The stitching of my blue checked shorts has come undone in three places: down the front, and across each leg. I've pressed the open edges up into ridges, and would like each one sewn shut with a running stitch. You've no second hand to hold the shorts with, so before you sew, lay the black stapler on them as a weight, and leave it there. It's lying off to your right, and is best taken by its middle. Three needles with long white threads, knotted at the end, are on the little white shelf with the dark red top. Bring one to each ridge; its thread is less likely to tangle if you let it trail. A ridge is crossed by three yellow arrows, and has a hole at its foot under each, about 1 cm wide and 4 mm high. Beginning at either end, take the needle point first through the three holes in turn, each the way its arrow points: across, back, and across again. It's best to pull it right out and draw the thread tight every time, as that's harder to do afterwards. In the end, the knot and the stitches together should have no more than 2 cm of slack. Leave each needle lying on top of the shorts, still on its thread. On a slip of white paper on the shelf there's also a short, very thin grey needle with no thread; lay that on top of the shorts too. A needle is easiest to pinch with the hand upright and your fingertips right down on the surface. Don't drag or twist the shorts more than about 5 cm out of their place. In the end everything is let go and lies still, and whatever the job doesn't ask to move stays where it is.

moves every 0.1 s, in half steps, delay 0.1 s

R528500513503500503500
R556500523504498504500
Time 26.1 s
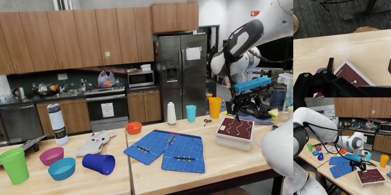C515 R612589413520594473402518493088e599482319

R572500532507498505500
R590500540508496506500
R598500546510494505500
R593500546508494503500
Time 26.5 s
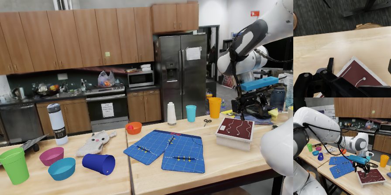C515 R621589417516596476401515493088e600482321

R595502546508494503500
R597502547508494503500
R591504544507494502500
R595506546506494503500
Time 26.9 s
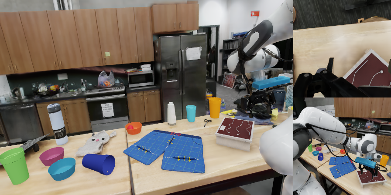C515 R634590422513597481401512492088e602482325

R597510547507494505500
R591510547507494505500
R590514548508496506500
R588518550508496506500
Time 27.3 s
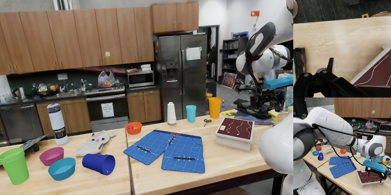C515 R647591427512598484401511490088e603482331

R584518548508496506500
R587522548507496507500
R590524551508496509500
R588524550508496509500
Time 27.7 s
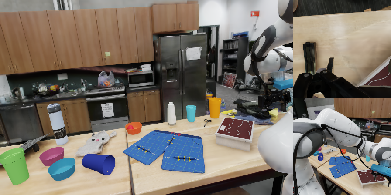C515 R658594432509599488401508489088e605483339

R591528550510496508500
R592532551508496506500
R590532551508496506500
R592534551508496506500
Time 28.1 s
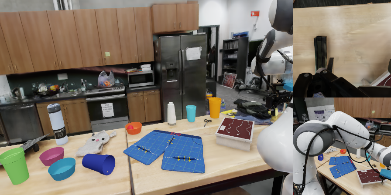C515 R670598437505600492401504488088e608486349

R592536551508496506500
R591536550508496506500
R572528540506496503500
R563524537507496502500
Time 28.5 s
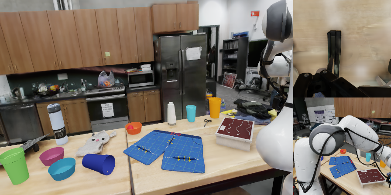C515 R682603441502600495401502488088e611490358

R554520535507496502500
R547516533507496502500
R542514529506498503500
R537512526506498503500
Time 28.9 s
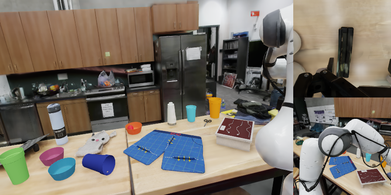C515 R688606444501600497401501487088e613493363

R531510526
R527510524
R524508521
R522508521
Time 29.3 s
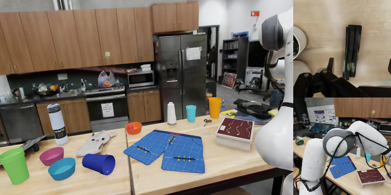C515 R691607446501600498401501486088e615495366

R520508519506498503500
R515504516506498503500
R512502513
R508500512
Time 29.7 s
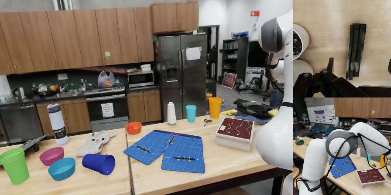C515 R693608447501600499401501486088e616497368

R505500512
R505500512
R505500512
R505500509
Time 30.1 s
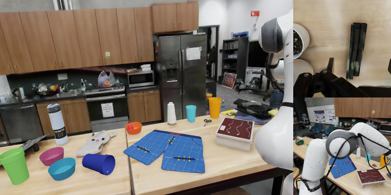C515 R693608447500600500401500486088e616497368

R505500506
R503500503
hold
hold
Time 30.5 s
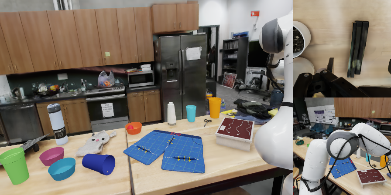C515 R694608448500600500401500486088e617497368

hold
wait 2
R496524504499502501478
R494548511499506501478
R492564515499508499482
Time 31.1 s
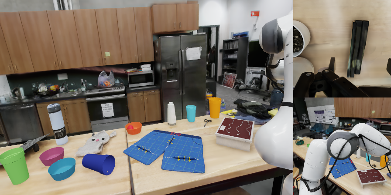C515 R693610449499600500401499486074e617498370

R495568518499510499492
R495562515499510499500
R498540510499508499500
R501528510500508497500
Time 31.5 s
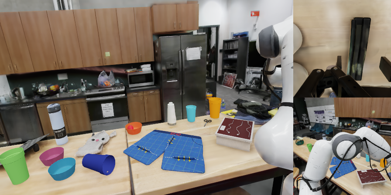C515 R692620450499600499401499488066e618501373

R502520509500508497500
R501518510501508499500
R500520508501508499500
R500520508501508499500
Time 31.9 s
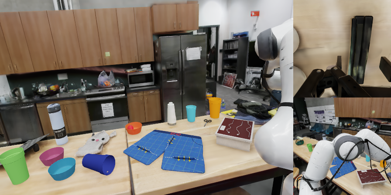C515 R692623451499600500401499490066e619503375

R500520508499508499500
R500520508499508499500
R501516507500506497500
R503510506501506499500
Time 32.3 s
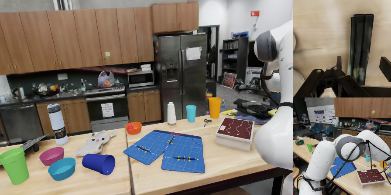C515 R692625452499600499400499491066e619504377

R501504504
hold
hold
hold
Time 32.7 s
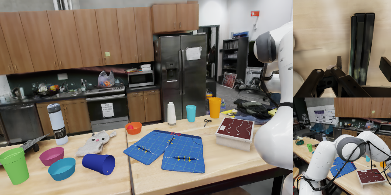C515 R692626452499600500400499492066e619505377

hold
hold
hold
hold
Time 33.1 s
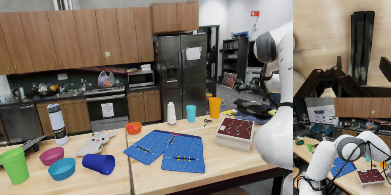C515 R692626453500600500400500494066e619505377

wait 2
R500516497
R497528497
R497536497
R496536496
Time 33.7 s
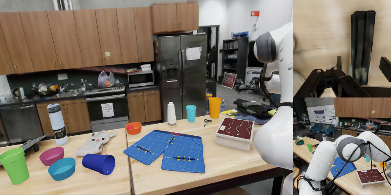C515 R692628453500600500400500494066e619505378

R496532496
R497528497
R497524497
R497524497
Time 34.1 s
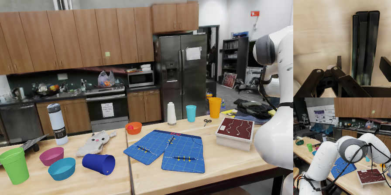C515 R692632453500600500400500494066e620507379

R497520497
R497518497
R497514497
R497510497500498500460
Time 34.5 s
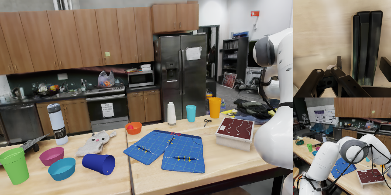C515 R692635453500600499400500494066e621508380

R497506497500498500460
R497504497500498500460
R497504497500498500460
R497504497500498500460
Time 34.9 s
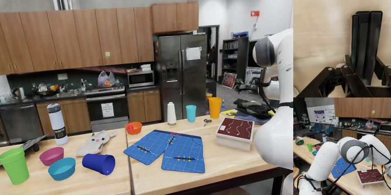C515 R692635453500600499400500494036e621508380

R497504497500498500464
R497504497500498500464
R497504497500498500464
R497504497
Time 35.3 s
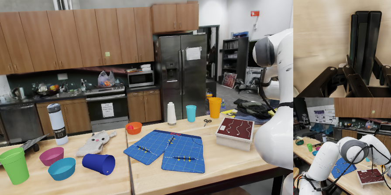C515 R692635453500600499400500494036e621508380

R497504497
R497504497
R497504497
R497504497
R497504497
R497504497
R497504497
R497504497
R497504497
R497504497
R497504497
R497456497500492500490
R497408497500484500490
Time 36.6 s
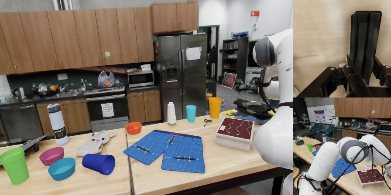C515 R692635453500600500400500493036e620507379

R494360497500480500490
R489322494499476501490
R489350488496482501490
R456366494496482501490
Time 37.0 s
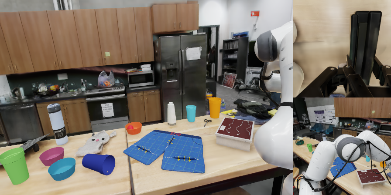C515 R691619455500600502401500483036e618503375

R425388498494480500490
R402422502492480500490
R389446503492480500490
R388464499493482498490
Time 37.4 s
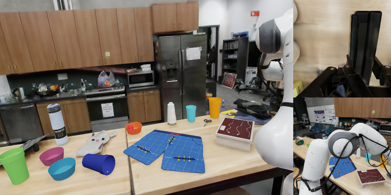C515 R681608458499600503404500473036e614497369

R418474490493490498490
R424476491494492497490
R425474492496492496490
R417474497496490496490
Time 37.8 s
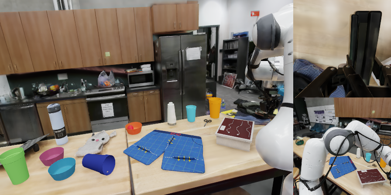C515 R667608460498600501406498466036e610494367

R432472500497492494490
R429472502499492496490
R428474504500490494490
R420474505500490494490
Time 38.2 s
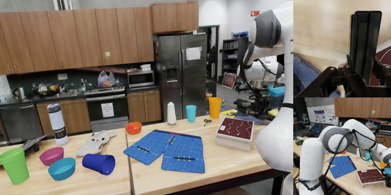C515 R655608462497600500409497460036e607493365

R436474501499492493490
R432474502499492493490
R429474502499492493490
R420476507500490494490
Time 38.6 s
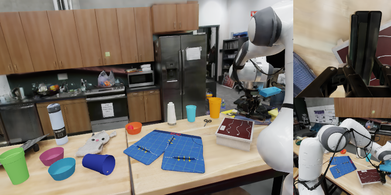C515 R643608464497600500411497454036e604492364

R436476504500492494490
R435476505499492493490
R433474504499492493490
R423474508499490493490
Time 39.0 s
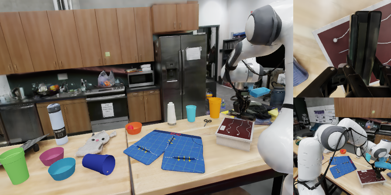C515 R632608467497600500414497448036e602491364

R439474504500492494490
R436474507502492493490
R436476507500492492490
R425476509500490492490
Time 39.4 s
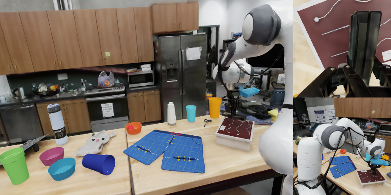C515 R620608469497600500418497443036e599491364

R440476506500492492490
R437474508502492493490
R436474512502492493490
R427476515502490493490
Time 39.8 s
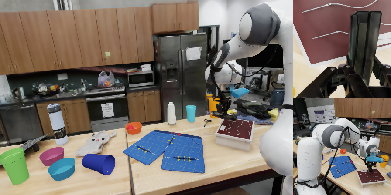C515 R608608471497600499422497438036e597491364

R443476514500492492490
R440476517500492492490
R438476521500492492490
R429476526499490493490
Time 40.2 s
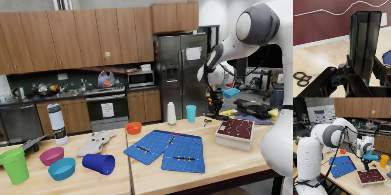C515 R596608472497600500426498433036e594492364

R445480526499494493490
R441482527499492493490
R439486528498492491490
R429486529498490491490
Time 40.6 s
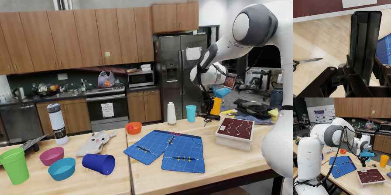C515 R584607475496600501430498428036e592492365

R443484527498492491490
R439484525498492491490
R438484527498492491490
R429486529496490490490
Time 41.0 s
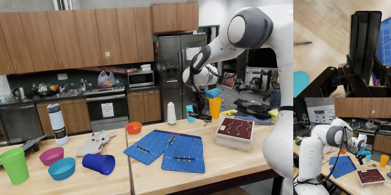C515 R573608477496600502435499424036e589494368

R444486524495494491490
R442492525495492491490
R441498527496492490490
R432504529496490490490
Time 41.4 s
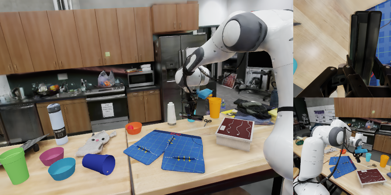C515 R561609480496600501440498420036e586497371

R445502526496494490490
R443510527498492491490
R445516528498492491490
R441520530498490491490
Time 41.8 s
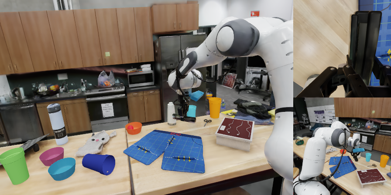C515 R550612482496600500445498417036e583500375

R452516527499492490490
R458516528499494490490
R465512527499496490490
R470508527500496492490
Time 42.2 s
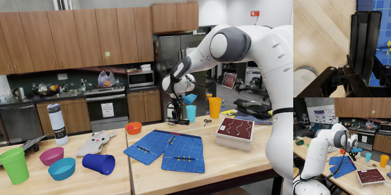C515 R541617483496600500450498414036e579504379

R475504526500498492490
R482500525500498492490
R486498523500498492490
R489496521500500492490
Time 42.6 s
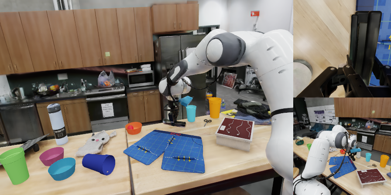C515 R536620485496600500452498412036e577507382

R492494518500500492490
R494494517499500490490
R494494517499500490490
R496490517499500490490
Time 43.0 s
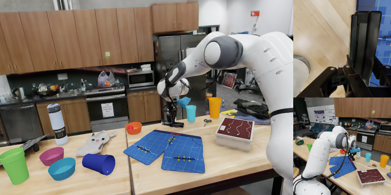C515 R534622486496600500454498411036e576509383

R502488514499502490490
R508484512499502490490
R511482509499502490490
R511482509499502490490
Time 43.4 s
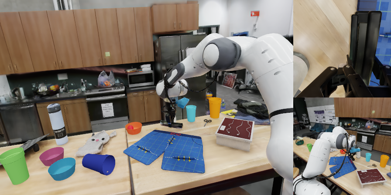C515 R532623486496600500454498411036e576510384

R511482509499502490490
R508484506499504493490
R504490504
R504498502
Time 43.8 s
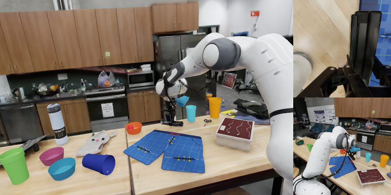C515 R534620487499600500453499412036e576511384

hold
R501504499
hold
hold
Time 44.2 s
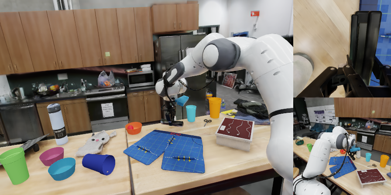C515 R534621487500600499453499412036e575511384

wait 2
R485510498
R469524496
R454536493
R446544495
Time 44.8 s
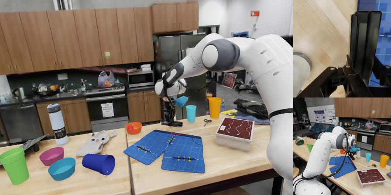C515 R531622486500600498453499412036e574512385

R460536501
R464532505
R468526510
R471524510
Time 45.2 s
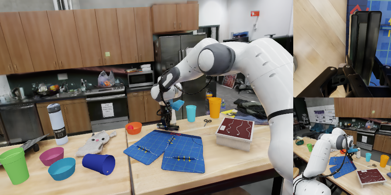C515 R525627484501600497453498412036e571515386

R474520510
R480522510
R488522511
R491524511
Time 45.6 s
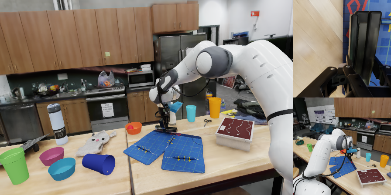C515 R523630484501600498453498412036e570516387

R494520511
R495518510
R495518510
R495516510
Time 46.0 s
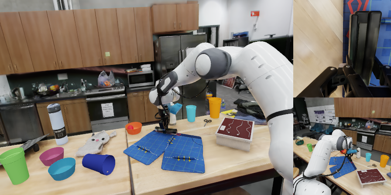C515 R523632484501600498453498412036e570518387

R495514510
R495510510
R495508510
R495508510
R495508510
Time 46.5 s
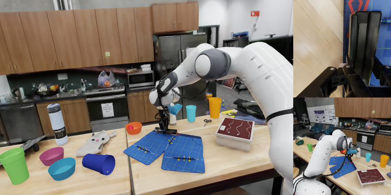C515 R523633485501600498453499412036e570518388

R497508506
R498508504
R499508501
R500506500
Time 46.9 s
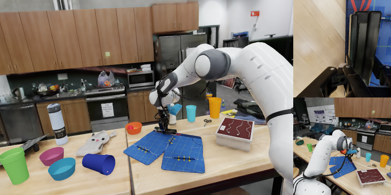C515 R522633486500600500453500412036e570518388

R499506499
R499506499
R499506499500498500520
R500506497500498500520
R500506497500498500520
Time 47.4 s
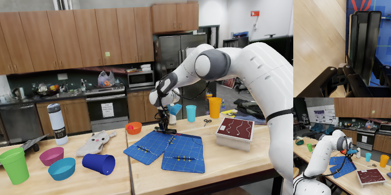C515 R522634486500600500453500412043e569518388

R502504496500500500512
R503498494
R503496494
R503496494
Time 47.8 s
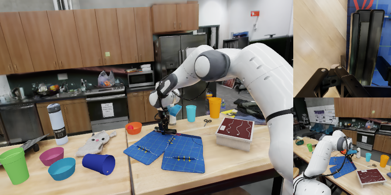C515 R522634486500600500453500412056e570518388

R503496494
R503496494
R503496494
R503496494
R503496494
R503460494
R503424494
R502380496500486500461
R505350493497474500461
R526342487497464500465
R549348485496458498475
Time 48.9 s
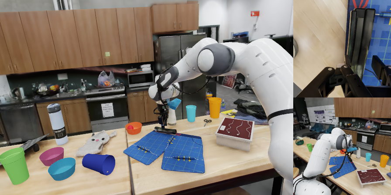C515 R521618486499600501460501408031e572512384

R576392482496460498486
R592434476496462498500
R598468471496466498500
R599486467496466498500
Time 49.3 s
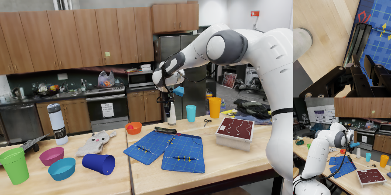C515 R533605485500600501476501403017e578505379

R596490466497466500500
R594488469500468500500
R593486472501468501500
R592486473503468503500
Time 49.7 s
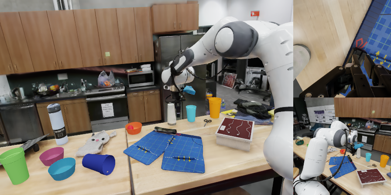C515 R548605481501600498490499400017e584500375

R592486476503468503500
R592486476503468503500
R590486478503468503500
R589484479504468504500
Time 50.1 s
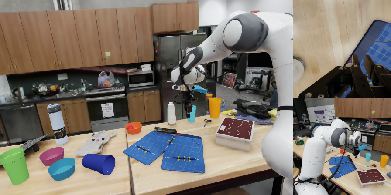C515 R563605478502600498505498400017e589496371

R589484479504468504500
R589484479503468506500
R587484480503468506500
R589484482503468506500
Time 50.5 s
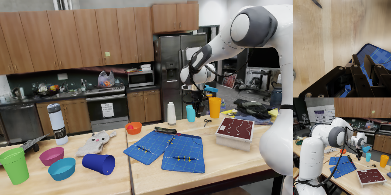C515 R577605475502600498520498402017e593493367

R589484484503470506500
R587484486503470506500
R587484486504470507500
R587486486504470507500
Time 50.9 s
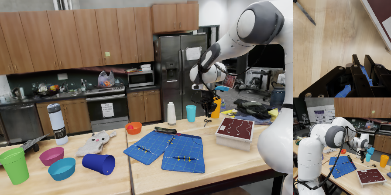C515 R592605472503600498534497406017e596491364

R584486486504470507500
R584490486504470507500
R584496489504470507500
R577498490504472507500
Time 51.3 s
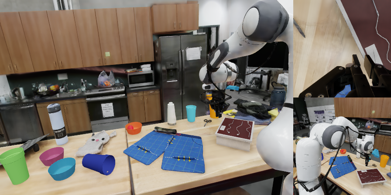C515 R606606468503600498547497412017e599490362

R555496496504480507500
R544498498504482507500
R534498502505484509500
R530500503505484509500
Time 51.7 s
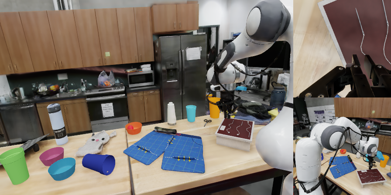C515 R616608466503600498555496417017e601490361

R528500504504486507500
R525498507504488507500
R519496509505490506500
R518496511505492506500
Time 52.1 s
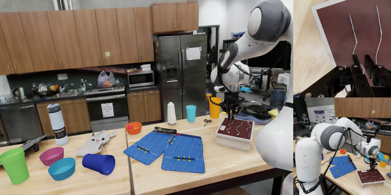C515 R620609465503600498560496420017e602490361

R516498512505492506500
R516498512504494507500
R516498512504494507500
R512496513504496507500
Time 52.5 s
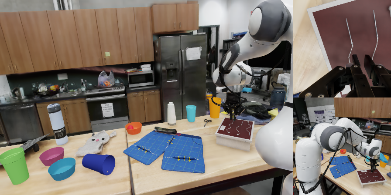C515 R622610464503600498562497421017e603490361

R506496516505496506500
R502494517505498506500
R498494518505498506500
R499494517504498507500
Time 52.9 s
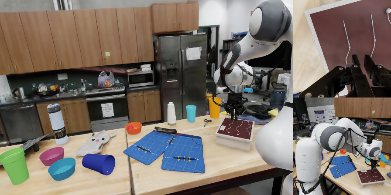C515 R623611464503600498562497422017e603490361

R499492517504498507500
R501494516503498506500
R502494514
R501494513
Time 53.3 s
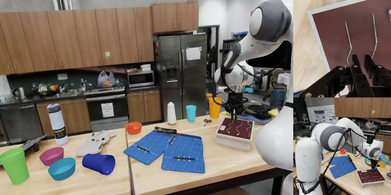C515 R624610465500600500563500422017e603490361

R498498510
R497502506
R496504501
R496504498
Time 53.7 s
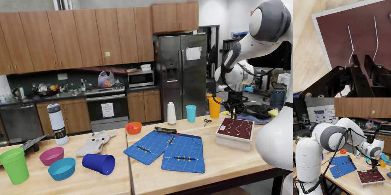C515 R624609466500600501563501423017e603490361

R497502497
hold
hold
R500498497
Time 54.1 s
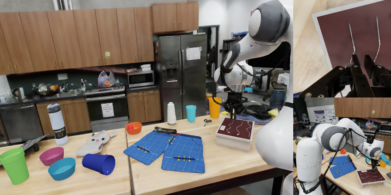C515 R623610466500600500564500423017e603491362

R500498497
hold
hold
hold
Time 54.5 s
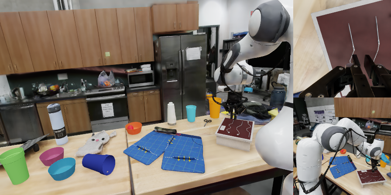C515 R623610466500600500564500423017e603491362

R502510509
R506518516
R510524523
R509526524
R509526524
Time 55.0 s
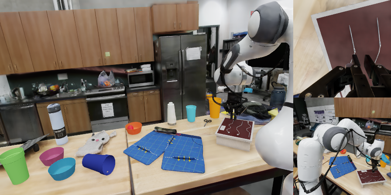C515 R624612467499600499563499423017e604492364

R508524520
R508522520
R506522519
R508522520
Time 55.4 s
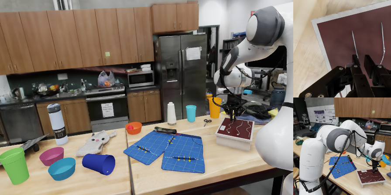C515 R624615469499600498563499423017e605494367

R506520519
R506514516506500497500
R506510516506500497500
R506506513506500497500
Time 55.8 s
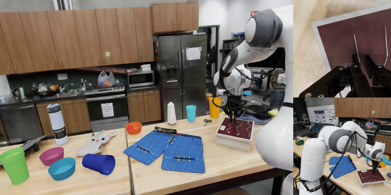C515 R625617470499600497563499422017e605495368

R505504512506500497500
R505504512506500497500
R505506509
R504506504
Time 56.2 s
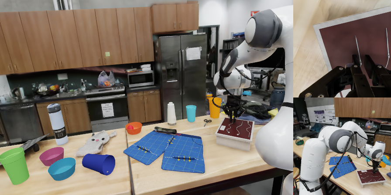C515 R625617471499600499563500422017e605495369

R503504500
hold
hold
R502498496
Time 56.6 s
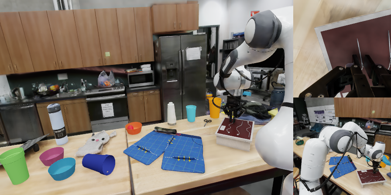C515 R625617472500600500563500423017e605495369

R502498496
R502498496
R502498496
R502498496
R500498497
R499498496
hold
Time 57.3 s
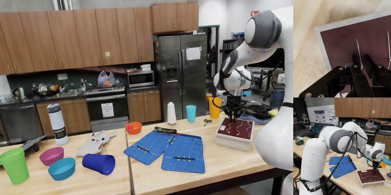C515 R625617471500600500563500422017e605495369

hold
hold
R499496499
R499496499
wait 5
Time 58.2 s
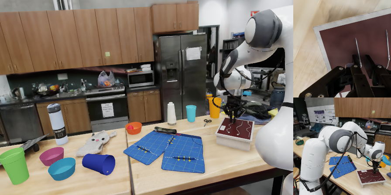C515 R625617471500600500563500422017e605495369

hold
R500502500
R500502500
R500508503
R500512503
R500514503
R500518503
R500520503
R501522504
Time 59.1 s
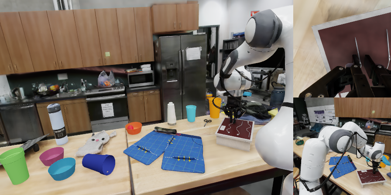C515 R625618470500600500563500422017e605495369

R500526506
R500530506
R500500500
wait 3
R500500500500500500482
R500500500500500500482
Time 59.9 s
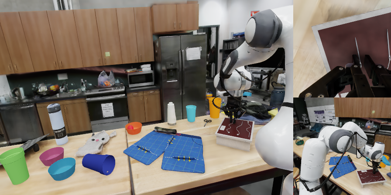C515 R625618471500600500563500422014e605495369

R500502500500500500486
hold
hold
hold
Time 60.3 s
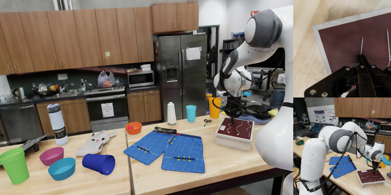C515 R625618471500600500563500422001e605494368

R500496500
R500488500
R500464500
R501442499
R501446499
R502458496
R502476496
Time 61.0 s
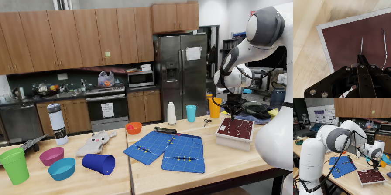C515 R625612471501600502563501422001e604493366

R502490496
R500496494
R500494497
R500494503
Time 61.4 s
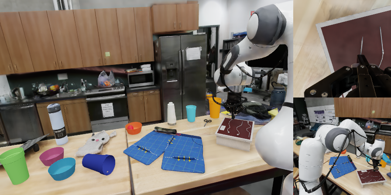C515 R625611470501600501563500422001e604492365

R501494504
R501496504
hold
hold
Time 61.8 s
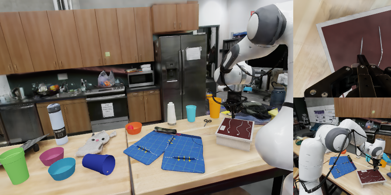C515 R625610470500600500563500422001e604492365

hold
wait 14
R493464493500516500499
R487428485500532500499
R480394475500546500499
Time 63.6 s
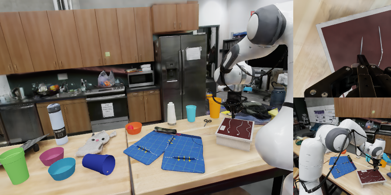C515 R625609470500600500559500419001e604492363

R473370465501552501499
R470360457501556501499
R467362454501556501499
R458368454500558503499
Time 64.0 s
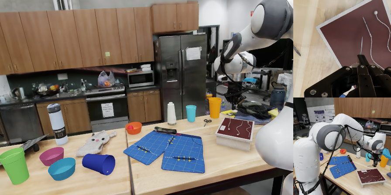C515 R624591467501600500537500407001e602488356

R453374457500558503499
R434398463500556503499
R417422468501552504499
R419448476501542504499
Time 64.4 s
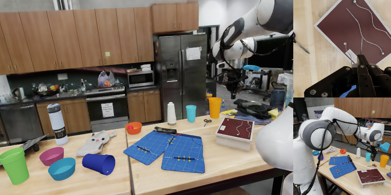C515 R617574463502600500511500401001e599485347

R409474480501542504499
R404492484501544504499
R410502484501540504499
R403508483501540504499
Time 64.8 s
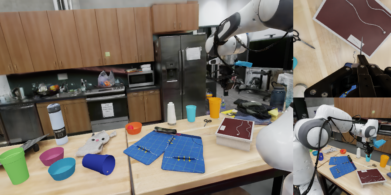C515 R605571462502600500493500400001e597484344

R400508482501542504499
R410506484501540504499
R406508485503540506499
R404508487504542504499
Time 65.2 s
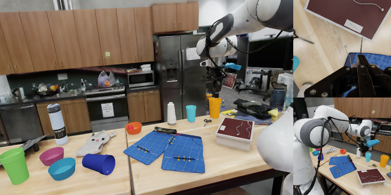C515 R593573461502600499475499403001e595484344

R413508487504540504499
R407510490504542504499
R403512494504544504499
R412512496504540504499
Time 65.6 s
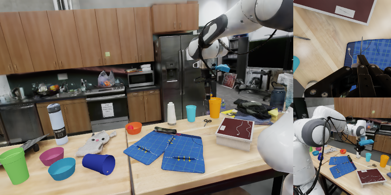C515 R580574460502600498457499410001e593484344

R407516498504540504499
R404518501504542504499
R411518503504540504499
R406516504504540504499
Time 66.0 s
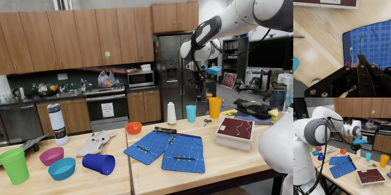C515 R568575459502600498441500419001e592484345

R402514505504542504499
R412512507504540504499
R408518505504540504499
R408526503504542502499
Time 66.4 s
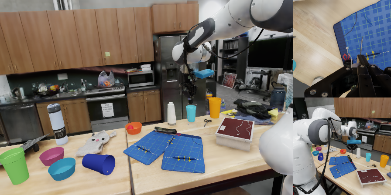C515 R555577458501600499427500431001e590485347

R418528502504538502499
R427544494504540502499
R440560487503542500499
R455560486503538500499
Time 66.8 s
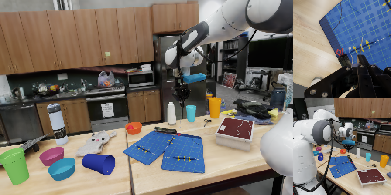C515 R544582457499600499416499446001e588486350

R470574476504540499499
R479582468504542499499
R486576467506538497499
R489580461506538497499
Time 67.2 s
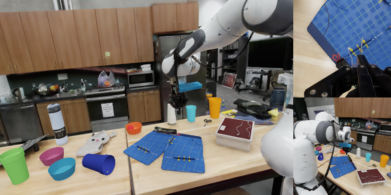C515 R540593453499600498407498463001e587486352

R489582458506540497499
R490574463504538499499
R491580460504540499499
R491582460504542499499
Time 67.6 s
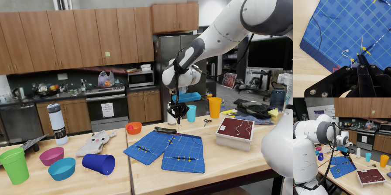C515 R538604448499600498402499481001e586487353

R492576461504538499499
R491580460504538499499
R491580460504540499499
R490574463504536499499
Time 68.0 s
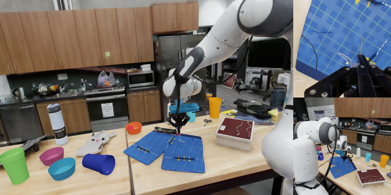C515 R537615443499600498400499499001e585488355

R492568464504534499499
R494560470504530499499
R496550474504526499499
R500542479504522499499
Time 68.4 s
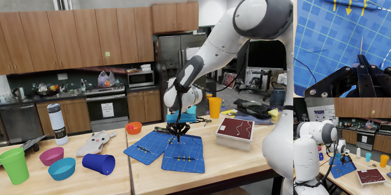C515 R535625438499600498401499514001e584489358

R501536483504520499499
R501528486504516499499
R502524487504514499499
R501522486504510499499
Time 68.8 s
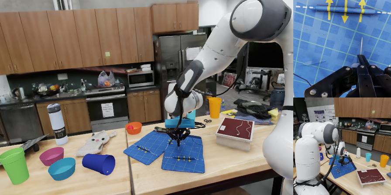C515 R535629436499600498402500521001e584490360

R501520486504508499499
R501520486504506499499
R502516487504504499499
R502512490506504497499
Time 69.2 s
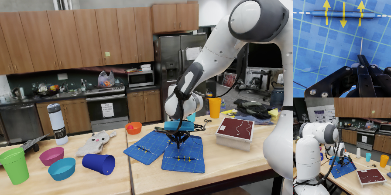C515 R534631435499600498403500523001e583491360

R503508492506504497499
R503506494
R503504494
R504504496
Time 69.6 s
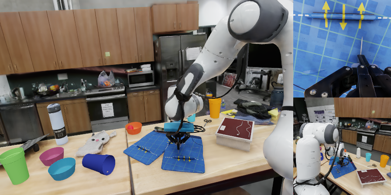C515 R534632435500600498403500523001e583491361

R504504496
R503502494
R503500494
R502498496
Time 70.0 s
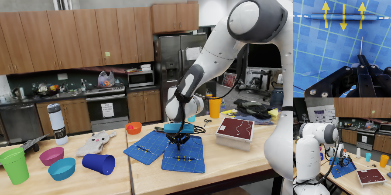C515 R534633434500600500403500524001e582491360

R501496499
R503494500
R503494500
R503494500
R501496499
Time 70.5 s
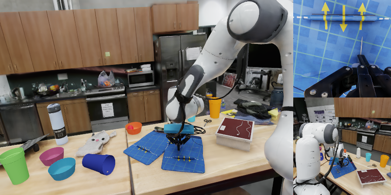C515 R534633434500600501403500525001e582491360

R501498499
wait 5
R503504497500498500499
R503510497504498499499
R502512493
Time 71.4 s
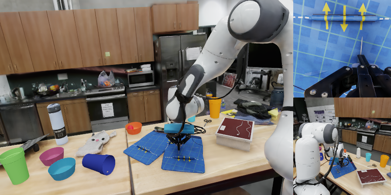C515 R535633434501600501403500524001e582490360

R499514490
R495510483
R493510474
R490510466
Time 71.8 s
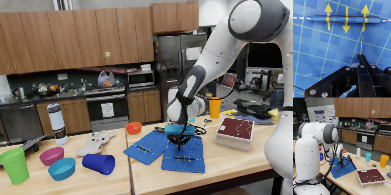C515 R535633433501600503403500524001e582490359

R489510458
R489510456
R489510456
R492510461
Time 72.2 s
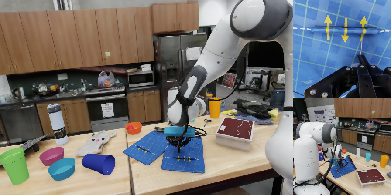C515 R534633429501600503403500523001e582489357

R493510466
R492510467
R490510468
R491508473
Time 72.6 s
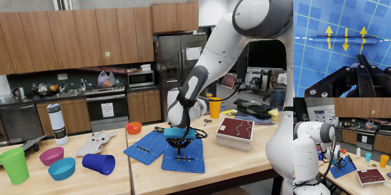C515 R533633425501600503403500523001e582488355

R491508473
R490506474
R491506478
R492506483
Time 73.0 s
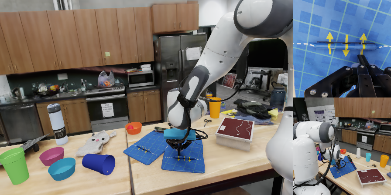C515 R533633423501600503403501523001e582488354

R494506487
R493506490
R492506491
R493506493
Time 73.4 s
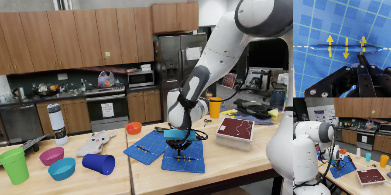C515 R533633422501600503403500523001e582488353

R495506494
R496506496
R496506496
R496506496
R496500496
R496494496
R496494496
R497494497
R499494499499502501515
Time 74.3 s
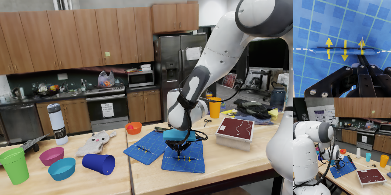C515 R532633421501600503403500523001e582488353

R500494500499502501515
R500492503499500501512
R500492503
R504476507496498501500
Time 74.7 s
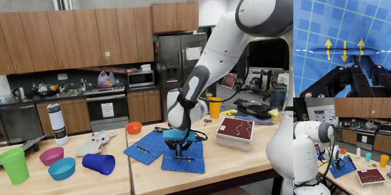C515 R532633421500600503403499525015e582487352

R505462512493498501500
R504454502494498500500
R500452494
R494466473497498497510
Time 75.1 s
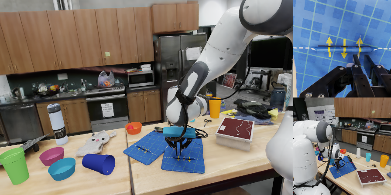C515 R532628421499600501403499525015e583486349

R492480456497498497510
R494490449499498499507
R495502459
R496510471
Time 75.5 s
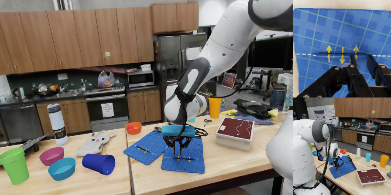C515 R530626414500600500403500523026e583485345

R498518489
R497522500
R495524507
R494526511
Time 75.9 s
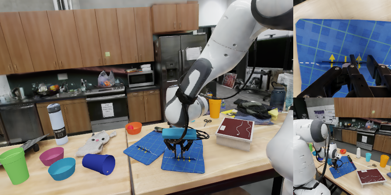C515 R531628412500600499403500523026e583485344

R492528512
R492532515
R492534515
R495528515
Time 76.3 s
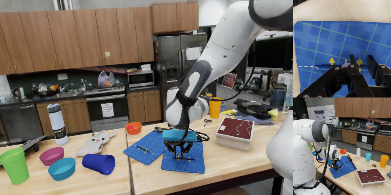C515 R530630411500600499403500524026e583485345

R496522517
R496516517
R498512518
R498512518
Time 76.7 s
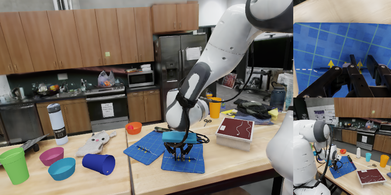C515 R530631411500600499403500524026e582486347

R496512517
R495510513
R494506508
R493500504
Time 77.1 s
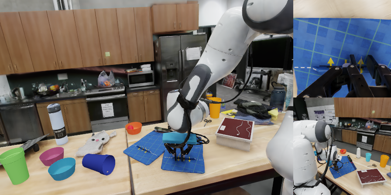C515 R530633413500600500403500524026e582486349

R494498503
R497496500
hold
R503498497
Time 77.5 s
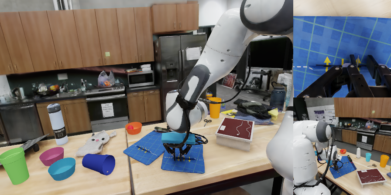C515 R529633414499600500403499524026e582487349

R503498497
R503498497
R503498497
R503498497
R503498497
R503498497
R503498497
R503498497
R503498497
R503498497
R503498497
R503498497
R506498495499500499490
R509500492500500500490
R507504493500500500493
R506508495
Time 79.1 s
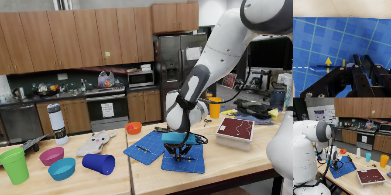C515 R530633413500600499403500524015e582486349

R503510497
R503514497
R503518497
R503524497
R500500500
hold
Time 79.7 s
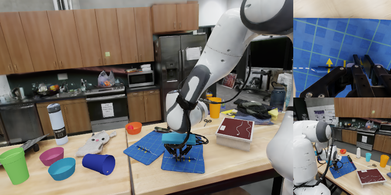C515 R530633413500600500403501524015e582486349

hold
hold
R500500500500500500484
R500500500500500500484
R500502500500500500488
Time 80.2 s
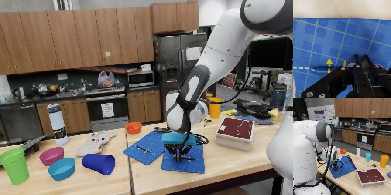C515 R530633413500600500403501524001e582486349

hold
R500500500
R500496500
R495496483
R492496464
R486496443
R481496425
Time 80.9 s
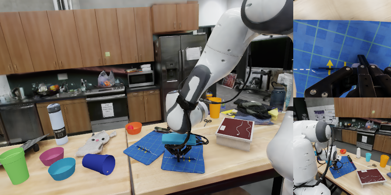C515 R530633410501600500403501523000e582486348

R481496434
R484496450
R491496473501502504515
R494498487501502504515
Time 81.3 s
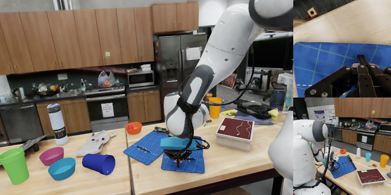C515 R528633402502600499403502523003e582485344

R495496513501502504512
R496496528
R498494540
R498494545
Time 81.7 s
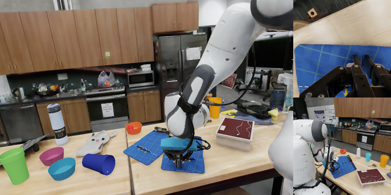C515 R529633403502600499403502524016e582485343

R499496544
R498500540
R497504535
R497506532
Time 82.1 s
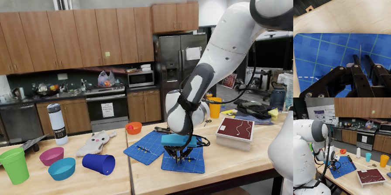C515 R529631408501600501403500525016e583485344

R497508532
R497508530
R497508524
R498510518
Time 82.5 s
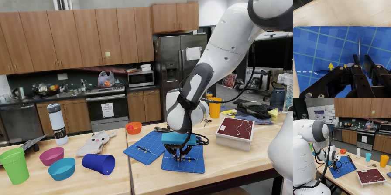C515 R530631410500600501403500525016e583485345

R496510514
R496508514
R496508514
R497508511
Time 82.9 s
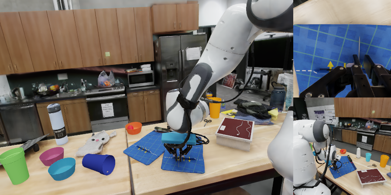C515 R530631411500600500403500524016e582485346

R497506508
R497504503
hold
hold
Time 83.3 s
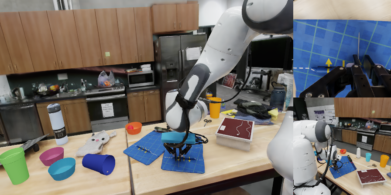C515 R529632412500600499403500524016e582486348

hold
hold
hold
R503498500
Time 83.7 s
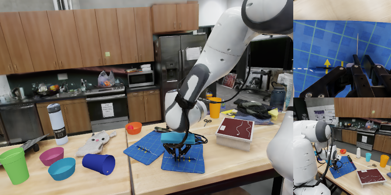C515 R529632412500600499403500523016e582486348

R503498500
hold
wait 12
R503500494500496500500
R505502490500492500500
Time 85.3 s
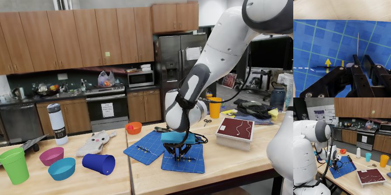C515 R529632412500600499403501523016e582486348

R503506492500492500500
R502510493500492500500
R499512499501494501500
R497516500
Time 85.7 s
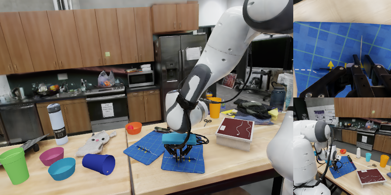C515 R530633411502600499402502522016e582486348

R494518503
R493520504
R491524505
R491528505
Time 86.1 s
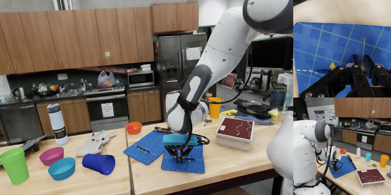C515 R531633410502600499402502520016e582486348

R500500500500500500500
hold
hold
hold
R500500500500500500484
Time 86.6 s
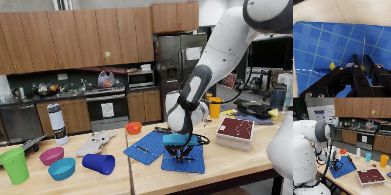C515 R531633410502600500402502520016e582486348

R500500500500500500484
R500502500500500500488
hold
R500498500
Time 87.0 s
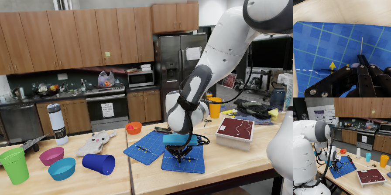C515 R531633410502600500402502520001e582486347

R500496500
R490492482
R479488465
R463486439
R452486420
R449486417
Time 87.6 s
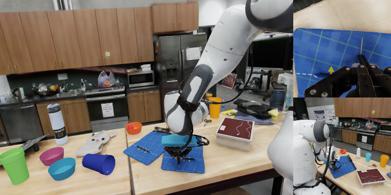C515 R528632405503600500402503520001e582485345

R452488417
R457490423
R462492432
R467494443
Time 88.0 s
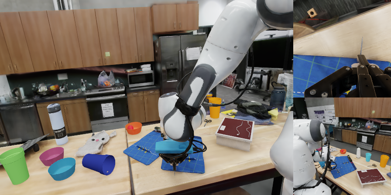C515 R521631394503600500402503519001e581484340

R471494453
R475496461
R478496466
R479496471
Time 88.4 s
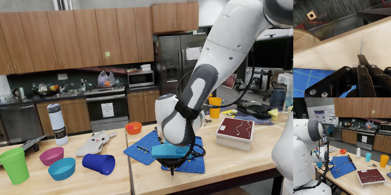C515 R519631389503600500402503519001e581484337

R480496472
R483496478
R483496478
R483496478
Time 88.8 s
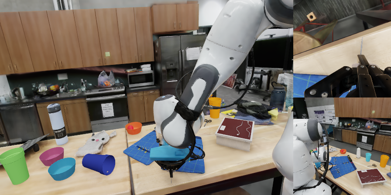C515 R517631386503600500402503519001e581484337

R483496478
R484496479
R488496484
R489496488
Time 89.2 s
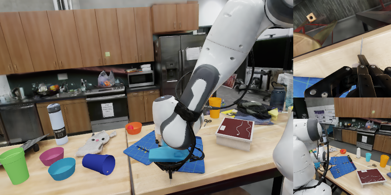C515 R516631385503600500402503519001e581484336

R491496490
R489496491
R488496489
R489498491
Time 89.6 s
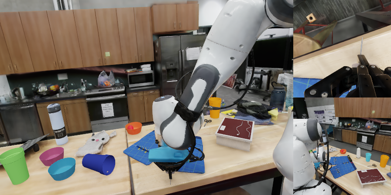C515 R516631384503600500402503520001e581484336

R492498494
R497498497
hold
hold
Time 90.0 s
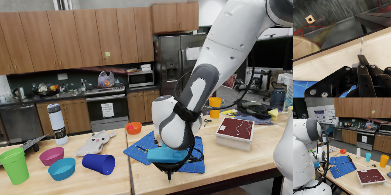C515 R515630383502600500402502521001e581484335

hold
hold
hold
R526502520500486503499
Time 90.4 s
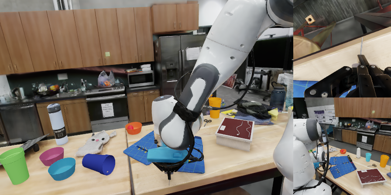C515 R515630383502600500402502520001e581483335

R549502536500472503499
R559502547500470506499
R568502557501468504499
R565502557504468504499
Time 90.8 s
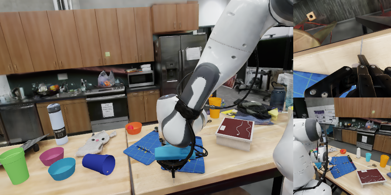C515 R522631387502600498400502507001e582483335

R560502554504470504499
R547502546504474504499
R530502533504436504499
R515502522504398504499
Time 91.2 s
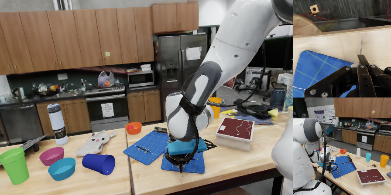C515 R529630393502600498401501488001e584483335

R505502514503366506499
R502502511503352506499
R498502510503344506499
R498502507503338506499
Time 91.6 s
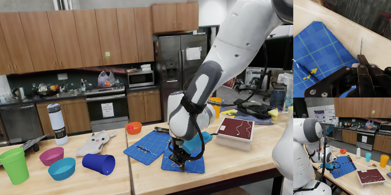C515 R530630394501600498430499428001e585483335

R498502507503334506499
R498502507503332506499
R498502507503328506499
R498502507503326503499
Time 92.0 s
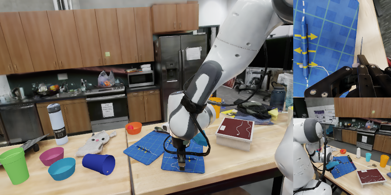C515 R530630394501600498500498400001e585483335

R498502507503324503499
R498502507503322503499
R506506519503354503499
R511508527504390502499
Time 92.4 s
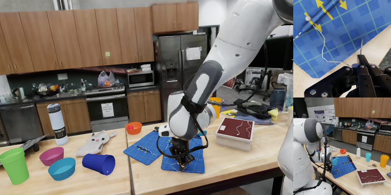C515 R530630393500600498571499430001e586483335

R515510532503426500499
R513512532503450500499
R510512532504460499499
R508514533504464499499
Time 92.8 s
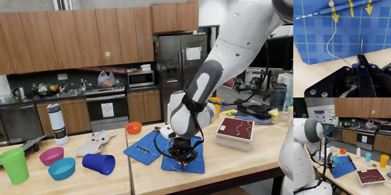C515 R532630396500600498590500457001e586483336

R507516534504468499499
R504516534500470500499
R504518534499470501499
R501516531499478501499
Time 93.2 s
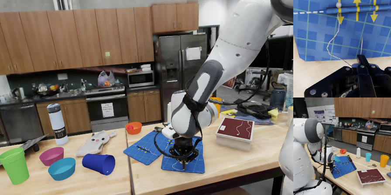C515 R533630397500600498596500471001e586483336

R500516527499488501499
R496514522
R495514521
R495514518
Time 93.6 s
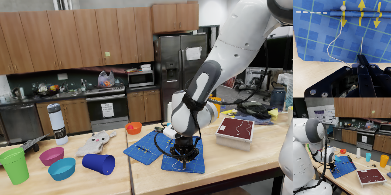C515 R534631398499600497597500477001e586483338

R495514518
R496512517
R496510514
R498506510
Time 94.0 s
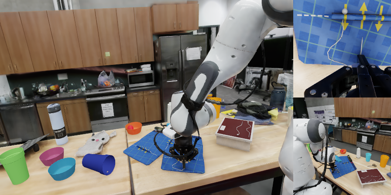C515 R534632400500600496597500477001e585484340

R497502506
hold
hold
hold
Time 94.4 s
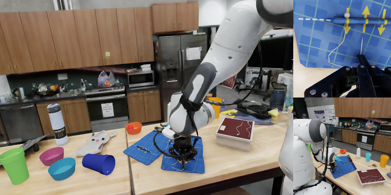C515 R533633401499600497597500476001e584484341

R503498497
R503498497
R503498497
R503498497
R503498497
R503498497
R503498497
R503498497
R503498497
R501496499
R501496499
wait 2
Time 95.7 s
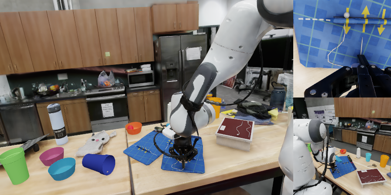C515 R533633401499600497597500476001e584484341

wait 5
R501508501
R501516504499502499499
R501520507
R502522511
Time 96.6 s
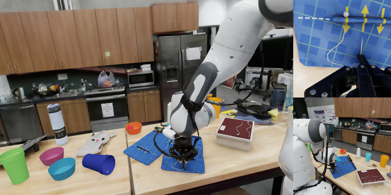C515 R534633400499600497597500477001e584484340

R502522520
R503520527
R503518536
R504518543
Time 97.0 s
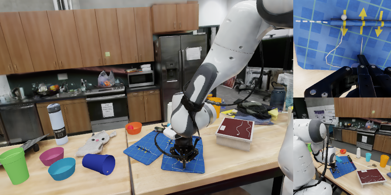C515 R534633402499600498597500476001e584484341

R505516547
R506516548
R504514540
R503512536
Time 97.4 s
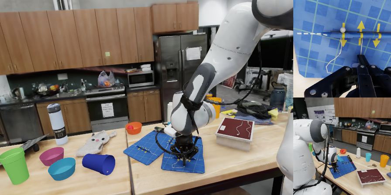C515 R536633407499600498597501475001e584484343

R501510531
R501508531
R502508526
R502506526
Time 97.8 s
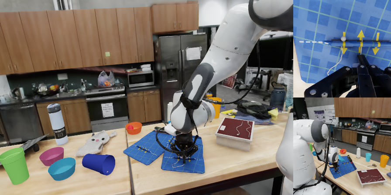C515 R536633409498600499597501475001e583485344

R503504524
R503504521
R503504519
R501504516
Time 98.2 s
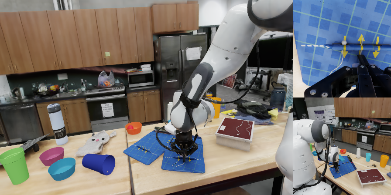C515 R536633411498600499597501475001e583485345

R501506513
R501506513
R501506513
R498506513
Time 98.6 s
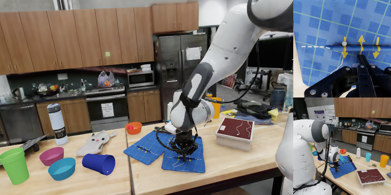C515 R537633411499600498597501475001e583485346

R497506508
R496504504
R499504499
R499502496
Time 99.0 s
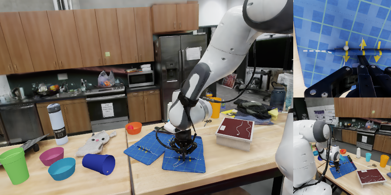C515 R536633413500600497597500476001e583486347

hold
hold
hold
hold
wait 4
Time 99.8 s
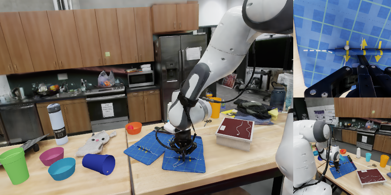C515 R536633413500600497597500476001e582486347

hold
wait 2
R501500499501502499515
R501500499501502499515
R501500499501502499512
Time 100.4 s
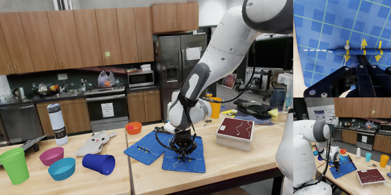C515 R536633413500600497597499476013e582486347

R500498500
R503480497503500500500
R506462497507498499500
R508452506507498499500
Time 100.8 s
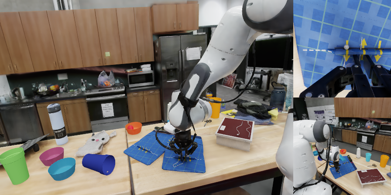C515 R537633413500600497597499477015e583485346

R508444515
R514454533503500500510
R518466546500500500510
R519478553499500499507
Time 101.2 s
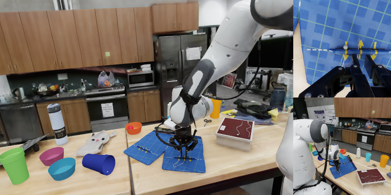C515 R538628416500600501597500476026e585484344

R515490549
R509500543
R506512530
R503520521
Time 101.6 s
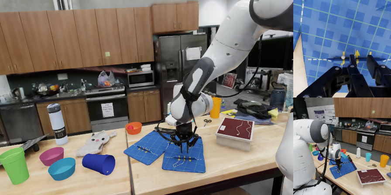C515 R539627420500600501597500475026e585485345

R501522516
R501518516
R498516518
R498516521
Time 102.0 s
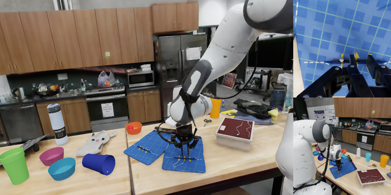C515 R540630419501600499597498475026e584486347

R496518522
R496514522
R498510521
R498504521
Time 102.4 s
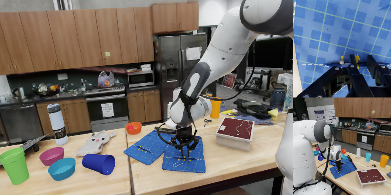C515 R540632420501600499597498476026e583486349

R498502518
R498502518
R498502518
R498502518
R498502513
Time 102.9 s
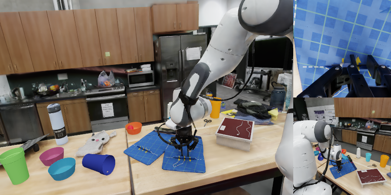C515 R540632421501600499597499476026e582487350

R495500507
R496500501
R496498498
hold
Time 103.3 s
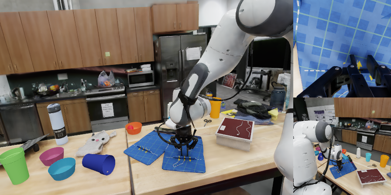C515 R539633422501600500597499477026e582487351

hold
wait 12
R503500494500500500490
R505500490500500500490
R505504490500500500493
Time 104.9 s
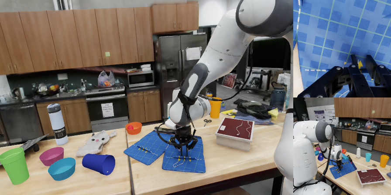C515 R539633422501600500597499477015e582487351

R505508490
R505512493
R502514496
R501518499
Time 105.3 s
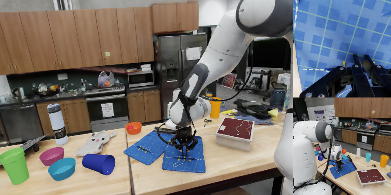C515 R540633421501600499597499477015e582487351

R501520499
R500524500
R500500500
hold
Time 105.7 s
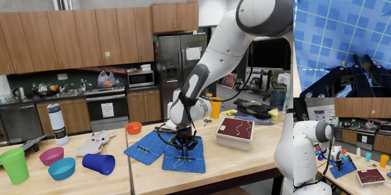C515 R540633421501600500597499477015e582487351

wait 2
R500500500500500500484
R500500500500500500484
R500502500500500500488
hold
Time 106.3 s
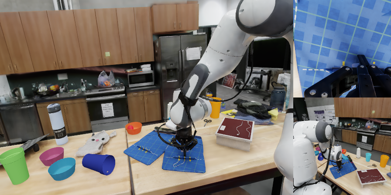C515 R540633421501600500597499477001e582487351

R500500500
R500496500
R505500517
R508502536
R511502557
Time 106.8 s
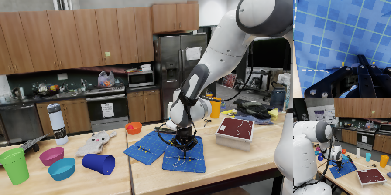C515 R540633422501600500597499476001e582487351

R515506573
R511510560
R508512547
R503510533
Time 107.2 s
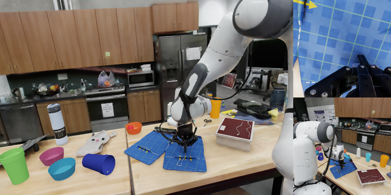C515 R542633430500600501597501476001e582488354

R499506520496498498515
R499504511494498497515
R496502493494498497512
R494502478494498497500
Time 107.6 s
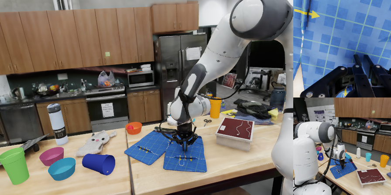C515 R542633432500600502597501476016e582489355

R490502468494498497500
R488500463
R489498461
R491496460
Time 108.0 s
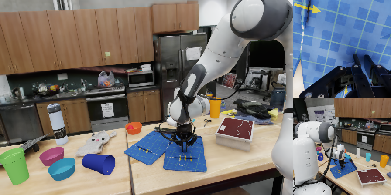C515 R541633430500600501597500477016e582488355

R493496460
R493494460
R493494463
R495494467
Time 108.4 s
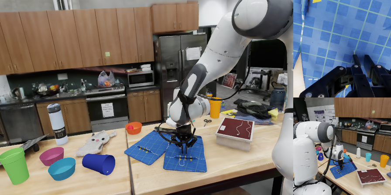C515 R540633427500600500597500477016e582488353

R496494474
R497494481
R497494484
R498496486
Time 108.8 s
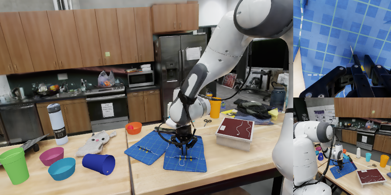C515 R540633425500600500597500477016e582487352

R498496486
R500496492
R502496496
R504498502
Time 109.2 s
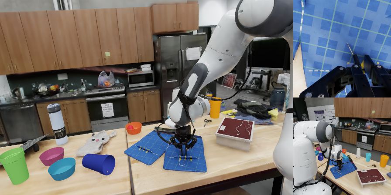C515 R539632423501600499597499477016e582487351

R504500502
R503502503
hold
hold
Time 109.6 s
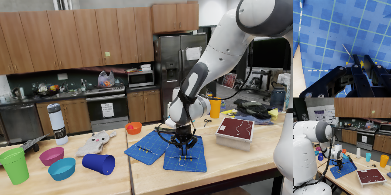C515 R540632423501600499597499476016e582487351

hold
hold
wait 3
R497498506501486501517
R494494511503472503517
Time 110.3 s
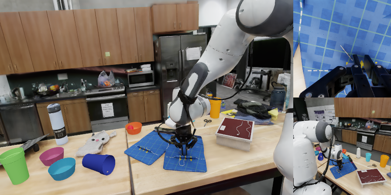C515 R540632423501600499597499477019e582487351

R489492515503462503514
R486492521503460503500
R485492525503464503500
R483498526501464501500
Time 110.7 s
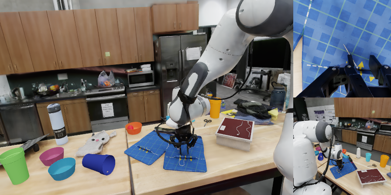C515 R539631425501600500600499495033e582487351

R482502525500462503500
R485508522499466501500
R488512516499476501500
R492516512497488500500
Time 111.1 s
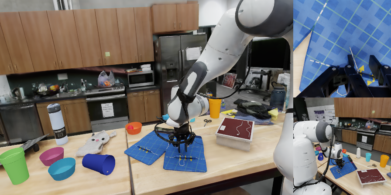C515 R537630426500600501599500510033e582487351

R495514513497494500500
R495512513
R495510513
R497508511
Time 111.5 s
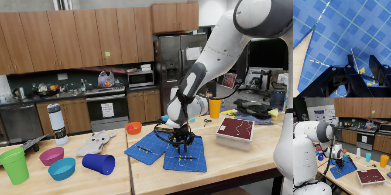C515 R537631426500600501599500512033e581488353

R497508511
R498508510
R498506507
R498504504
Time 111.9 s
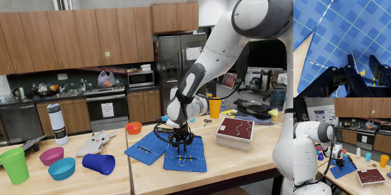C515 R537632428500600500599500513033e581488354

hold
hold
R500498497
R500498497
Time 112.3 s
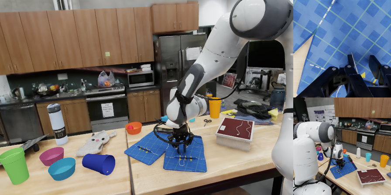C515 R537633428500600500599500513033e581489355

R500498497
R500498497
R500498497
R500498497
R500498497
R500498497
R500498497
R500498497
R500498497
R500498497
R500498497
R500498497
R500498497
R500498494
R499500490
R499504490
R499508493
R497512497
R497514500
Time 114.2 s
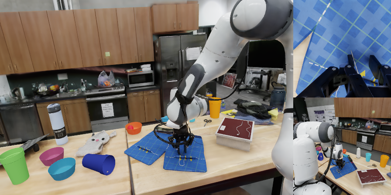C515 R537633427501600499599500513033e581488354

R496516501
R494520503
R494524505
R493526507
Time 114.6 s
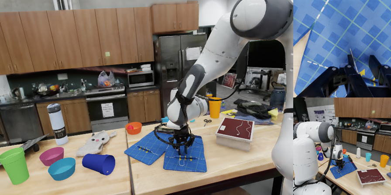C515 R538634426501600499599499513033e581488355

R491530508e501514531
R491534508e500516535
R494540508
R500500500500500500500
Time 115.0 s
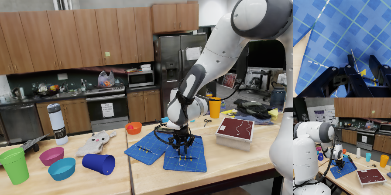C515 R537634426501600499599500513033e582489355

hold
hold
hold
R503500503500500500467
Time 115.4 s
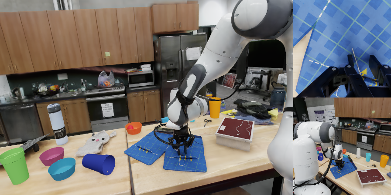C515 R537634426500600499599500514033e582489355

R503500503500500500467
R504500502500500500471
R501500501500500500481
R501498501501500499491
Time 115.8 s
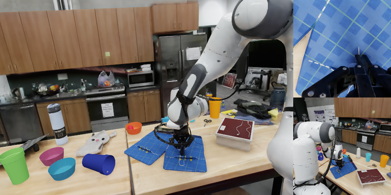C515 R537633426500600499599500513001e582488355

hold
hold
hold
hold
hold
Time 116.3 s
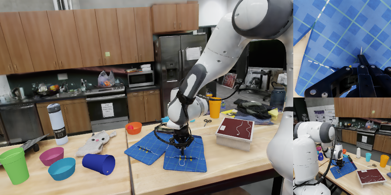C515 R537633426501600499599500514001e582488355

hold
hold
hold
hold
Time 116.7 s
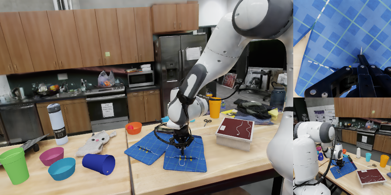C515 R537633426501600499599499513001e582488355

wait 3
R504498499500512500499
R510498496501526501499
R516498497501538501499
R520498498501542501499
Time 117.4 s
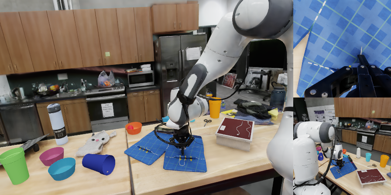C515 R538633426501600499600499504001e583488354

R521498500500546503499
R518498499500546503499
R513498505501534504499
R507500510501522504499
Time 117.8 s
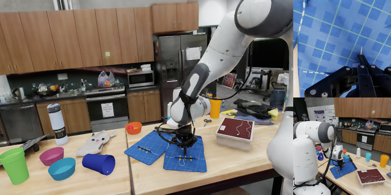C515 R542633426502600499599498483001e583488353

R501500516501512504499
R499500520501506504499
R498500518501504504499
R495500518
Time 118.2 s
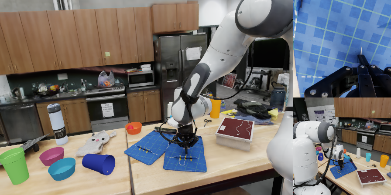C515 R543633426502600499598498480001e584488353

R494502517
R492502515
R494502514
R492502512
R492502512
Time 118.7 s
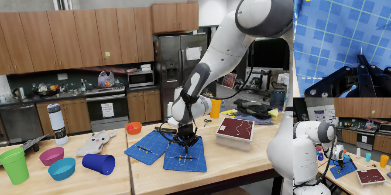C515 R543632427502600500598498479001e584488353

R492504510
R493506507
R494508503
R496508501
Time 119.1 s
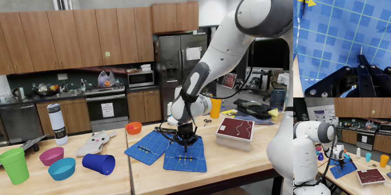C515 R542632428500600500598500478001e584488354

R497506500
R499504501
hold
hold
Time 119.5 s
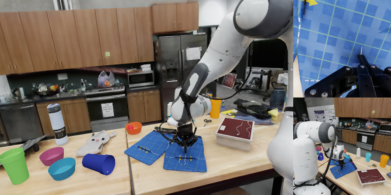C515 R542633428500600500598500479001e583488354

hold
hold
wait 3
R501498499500500500515
R501498499500500500515
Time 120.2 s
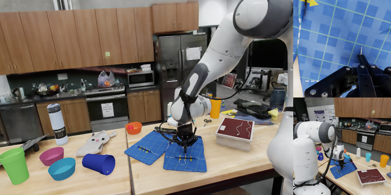C515 R542633428500600500598500479003e583488355

R501498499500500500512
R501496499
R499496493
R496496487
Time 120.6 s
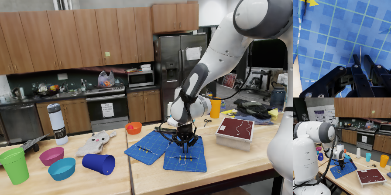C515 R542633428500600500598500479016e583488355

R494494481
R493494477
R494492473
R498492474
R501492477
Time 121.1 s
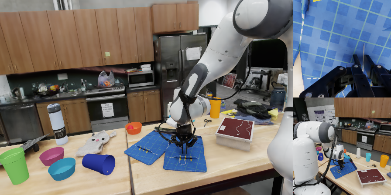C515 R540633427500600499598500480016e583488354

R502490482
R502490485
R504492486
R504492486
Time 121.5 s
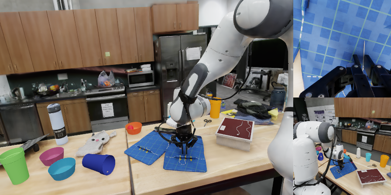C515 R540633426500600499598500480016e583488353

R502492487
R502494490
R500496494
hold
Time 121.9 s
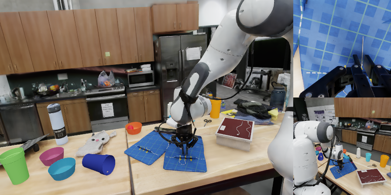C515 R541632424500600500598500479016e583487352

hold
R501502504
R501502504
R501502504
R501502504
R501502504
R501502504
R500502503
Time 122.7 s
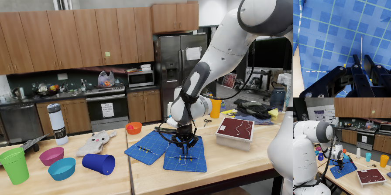C515 R541632424500600500598500478016e584487351

R499502501
R497502503
R497502503
R500502503
R500502503
R500502503
R500502503
R500502503
R500504506500492500500
R501504507500486500500
R500508506500486500500
R501512504500490500500
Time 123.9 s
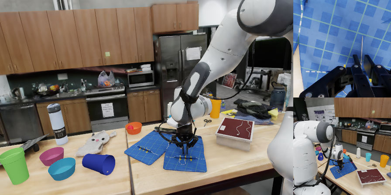C515 R541632425500600500598500482016e584487352

R500516503500494500500
R501516501
R501518501
R501516501
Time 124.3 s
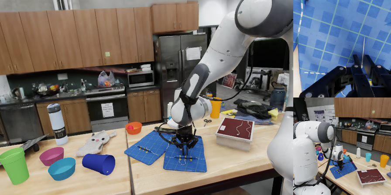C515 R541633425499600500599501483016e583488353

R501520501
R500500500500500500500
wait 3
R500500500500500500484
R500500500500500500484
R500502500500500500488
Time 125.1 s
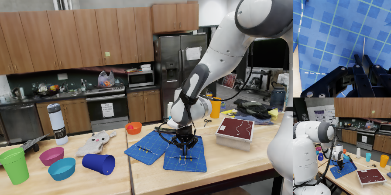C515 R541633425499600500599501483002e583488353

hold
R500498500
R500496500
R498492515
R498488531
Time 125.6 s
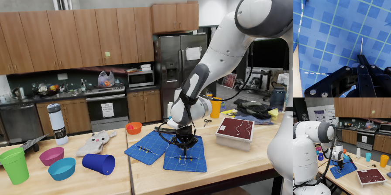C515 R541633425499600500599501483001e583488354

R496486558
R495488575
R497492565
R498498564494498497499
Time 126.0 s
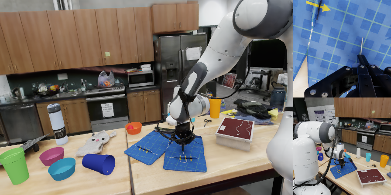C515 R539631434498600502598503482001e583489356

R501500558494498497499
R502502552496498496499
R503502545496498496499
R505502536495498494499
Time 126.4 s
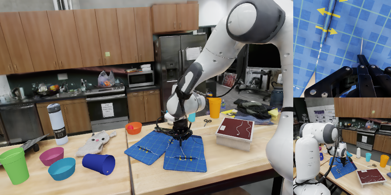C515 R538631442497600502598503482001e582491361

R506500530495496494499
R507500526495496494499
R507500523496496496499
R509500519497496494499
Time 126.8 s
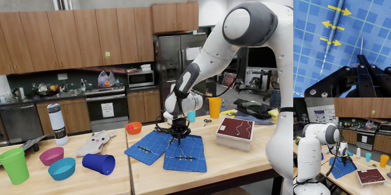C515 R537631446497600501598503482001e581493364

R510500518497498494499
R510498518497498494499
R511498512497498494499
R511498509495496494499
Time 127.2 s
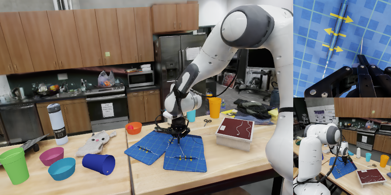C515 R537631448497600501598503482001e581494366

R511498506497496494499
R511496506497496494499
R511496506
R511494506
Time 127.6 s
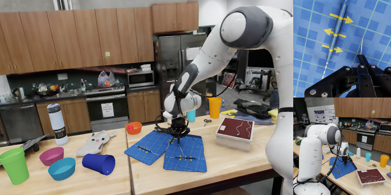C515 R537631449498600500598502483001e581494366

R508496506
R505496506
R501498504
hold
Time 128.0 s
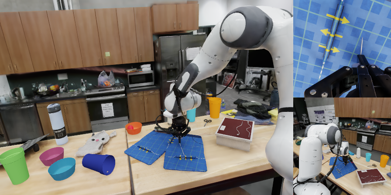C515 R539631449499600500599501484001e581494366

hold
R496500498
R497500497
hold
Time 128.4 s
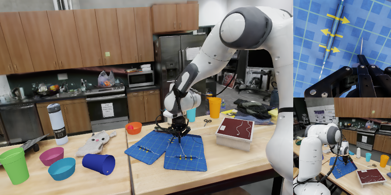C515 R538631450500600500599500484001e581494366

hold
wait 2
R516500472500516500499
R531500448500528500499
R537500437500532500499
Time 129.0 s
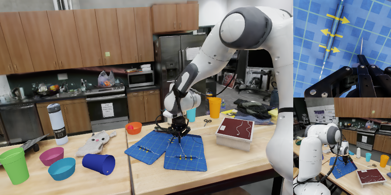C515 R540631449500600499598500480001e581494365

R539494427501534501499
R535488428503532503499
R529486431503530503499
R524486437504528504499
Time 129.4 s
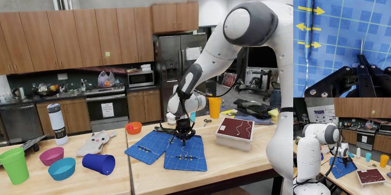C515 R545632441502600498594498467001e582492362

R518488446504524504499
R514488453504520504499
R507490464504558504499
R501490472504594504499
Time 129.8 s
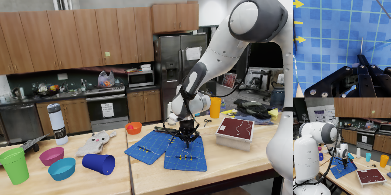C515 R548632437502600498589497455001e584490358

R498490477504624504499
R497492481504638504499
R495492483506644503499
R497492484506646503499
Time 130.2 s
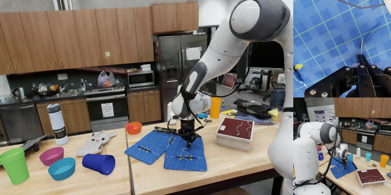C515 R549632436502600498546498411001e583489357

R495492483504646504499
R497492481504646504499
R498492483504648504499
R498492483504648504499
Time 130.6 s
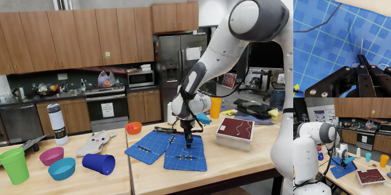C515 R548632436502600498476499403001e582489357

R497492481504648504499
R497492481504648504499
R497492481504648504499
R497492481504648504499
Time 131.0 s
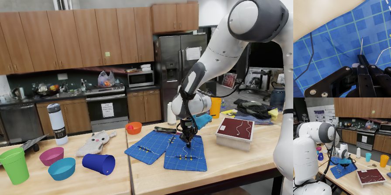C515 R549632436502600499417501444001e582489356

R498496477504622504499
R501500472504596504499
R503502468504576504499
R504504466503568506499
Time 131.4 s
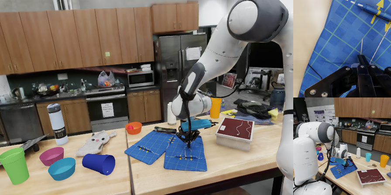C515 R549632436502600499400502494001e581489356

R504502469505556506499
R503498473508546503499
R501496475507532505499
R501494477506520503499
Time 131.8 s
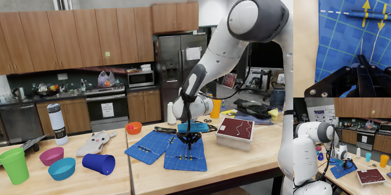C515 R549633434502600501402502518001e581489355

R504492480506510503499
R505492482504506502499
R505492482503504503499
R504492483
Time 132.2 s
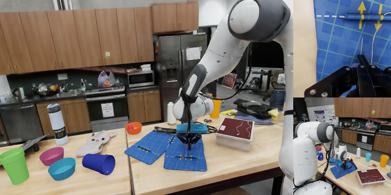C515 R549633434501600501402501521001e581488354

R504492483
R502494487
R500496492
hold
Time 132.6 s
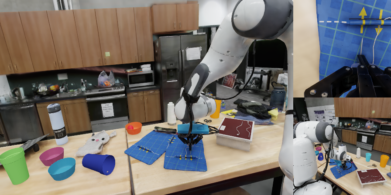C515 R550632431500600502403500522001e582488353

hold
R498502504
R498504504
R498504504
R498504504
R498504504
R498504504
R498504504
R498504504
R498504504
R498504504
R498504504
R498502504
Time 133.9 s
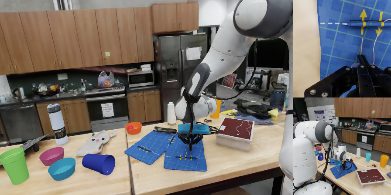C515 R550632431500600502403500522001e583487352

hold
hold
hold
hold
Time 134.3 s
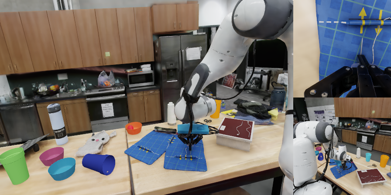C515 R549633432500600502403500522001e582488353

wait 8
R502502496
R503506494
R503508492
R502508487
R501508480
R498506474
R496504469
R493502463
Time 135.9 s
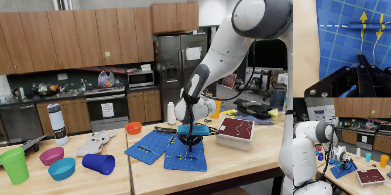C515 R549633430500600502402500522001e582488353

R494502454
R494502452
R495502453
R497500455
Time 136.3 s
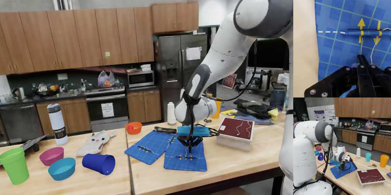C515 R548633427500600502402499522001e583487352

R498500456
R499500457
R499498460
R499496460
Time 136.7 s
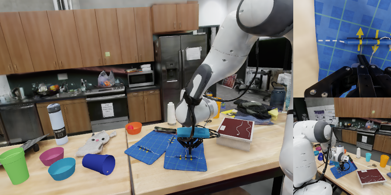C515 R547633424499600502402499522001e583486350

R502496466
R501496472
R502496479
R502496482
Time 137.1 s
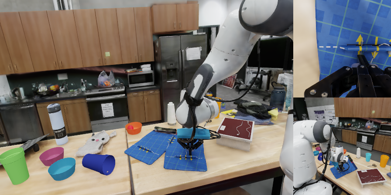C515 R547633422500600501402499522001e584486349

R504496483
R504496483
R502496485
R502496490
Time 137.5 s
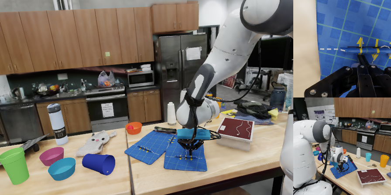C515 R547633421500600502402500522001e584486348

R502496496
hold
hold
hold
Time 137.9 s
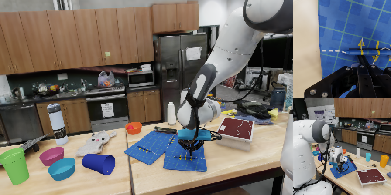C515 R547633420500600502403500522001e585485347

hold
hold
hold
R500500503501498499515
R500500503501498499515
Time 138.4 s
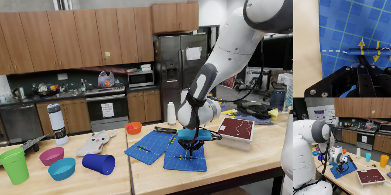C515 R547633420500600502402500522003e585485347

R500500503500498500512
hold
R499480501497500500500
R499460501494500503500
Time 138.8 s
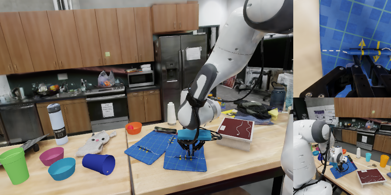C515 R547633420501600503402500522015e585485346

R498450491493500501500
R495448483
R490460463496500501510
R486476448496500501510
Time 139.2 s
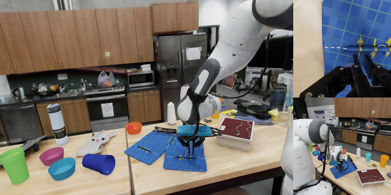C515 R547627419500600501402500522018e588484342

R486490443497500500507
R487500450
R490504463
R494512481
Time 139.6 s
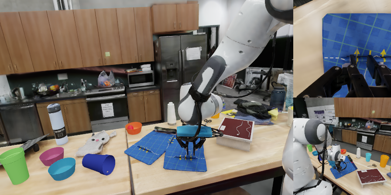C515 R545626412500600500402500522026e590483339

R496516493
R497520500
R496522504
R494528505
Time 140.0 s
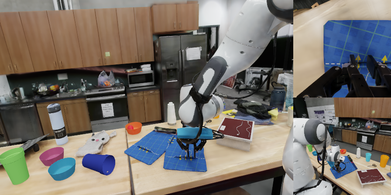C515 R545627411500600500402500521026e590483339

R494530505
R494532505
R493528507
R493522507
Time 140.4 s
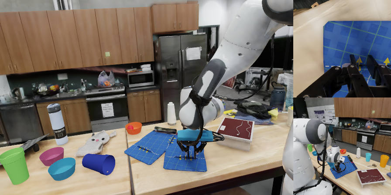C515 R546630411500600500402500521026e589483340

R493516507
R493512507
R493510507
R493508507
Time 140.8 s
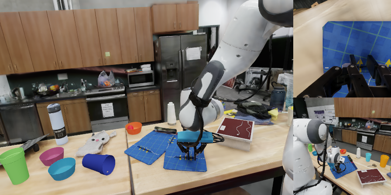C515 R545631411500600500402500521026e588484341

R495506507
R497504508
R498502507
R500500506
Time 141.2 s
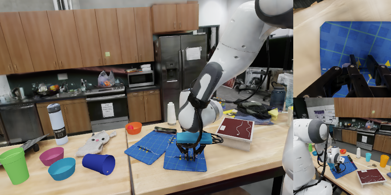C515 R545632411501600500402501521026e587484342

hold
hold
hold
hold
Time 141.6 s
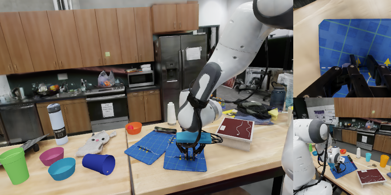C515 R544632412500600500402500522026e586484343

hold
hold
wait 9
R504500496499500501490
R507500496499500501490
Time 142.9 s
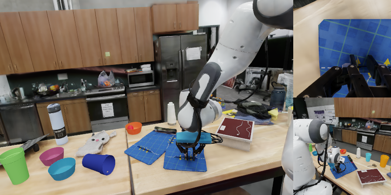C515 R544632412500600500402500522022e586484343

R507504496500500500493
R507510496
R506514497
R504516499
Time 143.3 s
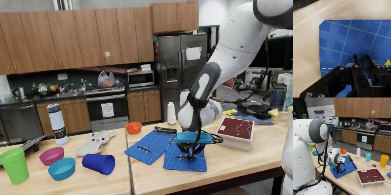C515 R545633411500600500402500522015e586484343

R503520500
R503522503
R501524504
R500500500
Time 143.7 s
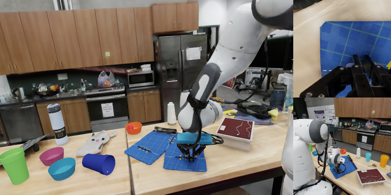C515 R545633411500600500402500522015e586484343

hold
hold
hold
R500500500500500500484
R500500500500500500484
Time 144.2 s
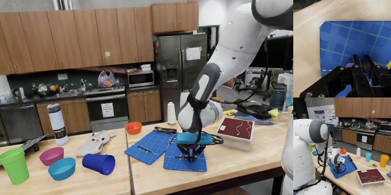C515 R545633411500600500402500522012e586484343

R500502500500500500488
hold
R500500500
R500496500
R497496484
R494496470
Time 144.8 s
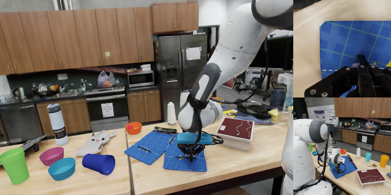C515 R545633411500600500402500522000e586484343

R494496470
R493496463
R493496463
R493498463
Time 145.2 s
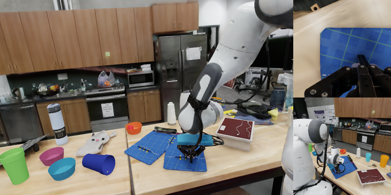C515 R544633407500600499402500521000e587484342

R493498466
R493498469
R493496469
R492496470
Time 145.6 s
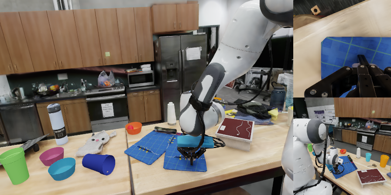C515 R544633404500600499402500521000e587483340

R492496470
R493496477
R495496483
R495496488
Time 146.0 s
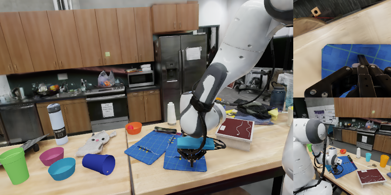C515 R543633401500600499402500521000e588483339

R495496491
R495496491
R495496491
R495496494
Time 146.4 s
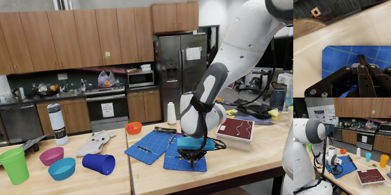C515 R543633401500600499402500521000e588483338

R497496497
hold
R503498503
R503500503
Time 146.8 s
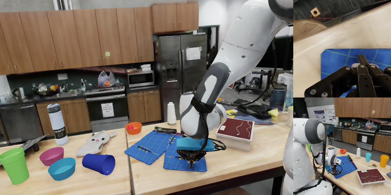C515 R542633400500600500402500522000e589483338

R503500503
R503502503
hold
hold
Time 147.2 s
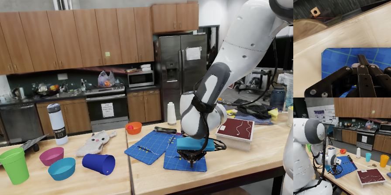C515 R543633400500600500402500522000e589483337

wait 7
R508500479500484500500
R516498458500470500500
R523494442500460500499
R524488435500460500500
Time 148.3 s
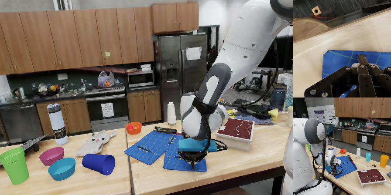C515 R543633397500600500401500512000e590482336

R526488433500464500500
R521486449501474501500
R516486458501484501500
R510486467501490501500
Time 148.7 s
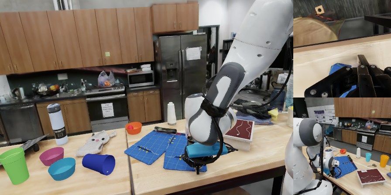C515 R546633389501600499400501498000e594482331

R507486472
R504488475
R503488476
R503488476
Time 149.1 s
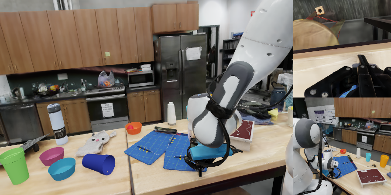C515 R547632386500600499400500496000e597482327

R503488476
R502488479
R501488483
R501490489
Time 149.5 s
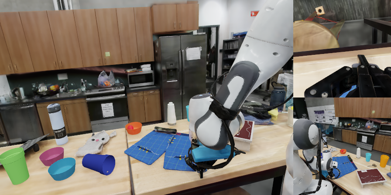C515 R547632383500600500400500494000e598481325

R500490492
R500492492
R500494492
R502494490
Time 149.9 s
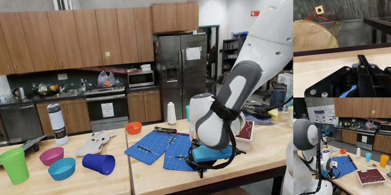C515 R547631383500600501400500494000e599482324

R503496492
R505498493
R504500496
R504500499
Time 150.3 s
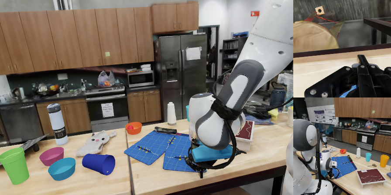C515 R547631382500600500400500495000e600482323

hold
R503500503
hold
hold
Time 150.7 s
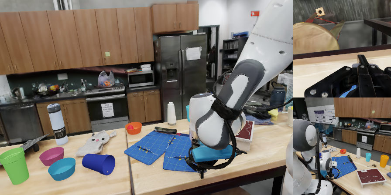C515 R548631382500600500400500496000e600482323

hold
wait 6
R491500514501516501499
R483498523501534501499
R474496531501548501499
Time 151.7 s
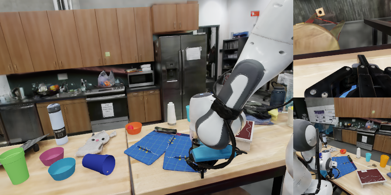C515 R548631382500600500400500501000e599482323

R467498538500554500499
R464502541500558500499
R464508541499560499499
R464512541497560497499
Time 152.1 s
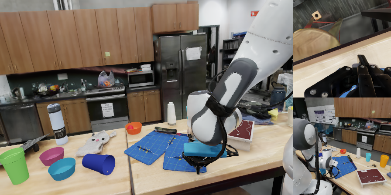C515 R544629387499600501404498527000e597482324

R463514539496560498499
R463516539496560498499
R463516539496560498499
R463518539496560498499
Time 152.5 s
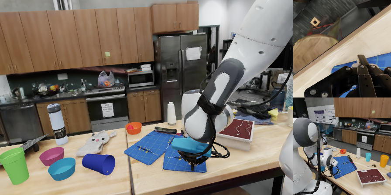C515 R540629392499600502415498553000e592482328

R463520539496560498499
R463522539496560498499
R463524539496560498499
R463524539496560498499
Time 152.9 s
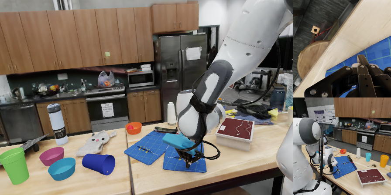C515 R536630397498600501434498575000e588482333

R463526539496560498499
R472524531497542497499
R479522522497526497499
R488520514499512496499
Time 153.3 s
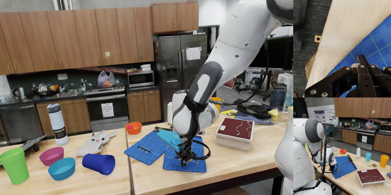C515 R533631401498600501453498588000e585483338

R492516510499506496499
R494514508499504496499
R494512508
R495512507499502496515
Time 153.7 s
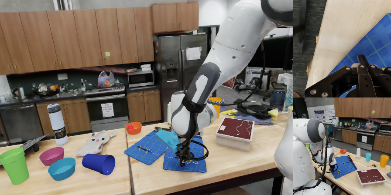C515 R532632401499600500455499589000e584484340

R496510504499502499515
R497506503499500499512
hold
hold
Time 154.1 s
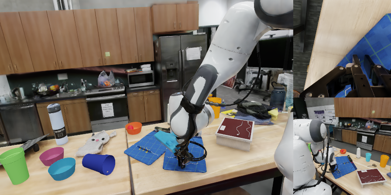C515 R531633402500600500456500590016e583484342

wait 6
R503498497
R503496497
R503484497
R501472499
R501426499501496501500
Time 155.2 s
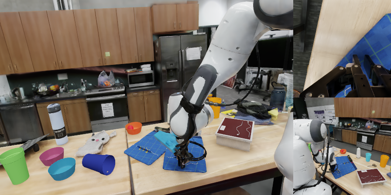C515 R532633402500600499456501590016e584484340

R500384500501490501500
R507350502503486503500
R513332502501482504500
R538364506500484506500
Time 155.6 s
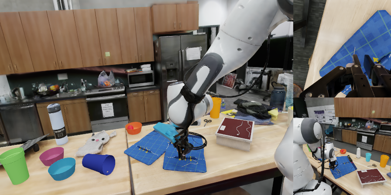C515 R533617404503600500451501587016e590482330

R560402513500484506500
R578438521498486507500
R587470524497486508500
R589490524495486507500
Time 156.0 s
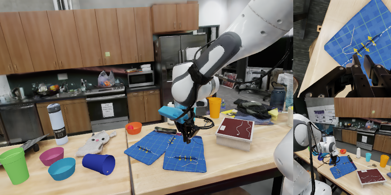C515 R543603407503600501445501584016e597482318

R591498523497486506500
R566502516498490504500e525502488
R567500517501488504500e526502490
R571500519501488504500
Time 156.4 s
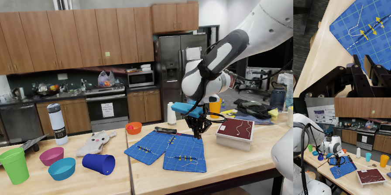C515 R555603412502600500442501582016e600482317

R580498522501486504500
R563498519501488504500
R567500520501488504500
R571500522501486504500
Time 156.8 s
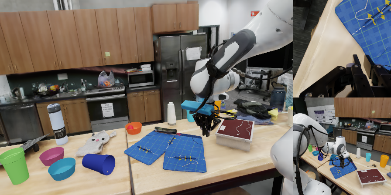C515 R566603415501600499439501579016e602482316

R582500525500484503500
R565500522501488504500
R568498525503488503500
R569498529503486503500
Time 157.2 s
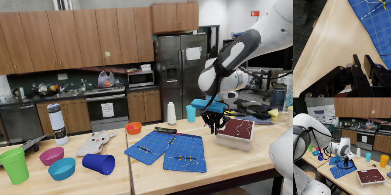C515 R577603418501600499435501576016e603482317

R580498535503486503500
R564498531503488503500
R568500536501488501500
R572502540501486501500
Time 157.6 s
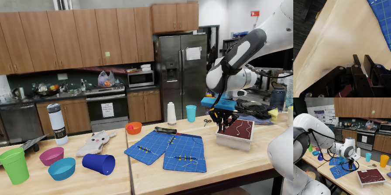C515 R588603421500600500432500573016e604482317

R581504545501486501500
R567506539500488500500
R572508540500488500500
R574508543500486500500
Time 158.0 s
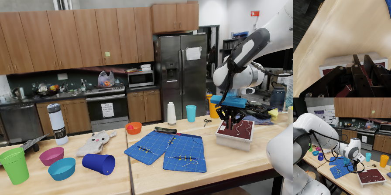C515 R599602425500600500429500570016e605482319

R584508548500486500500
R570508542500488500500
R574512543500488500500
R576518545500486500500
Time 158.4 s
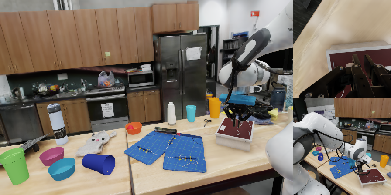C515 R609602429500600500426500567016e605482323

R583520547500486500500
R569520543501488501500
R560524543503490500500
R548526541504492502500
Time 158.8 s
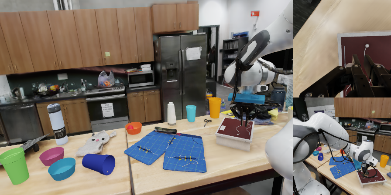C515 R620604432501600498422502563016e605482329

R541528539504492502500
R536526537504494504500
R532524536504494504500
R528520534506496503500
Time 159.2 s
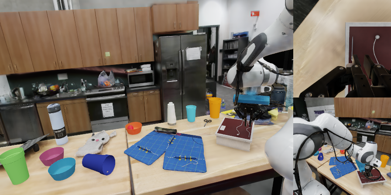C515 R626606434501600498420502561016e605482333

R524518532506496503500
R520516531506496503500
R518516529506496503500
R521516529506496503500
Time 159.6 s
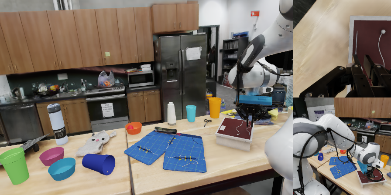C515 R628608435501600498420502559016e604483336

R517514528506496500500
R513512526506498500500
R507510523507498502500
R506508522506498503500
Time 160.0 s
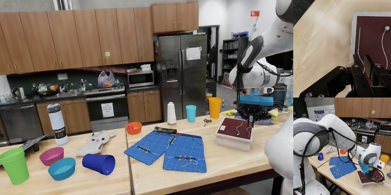C515 R630608436501600497419502559016e604483338

R505508520506498503500
R505508520506498503500
R505508517
R504506513
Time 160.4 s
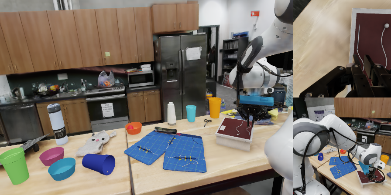C515 R631609438500600499419500558016e604483339

R500504508
R498502504
R496500501
R494498500
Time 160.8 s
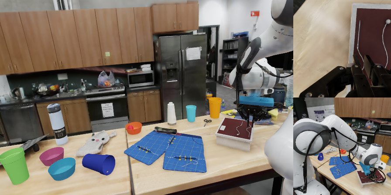C515 R631610439500600500419500558016e603483341

R494498500
R496498498
R496498498
hold
hold
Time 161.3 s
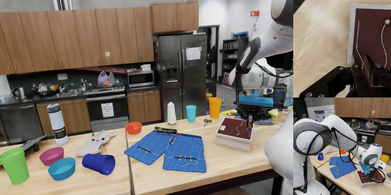C515 R631610439500600500418500558016e603483341

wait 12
R499500496
R495512488
R491520484
R490526482
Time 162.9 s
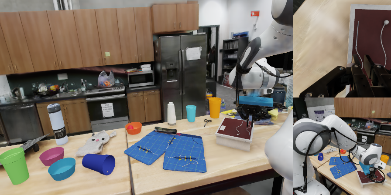C515 R630610438499600499419500558016e603483340

R492522488
R495522491503502497500
R496520496
R497520497
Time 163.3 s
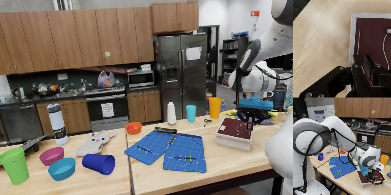C515 R629613436499600499419500559016e603483340

R499520499
R500520500
R501518501
R503514503
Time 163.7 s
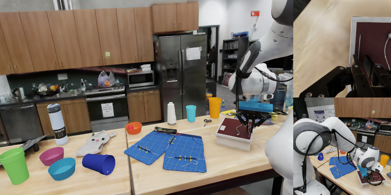C515 R628615434499600499419500559016e603483340

R503512506
R504508507
R505508509
R505508509
R505508509
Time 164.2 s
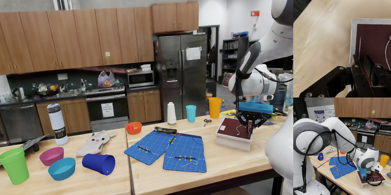C515 R628616434499600500419499559016e603483341

R504508507
R504508504
R503506503
R503504503
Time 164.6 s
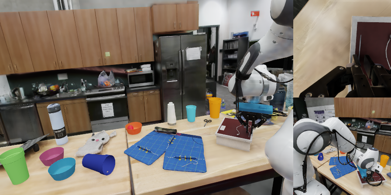C515 R628617435500600500419500559016e603483341

hold
hold
R501496501
R501496501
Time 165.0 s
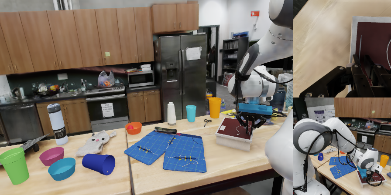C515 R628617435500600500419500559016e603484342

R503496503
R503496500
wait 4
R503500494
R505502493
R503506494
R500510494
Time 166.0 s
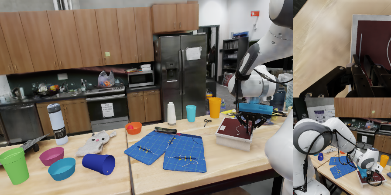C515 R629617435500600500420500559016e603484342

R499514496
R499518496
R499522496
R497522497
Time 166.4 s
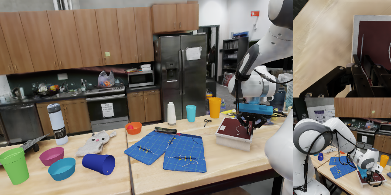C515 R629618435501600500420501559016e603484342

R497524500
R497528500
R500500500500500500500
hold
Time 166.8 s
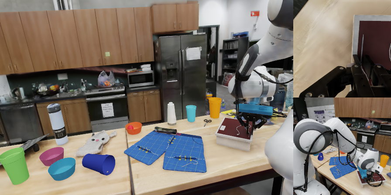C515 R629618435500600500420500560016e603484343

hold
hold
R500500500500500500484
R500500500500500500484
R500502500500500500488
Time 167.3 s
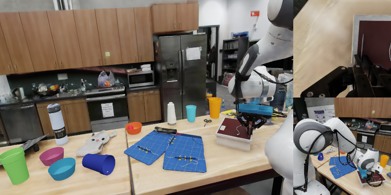C515 R629618435500600500420500560002e603484343

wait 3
R500496500
R500488500
R500464500
R500440500
R499444496
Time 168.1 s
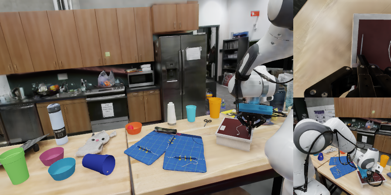C515 R629616436501600500420501560001e603484342

R497454494
R499472490
R498486489
R498492489
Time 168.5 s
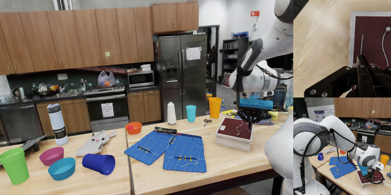C515 R629611436500600501420500560001e604483338

R498492489
R498492491
R497494494
R497496494
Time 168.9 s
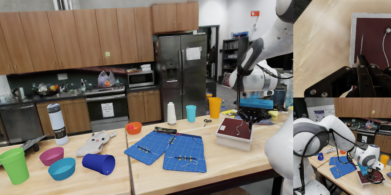C515 R629610435501600500420501560001e604483338

R499500496
R497502497
R499502499
hold
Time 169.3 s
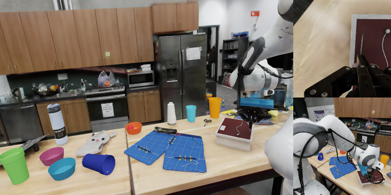C515 R629610435500600500420500560001e604483336

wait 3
R506456513
R514412525
R521372535
R526346541501502501499
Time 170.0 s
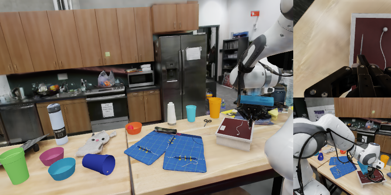C515 R630603437500600500420500560001e605482334

R526340544
R523342544
R486364550
R453386559497502497499
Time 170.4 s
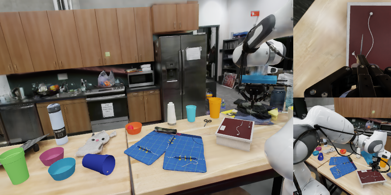C515 R633579442499600502420498561001e606482328

R421432556
R403470553
R396498546
R423512537
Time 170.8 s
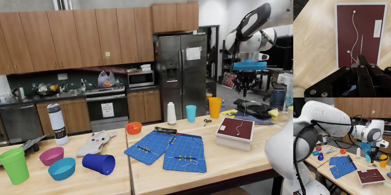C515 R622569447501600502421500561001e604482328

R423516537
R420514540
R404514543
R417512540
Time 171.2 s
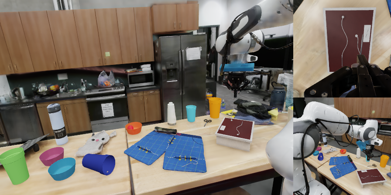C515 R612570450503600501421501561001e603482331

R412514542497502506499
R407514544498502507499
R397514547498502507499
R414514543498500507499
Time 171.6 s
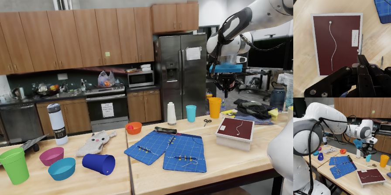C515 R601571453502600501421501562001e601482333

R410516544
R406518545
R396518549
R410516544
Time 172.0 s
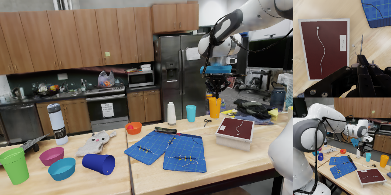C515 R590571456502600501421501562001e599482337

R407518546498502504499
R404518546
R393518549
R409518542
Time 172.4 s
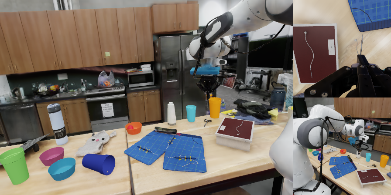C515 R580572459502600501422501562001e596483341

R404520543497500506499
R402520543497502506499
R390520546497502506499
R408520538497500506499
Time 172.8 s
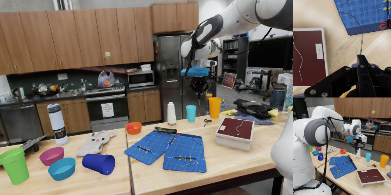C515 R569572462502600502422501563001e592484345

R403520539497500506499
R400522539497500506499
R389522541497502506499
R406520536494500505499
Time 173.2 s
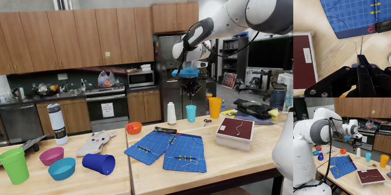C515 R558573466502600503423500563001e589486350

R402522535494500505499
R399524538494500505499
R389524538494500505499
R405522532493500504499
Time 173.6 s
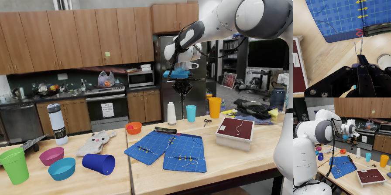C515 R547574470502600503423499564001e584488355

R399524532493500504499
R395524533493500504499
R385524537496500504499
R402524529496500504499
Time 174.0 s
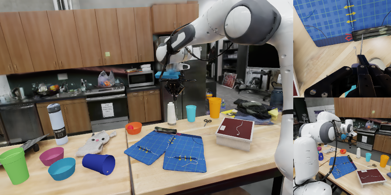C515 R536574473502600503423500564001e580491360

R399530529493500504499
R395536527493500504499
R387538530493500504499
R404536525494500503499
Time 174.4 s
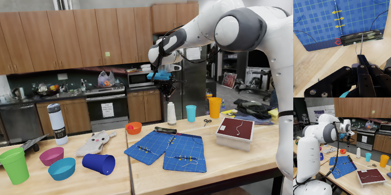C515 R525576476502600503423499564001e575495365

R407554514494500503499
R412572504494500503499
R409586498493500504499
R424572499496500504499
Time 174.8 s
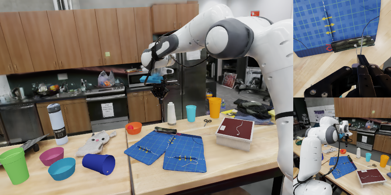C515 R516581476503600501424501565001e570500369

R432582497497500506499
R438590491498500507499
R441602483498500507499
R450590483498500507499
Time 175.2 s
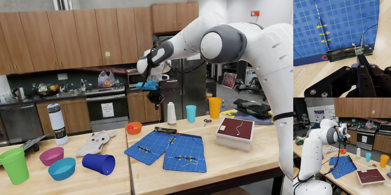C515 R510590475503600501424501565001e567502371

R452594476
R452598474
R449606468
R456590472
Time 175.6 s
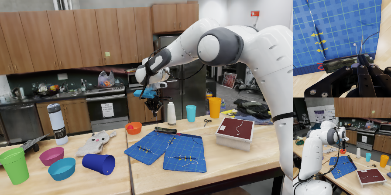C515 R506600472502600501424501565001e565504372

R455594471
R455598471
R452606468
R457592474
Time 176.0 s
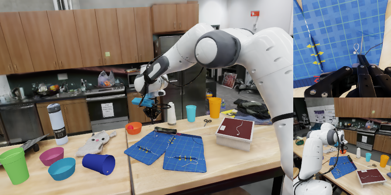C515 R503611468502600501424501565001e563506373

R460588474
R463580477
R464576478498502504499
R466572480
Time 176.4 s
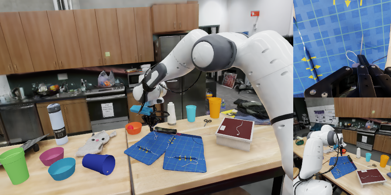C515 R500620465502600500424501565001e561508374

R468566483
R470560484
R474554486
R475546487
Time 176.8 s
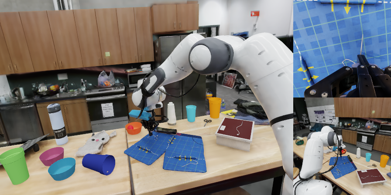C515 R498625463502600500424501565001e559509374

R475544487
R474544486
R474544486
R474544486
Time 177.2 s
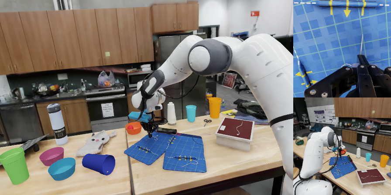C515 R497627463502600500424501565001e558510375

R478538488
R481534491
R482532492
R483530494
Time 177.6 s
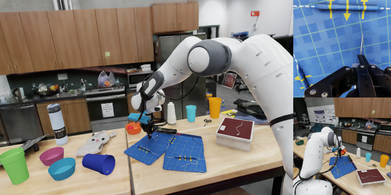C515 R496628462502600500424501565001e558511375

R483530494
R483528494
R489520497
R496508501
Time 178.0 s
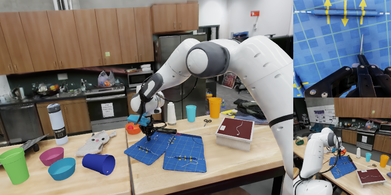C515 R494632461500600499425500566001e557512375

R501500504
R503494506
R501494504
R500494503
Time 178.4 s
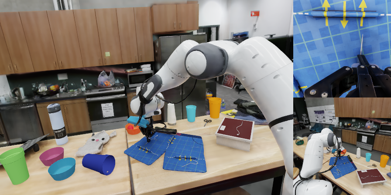C515 R494633461500600500425500566001e556512375

R499494501
R499496499
hold
hold
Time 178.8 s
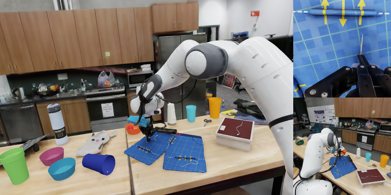C515 R494632461500600500425500566001e556512375

hold
hold
hold
hold
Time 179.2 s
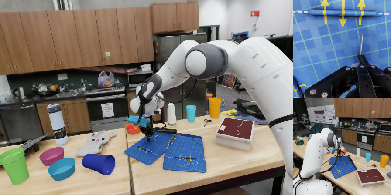C515 R494632461500600500424500566001e556512375

hold
hold
hold
hold
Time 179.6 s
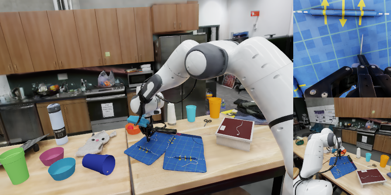C515 R494632461500600500424500566001e556512375

hold
hold
hold
hold
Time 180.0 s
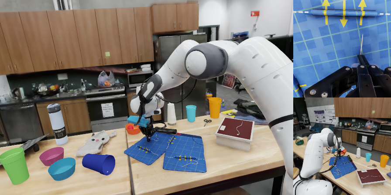C515 R494632461500600500424500566001e556512375

hold
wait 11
R503506497503500497499
R503510494504500496499
R500512492504500496499
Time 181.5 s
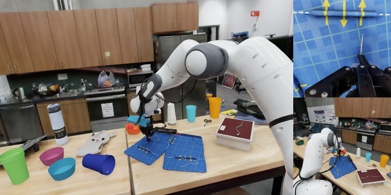C515 R494632461500600500424500565001e556512375

R498514489506500497499
R494512487507502496499
R489508485507502496499
R484506482509502498499
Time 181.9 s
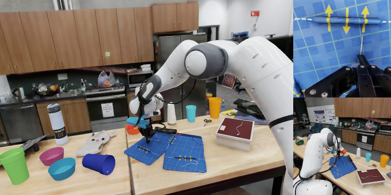C515 R492633458501600499424502565001e555512374

R481504479509502498499
R480504478509502498499
R483504481509502498499
R488504487509500498499
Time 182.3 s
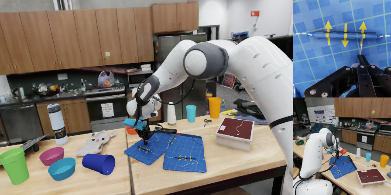C515 R488633454501600498424502565001e554512373

R492504491509500498499
R495504494509500498499
R495504494509502498499
R496504496509502498499
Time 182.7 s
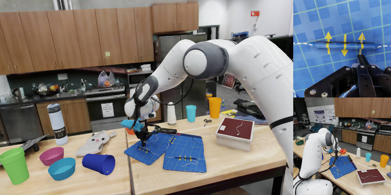C515 R486633451501600498424502565001e553512372

R495502494509502498499
R495500494509500498499
R497500497510500499499
R501500501510500499499
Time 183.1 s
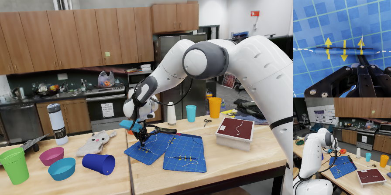C515 R485633450501600498424502565001e553511371

R503500503510502499499
R504500504507502499499
R504502504507500499499
R503502503507500499499
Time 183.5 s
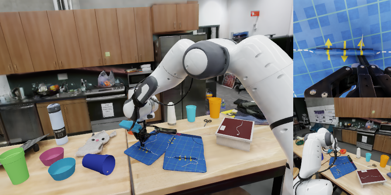C515 R485633450502600500425501566001e553511370

R503502503
hold
hold
hold
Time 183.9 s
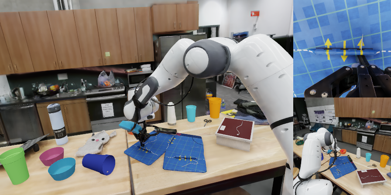C515 R485633450502600502425500566001e553510370

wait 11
R500498500
R500496500
R500496500
R500496500
R499494499500500500515
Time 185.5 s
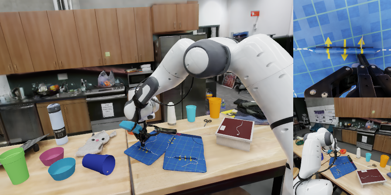C515 R486633450502600503425500566001e553510370

R499494499500500500515
R499494499500500500512
R497494500
R499478501497500503500
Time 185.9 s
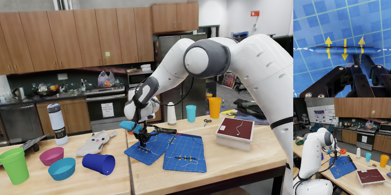C515 R486633450502600503425500566016e553510370

R501460501496500504500
R495452494494500503500
R489448485494500503500
R475462469494500503510
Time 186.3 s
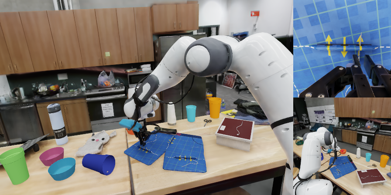C515 R486629450502600503425500566016e554509369

R461476457494500503510
R458488451494500503507
R464500457
R475506466
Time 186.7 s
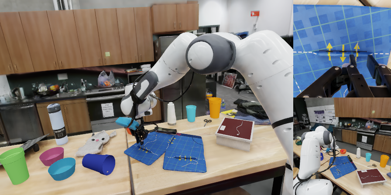C515 R481626445501600502424500565026e554507367

R487514480
R495520488
R497524494
R496524498
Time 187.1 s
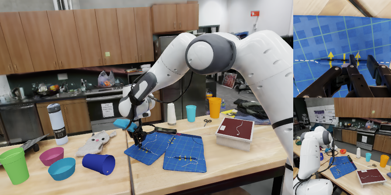C515 R480628443502600501424501565026e553508366

R493524501
R491526502
R490528504500504506500
R488522505500504506500
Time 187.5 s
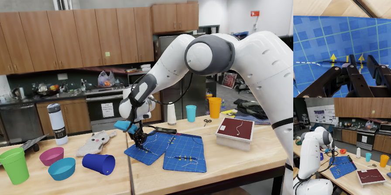C515 R481630442503600500424502565026e552508367

R488518505500504506500
R487512506500502506500
R487508506500502506500
R487508506500502506500
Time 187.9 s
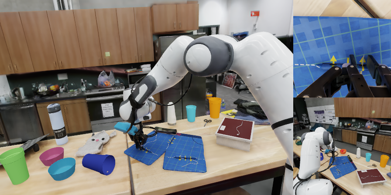C515 R481631442503600501424502565026e552509367

R488508505500502506500
R491506502
R493504501
R494500500
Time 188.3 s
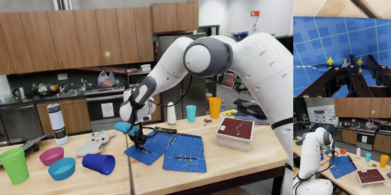C515 R480633443501600501424500565026e552509368

R496498498
R496498498
hold
hold
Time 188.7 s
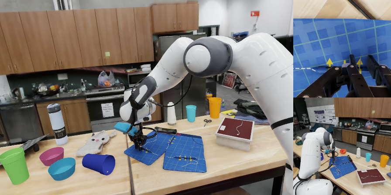C515 R479633443500600500425500566026e552509368

hold
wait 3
R503502500499500499490
R504502499499500499490
R504506499499500499493
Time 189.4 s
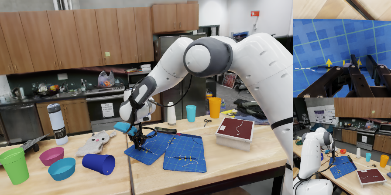C515 R479632443500600501425500566016e552509368

R504510499
R504514499
R503516500
R501518501
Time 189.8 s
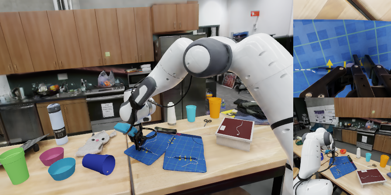C515 R479633443500600500425500566016e552510368

R501520501
R500500500
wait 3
R501502499500500500484
R501502499500500500484
R500502500500500500488
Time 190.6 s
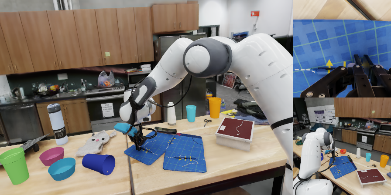C515 R479633443500600500425500566002e552510368

hold
R500500500
R500496500
R491496487
R479496473
R465498459
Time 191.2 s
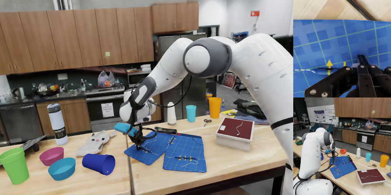C515 R479633442500600500424500565001e551510368

R454498447
R465498456
R476498468
R488498481
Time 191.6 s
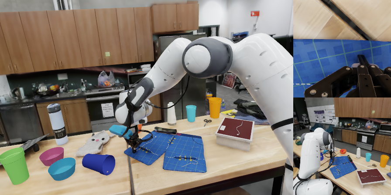C515 R473633436499600500424500565001e550510366

R499498490501502499515
R503498494501502499515
R503498494501502499512
R503498494
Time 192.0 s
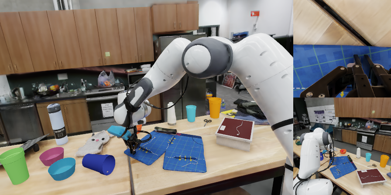C515 R472633435499600500424500565016e550510366

R503498494
R503498494
R503498494
R503498497
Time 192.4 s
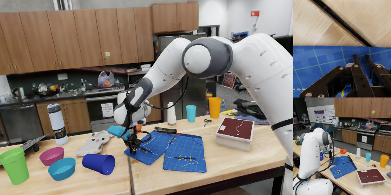C515 R472633435499600500425500566016e550510366

R504498499
R506498500
R506498500
R515496511
R522496521
R527494527
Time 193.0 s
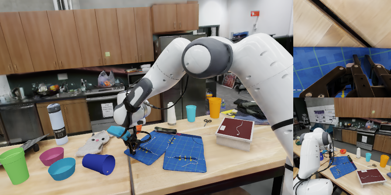C515 R472633435500600500425500566016e550510366

R527494530
R523494528
R519492524
R517492522
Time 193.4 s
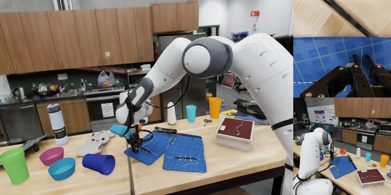C515 R476633438501600501426500567016e550510366

R515492522
R516492523
R512492519
R508492515
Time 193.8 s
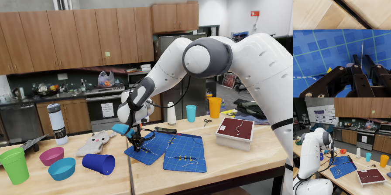C515 R478633441501600501426500567016e551510367

R504492510
R502492509
R501492507
R498494504
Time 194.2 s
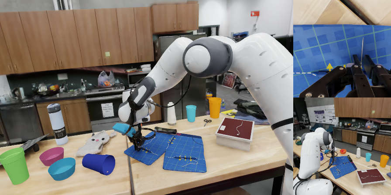C515 R478632442500600501425500566016e551509367

R497498500
hold
hold
hold
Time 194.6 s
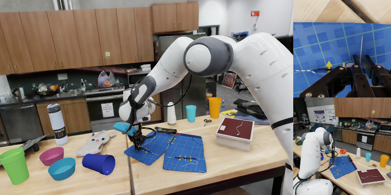C515 R478632442500600500424499565016e552509368

hold
hold
hold
R500502506
R500504508
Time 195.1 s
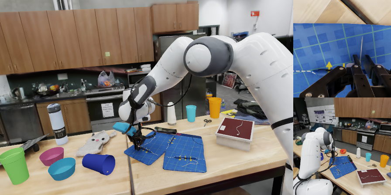C515 R478632442500600500424500565016e552509368

R498508510
R498514507
R497520506
R496524504
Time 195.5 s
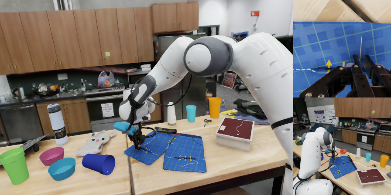C515 R478632442500600500425500566016e552509368

R496526504
R494526505
R493526507
R493528507
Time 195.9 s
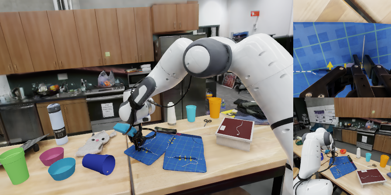C515 R479633442501600499425501566016e552510368

R493532507
R500500500500500500500
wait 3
R500502500500500500484
R500502500500500500484
R500502500500500500488
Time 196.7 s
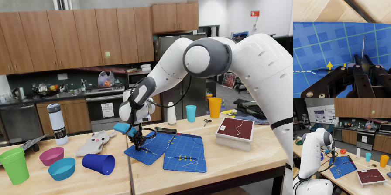C515 R479633442501600499425501566002e552510368

hold
R500500500
R500498500
R484494488
R467490476
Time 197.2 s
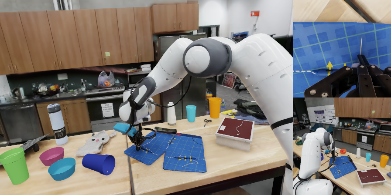C515 R479633442500600499425501566001e551510368

R444486462
R427486450
R425488450
R423494451
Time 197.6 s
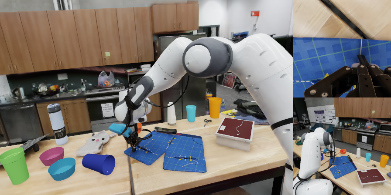C515 R470631435500600498424501564001e550510367

R428500457
R437506466
R446508476
R454508482
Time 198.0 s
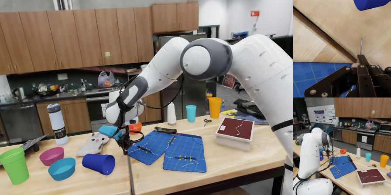C515 R461630428500600498423501564001e547511364

R461508487
R465508488
R469508490
R472508490
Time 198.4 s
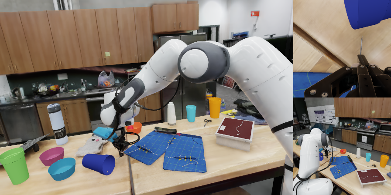C515 R457630426500600498424501564001e545513364

R476508492
R476508492
R476506492
R476506492
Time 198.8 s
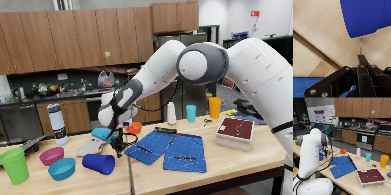C515 R455630425500600498424501565001e544513363

R482506495
R486508496
R489508499
R490508501
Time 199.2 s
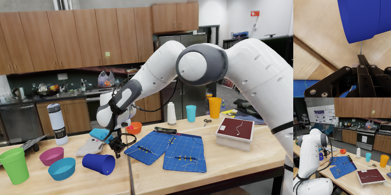C515 R454630424500600498424501565001e543514363

R490506501
R492506500
R492506500
R494504500
R499502501
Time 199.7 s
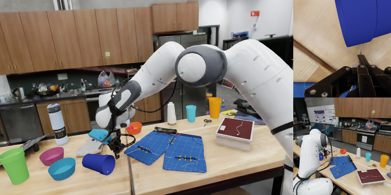C515 R453631424500600499425501566001e542515363

hold
hold
hold
hold
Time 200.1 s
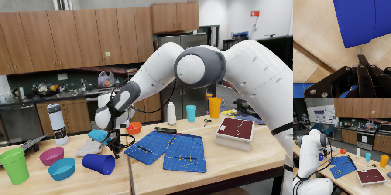C515 R453631424501600500425501566001e542515363

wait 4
R531500504500486500499
R561500507500474500499
R576498509500468503499
R587494510500464503499
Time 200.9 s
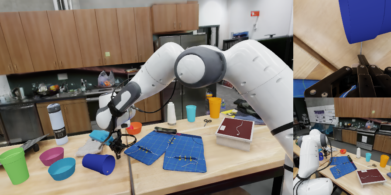C515 R457632425502600499420502560001e543514363

R586488508500464506499
R578488502500466506499
R565488495501470507499
R549488491501476507499
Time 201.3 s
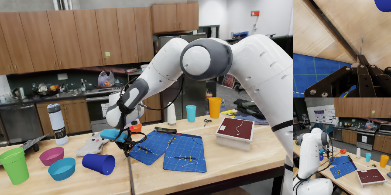C515 R468632428503600499412503548001e548510364

R532490487501436507499
R519490488501394507499
R510492491501360507499
R507492493500346508499
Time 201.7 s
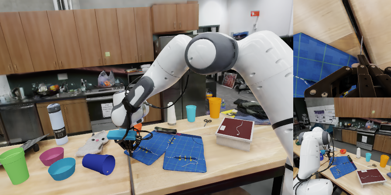C515 R471632427503600499400503509001e552508365

R506492495498338507499
R504492496498336507499
R503492497500334506499
R503494497500334506499
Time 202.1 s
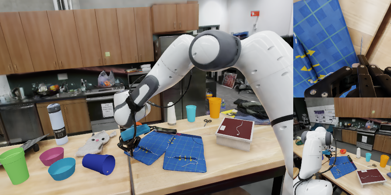C515 R471631427502600499425501434001e555507369

R503496497500334506499
R502498496497334506499
R502500496498334504499
R500500497498332504499
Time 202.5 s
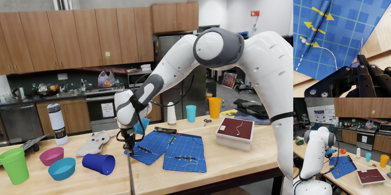C515 R471631427502600500498500400001e559508372

R507504502498366504499
R513504505498402504499
R514504506498436504499
R514504506498450504499
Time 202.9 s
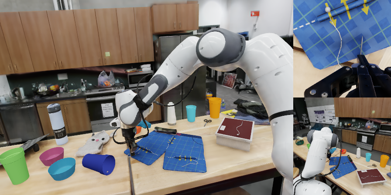C515 R473632428502600500552499414001e562509375

R513502505498456504499
R511502503498456504499
R510500502497460506499
R507500502494462508499
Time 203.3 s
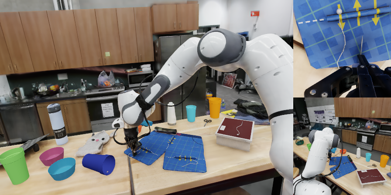C515 R475633430502600499567498426001e564509377

R506498500497472508499
R501498499498482507499
R499496496498488507499
R495496494500492506499
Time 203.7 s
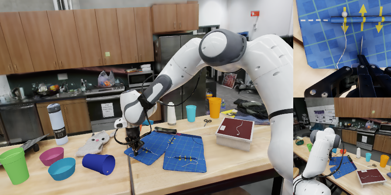C515 R477633430501600498574498432001e565509378

R493496495500494506499
R493496495500494506499
R496496498500496506499
hold
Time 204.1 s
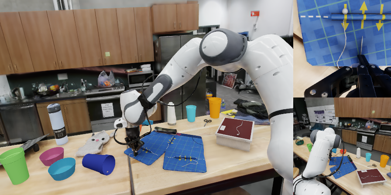C515 R476632429500600497575498434001e566509379

hold
hold
hold
hold
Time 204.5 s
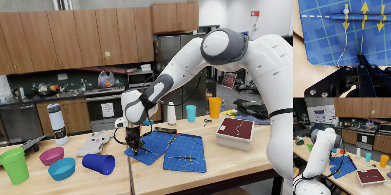C515 R476632430498600497575499434001e567509379

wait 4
R501504501
R504508502
R507510505
R510510508
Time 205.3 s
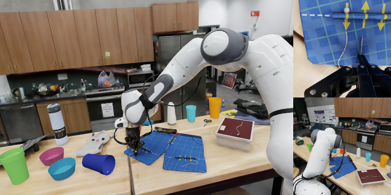C515 R476633429498600497576500435001e567509379

R515510516
R519508524
R524508529
R527508532
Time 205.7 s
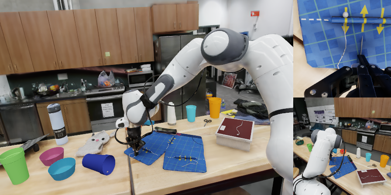C515 R478633431498600497575500434001e568509379

R528506534
R527506532
R523506528
R520506525
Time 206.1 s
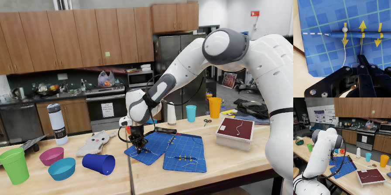C515 R481633435498600498575500434001e569509380

R517504522
R517504522
R515504519
R515502519
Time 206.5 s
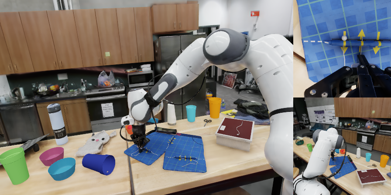C515 R483633437498600498575500434001e570509381

R515500519
R512500519
R509500516
R505500512
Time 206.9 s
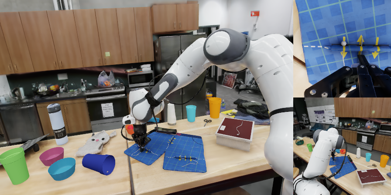C515 R485633438498600498575500434001e571509381

R502500509
R502500509
R501500507
R500500503
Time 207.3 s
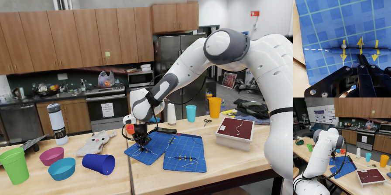C515 R485633440498600498575500434001e571509381

R497500500
hold
hold
hold
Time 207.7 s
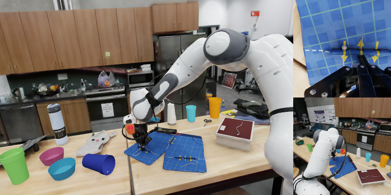C515 R485633440498600498575501434001e571509381

hold
hold
hold
R500500497499500499515
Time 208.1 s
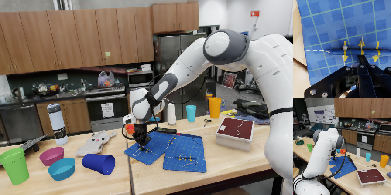C515 R485633440498600498575500434001e571509381

R500500497500500500515
R500498497500500500512
hold
R499480499503500497500
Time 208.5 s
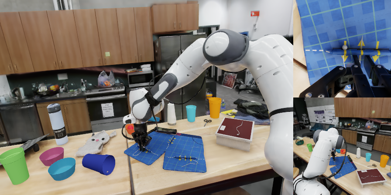C515 R485633440498600498575500434015e570509381

R499462499504498496500
R504452504504500496500
R514448512504500496500
R531458526503500497510
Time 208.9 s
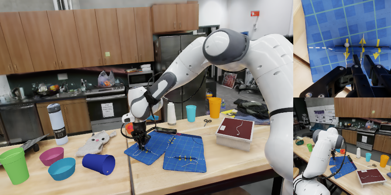C515 R484629441499600499576499435015e570509380

R541470533503500497510
R546482536501500499507
R542494532
R536500522
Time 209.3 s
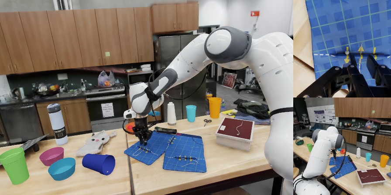C515 R488627446500600500576499435026e572508380

R522508510
R511514501
R504518496
R504520496
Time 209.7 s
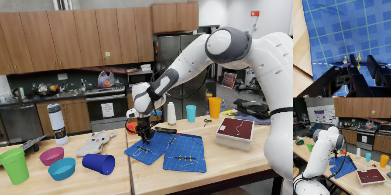C515 R491628447501600499576499435026e572508381

R503520497
R503522500
R503522503
R501518504
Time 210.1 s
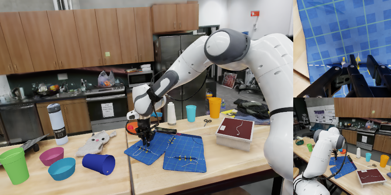C515 R491630446501600498575497434026e572509381

R500512506
R498508507506500503500
R498506507506500503500
R500504506507500502500
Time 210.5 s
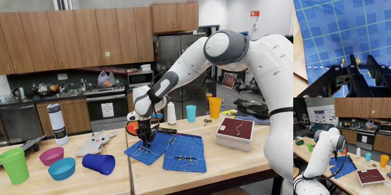C515 R491631446500600498575498434026e572510382

R503504503
R504504499
R504500499
R504498499
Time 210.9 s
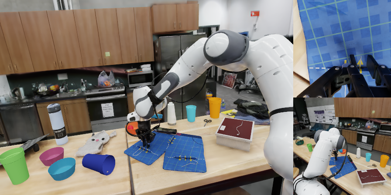C515 R491632447500600500576500435026e572510382

R503496500
R503496500
R503496500
R503496500
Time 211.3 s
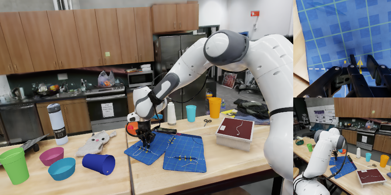C515 R491633447500600500575500434026e572510382

R503496500
R501496499
R501496499
R503496497
R503498497
hold
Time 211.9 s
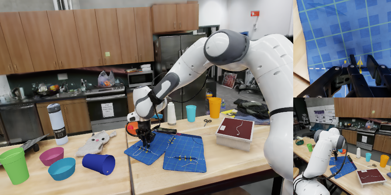C515 R491632447500600500575500434026e572509382

hold
hold
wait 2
R501500501499500501490
R501502501499500501490
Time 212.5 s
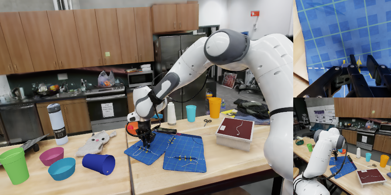C515 R491632447500600500575500434022e572509382

R501506501499500501493
R499510501
R497514500
R494518500
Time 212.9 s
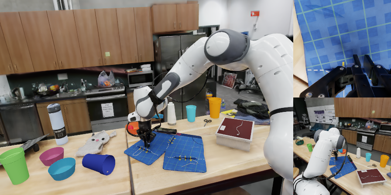C515 R492632447501600500575500434015e573509382

R494522500
R493524501
R491526502
R490526504
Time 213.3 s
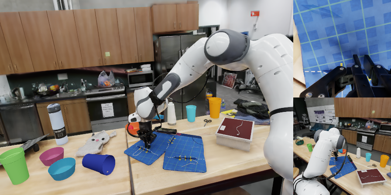C515 R492633446501600500575500434015e573509382

R490530504
R490534504
R500500500500500500500
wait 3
R500500500500500500484
R500500500500500500484
R500502500500500500488
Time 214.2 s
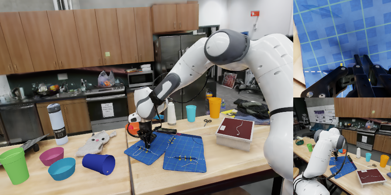C515 R492633446501600500575500434001e573509382

hold
R500500500
R500498500
R511500512
R523500525
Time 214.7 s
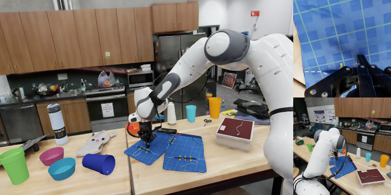C515 R493633447501600500575500434000e573509382

R535502541
R543502550
R532502541
R520502534
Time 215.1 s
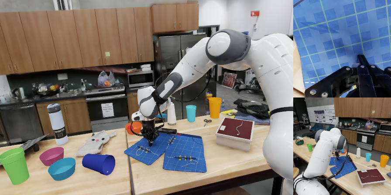C515 R499633452501600500574500432000e575509383

R507502523
R498502515500494500515
R495500513500494500515
R484498501500496500512
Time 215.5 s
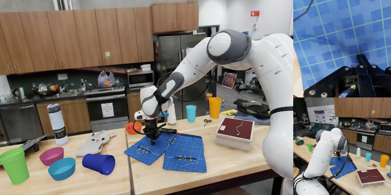C515 R500633453501600500574500433013e576509383

R476496492
R468496486
R466496480
R467496481
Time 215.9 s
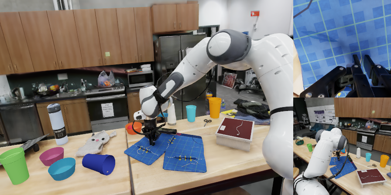C515 R498633452501600500575500433016e575509383

R471496483
R475494485
R478494485
R479494486
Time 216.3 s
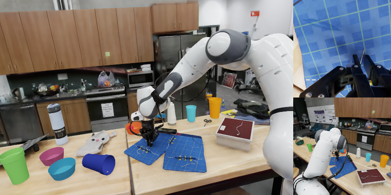C515 R495633449500600500575500434016e574509382

R484494488
R488496492
R492496494
R493496495
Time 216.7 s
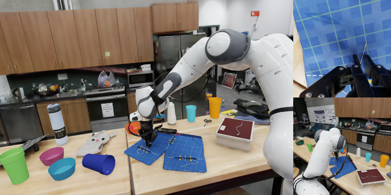C515 R494633448500600500575500434016e574509382

R494496497
R494496497
R494496497
R496496498
hold
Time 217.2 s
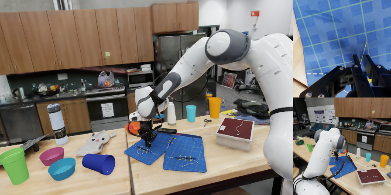C515 R493632448500600501575500434016e573509382

hold
R504500502
R504500502
hold
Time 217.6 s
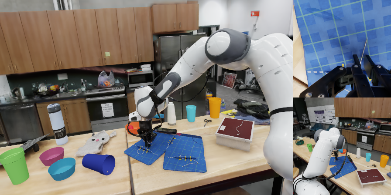C515 R493632447501600501575500434016e573509382

hold
hold
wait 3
R496502498499508501500
R494502497497516503500
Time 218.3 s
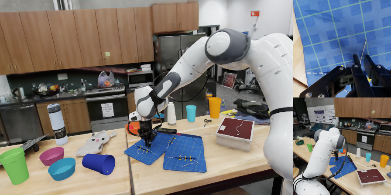C515 R493632448501600501574500433016e573509381

R493502495497524503500
R492502494497528503500
R492502494497522503500
R492502494497514503500
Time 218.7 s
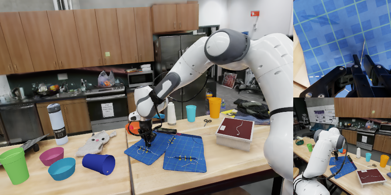C515 R493632448501600501567500426016e573509381

R493502495496508504500
R495500494496506504500
R496500496496504504500
R497502497
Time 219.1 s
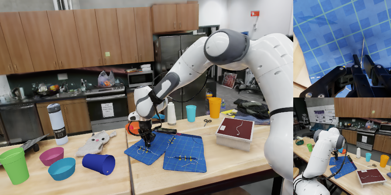C515 R492632447501600500564499423016e572509381

hold
hold
hold
hold
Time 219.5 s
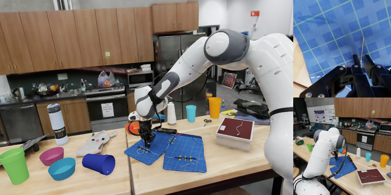C515 R492632447500600499563499423016e572509381

hold
R500504500
R500508500
R500512500
R500516500
R499520499
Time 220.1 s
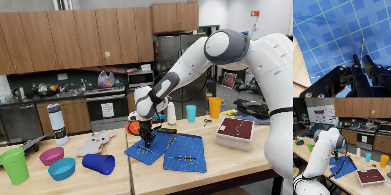C515 R493632447500600499564499423016e572509381

R499524499
R496524498
R496524501
R500500500500500500500
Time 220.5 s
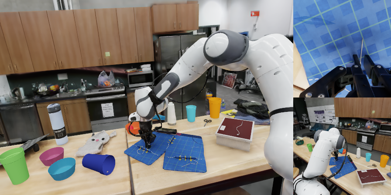C515 R493633447500600498564498423016e572509382

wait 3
R500500500500500500484
R500500500500500500484
R500502500500500500488
hold
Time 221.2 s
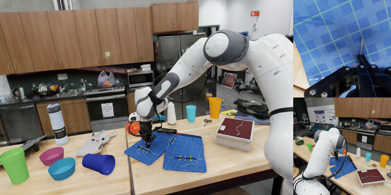C515 R493633447500600498564498423001e572509382

R500498500
R500496500
R506492516
R513488529
R524486556
R535486574
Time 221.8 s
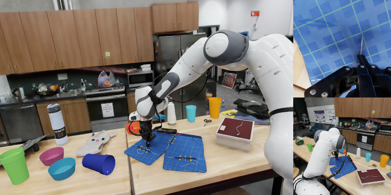C515 R494632450500600499564499423001e573510382

R528490566
R524498565
R517504557
R514508552
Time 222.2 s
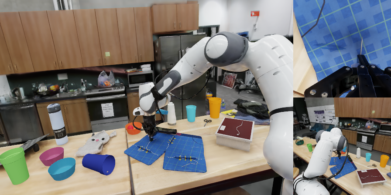C515 R499630460501600500563499423001e574511384

R511508544
R508508539
R507508531
R506508527
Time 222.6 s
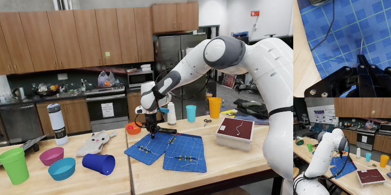C515 R501630465501600500564499423001e575514386

R506508524
R506506522
R506506522
R507506523
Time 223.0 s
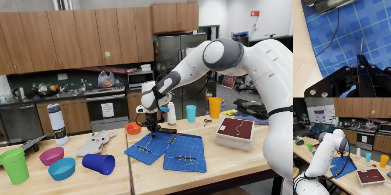C515 R502630468500600500564499423001e575515387

R505506517
R504508513
R502508509
R501506507
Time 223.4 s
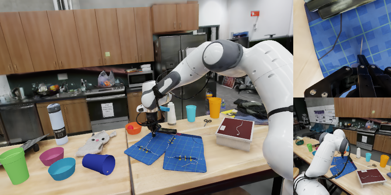C515 R502630470500600499564499423001e575516388

R503506506
R501506504
R501506504
R500504503
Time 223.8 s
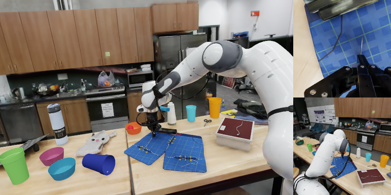C515 R503631470501600499564498423001e575517389

hold
hold
R500496503
hold
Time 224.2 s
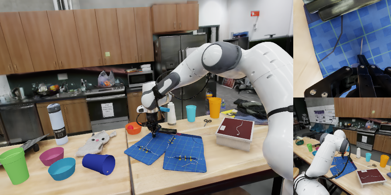C515 R503631470501600498564498423001e575517389

hold
hold
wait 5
R502502469503516500499
R503502443503528500499
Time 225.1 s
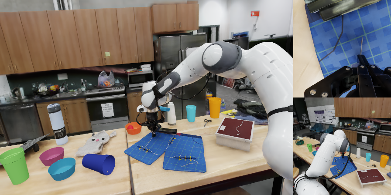C515 R503631470500600498563498422001e575517389

R503502435504532499499
R505496425506532500499
R506490427506532500499
R508488431506530500499
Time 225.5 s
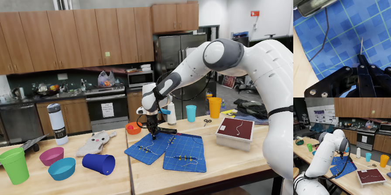C515 R502632463500600498551498414001e575514387

R509488438506526500499
R508488447506522500499
R508490455506518500499
R504490466506558500499
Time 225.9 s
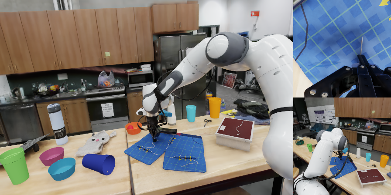C515 R503632457501600498543498410001e575510383

R504492475504600499499
R502492482504630499499
R501492486506644497499
R502490487507650499499
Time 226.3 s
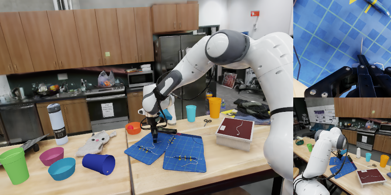C515 R503632456500600497491497400001e574508381

R502490487507654499499
R503490489506656497499
R505490487506656497499
R503490489506656497499
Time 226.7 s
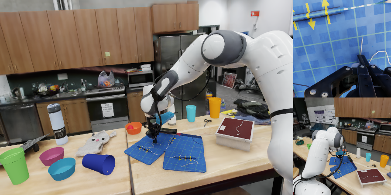C515 R503632455500600497424498435001e569507378

R503490489506656497499
R503490489507656499499
R505490487507656499499
R504494483506628500499
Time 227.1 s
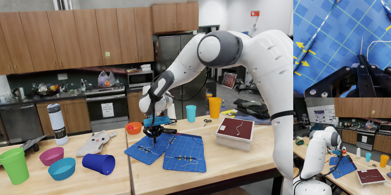C515 R503632456500600498400501506001e566507376

R504496478506600500499
R503500473504578499499
R504500472503568500499
R506500473507556499499
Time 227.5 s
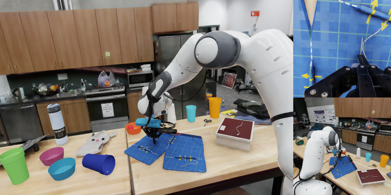C515 R503633454501600498413502549001e563506373

R507498478509546498499
R507496481509532498499
R505496482507520499499
R505496485506512500499
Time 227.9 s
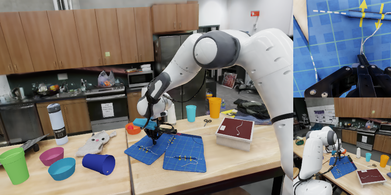C515 R503633453502600500422502563001e562506372

R506494486506508500499
R508494488506506500499
R508494488506506500499
R506494486504504499499
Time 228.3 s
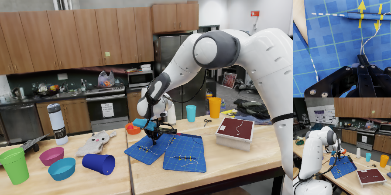C515 R503633453502600501423501564001e562505371

R505494487
R503494494
R500496500
R501498504
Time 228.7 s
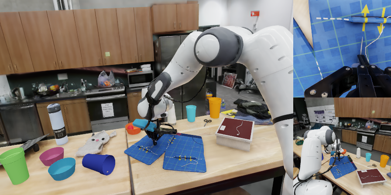C515 R503632451502600502424500565001e562504369

R500502506
R500504506
R498504504
R498504504
R498504504
R498504504
R498504504
R498504504
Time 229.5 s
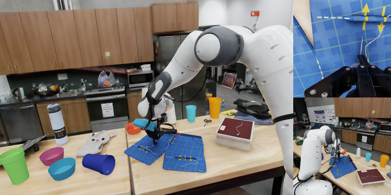C515 R504632451502600502424500565001e562503369

R497504503
R497504503
R497502503
R497502503
R497500503
hold
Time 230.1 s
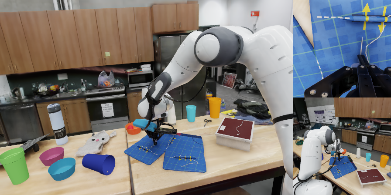C515 R504633451502600502424500565001e562504369

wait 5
R500504497499502501499
R502506496
R499508493
R496508490
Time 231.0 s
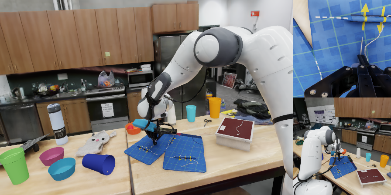C515 R503633451502600502424500565001e562504370

R489506485
R484504479
R480504472
R477504469
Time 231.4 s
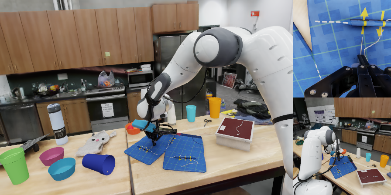C515 R501633450502600502424500565001e561504369

R478504466
R480504466
R486502470
R490502471
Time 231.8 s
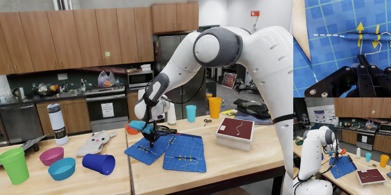C515 R498633447502600502424500565001e560504369

R490502471
R486502467
R486502467
R483500464
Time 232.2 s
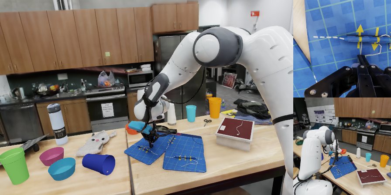C515 R498633446502600502424500565001e560504368

R482498462
R485498465
R487498468
R491498473
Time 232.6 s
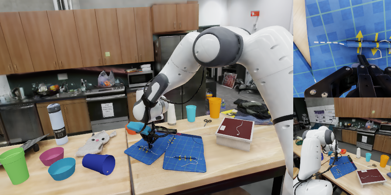C515 R496633445502600502424501565001e560504368

R494498476
R494498476
R495498477
R495498477
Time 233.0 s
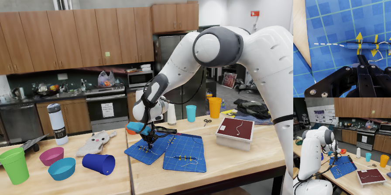C515 R496633444502600502424501565001e560504368

R495498477
R495498477
R497498479
R502498485
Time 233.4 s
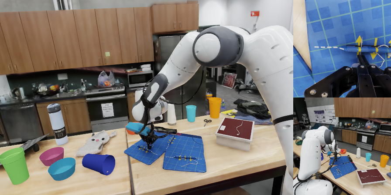C515 R494633443502600502424500566001e559504367

R507498493
R509498498
R507498499
R506498500
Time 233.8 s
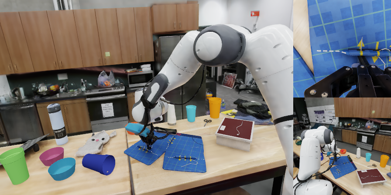C515 R495633441502600502424500566001e560503366

R503498503
R501498504
R501498504
R498498504
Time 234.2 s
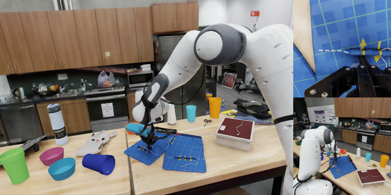C515 R496633441502600502425500566001e560503366

R498498504
hold
R496498501
R496498501
R497498503
hold
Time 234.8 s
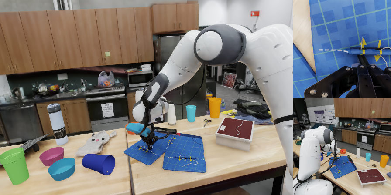C515 R496633441502600502425500566001e560503366

R498498504
hold
hold
hold
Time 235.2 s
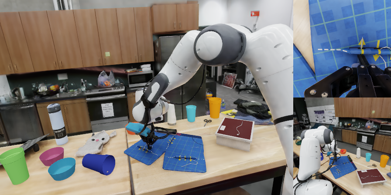C515 R495633442501600502425500566001e560503366

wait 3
R501500499
R501498499
hold
hold
R500498500500502500515
R500498500500502500515
R500498500500502500512
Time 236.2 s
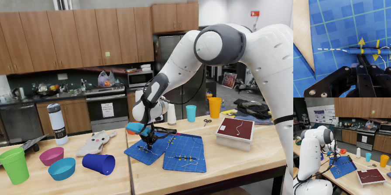C515 R495633442501600502425500566013e560503366

R501498499
R501482499499500501500
R503464500496500504500
R497456494
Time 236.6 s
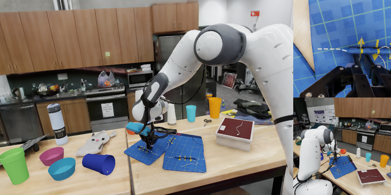C515 R495632442501600501425500566015e560502366

R492454488
R479468471499498501510
R470482457499498501510
R464494452499498501507
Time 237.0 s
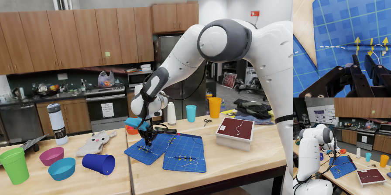C515 R493626440500600500424500565026e561500364

R470504457
R480510466
R492518480
R501524489
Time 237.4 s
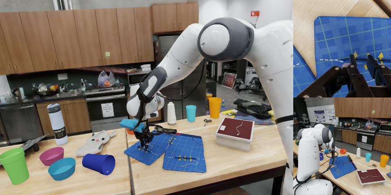C515 R489626435500600499423500564026e560500363

R503528494
R502530496
R499532499
R497532503
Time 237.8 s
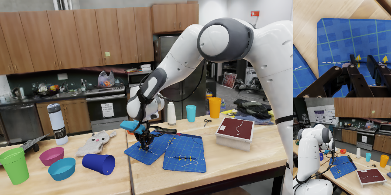C515 R490628434501600498423502564026e560500363

R496534504
R494528505504504502500
R494524505506504503500
R493518507506504503500
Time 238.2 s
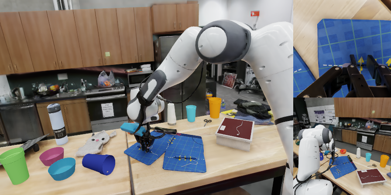C515 R490630433502600498424503565026e559501363

R493514507506504503500
R494514505506504503500
R494514505506502503500
R496514504
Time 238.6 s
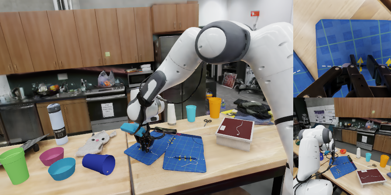C515 R489631434501600499424501566026e559502364

R499510501
R500506500
hold
hold
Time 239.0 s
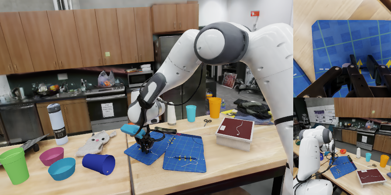C515 R489633434500600500425500566026e559502364

hold
hold
hold
hold
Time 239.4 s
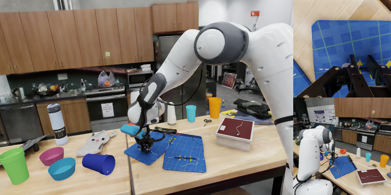C515 R489633434500600500424500565026e559502364

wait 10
R501498499499500501490
R501500499499500501490
R501504499499500501493
R502510496
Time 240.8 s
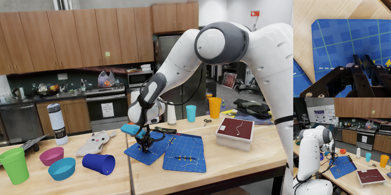C515 R489632435500600500425500566015e559502364

R502514496
R499518496
R499520499
R496522501
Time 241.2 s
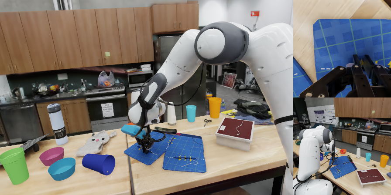C515 R490633434500600500425500566015e559502364

R496524501
R494528503
R494532503
R494536503
R500500500
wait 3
R499500499500500500484
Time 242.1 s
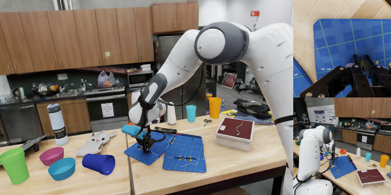C515 R490633434500600500425500566015e559502364

R499502499500500500484
R499502499500500500488
hold
R499500499
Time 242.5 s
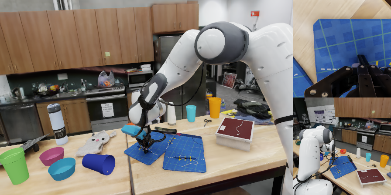C515 R490633434500600500425500566001e559502364

R499498499
R488498487
R479498476
R480498475
R477498472
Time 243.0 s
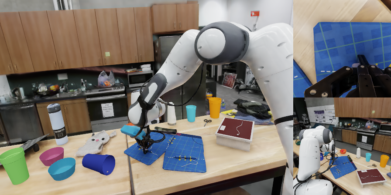C515 R488633432500600500424500565001e559502364

R479498473
R480498475
R483498478
R485498481
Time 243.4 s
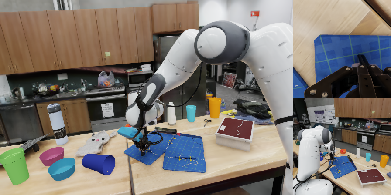C515 R485633429500600499424500565001e558502363

R491498487
R492498488
R491498487
R488498484
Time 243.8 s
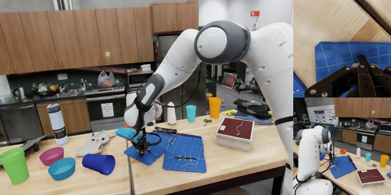C515 R484633427499600499424500565001e557502362

R491498487
R495498491
R497498497
hold
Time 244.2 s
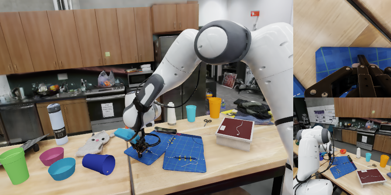C515 R482633425499600499424500565001e557502362

hold
hold
hold
hold
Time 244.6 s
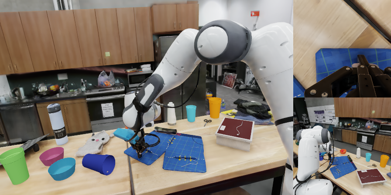C515 R482633425500600500425500566001e557502362

hold
hold
hold
hold
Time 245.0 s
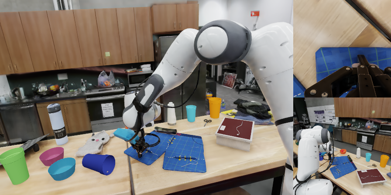C515 R482633426500600500425500566001e557501361

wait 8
R495498477500484500499
R494496454500470500499
R489492437500460500499
R486490431499460501499
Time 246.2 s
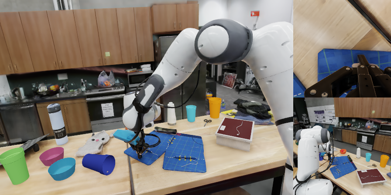C515 R482633421501600500419501559001e557501360

R487490439499464501499
R491492457500472503499
R493494469500482503499
R491494476500488503499
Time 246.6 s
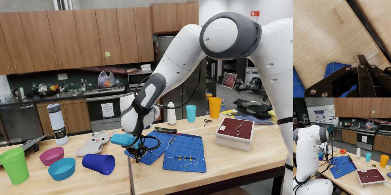C515 R480632413501600500412501547001e558499357

R490496480500492503499
R487496480500494503499
R487496482
R487496482
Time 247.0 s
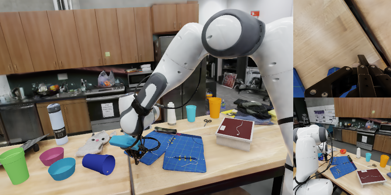C515 R479631410501600500411501545000e558498356

R487496482
R488496484
R491496490
R493498493
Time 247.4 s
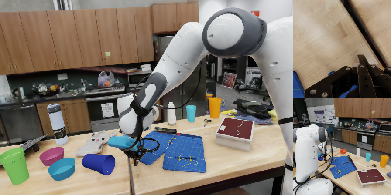C515 R478631409501600500410501544000e558498356

R492498494
R492498494
R492498494
R493498493
R493500493
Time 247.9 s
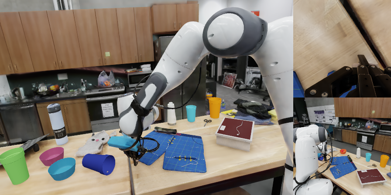C515 R478631408501600500410501544000e558497355

R496500496
hold
hold
R501500504
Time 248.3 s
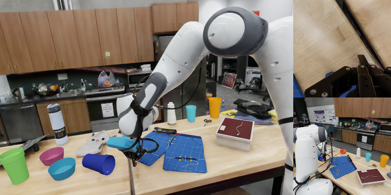C515 R477631407500600500410500544000e558497355

R503500503
R503500503
R503500503
R503500503
hold
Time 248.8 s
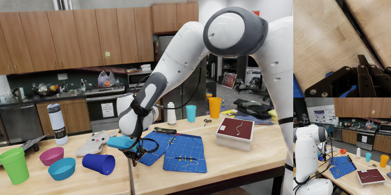C515 R477631407500600500410500544000e558497355

hold
hold
hold
hold
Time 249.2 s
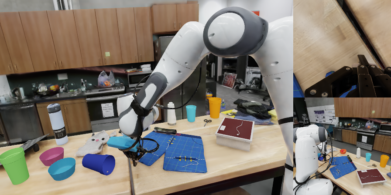C515 R477631408500600500410500544000e558497355

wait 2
R498498513500516500499
R496498525500532500499
R494496535500546500499
R491496543500554500499
R486498545500556500499
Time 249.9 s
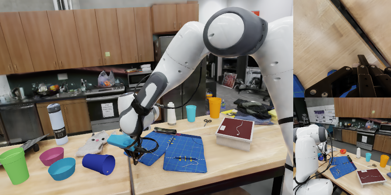C515 R478630411500600501419499559000e558497356

R482502543497558500499
R481508542496558498499
R480514540494558497499
R478518539496558496499
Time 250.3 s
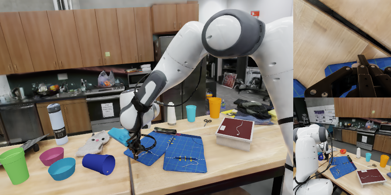C515 R478628417498600502439497579000e558498357

R475518538496558496499
R475520538496556496499
R475520538494556497499
R478522539494556497499
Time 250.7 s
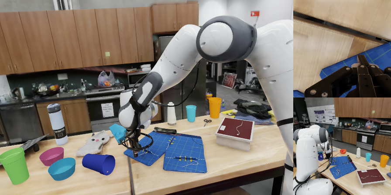C515 R477629423498600502463497593000e556501359

R480522540493558495499
R480524540495558494499
R477524540496558496499
R476522527496540496499
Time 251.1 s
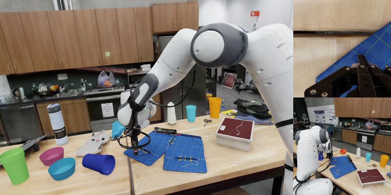C515 R477631429498600502491498600000e553503360

R478520515496524496499
R481516506496512496499
R483512502496506496499
R486510499496504496499
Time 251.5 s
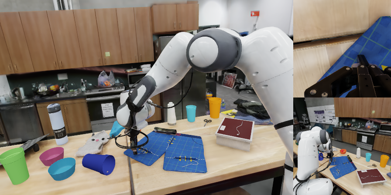C515 R475632431498600502500498600000e551505361

R486510499496504496499
R487510501497502497515
R490508501497502497515
R494506503499500499512
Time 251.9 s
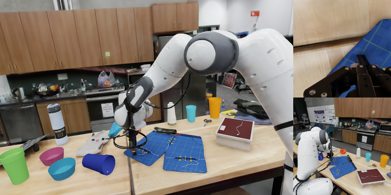C515 R474633431500600500501500600013e549507361

R500500503
R503486503
R503472500
R503428497500484500500
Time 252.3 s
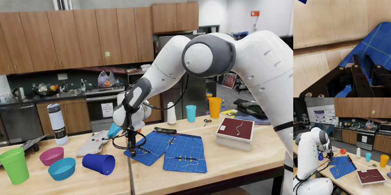C515 R473633432501600500502500600016e549507361

R504386496500466500500
R517350495500452500500
R529332496501444501500
R534374496501414501500
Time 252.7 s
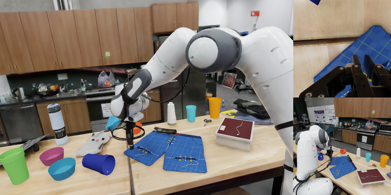C515 R472617432500600499485501599016e552504359

R534424496503388500500
R529470496501368499500
R527498494503360497500
R524504494503356497500
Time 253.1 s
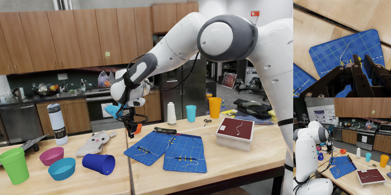C515 R473607432499600498434501575016e558499358

R523502495504354499500
R520498498504352499500
R518498499506352500500
R545486505506382500500
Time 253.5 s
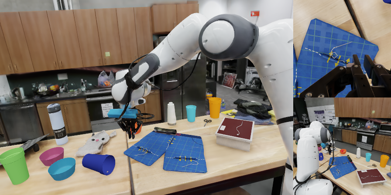C515 R474608432500600498401500513016e560499360

R572474508506414500500
R596462513506436500500
R611464513506448500500
R620470507506452500500
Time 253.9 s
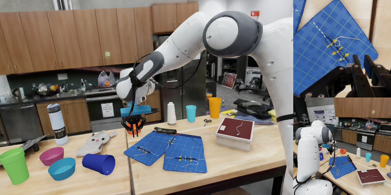C515 R482605435500600498403499477016e564497360

R622480500506454500500
R594488493506466500500
R588492493507466502500
R588492496506464503500
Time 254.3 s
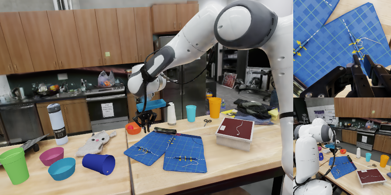C515 R496604437501600497408500461016e571493358

R600494501507460505500
R584492500507468505500
R586492500507468505500
R589492500507464505500
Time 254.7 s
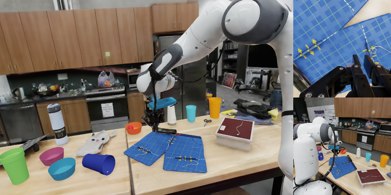C515 R507604439502600497415500447016e575490355

R599492502507460505500
R581492500507470505500
R585492501507470505500
R586492500507466505500
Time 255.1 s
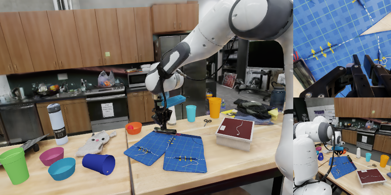C515 R519604441502600496423499436016e579488353

R598492503508460506500
R579492501508468506500
R582492501508468506500
R585492501507466505500
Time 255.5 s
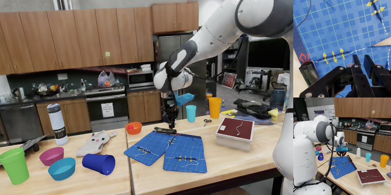C515 R530604443501600496434498425016e583487351

R595494503507462505500
R576494501508470503500
R581494503508468503500
R583494503508466503500
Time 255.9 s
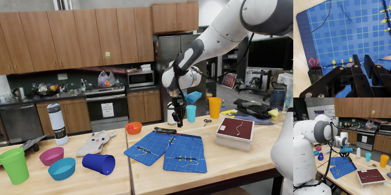C515 R542604445501600496445497416016e586486350

R595494503508460503500
R578494502508470503500
R581494503510468505500
R581494503510466505500
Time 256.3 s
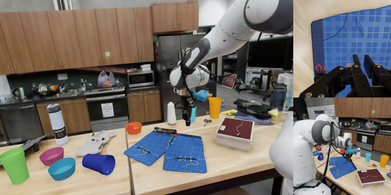C515 R554604447501600496458497409016e588485348

R592494503508460503500
R574494501508470503500
R578494502508468503500
R581494503508466503500
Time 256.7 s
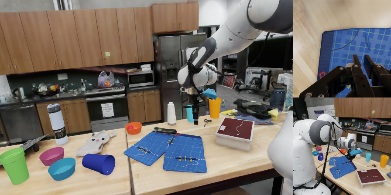C515 R565604449501600496471496404016e591485348

R590494504508460503500
R572494502508470503500
R575494502508468503500
R578494502508466503500
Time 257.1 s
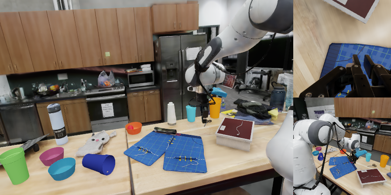C515 R577604451501600496485496401016e593485348

R588494504508460503500
R571494503508470503500
R573494504508468503500
R576494507508466500500
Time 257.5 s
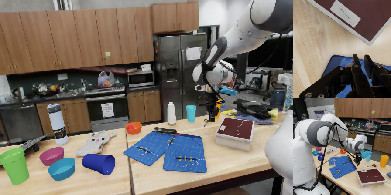C515 R588604452500600496500496400016e595485348

R586494511508460500500
R569494510508470500500
R574494514508468500500
R578496518508466500500
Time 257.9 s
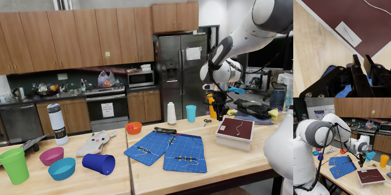C515 R599603453500600497514497401016e596485348

R590498521507460502500
R571502519506470500500
R575508521506468500500
R578514521506466500500
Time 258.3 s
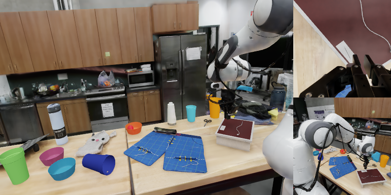C515 R611603455500600498528498404016e598485350

R582516522506462500500
R570514520506470500500
R564518520506472500500
R553518520506474500500
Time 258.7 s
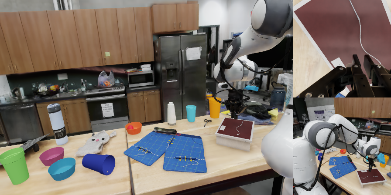C515 R621605456499600497542498409016e599487353

R547520519506476500500
R543518518506480497500
R537516517507482499500
R532514514507484499500
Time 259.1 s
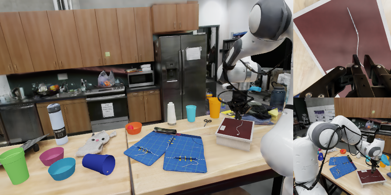C515 R627607458499600497549498413016e600488356

R528512513507486499500
R528510513507486499500
R526510511507488499500
R526510511507488499500
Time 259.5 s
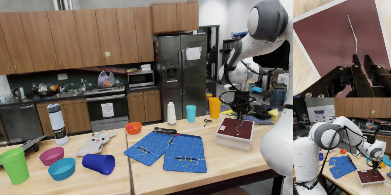C515 R630608458500600497553498415016e600489358

R521508511507490499500
R517506509507492499500
R511504509507494499500
R510502508507494499500
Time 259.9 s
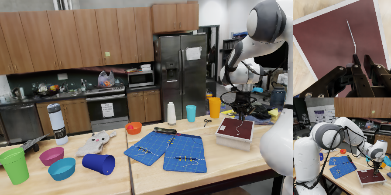C515 R631609459500600497555498416016e601489359

R510502508507494499500
R510502508507494499500
R507502505506496500500
hold
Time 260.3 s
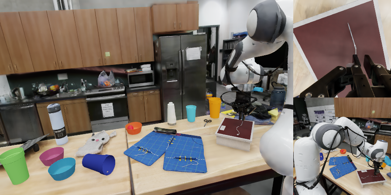C515 R633609460500600499556499417016e601489359

R497502497
R493502495
R493502495
R496498496
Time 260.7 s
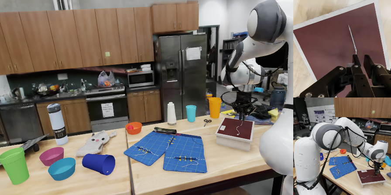C515 R633610460500600500557500418016e601489359

R499496496
R500496497
R500496497
R500496497
R497496497
R497496497
R497496497
hold
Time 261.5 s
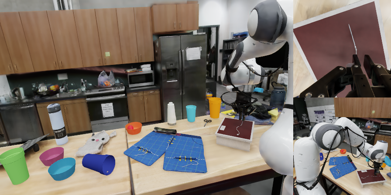C515 R632609460500600500557500418016e601489359

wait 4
R505512509
R512520516
R515528522
R517530525
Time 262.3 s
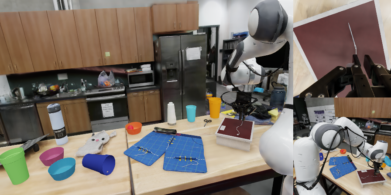C515 R632610460499600500557501418016e601489359

R519532526
R518530529
R518528529
R517528528
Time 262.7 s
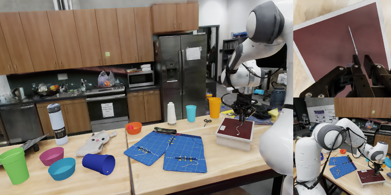C515 R633613461499600500556501417016e601490361

R517528528
R514526528
R513522526
R512516525
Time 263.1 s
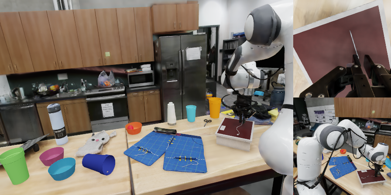C515 R634615462499600500556500417016e601491363

R512512522
R510510520
R512510519
R510510518
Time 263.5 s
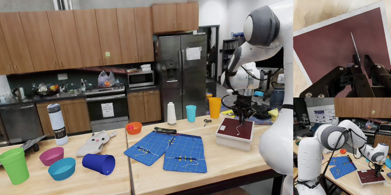C515 R634615462500600500556500417016e602492364

R509510516
R506510513
R502506509
hold
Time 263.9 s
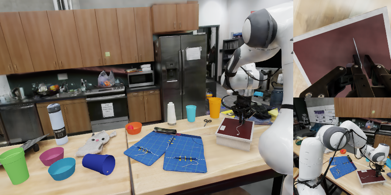C515 R636617464500600500557500418016e602493366

hold
R499496496
R499496496
R497496494
R497496494
R497496494
R497496494
R497496494
R497496494
R497496494
R497498494
R497498494
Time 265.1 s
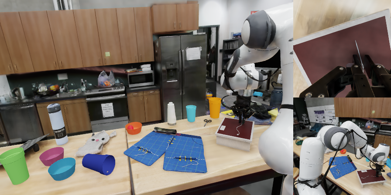C515 R636617465500600500557500418016e602493367

R499500493
R499500496
hold
hold
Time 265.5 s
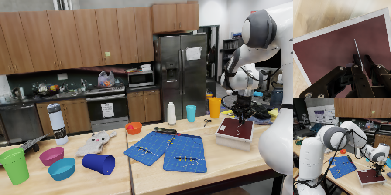C515 R635617464500600500557500418016e602493367

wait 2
R501502499
R500502497
R500506497
R501510499
R500514500
R501516501
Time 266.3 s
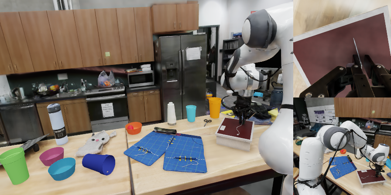C515 R635617464500600499557500418016e602493366

R501518504
R504520507
R500500500500500500500
hold
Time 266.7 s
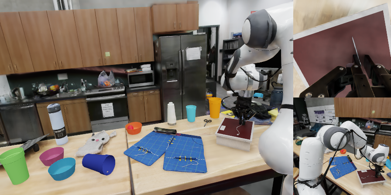C515 R635618463499600499557499418016e602493366

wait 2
R500500500500500500484
R500500500500500500484
R500502500500500500488
hold
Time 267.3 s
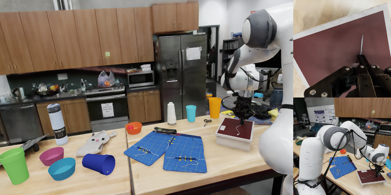C515 R635618463499600499557499418001e602493366

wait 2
R500494500
R500488500
R500464500
R500442500
R501446499
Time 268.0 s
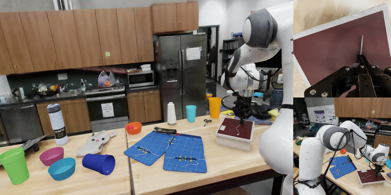C515 R635616463499600500557500418001e602492365

R503460500
R507478499
R508494500
R508500500
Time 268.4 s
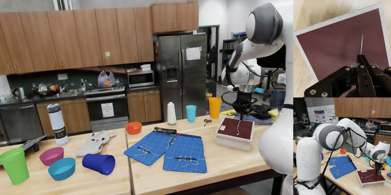C515 R634610463498600501557502418001e602491362

R508500500
R508500500
R508500503
R507500505
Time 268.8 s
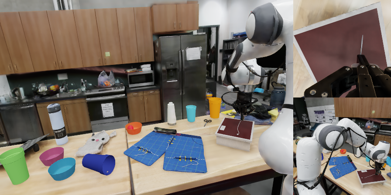C515 R635611462499600499557500418001e602491362

R505500506
R503502506
R503504503
R503504503
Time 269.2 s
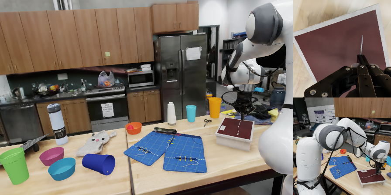C515 R635610463499600499557500418001e602491362

R501504501
hold
hold
hold
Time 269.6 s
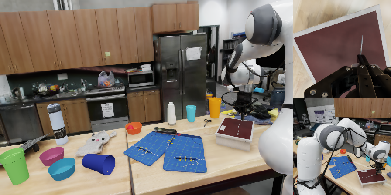C515 R635611463499600499557499418001e602491363

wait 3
R489454488501506499499
R483408478501512499499
R472364466503518500499
R464336457504520502499
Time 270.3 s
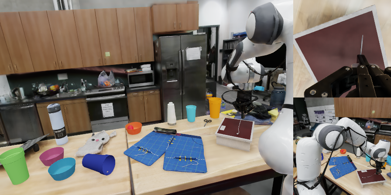C515 R635604462501600498553498415001e602489358

R458328451504522502499
R456332448503522500499
R426360457503522500499
R398386468501520501499
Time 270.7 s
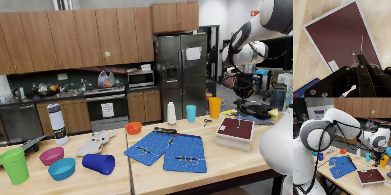C515 R630579457500600499542499409001e601484345

R382432483501518501499
R380470496500514500499
R388494502500514500499
R419506500500510500499
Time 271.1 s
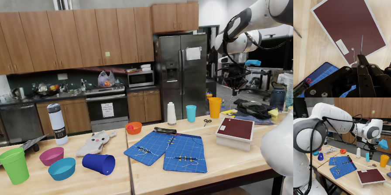C515 R613570456500600500534500406001e600483339

R422508500500510500499
R418510502500510500499
R406512504500512500499
R419512503500508500499
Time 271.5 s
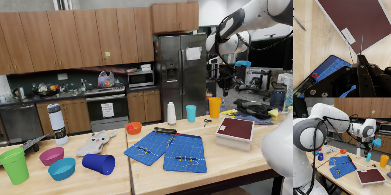C515 R602570457500600499529499404001e598483339

R416512506501510501499
R415512510501510501499
R404512514503512500499
R419510514503510500499
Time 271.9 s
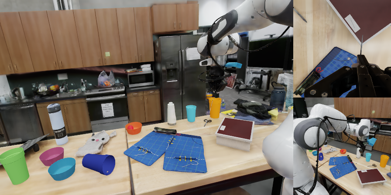C515 R591571457501600498524498403001e596483340

R413508520504510502499
R410508522504510502499
R401508525504512502499
R415508523504510502499
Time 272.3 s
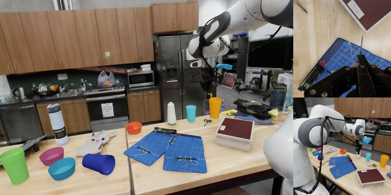C515 R579572458501600498518498402001e594483342

R413510523504510504499
R410510525504510504499
R400510526504512504499
R412508525504510504499
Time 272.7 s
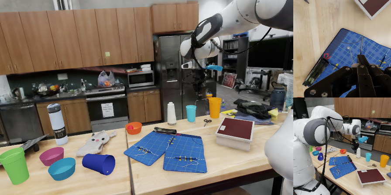C515 R568573459502600498513498401001e592484345

R407510525504510504499
R404510525504512504499
R395510525504512504499
R410508522504510504499
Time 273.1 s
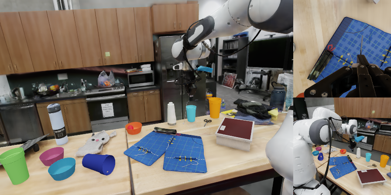C515 R556573461502600499507499400001e589485348

R407510522503510506499
R405510524503512506499
R395510525501512504499
R411508521501510504499
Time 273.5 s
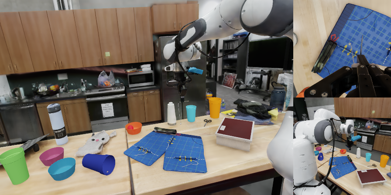C515 R544574463501600499501499400001e586487353

R407508520501510504499
R404508519500510503499
R396508519500512503499
R413508514500510503499
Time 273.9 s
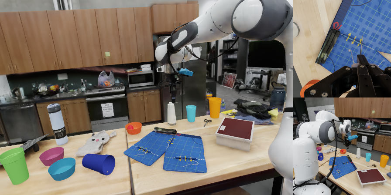C515 R532575465500600500496500400001e582489357

R411508516499510501499
R410508517500510500499
R400506518500512500499
R417506516500508500499
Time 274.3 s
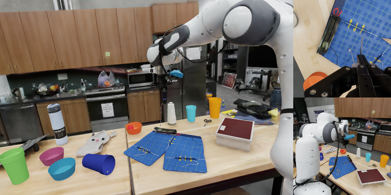C515 R520576466500600500490500401001e578493362

R414508516500510500499
R411510518499510499499
R401510519499512499499
R416508517500508500499
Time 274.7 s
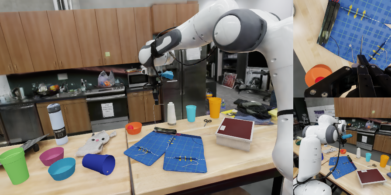C515 R508577468500600500484500401001e573497367

R423532519500510500499
R431552519500512500499
R437564520500512500499
R462578518500512500499
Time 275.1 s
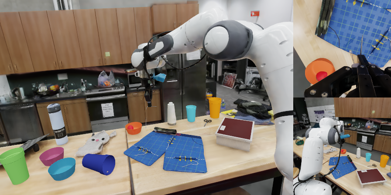C515 R499582469500600499478499402001e568502371

R486586518503512500499
R508592520504512502499
R512572516504510502499
R522574510504510502499
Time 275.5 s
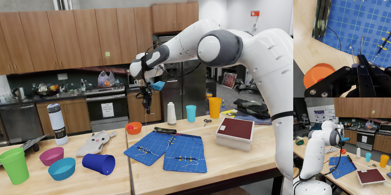C515 R499594471501600498472498404001e566506375

R528576507506510503499
R532584506506512503499
R527570503504510504499
R528574501503510503499
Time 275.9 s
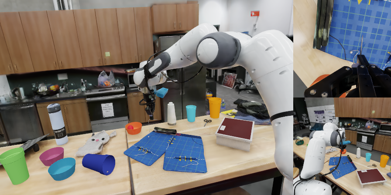C515 R503605473502600498467499406001e566507377

R530578500503510503499
R533586500504512504499
R524572500504510504499
R524568500504510504499
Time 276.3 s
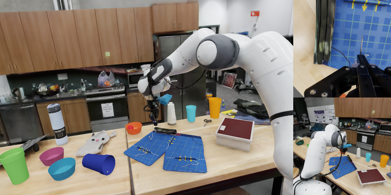C515 R508616473502600498462499408001e567509378

R518560499504508504499
R518554499504508504499
R516550499504508504499
R513544499504506504499
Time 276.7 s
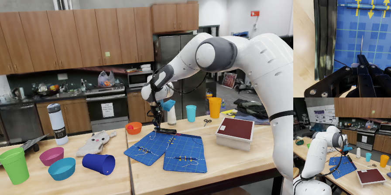C515 R512624473502600499458500409001e567510380

R510536499504506504499
R507530499504504504499
R504524499504504504499
R503522497
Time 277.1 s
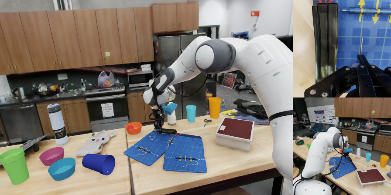C515 R514628474502600499456500410001e567511381

R504522496
R507522493
R506520495
R503514494
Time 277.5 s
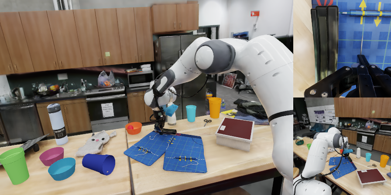C515 R515630473502600499456500410001e567511381

R499510496
R497506497
R497506497
R497506497
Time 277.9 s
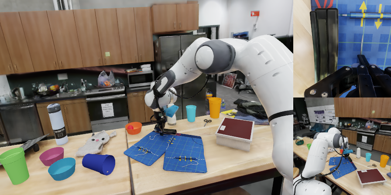C515 R515631473502600499456500410001e567511381

R499504496
R500502494
R499498496
R499494496
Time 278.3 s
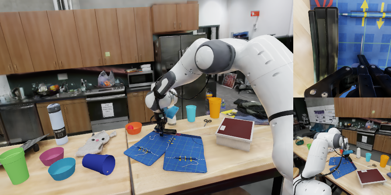C515 R515632473501600501456501410001e567511381

R499492496
R499492496
R499494496
R499496496
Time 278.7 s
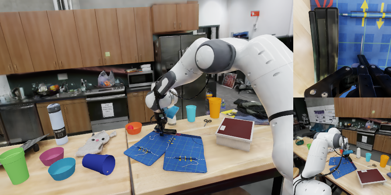C515 R515632473500600501456501410001e568511381

R499500496
hold
hold
hold
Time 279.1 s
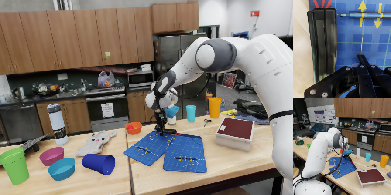C515 R515631473500600501455501411001e568510381

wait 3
R501506504500498503499
R505512506500498506499
R510514505
R513516502
R517512498
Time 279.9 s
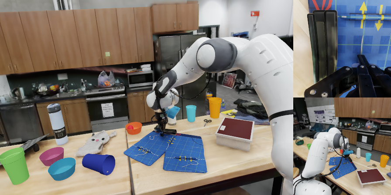C515 R516632473498600500455499411001e569510381

R519508494
R525504488
R532502485
R535500479
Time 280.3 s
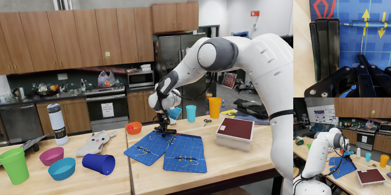C515 R519633472498600500455499410001e570509381

R535500476
R529500479
R524500481
R519500485
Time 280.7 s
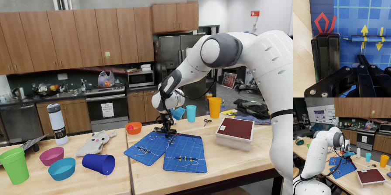C515 R524633469498600500455499411001e572507379

R518500487
R515500489
R515498492
R515496492
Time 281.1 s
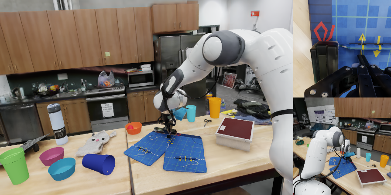C515 R526633468498600500455499410001e573505378

R512496495
R507496496
R503496500
hold
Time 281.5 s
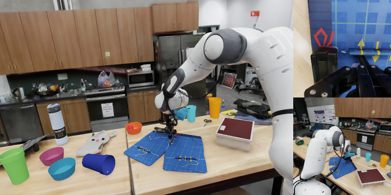C515 R528633467498600500455499410001e574505377

hold
hold
hold
hold
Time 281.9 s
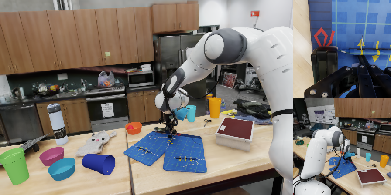C515 R528633467498600500456499410001e574504377

hold
hold
hold
R500500500500500500515
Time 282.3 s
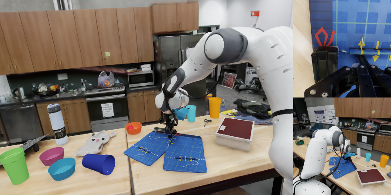C515 R528633467497600501456499410001e574504377

R500500500500500500515
R500498500500500500512
hold
R499480501499500496500
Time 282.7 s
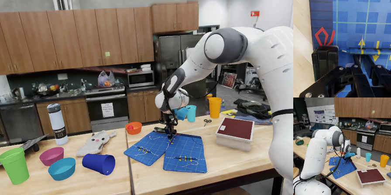C515 R528633467497600501456499410016e574504377

R496462501497500494500
R506454497497500494500
R515450492496500493500
R535464482496500493510
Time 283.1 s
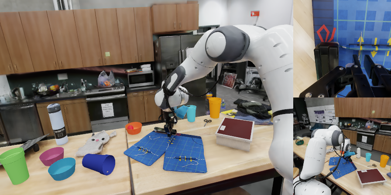C515 R527628467497600501456500410016e575502375

R551480476496500493510
R558494472497500494507
R554504476497500494500
R541506482
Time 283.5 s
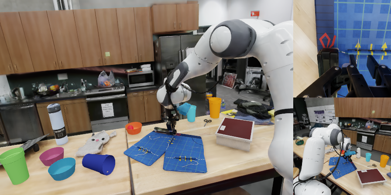C515 R533626464498600500456499410026e577500373

R523514493
R511520498
R506522503
R503524506
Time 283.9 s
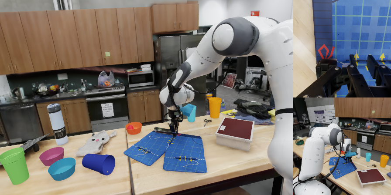C515 R535627462499600499456499410026e578499372

R502526509
R502528511
R502532511
R501528513
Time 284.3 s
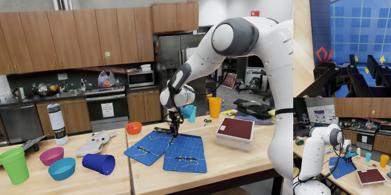C515 R535629462499600499456499410026e578499372

R501522513
R502516514
R502514514
R502512514
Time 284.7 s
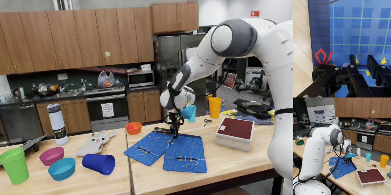C515 R535630462498600499456499410026e578500373

R502512514
R501512513
R501508513
R499506511
R497502508
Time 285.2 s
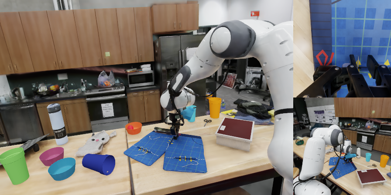C515 R536632463499600500456499410026e577500374

R496500504
hold
hold
R502498496
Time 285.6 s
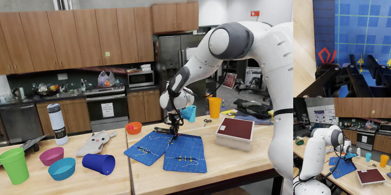C515 R535632464500600500457500410026e577501374

R503498497
R503498497
R503498497
R502498496
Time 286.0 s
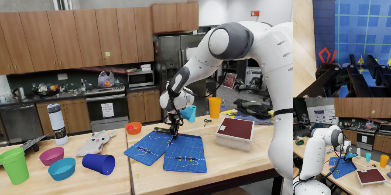C515 R535632464500600500456500410026e576501374

R502498496
R502498496
R502498496
R502498496
R502498496
R502498496
R502498496
R502498496
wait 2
R502498496500500500490
R503498494500500500490
R503504494500500500493
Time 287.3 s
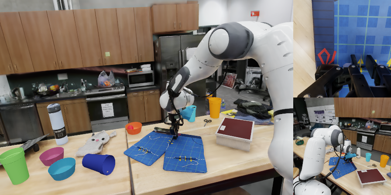C515 R536632464500600500456500410016e577501374

R503508494
R503512494
R502514496
R500516500
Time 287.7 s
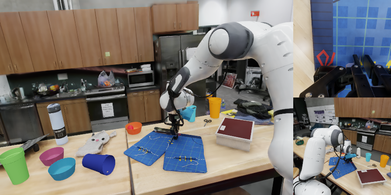C515 R536633463501600499456500410016e577501374

R500520503
R498522504
R497526506
R497530506
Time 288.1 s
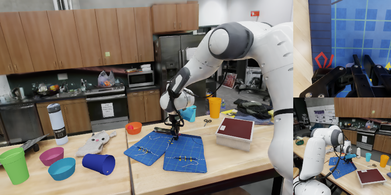C515 R536633462501600499456499410016e577501374

R497534506
R497538506
R500500500500500500500
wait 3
R500500500500500500484
R500502500500500500484
R500502500500500500488
hold
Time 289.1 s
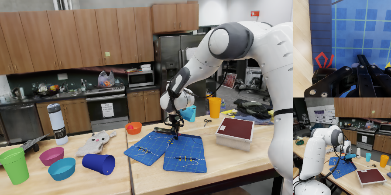C515 R536633462501600499456500410001e577501374

R500500500
R500498500
R515498492
R529498484
R546498477
R561498469
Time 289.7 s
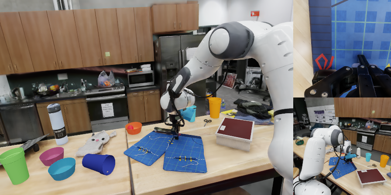C515 R538633461501600498455499410001e577500374

R554498473
R541498479
R523498490503496503515
R510498496506496503515
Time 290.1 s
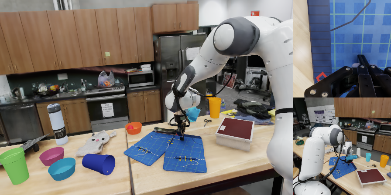C515 R545633458502600496454498411003e580498372

R504498502506496503512
R501498504506496503500
R501498504506496503500
R501498507506496503500
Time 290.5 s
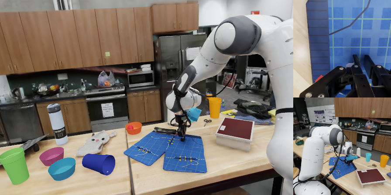C515 R545633457502600497455498411016e580498371

R501498504506496503500
R503498503
R503498500
hold
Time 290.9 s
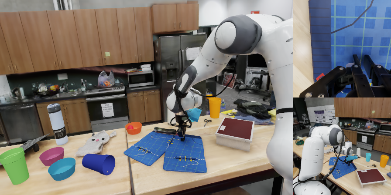C515 R545633458501600499456500410016e580497371

hold
R485498508
R475498514
R466498520
R462498521
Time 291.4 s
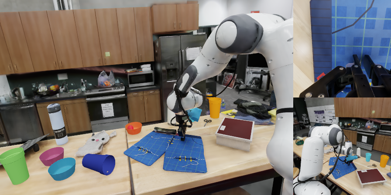C515 R545632458501600500457500410016e580497370

R461502519
R462506518
R464510517494504500500
R465512515493504498500
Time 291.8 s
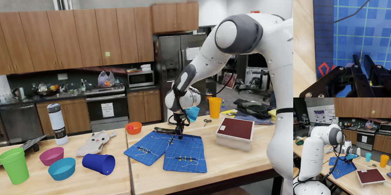C515 R542631460500600502458502409016e580497371

R465512515493504498500
R471512513493504498500
R474514510493506498500
R480514508493506498500
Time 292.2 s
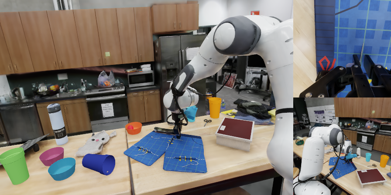C515 R540631462499600502458501409016e579498372

R483514505494506497500
R481512503494504497500
R483512502494504497500
R486510505494504497500
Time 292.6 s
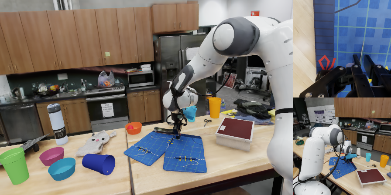C515 R538631461500600501457500410016e578499372

R491508505
R497506506
R501502504
R504500502
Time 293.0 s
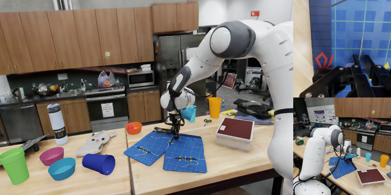C515 R537633462501600499456499410016e577501374

R506498500
R504496499
R503496497
R502496496
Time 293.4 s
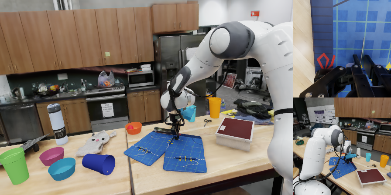C515 R537633463501600499456499410016e577501374

R502496496
R502496496
R503496497
R503496497
R503496497
R503496497
R503496497
R503498497
R502500496
R502500496
R502502496
hold
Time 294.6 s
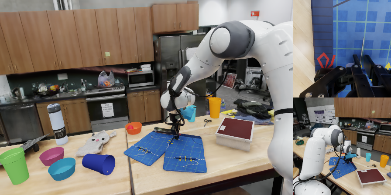C515 R537632462501600499456499410016e577500374

hold
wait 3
R496500504500506500500
R493502507500512500500
R493506507500512500500
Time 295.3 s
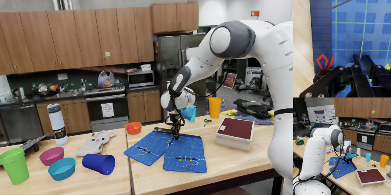C515 R537632462501600499455499411016e577500374

R493510507500508500500
R493514507
R494520508
R494524508
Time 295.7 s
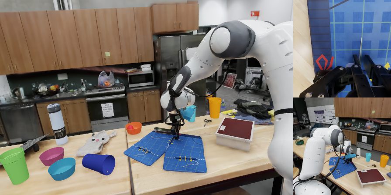C515 R537632462501600499453499412016e577500374

R494528508
R494530508
R492532510
R492532512
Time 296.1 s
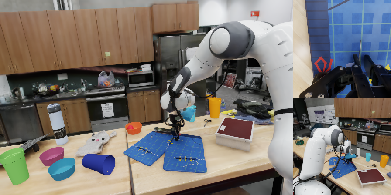C515 R537633461501600498453499412016e577501374

R492536512
R500500500500500500500
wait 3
R500500500500500500484
R500500500500500500484
R500502500500500500488
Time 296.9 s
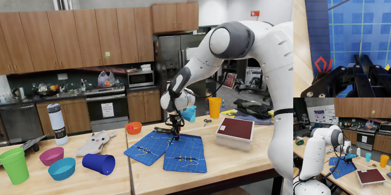C515 R537633461501600498453499412002e577501374

hold
R500498500
R500496500
R520492495
R540488493
R567488488
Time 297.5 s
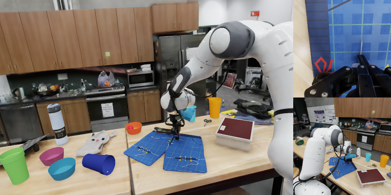C515 R539633461502600498452499412001e578500373

R589486484
R593488483
R593490483
R581492486
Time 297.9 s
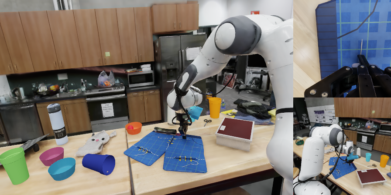C515 R552632459503600496452498412001e582497371

R569494486
R553496490504498504499
R541498492504498504499
R534498496504498504499
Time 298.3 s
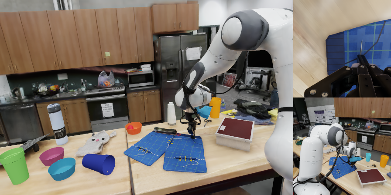C515 R562631456504600496452498412001e585495368

R527498500504498504499
R524498503504500504499
R520498504504500504499
R515500505504500504499
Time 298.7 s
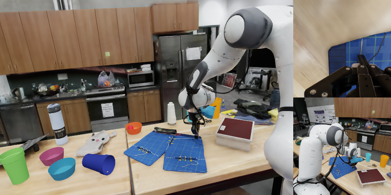C515 R566631455504600496452498412001e586494367

R514500506504498504499
R515500505504498504499
R514500506504498504499
R510498508504500504499
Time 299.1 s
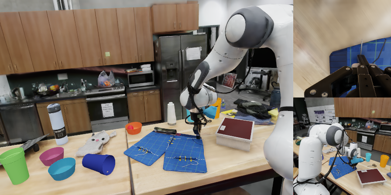C515 R568631454504600496453498412001e587493366

R505498509504500504499
R502498509504500504499
R502500509504500504499
R502500509504500504499
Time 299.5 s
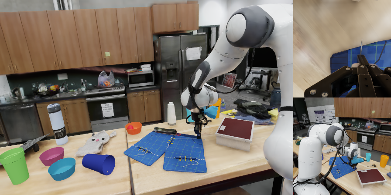C515 R569631454504600497453499412001e587493366

R501500507503500506499
R498500504
hold
hold
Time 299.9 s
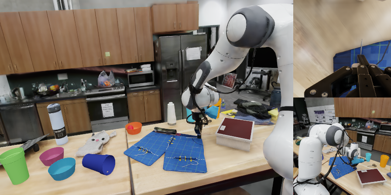C515 R569631456502600498453499412001e588493366

hold
hold
hold
hold
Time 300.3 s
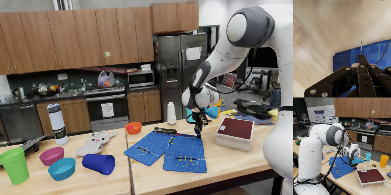C515 R569631455501600498453499412001e588493366

R471498494503512500499
R441498486504526502499
R429498484504532502499
R413498479504536502499
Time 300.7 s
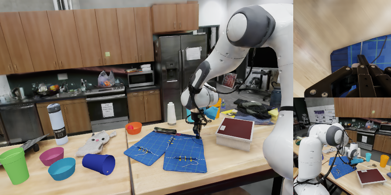C515 R564631454500600499446499416001e587493366

R413498479503538500499
R420498481501536499499
R440498484501530499499
R462498491501566499499
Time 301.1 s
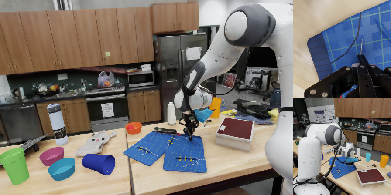C515 R553631451499600500434499425001e584493365

R482500498501606499499
R494500500500638497499
R499500501500652497499
R497500500500660497499
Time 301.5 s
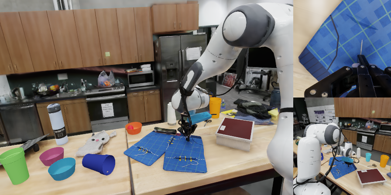C515 R551631451499600500404499473001e582493364

R494500500500662497499
R493500498500664497499
R493500498500664497499
R494502500500666497499
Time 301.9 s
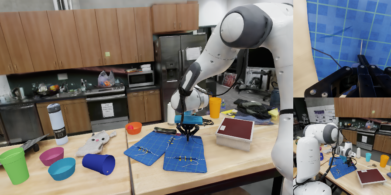C515 R551630451499600500414499550001e580493363

R496502498500666497499
R496502498499668499499
R496504498499668499499
R483506502499634499499
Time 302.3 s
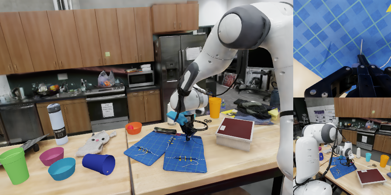C515 R551630451499600501478499597001e578493362

R471510504499598496499
R467512505499564496499
R467514508499548496499
R472516514499538496499
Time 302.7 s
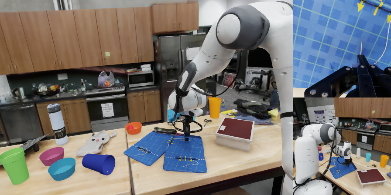C515 R548630450498600501519500598001e576493361

R474516519499534496499
R473516521499532496499
R478514520499524496499
R479514519496524493499
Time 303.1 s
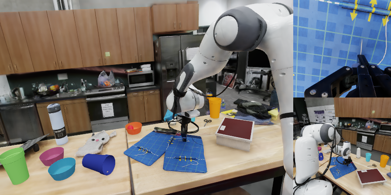C515 R545631450498600501533500594001e575493362

R478512517496526490499
R481512515496522490499
R484510512495514491499
R491510511495508491499
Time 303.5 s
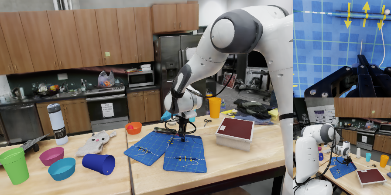C515 R543631451499600501541499591001e573494362

R495508510495506491499
R497508508495504491499
R494506508496504493499
R494506508497502494499
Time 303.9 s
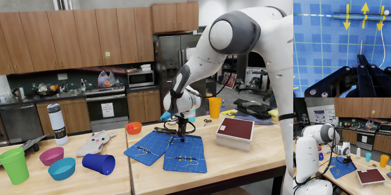C515 R543632452500600500543500590001e572495363

R495506507
R501504504
R504502502
R506500500
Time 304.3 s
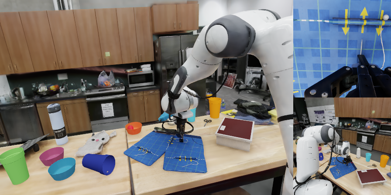C515 R542633453502600499544500590001e570496364

R504498499
R503496497
R501496499
R500496497
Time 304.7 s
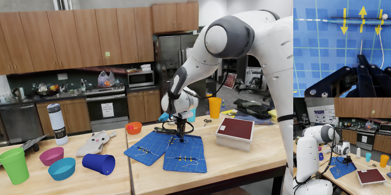C515 R543633453502600499544500590001e570496364

R500496497
R500496497
R500496497
R500496497
R500496497
R500496497
R500498497
R502498496
R502500496
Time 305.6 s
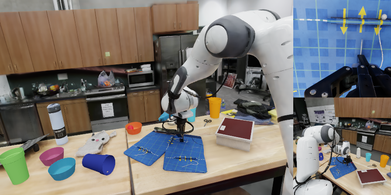C515 R542632453502600499544500590001e570496364

R502500496
R502502496
hold
hold
hold
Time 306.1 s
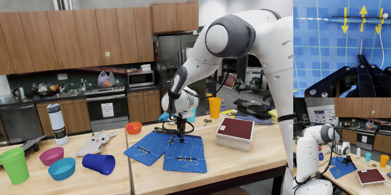C515 R543632452502600499544500590001e570496364

hold
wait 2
R497506500
R497514500501502499499
R493518501
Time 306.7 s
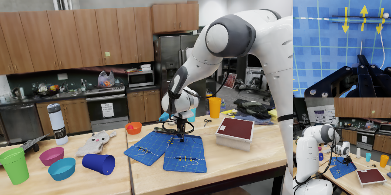C515 R543633452502600499544500590001e570496364

R490520507
R482518513
R478516520
R472516526
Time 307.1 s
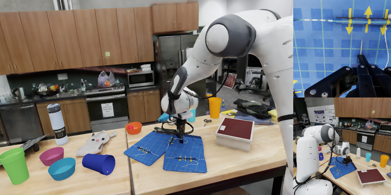C515 R541633451502600498544501590001e570496364

R467516532
R463516536
R463516536
R469516531
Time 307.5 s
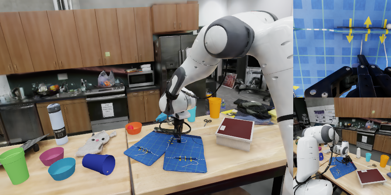C515 R537633453502600500544500590001e569497365

R473514527
R475512523
R475510523
R478510520
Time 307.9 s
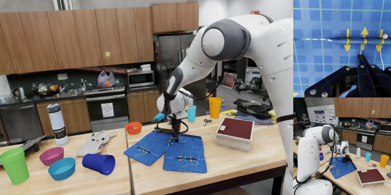C515 R535633455502600500544499590001e567498366

R478508520
R475504520
R476504519
R479504519
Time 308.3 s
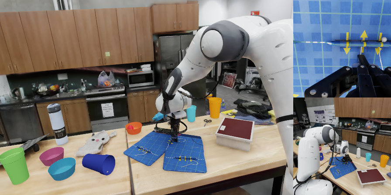C515 R534633456502600499545500590001e567499366

R482504516
R485504516
R485504516
R485504516
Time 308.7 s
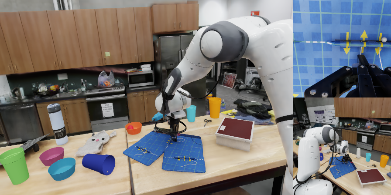C515 R533633456502600499544500590001e566499367

R487504515
R492504512
R498504507
R503504503
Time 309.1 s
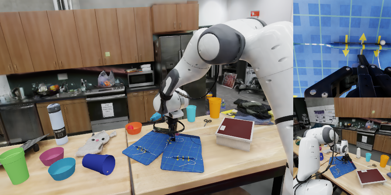C515 R531633458503600500544499590001e565501367

R503504497
R503504494
R502504493
R500504494
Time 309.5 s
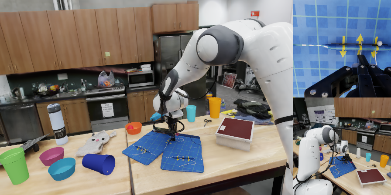C515 R531633458503600500544499590001e564501367

R500502494
R500502494
R500500494
R500500494
R500500494
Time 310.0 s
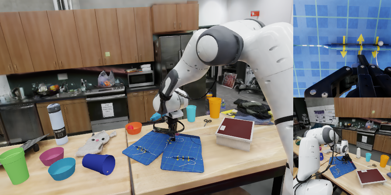C515 R531633458503600499544499590001e564501367

R502500496
R502500496
R502500496
R502500496
R502500496
R502500496
R497500497
R496500498
R492500500
R489500502
R486500502
R486498505
R487498506
R491498508
R492498510
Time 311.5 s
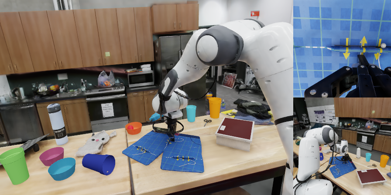C515 R530633458503600499544499590001e564501367

R495498510
R495498510
R495498510
R495498510
R495500510
R497502508
R497502508
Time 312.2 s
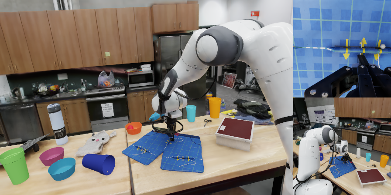C515 R529633458503600499544499590001e564501367

R498502504
hold
hold
hold
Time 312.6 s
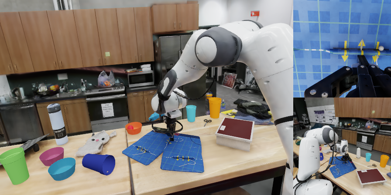C515 R529633459503600499544499590001e563502368

hold
hold
hold
R500500500500502500515
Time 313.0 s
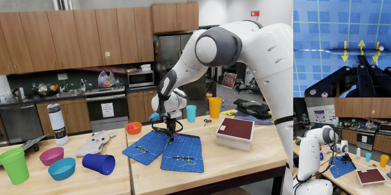C515 R529633459503600499545499590001e564502368

R500498500500502500515
R500498500500500500512
hold
R501480499500500503500
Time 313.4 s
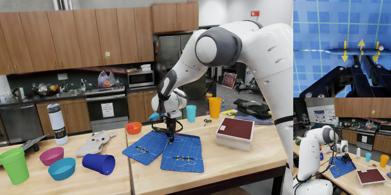C515 R529633459503600499545499589016e564502368

R501462499503500506500
R494454503
R486446505
R467456508500498503510
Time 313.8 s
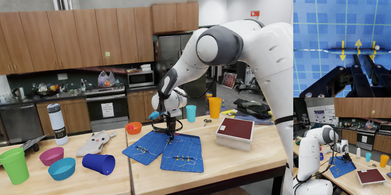C515 R528630460501600501545499589016e564501367

R458472511499500501510
R457484512499500501507
R464500511
R473512511
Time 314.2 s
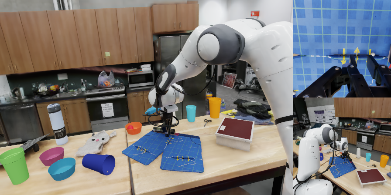C515 R522625462500600501545500589026e564501367

R485522508
R494528503
R499526501
R501522501
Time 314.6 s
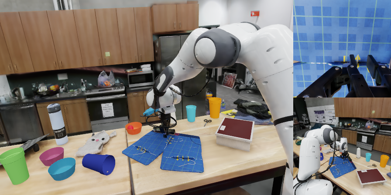C515 R521628462500600500545500589026e562503369

R500520503
R498520504
R497522506
R497516506
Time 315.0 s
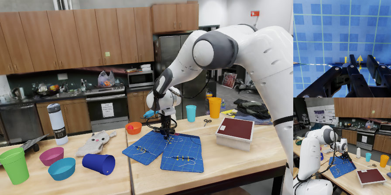C515 R521631462501600499545501589026e562504370

R497512508
R497508508
R497504508
R497504508
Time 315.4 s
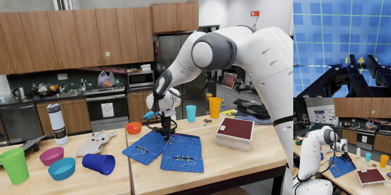C515 R521632462501600498545501589026e561505370

R497504508
R498504507
R500504503
hold
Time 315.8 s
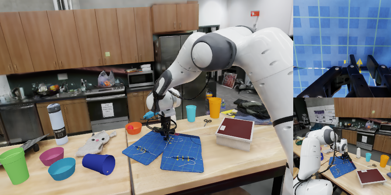C515 R521632463500600500546500589026e561505370

hold
hold
hold
hold
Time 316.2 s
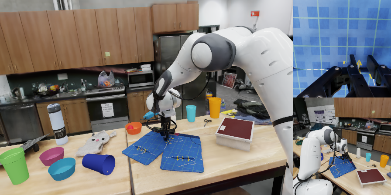C515 R521632463500600500545500589026e561505370

R502500496500500500490
R503500494500500500490
R503506494500500500493
R503510494
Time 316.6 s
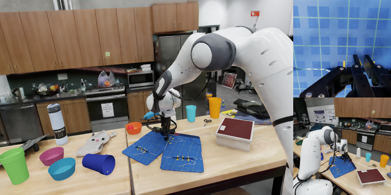C515 R521633463500600500545500589015e561505370

R502512496
R500514497
R501514499
R500500500
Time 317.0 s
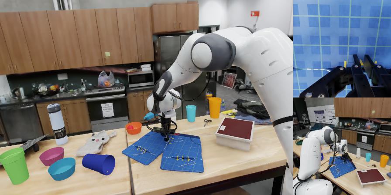C515 R521633462500600500545500589015e561505370

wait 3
R500500500500500500484
R500500500500500500484
R500502500500500500488
hold
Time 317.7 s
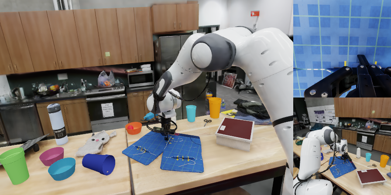C515 R521634462500600500545500589000e561505370

R500500500
R500496500
R485498508
R471500516
R471500516
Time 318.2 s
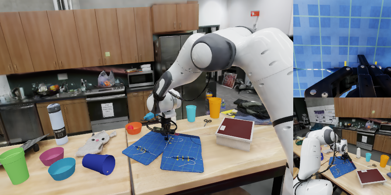C515 R520633462500600500545500589000e561505371

R465500521
R466502522
R468502521
R469502520
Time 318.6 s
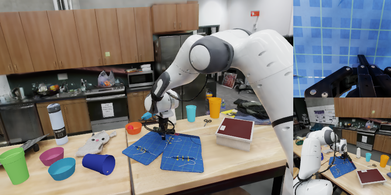C515 R516633465499600502543499590000e559507371

R472502514496504498500
R480502510494504497500
R481502509494504497500
R480500508494504497500
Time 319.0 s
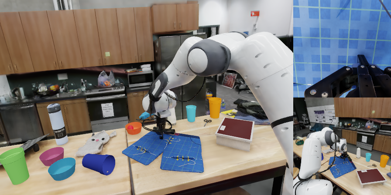C515 R513633467499600502543499590000e558509373

R478500509496504496500
R480500508496506496500
R486500505496506496500
R491500502496504496500
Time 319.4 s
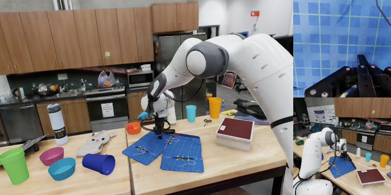C515 R511633468498600502544499590000e557510373

R494500500496504496500
R494500500496504496500
R496500498496504496500
R494500500
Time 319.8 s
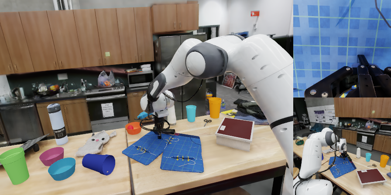C515 R511633468499600501545500590000e557510374

R497498500
hold
hold
R503498500
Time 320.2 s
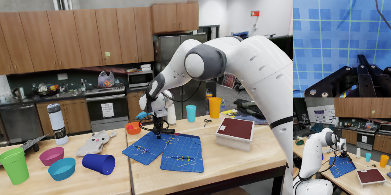C515 R510633468500600500545500589000e556511374

R506498500
R506498500
R506500500
R506500500
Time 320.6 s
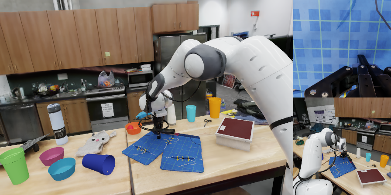C515 R510633468500600500546500589000e556511374

hold
hold
hold
hold
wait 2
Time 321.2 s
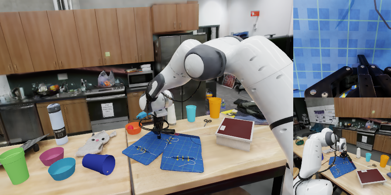C515 R511633468501600500545500589000e556511374

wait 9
R499498499499500501516
R499498499499500501516
R499496499499500501512
R499494499
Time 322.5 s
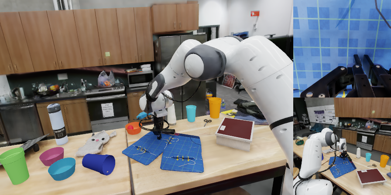C515 R511633468501600500545500589016e556511374

R513490494
R523486487
R533482483
R529482484
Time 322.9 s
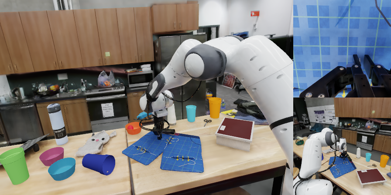C515 R512633467501600500546500589015e557510373

R528486486
R525492486
R525496488
R526498490
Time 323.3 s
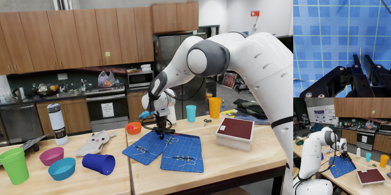C515 R516632465501600498547501588015e558508372

R524498494504496502500
R523498495506496503500
R519496497506496503500
R513494499504496504500
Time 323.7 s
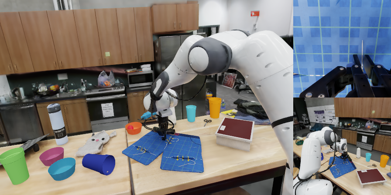C515 R518633463502600498546501589015e559507371

R510494502504496504500
R507492505
R505494506
R503494506
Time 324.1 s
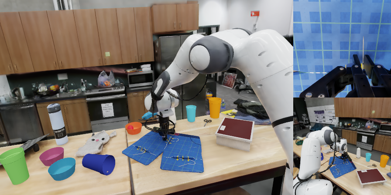C515 R519633463501600499546500589015e560506371

R501496504
hold
hold
hold
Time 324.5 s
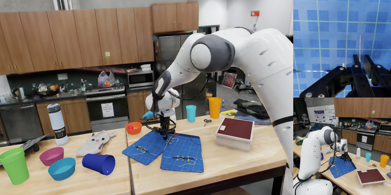C515 R520632464500600500545500589015e560505371

R496500498
hold
hold
hold
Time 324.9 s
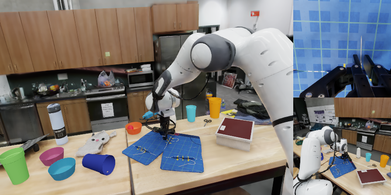C515 R519632464500600500545500589015e561505371

hold
R501502504500494500500
R501502507500486500500
R501506507500486500500
R500510508500490500500
R498514507
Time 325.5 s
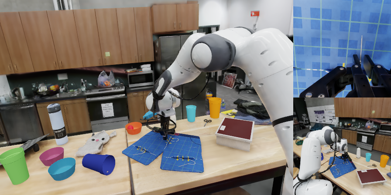C515 R520632464499600500540500592015e561505371

R498518507
R498522507
R498526507
R498530507
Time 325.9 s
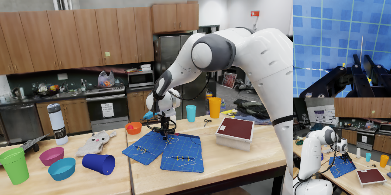C515 R520633464499600500539500592015e561505371

R498530507
R500530508
R500500500
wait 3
R500500500500500500484
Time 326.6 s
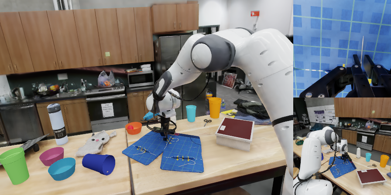C515 R520633464499600500539500592015e561506372

R500500500500500500484
R500502500500500500488
hold
R500498500
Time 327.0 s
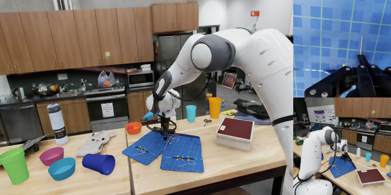C515 R520633464499600500539500592001e561506372

R500496500
R488492511
R478488520
R456486540
R439486552
R444496548
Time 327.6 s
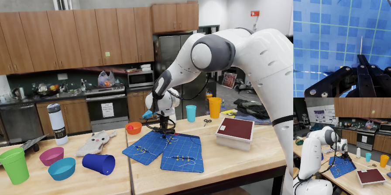C515 R516630467498600502538499593001e561507372

R444506551
R448514547496504496499
R451516547496504496499
R457516542494504497499
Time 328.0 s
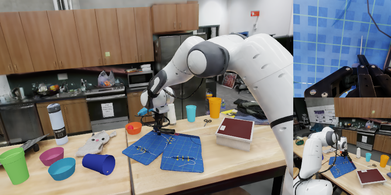C515 R509629472498600502537499593001e558511375

R463516536494504497499
R469516531496506498499
R470516527496506498499
R473516524496506498499
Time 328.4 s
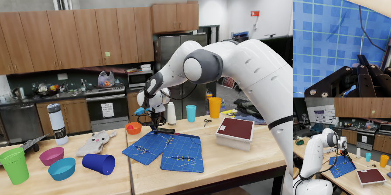C515 R505629476498600502537498593001e556515377

R478514520494504500499
R478514520494504500499
R479514519494504500499
R481514515494506500499
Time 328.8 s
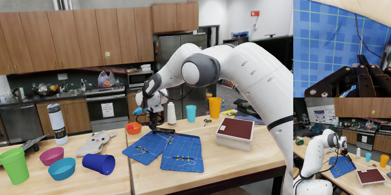C515 R503629478498600503536498593001e555517378

R485514511494506500499
R488514508494506500499
R490514507494506500499
R490512504494506500499
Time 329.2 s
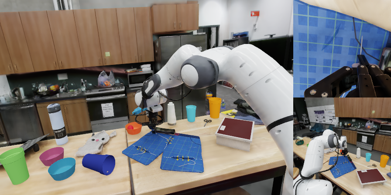C515 R503629479498600503537498593001e554519379

R490512504494504500499
R491512505
R493508504
R496504504
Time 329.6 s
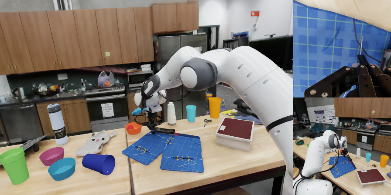C515 R502631479499600500538500592001e554521380

R496498501
R496496501
R499496499
R499496499
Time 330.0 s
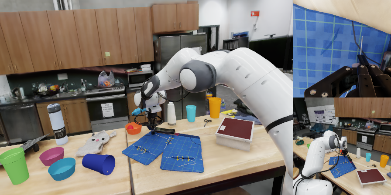C515 R502631480499600500539500592001e553522381

hold
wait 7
R509498471500484497499
R517496447500472497499
R521498440500468497499
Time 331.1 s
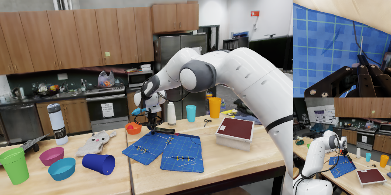C515 R501631478498600499535501594001e554520380

R530498435502468496499
R536498435503468494499
R538500438503470494499
R537500445503472494499
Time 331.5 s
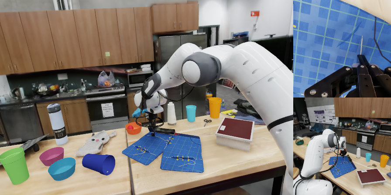C515 R502631471498600498522502598001e555515377

R535500452503476494499
R532500463506480495499
R528500474506440495499
R526502481506398495499
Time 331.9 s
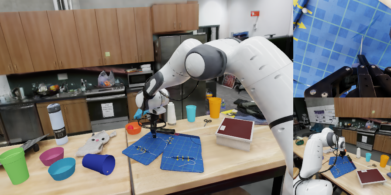C515 R503630467498600499510502600001e557512375

R523502487504364496499
R523504493503350497499
R526502496503342497499
R524504497504340499499
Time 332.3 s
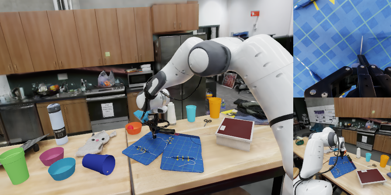C515 R503630465499600498444501583001e561510376

R523504495506338497499
R523504495506338497499
R522504494506338497499
R520504495504338496499
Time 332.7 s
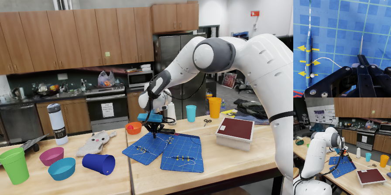C515 R504630466498600498401499517001e565510379

R521506497504338496499
R521506497504338496499
R524512491504368496499
R526518487503396494499
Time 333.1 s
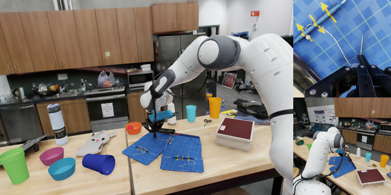C515 R504629466498600499418498443001e569510381

R528522483503420494499
R526522481503430494499
R522520485506442497499
R520518490507452502499
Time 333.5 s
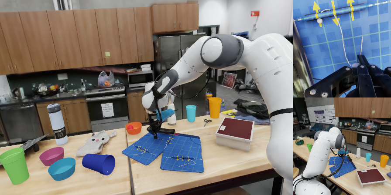C515 R505631463498600498443498418001e572510382

R522514494507468502499
R523510495507480499499
R521508497506488497499
R519504497507492496499
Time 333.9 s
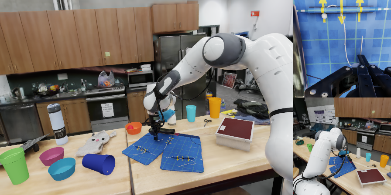C515 R505632463496600499452497412001e573509382

R519504497506492495499
R520504498506492495499
R519504497504494496499
R514502498
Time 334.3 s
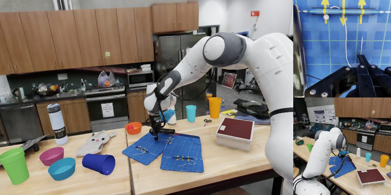C515 R506632463498600500454499411001e574509382

R510500499
R504500502
hold
hold
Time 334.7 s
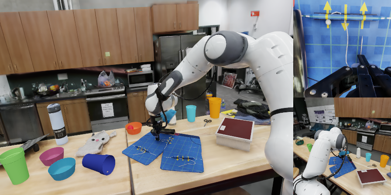C515 R508632462498600501455500411001e574508381

hold
hold
hold
hold
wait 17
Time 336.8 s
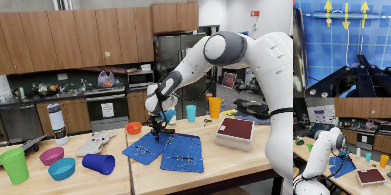C515 R507633463498600501455500411001e574509382

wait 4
R503502497
R503506497
R507508493
R512510492
R519508488
R523504484
R535504479
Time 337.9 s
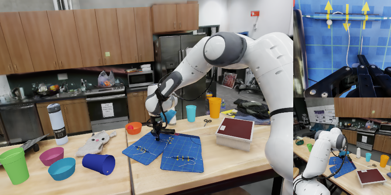C515 R508633463498600501455500411001e574509382

R544504474
R554504467
R557504465
R551504464
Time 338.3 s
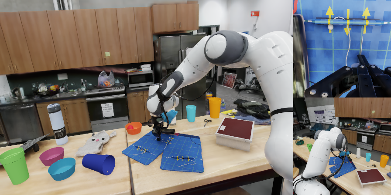C515 R511633462498600502455501411001e575507381

R547504465
R543504467
R540502467
R536502468
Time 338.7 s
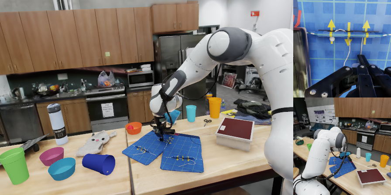C515 R514633460499600502455501411001e576505379

R536500468
R537500469
R531500472
R528500474
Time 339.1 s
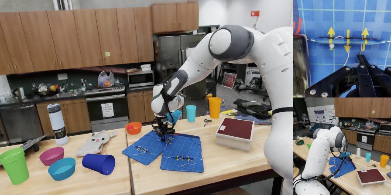C515 R517633459499600502455501411001e577504378

R522500477
R520498477
R518498478
R518498478
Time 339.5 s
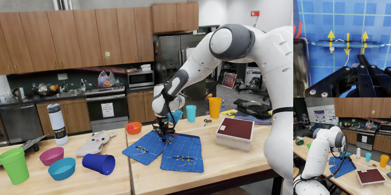C515 R517633459499600502455501411001e578504378

R515498481
R509500483
R502500487
R496500493
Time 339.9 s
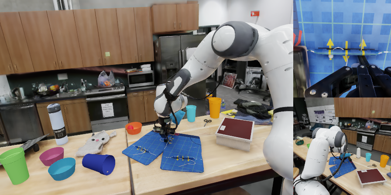C515 R520633457498600502455501411001e579502377

R496500496
hold
hold
hold
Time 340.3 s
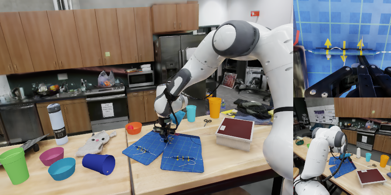C515 R519633456498600501455500411001e579502376

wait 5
R499496501
R499494501
R500494503
R500492503
R500492503500502500515
R500492503500502500515
R501492504500500500512
R501492507
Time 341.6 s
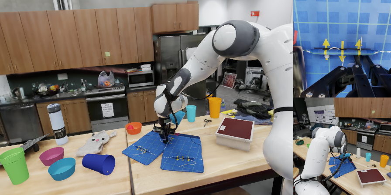C515 R519633455498600501455500411016e579502376

R501474507499500499500
R501456507497500494500
R508450503
R514450498
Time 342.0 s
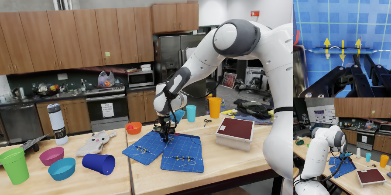C515 R520629456499600500454499411016e580501375

R532466487501500499510
R545482478500500500510
R549494474500498500507
R542504478
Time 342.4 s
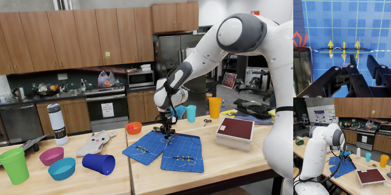C515 R524625454500600499454499411026e581498372

R529508484
R512516492
R501522499
R496524504506498503500
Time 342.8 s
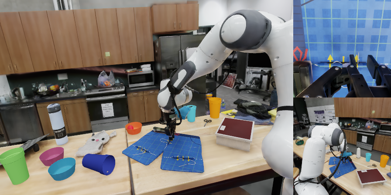C515 R528627451502600497454498411026e582497370

R494524508506498503500
R494526511506500503500
R492530512506500503500
R492534515506500503500
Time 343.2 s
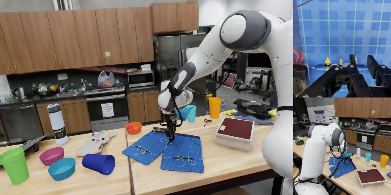C515 R528628451501600497454498411026e582497371

R492530515506500503500
R495524515507500502500
R496518517507500502500
R496514517507500502500
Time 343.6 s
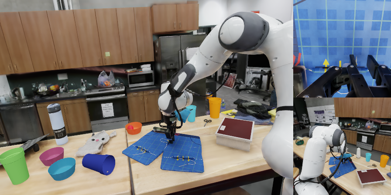C515 R528630450501600497454497411026e582498372

R496514517507500502500
R496514517507500502500
R498514513506498500500
R500510508
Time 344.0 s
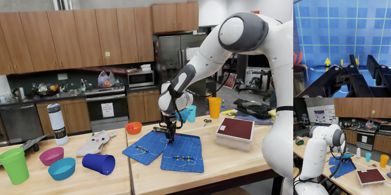C515 R528631452499600499454498411026e582498372

R498506504
hold
hold
hold
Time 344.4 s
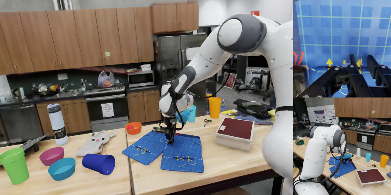C515 R527633452500600500455500411026e582499373

hold
R501496501
R501496501
R501496501
R501496501
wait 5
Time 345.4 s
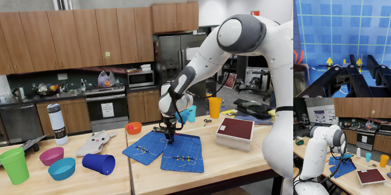C515 R527632453500600500455500411026e582499373

R501500499500500500490
R503500497500500500490
R503504497500500500493
R503510497
R503514497
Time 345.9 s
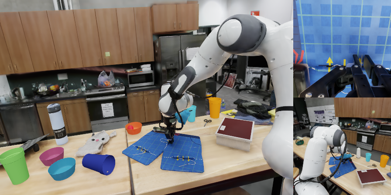C515 R527632453500600500455500411016e582499373

R503518497
R500522497
R499526496
R497528497
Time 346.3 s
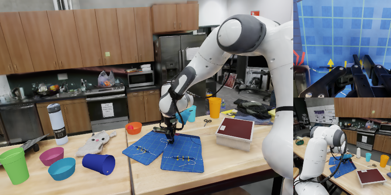C515 R528633453501600500455500411016e582499373

R496530498
R494532500
R500500500500500500500
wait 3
R500500500500500500484
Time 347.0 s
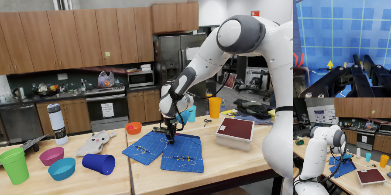C515 R528633453501600500455500411016e582499373

R500500500500500500484
R500502500500500500488
hold
R500500500
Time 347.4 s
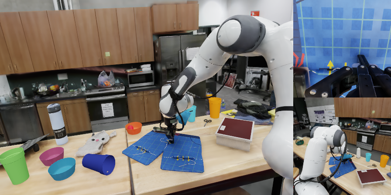C515 R528633453501600500455500411001e582499373

R500498500
R512498492
R523498487
R525498486
R531498480
R531498480
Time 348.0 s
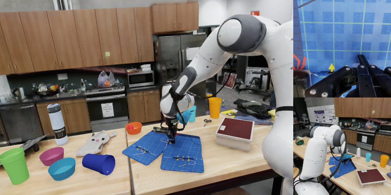C515 R531633452502600500454501411001e582498373

R529498479
R528498480
R526498481
R525498483
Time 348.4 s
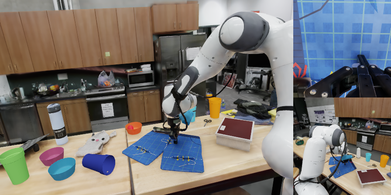C515 R534633450503600500454501411001e583497371

R525498483
R522498483
R516498485
R511498488
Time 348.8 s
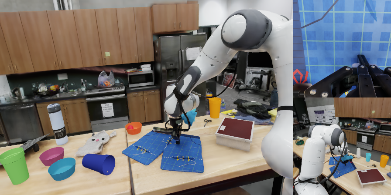C515 R537633449503600500454501411001e584496370

R505498490
R503498492
R502498493
R500498494
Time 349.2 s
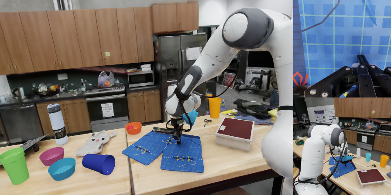C515 R538633448502600500455501411001e584495369

R496498496
R494498497
R496500498
hold
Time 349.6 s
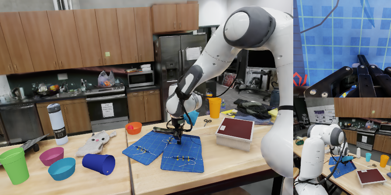C515 R538633448501600500455500411001e585495369

hold
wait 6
R509498481500516500499
R519496461500530503499
R531494445501540501499
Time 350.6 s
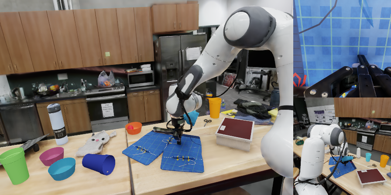C515 R538633446500600499451499413001e585494367

R538490438501540499499
R540486440500536497499
R533486453501528499499
R530486465501518499499
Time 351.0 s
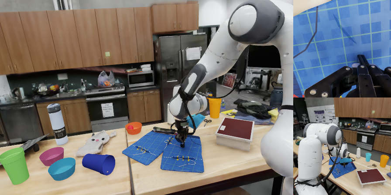C515 R542633439499600499437498422001e586491363

R528488472503512497499
R525490477503508497499
R522492480501506499499
R519492483
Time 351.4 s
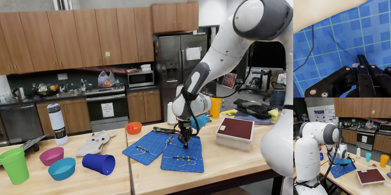C515 R545632435499600499435499424001e586489359

R521492484
R519490485
R518490487
R513492491
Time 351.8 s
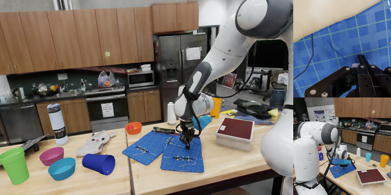C515 R547632433499600499433499426001e587488357

R509492495
R506494497
R506496497
R506496497
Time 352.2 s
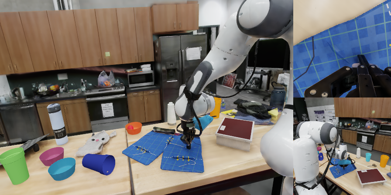C515 R548631433499600500433499426001e587488356

R506496497
R506496497
R506496497
R504498496
R504500496
hold
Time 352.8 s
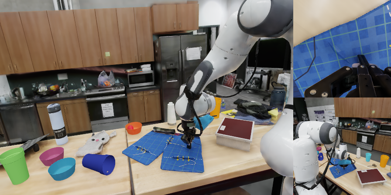C515 R548631433500600500433500425001e587488355

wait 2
R494508503
R490516507
R490518507
R490518507
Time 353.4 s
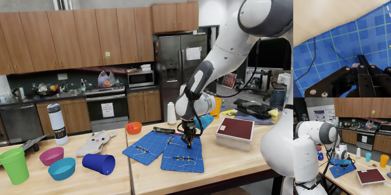C515 R548631432500600500433500425001e587488355

R490516507
R491516508
R491514508501500499515
R492514510501500499515
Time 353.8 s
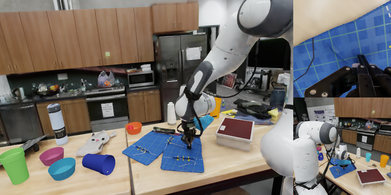C515 R548632432500600499434499425003e587488356

R492508510501500499512
R494502511
R494486511
R497472508
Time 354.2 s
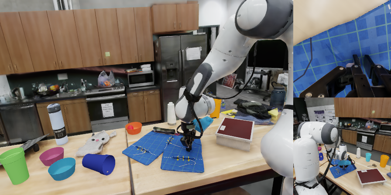C515 R547633433500600500434500425016e587488357

R498442504500516500495
R500416497499532499495
R505390490499546499500
R504376483497552500500
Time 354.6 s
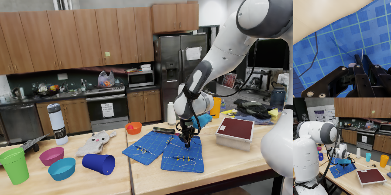C515 R547627436500600501426501433010e587487353

R511372482497554500500
R519376483496556501500
R543396494496556501500
R562414503496556501500
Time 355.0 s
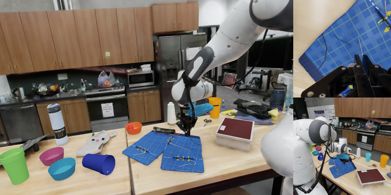C515 R549610437501600502410502456010e588484344

R552446498494540503500
R562468503494540503500
R569482508494544503500
R555486504494536503500
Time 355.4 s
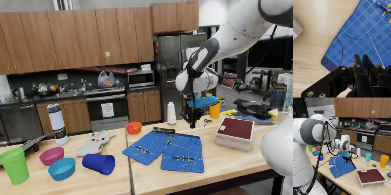C515 R558605441501600503403502476010e590483339

R563488510494538503500
R570488515494542503500
R555490510494534503500
R564492514494538503500
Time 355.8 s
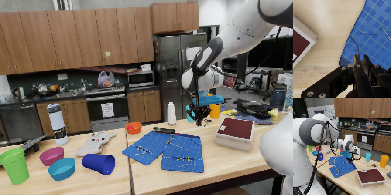C515 R568604445501600503400501495010e591483340

R568494519491542502500
R553496514491534502500
R561498520493536501500
R567498523493540501500
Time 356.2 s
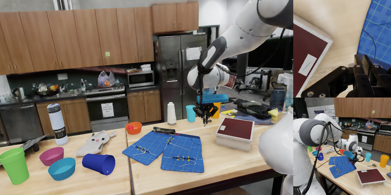C515 R577603449501600503401500514010e593483342

R554498515493532501500
R564498520493536501500
R571500522493540501500
R556498517493532501500
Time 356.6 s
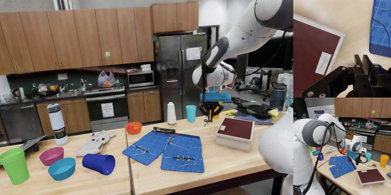C515 R586603453500600503405499532010e594484345

R564504520493536501500
R570510523494540500500
R554508515494532500500
R557516518494534500500
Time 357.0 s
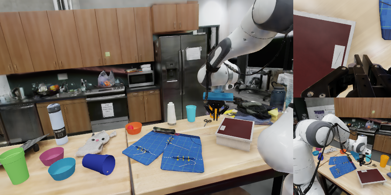C515 R595605457500600502413499550010e596485349

R552520518494532500500
R552520518496532501500
R538516515496522501500
R533516513496520501500
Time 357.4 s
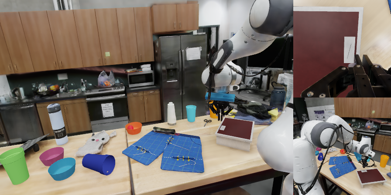C515 R602608460501600501422500562010e597487353

R526514511499518501500
R525512510499518501500
R522512510499514501500
R521510508499512501500
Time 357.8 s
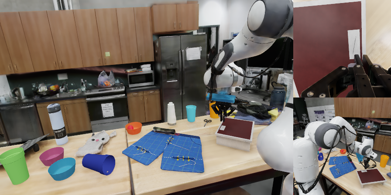C515 R606610461501600500427500569010e598488356

R519510509499512501500
R518508508499512501500
R519508507499512501500
R515506505500508500500
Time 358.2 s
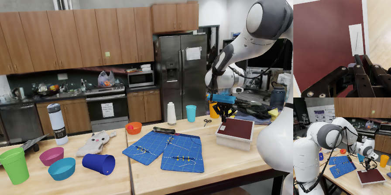C515 R608611462501600500432501573010e599489358

R511504503
R507502502
R504498499
R504498499
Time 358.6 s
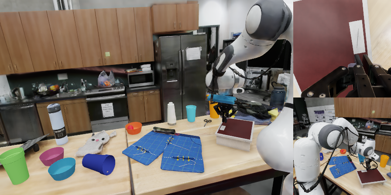C515 R609612463501600500433501574010e599489359

R503498497
R503498497
hold
hold
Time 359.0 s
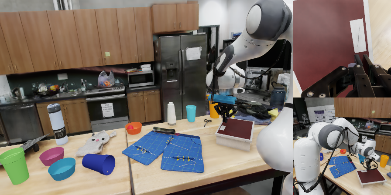C515 R610612463501600500433501575010e600489359

R497498497
hold
hold
hold
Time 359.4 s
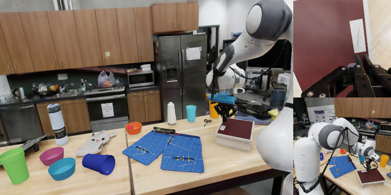C515 R610612463501600500433500575010e600489359

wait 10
R491504490
R482510484
R477514478
R474514475
R480510481
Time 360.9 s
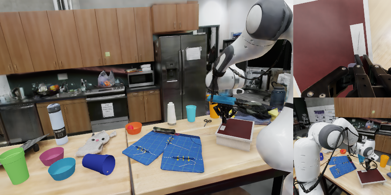C515 R608614461500600498432501574010e599489359

R482510484
R484510488
R482512489
R481514491506504500500
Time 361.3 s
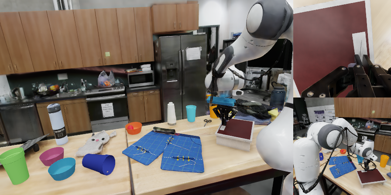C515 R606615459500600497432502573010e599489358

R481514493506504500500
R483512496506504500500
R486508499506504500500
R487504501506504500500
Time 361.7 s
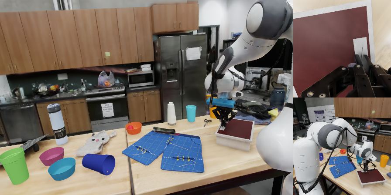C515 R605616457500600497431502573010e599489358

R489504502506504500500
R489504502506504500500
R489504502506504500500
R490502501506504500500
R494500500
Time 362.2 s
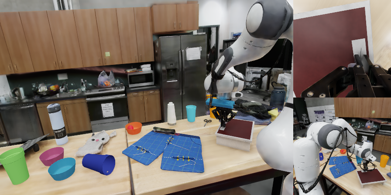C515 R604617458500600499432501573010e599488358

hold
hold
hold
hold
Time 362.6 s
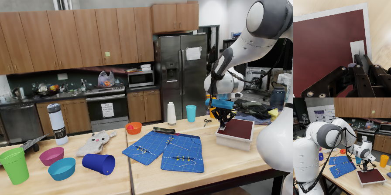C515 R604616458500600500433500574010e598488357

hold
R497502503
R496502501
hold
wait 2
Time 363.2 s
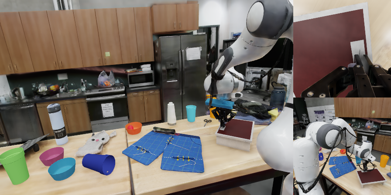C515 R604616458500600500433500574010e598488357

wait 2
R503502503
R503504506
R504508504
R503512506
R501518504
R501522504
R501524504
R501524504
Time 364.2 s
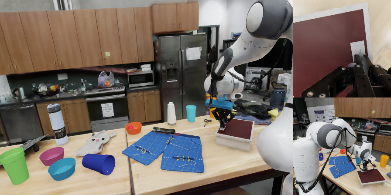C515 R604618458500600500433500574010e598488358

R503522506
R501526504
R501530504
R503536503
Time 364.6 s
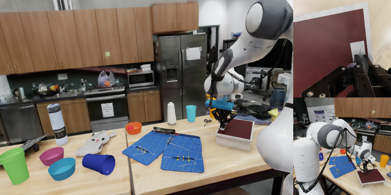C515 R604618458500600500433500574010e598488358

R500500500
R500500500500500500500
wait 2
R500500500500500500489
R500500500500500500489
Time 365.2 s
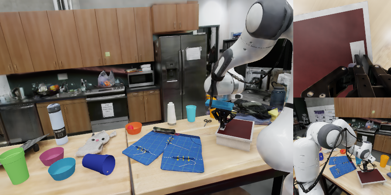C515 R604618458500600501433500574007e598488358

R500502500500500500493
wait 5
R500496500
R500488500
R500464500
R500440500
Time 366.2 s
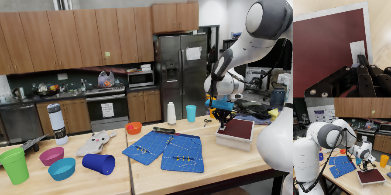C515 R604618458500600501433499574001e598488357

R500442500
R499454496
R499470493
R500484492
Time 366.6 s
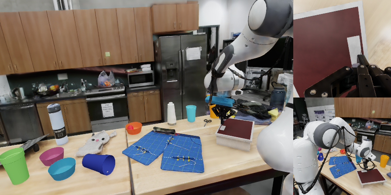C515 R604612459500600503433498575001e598487355

R500490492
R502490493
R502490496
R501490499
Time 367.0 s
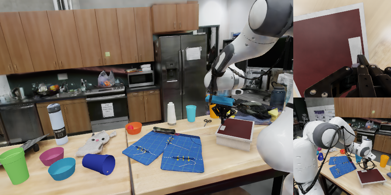C515 R604611458500600501433499575001e598487354

R500494500
hold
hold
hold
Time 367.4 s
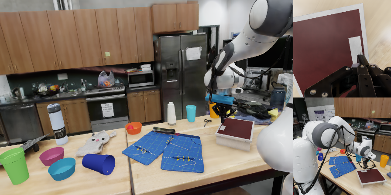C515 R604610458500600501433500575001e598487354

hold
R470502500
R441500500
R415500499
R400500499
R397498496
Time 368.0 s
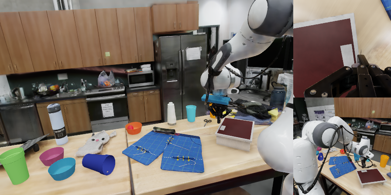C515 R594610458500600501432499573001e596487354

R401498498
R405498497
R408498500
R409498501
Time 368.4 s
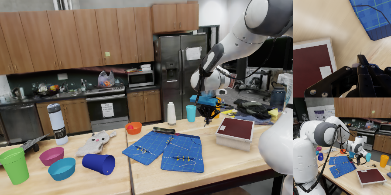C515 R579610457499600501432499573001e593487354

R408508503
R409518504
R412528507
R423552510
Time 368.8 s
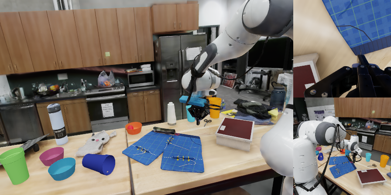C515 R564610456498600500432498573001e591487355

R433570512
R443582517
R461568522
R469566523
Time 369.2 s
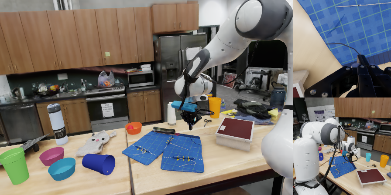C515 R555618454499600498432501574001e588490360

R473560524
R475558523
R475554520
R478548520
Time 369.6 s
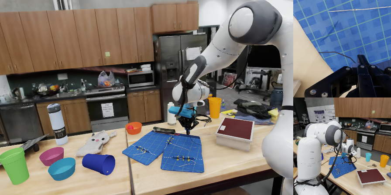C515 R552624455499600498432501574001e587492364

R482542519
R485536519
R486532518
R489532518
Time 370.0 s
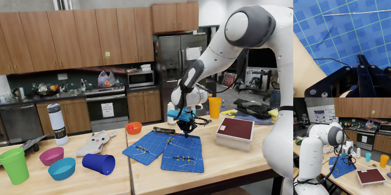C515 R550628455499600498433501574001e586494367

R492532518
R494532517
R495526518
R495522518
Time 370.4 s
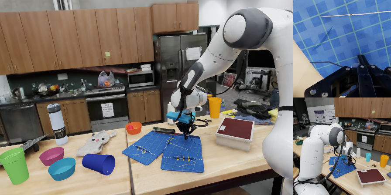C515 R550631455499600498433501574001e585495369

R495516518
R496514517
R496514517
R496514517
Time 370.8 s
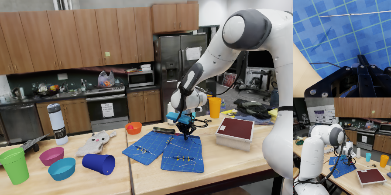C515 R550631456499600498433501574001e585496370

R497514511
R497510508
R498506504
R499500501
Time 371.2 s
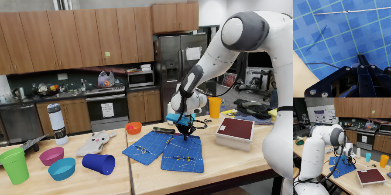C515 R549633457500600500433500574001e585496371

hold
R499496499
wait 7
R503498497
R503498497
R503498497
R503498497
R503498497
R503498497
R503498497497500500514
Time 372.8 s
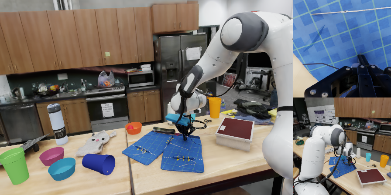C515 R549633458500600501433499574001e585497371

R503498497497500500513
R503498497497500500511
R503498497
hold
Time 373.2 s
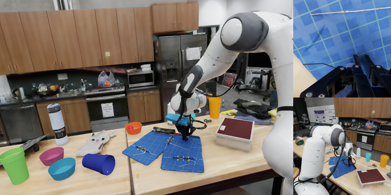C515 R549633457500600500433500574014e585497371

hold
hold
hold
hold
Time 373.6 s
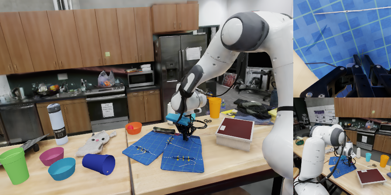C515 R550633457501600500433501575014e585496371

R496500501
R497458503500500503526
R500416503499500501526
R516384515499500501522
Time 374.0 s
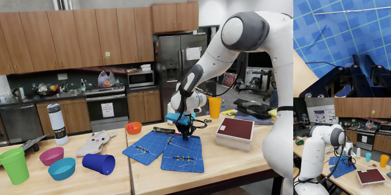C515 R549630457500600499434501575027e586495369

R530366527501500501512
R549372542
R563386551
R546430539
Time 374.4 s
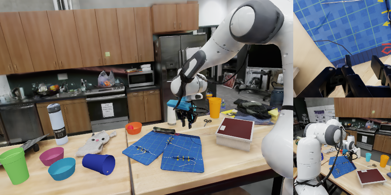C515 R555610463501600500434500575040e588491362

R528468525
R507498510
R497510503
R494512503
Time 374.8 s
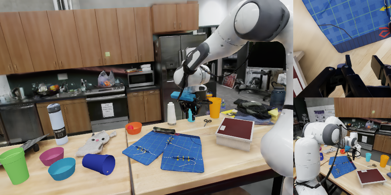C515 R559604465501600500434500575040e589490360

R496512504
R496512504
R496510504
R497506506
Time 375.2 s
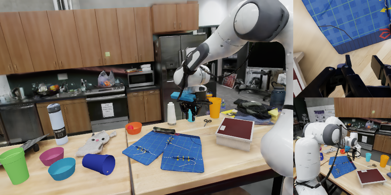C515 R559606465500600499434501575040e589490361

R498502507
R498500507
R498498507
R500498506
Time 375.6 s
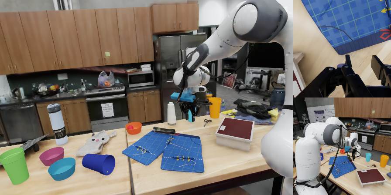C515 R559606465500600499434501575040e589490361

R498500504
hold
hold
hold
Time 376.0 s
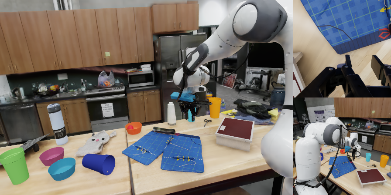C515 R559606466500600500434500575040e589490361

hold
hold
hold
hold
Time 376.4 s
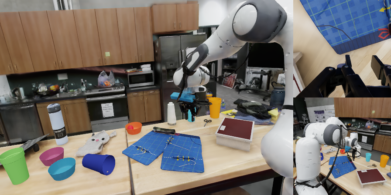C515 R558606466500600500433500575040e589490361

hold
hold
hold
hold
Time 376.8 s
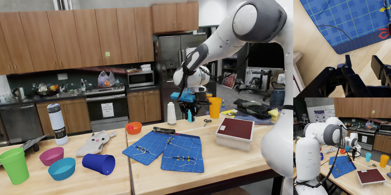C515 R558606466500600500433500575040e589490361

hold
hold
hold
hold
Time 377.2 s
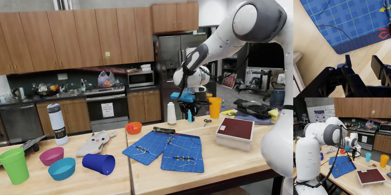C515 R558606466500600500433500575040e589490361

done
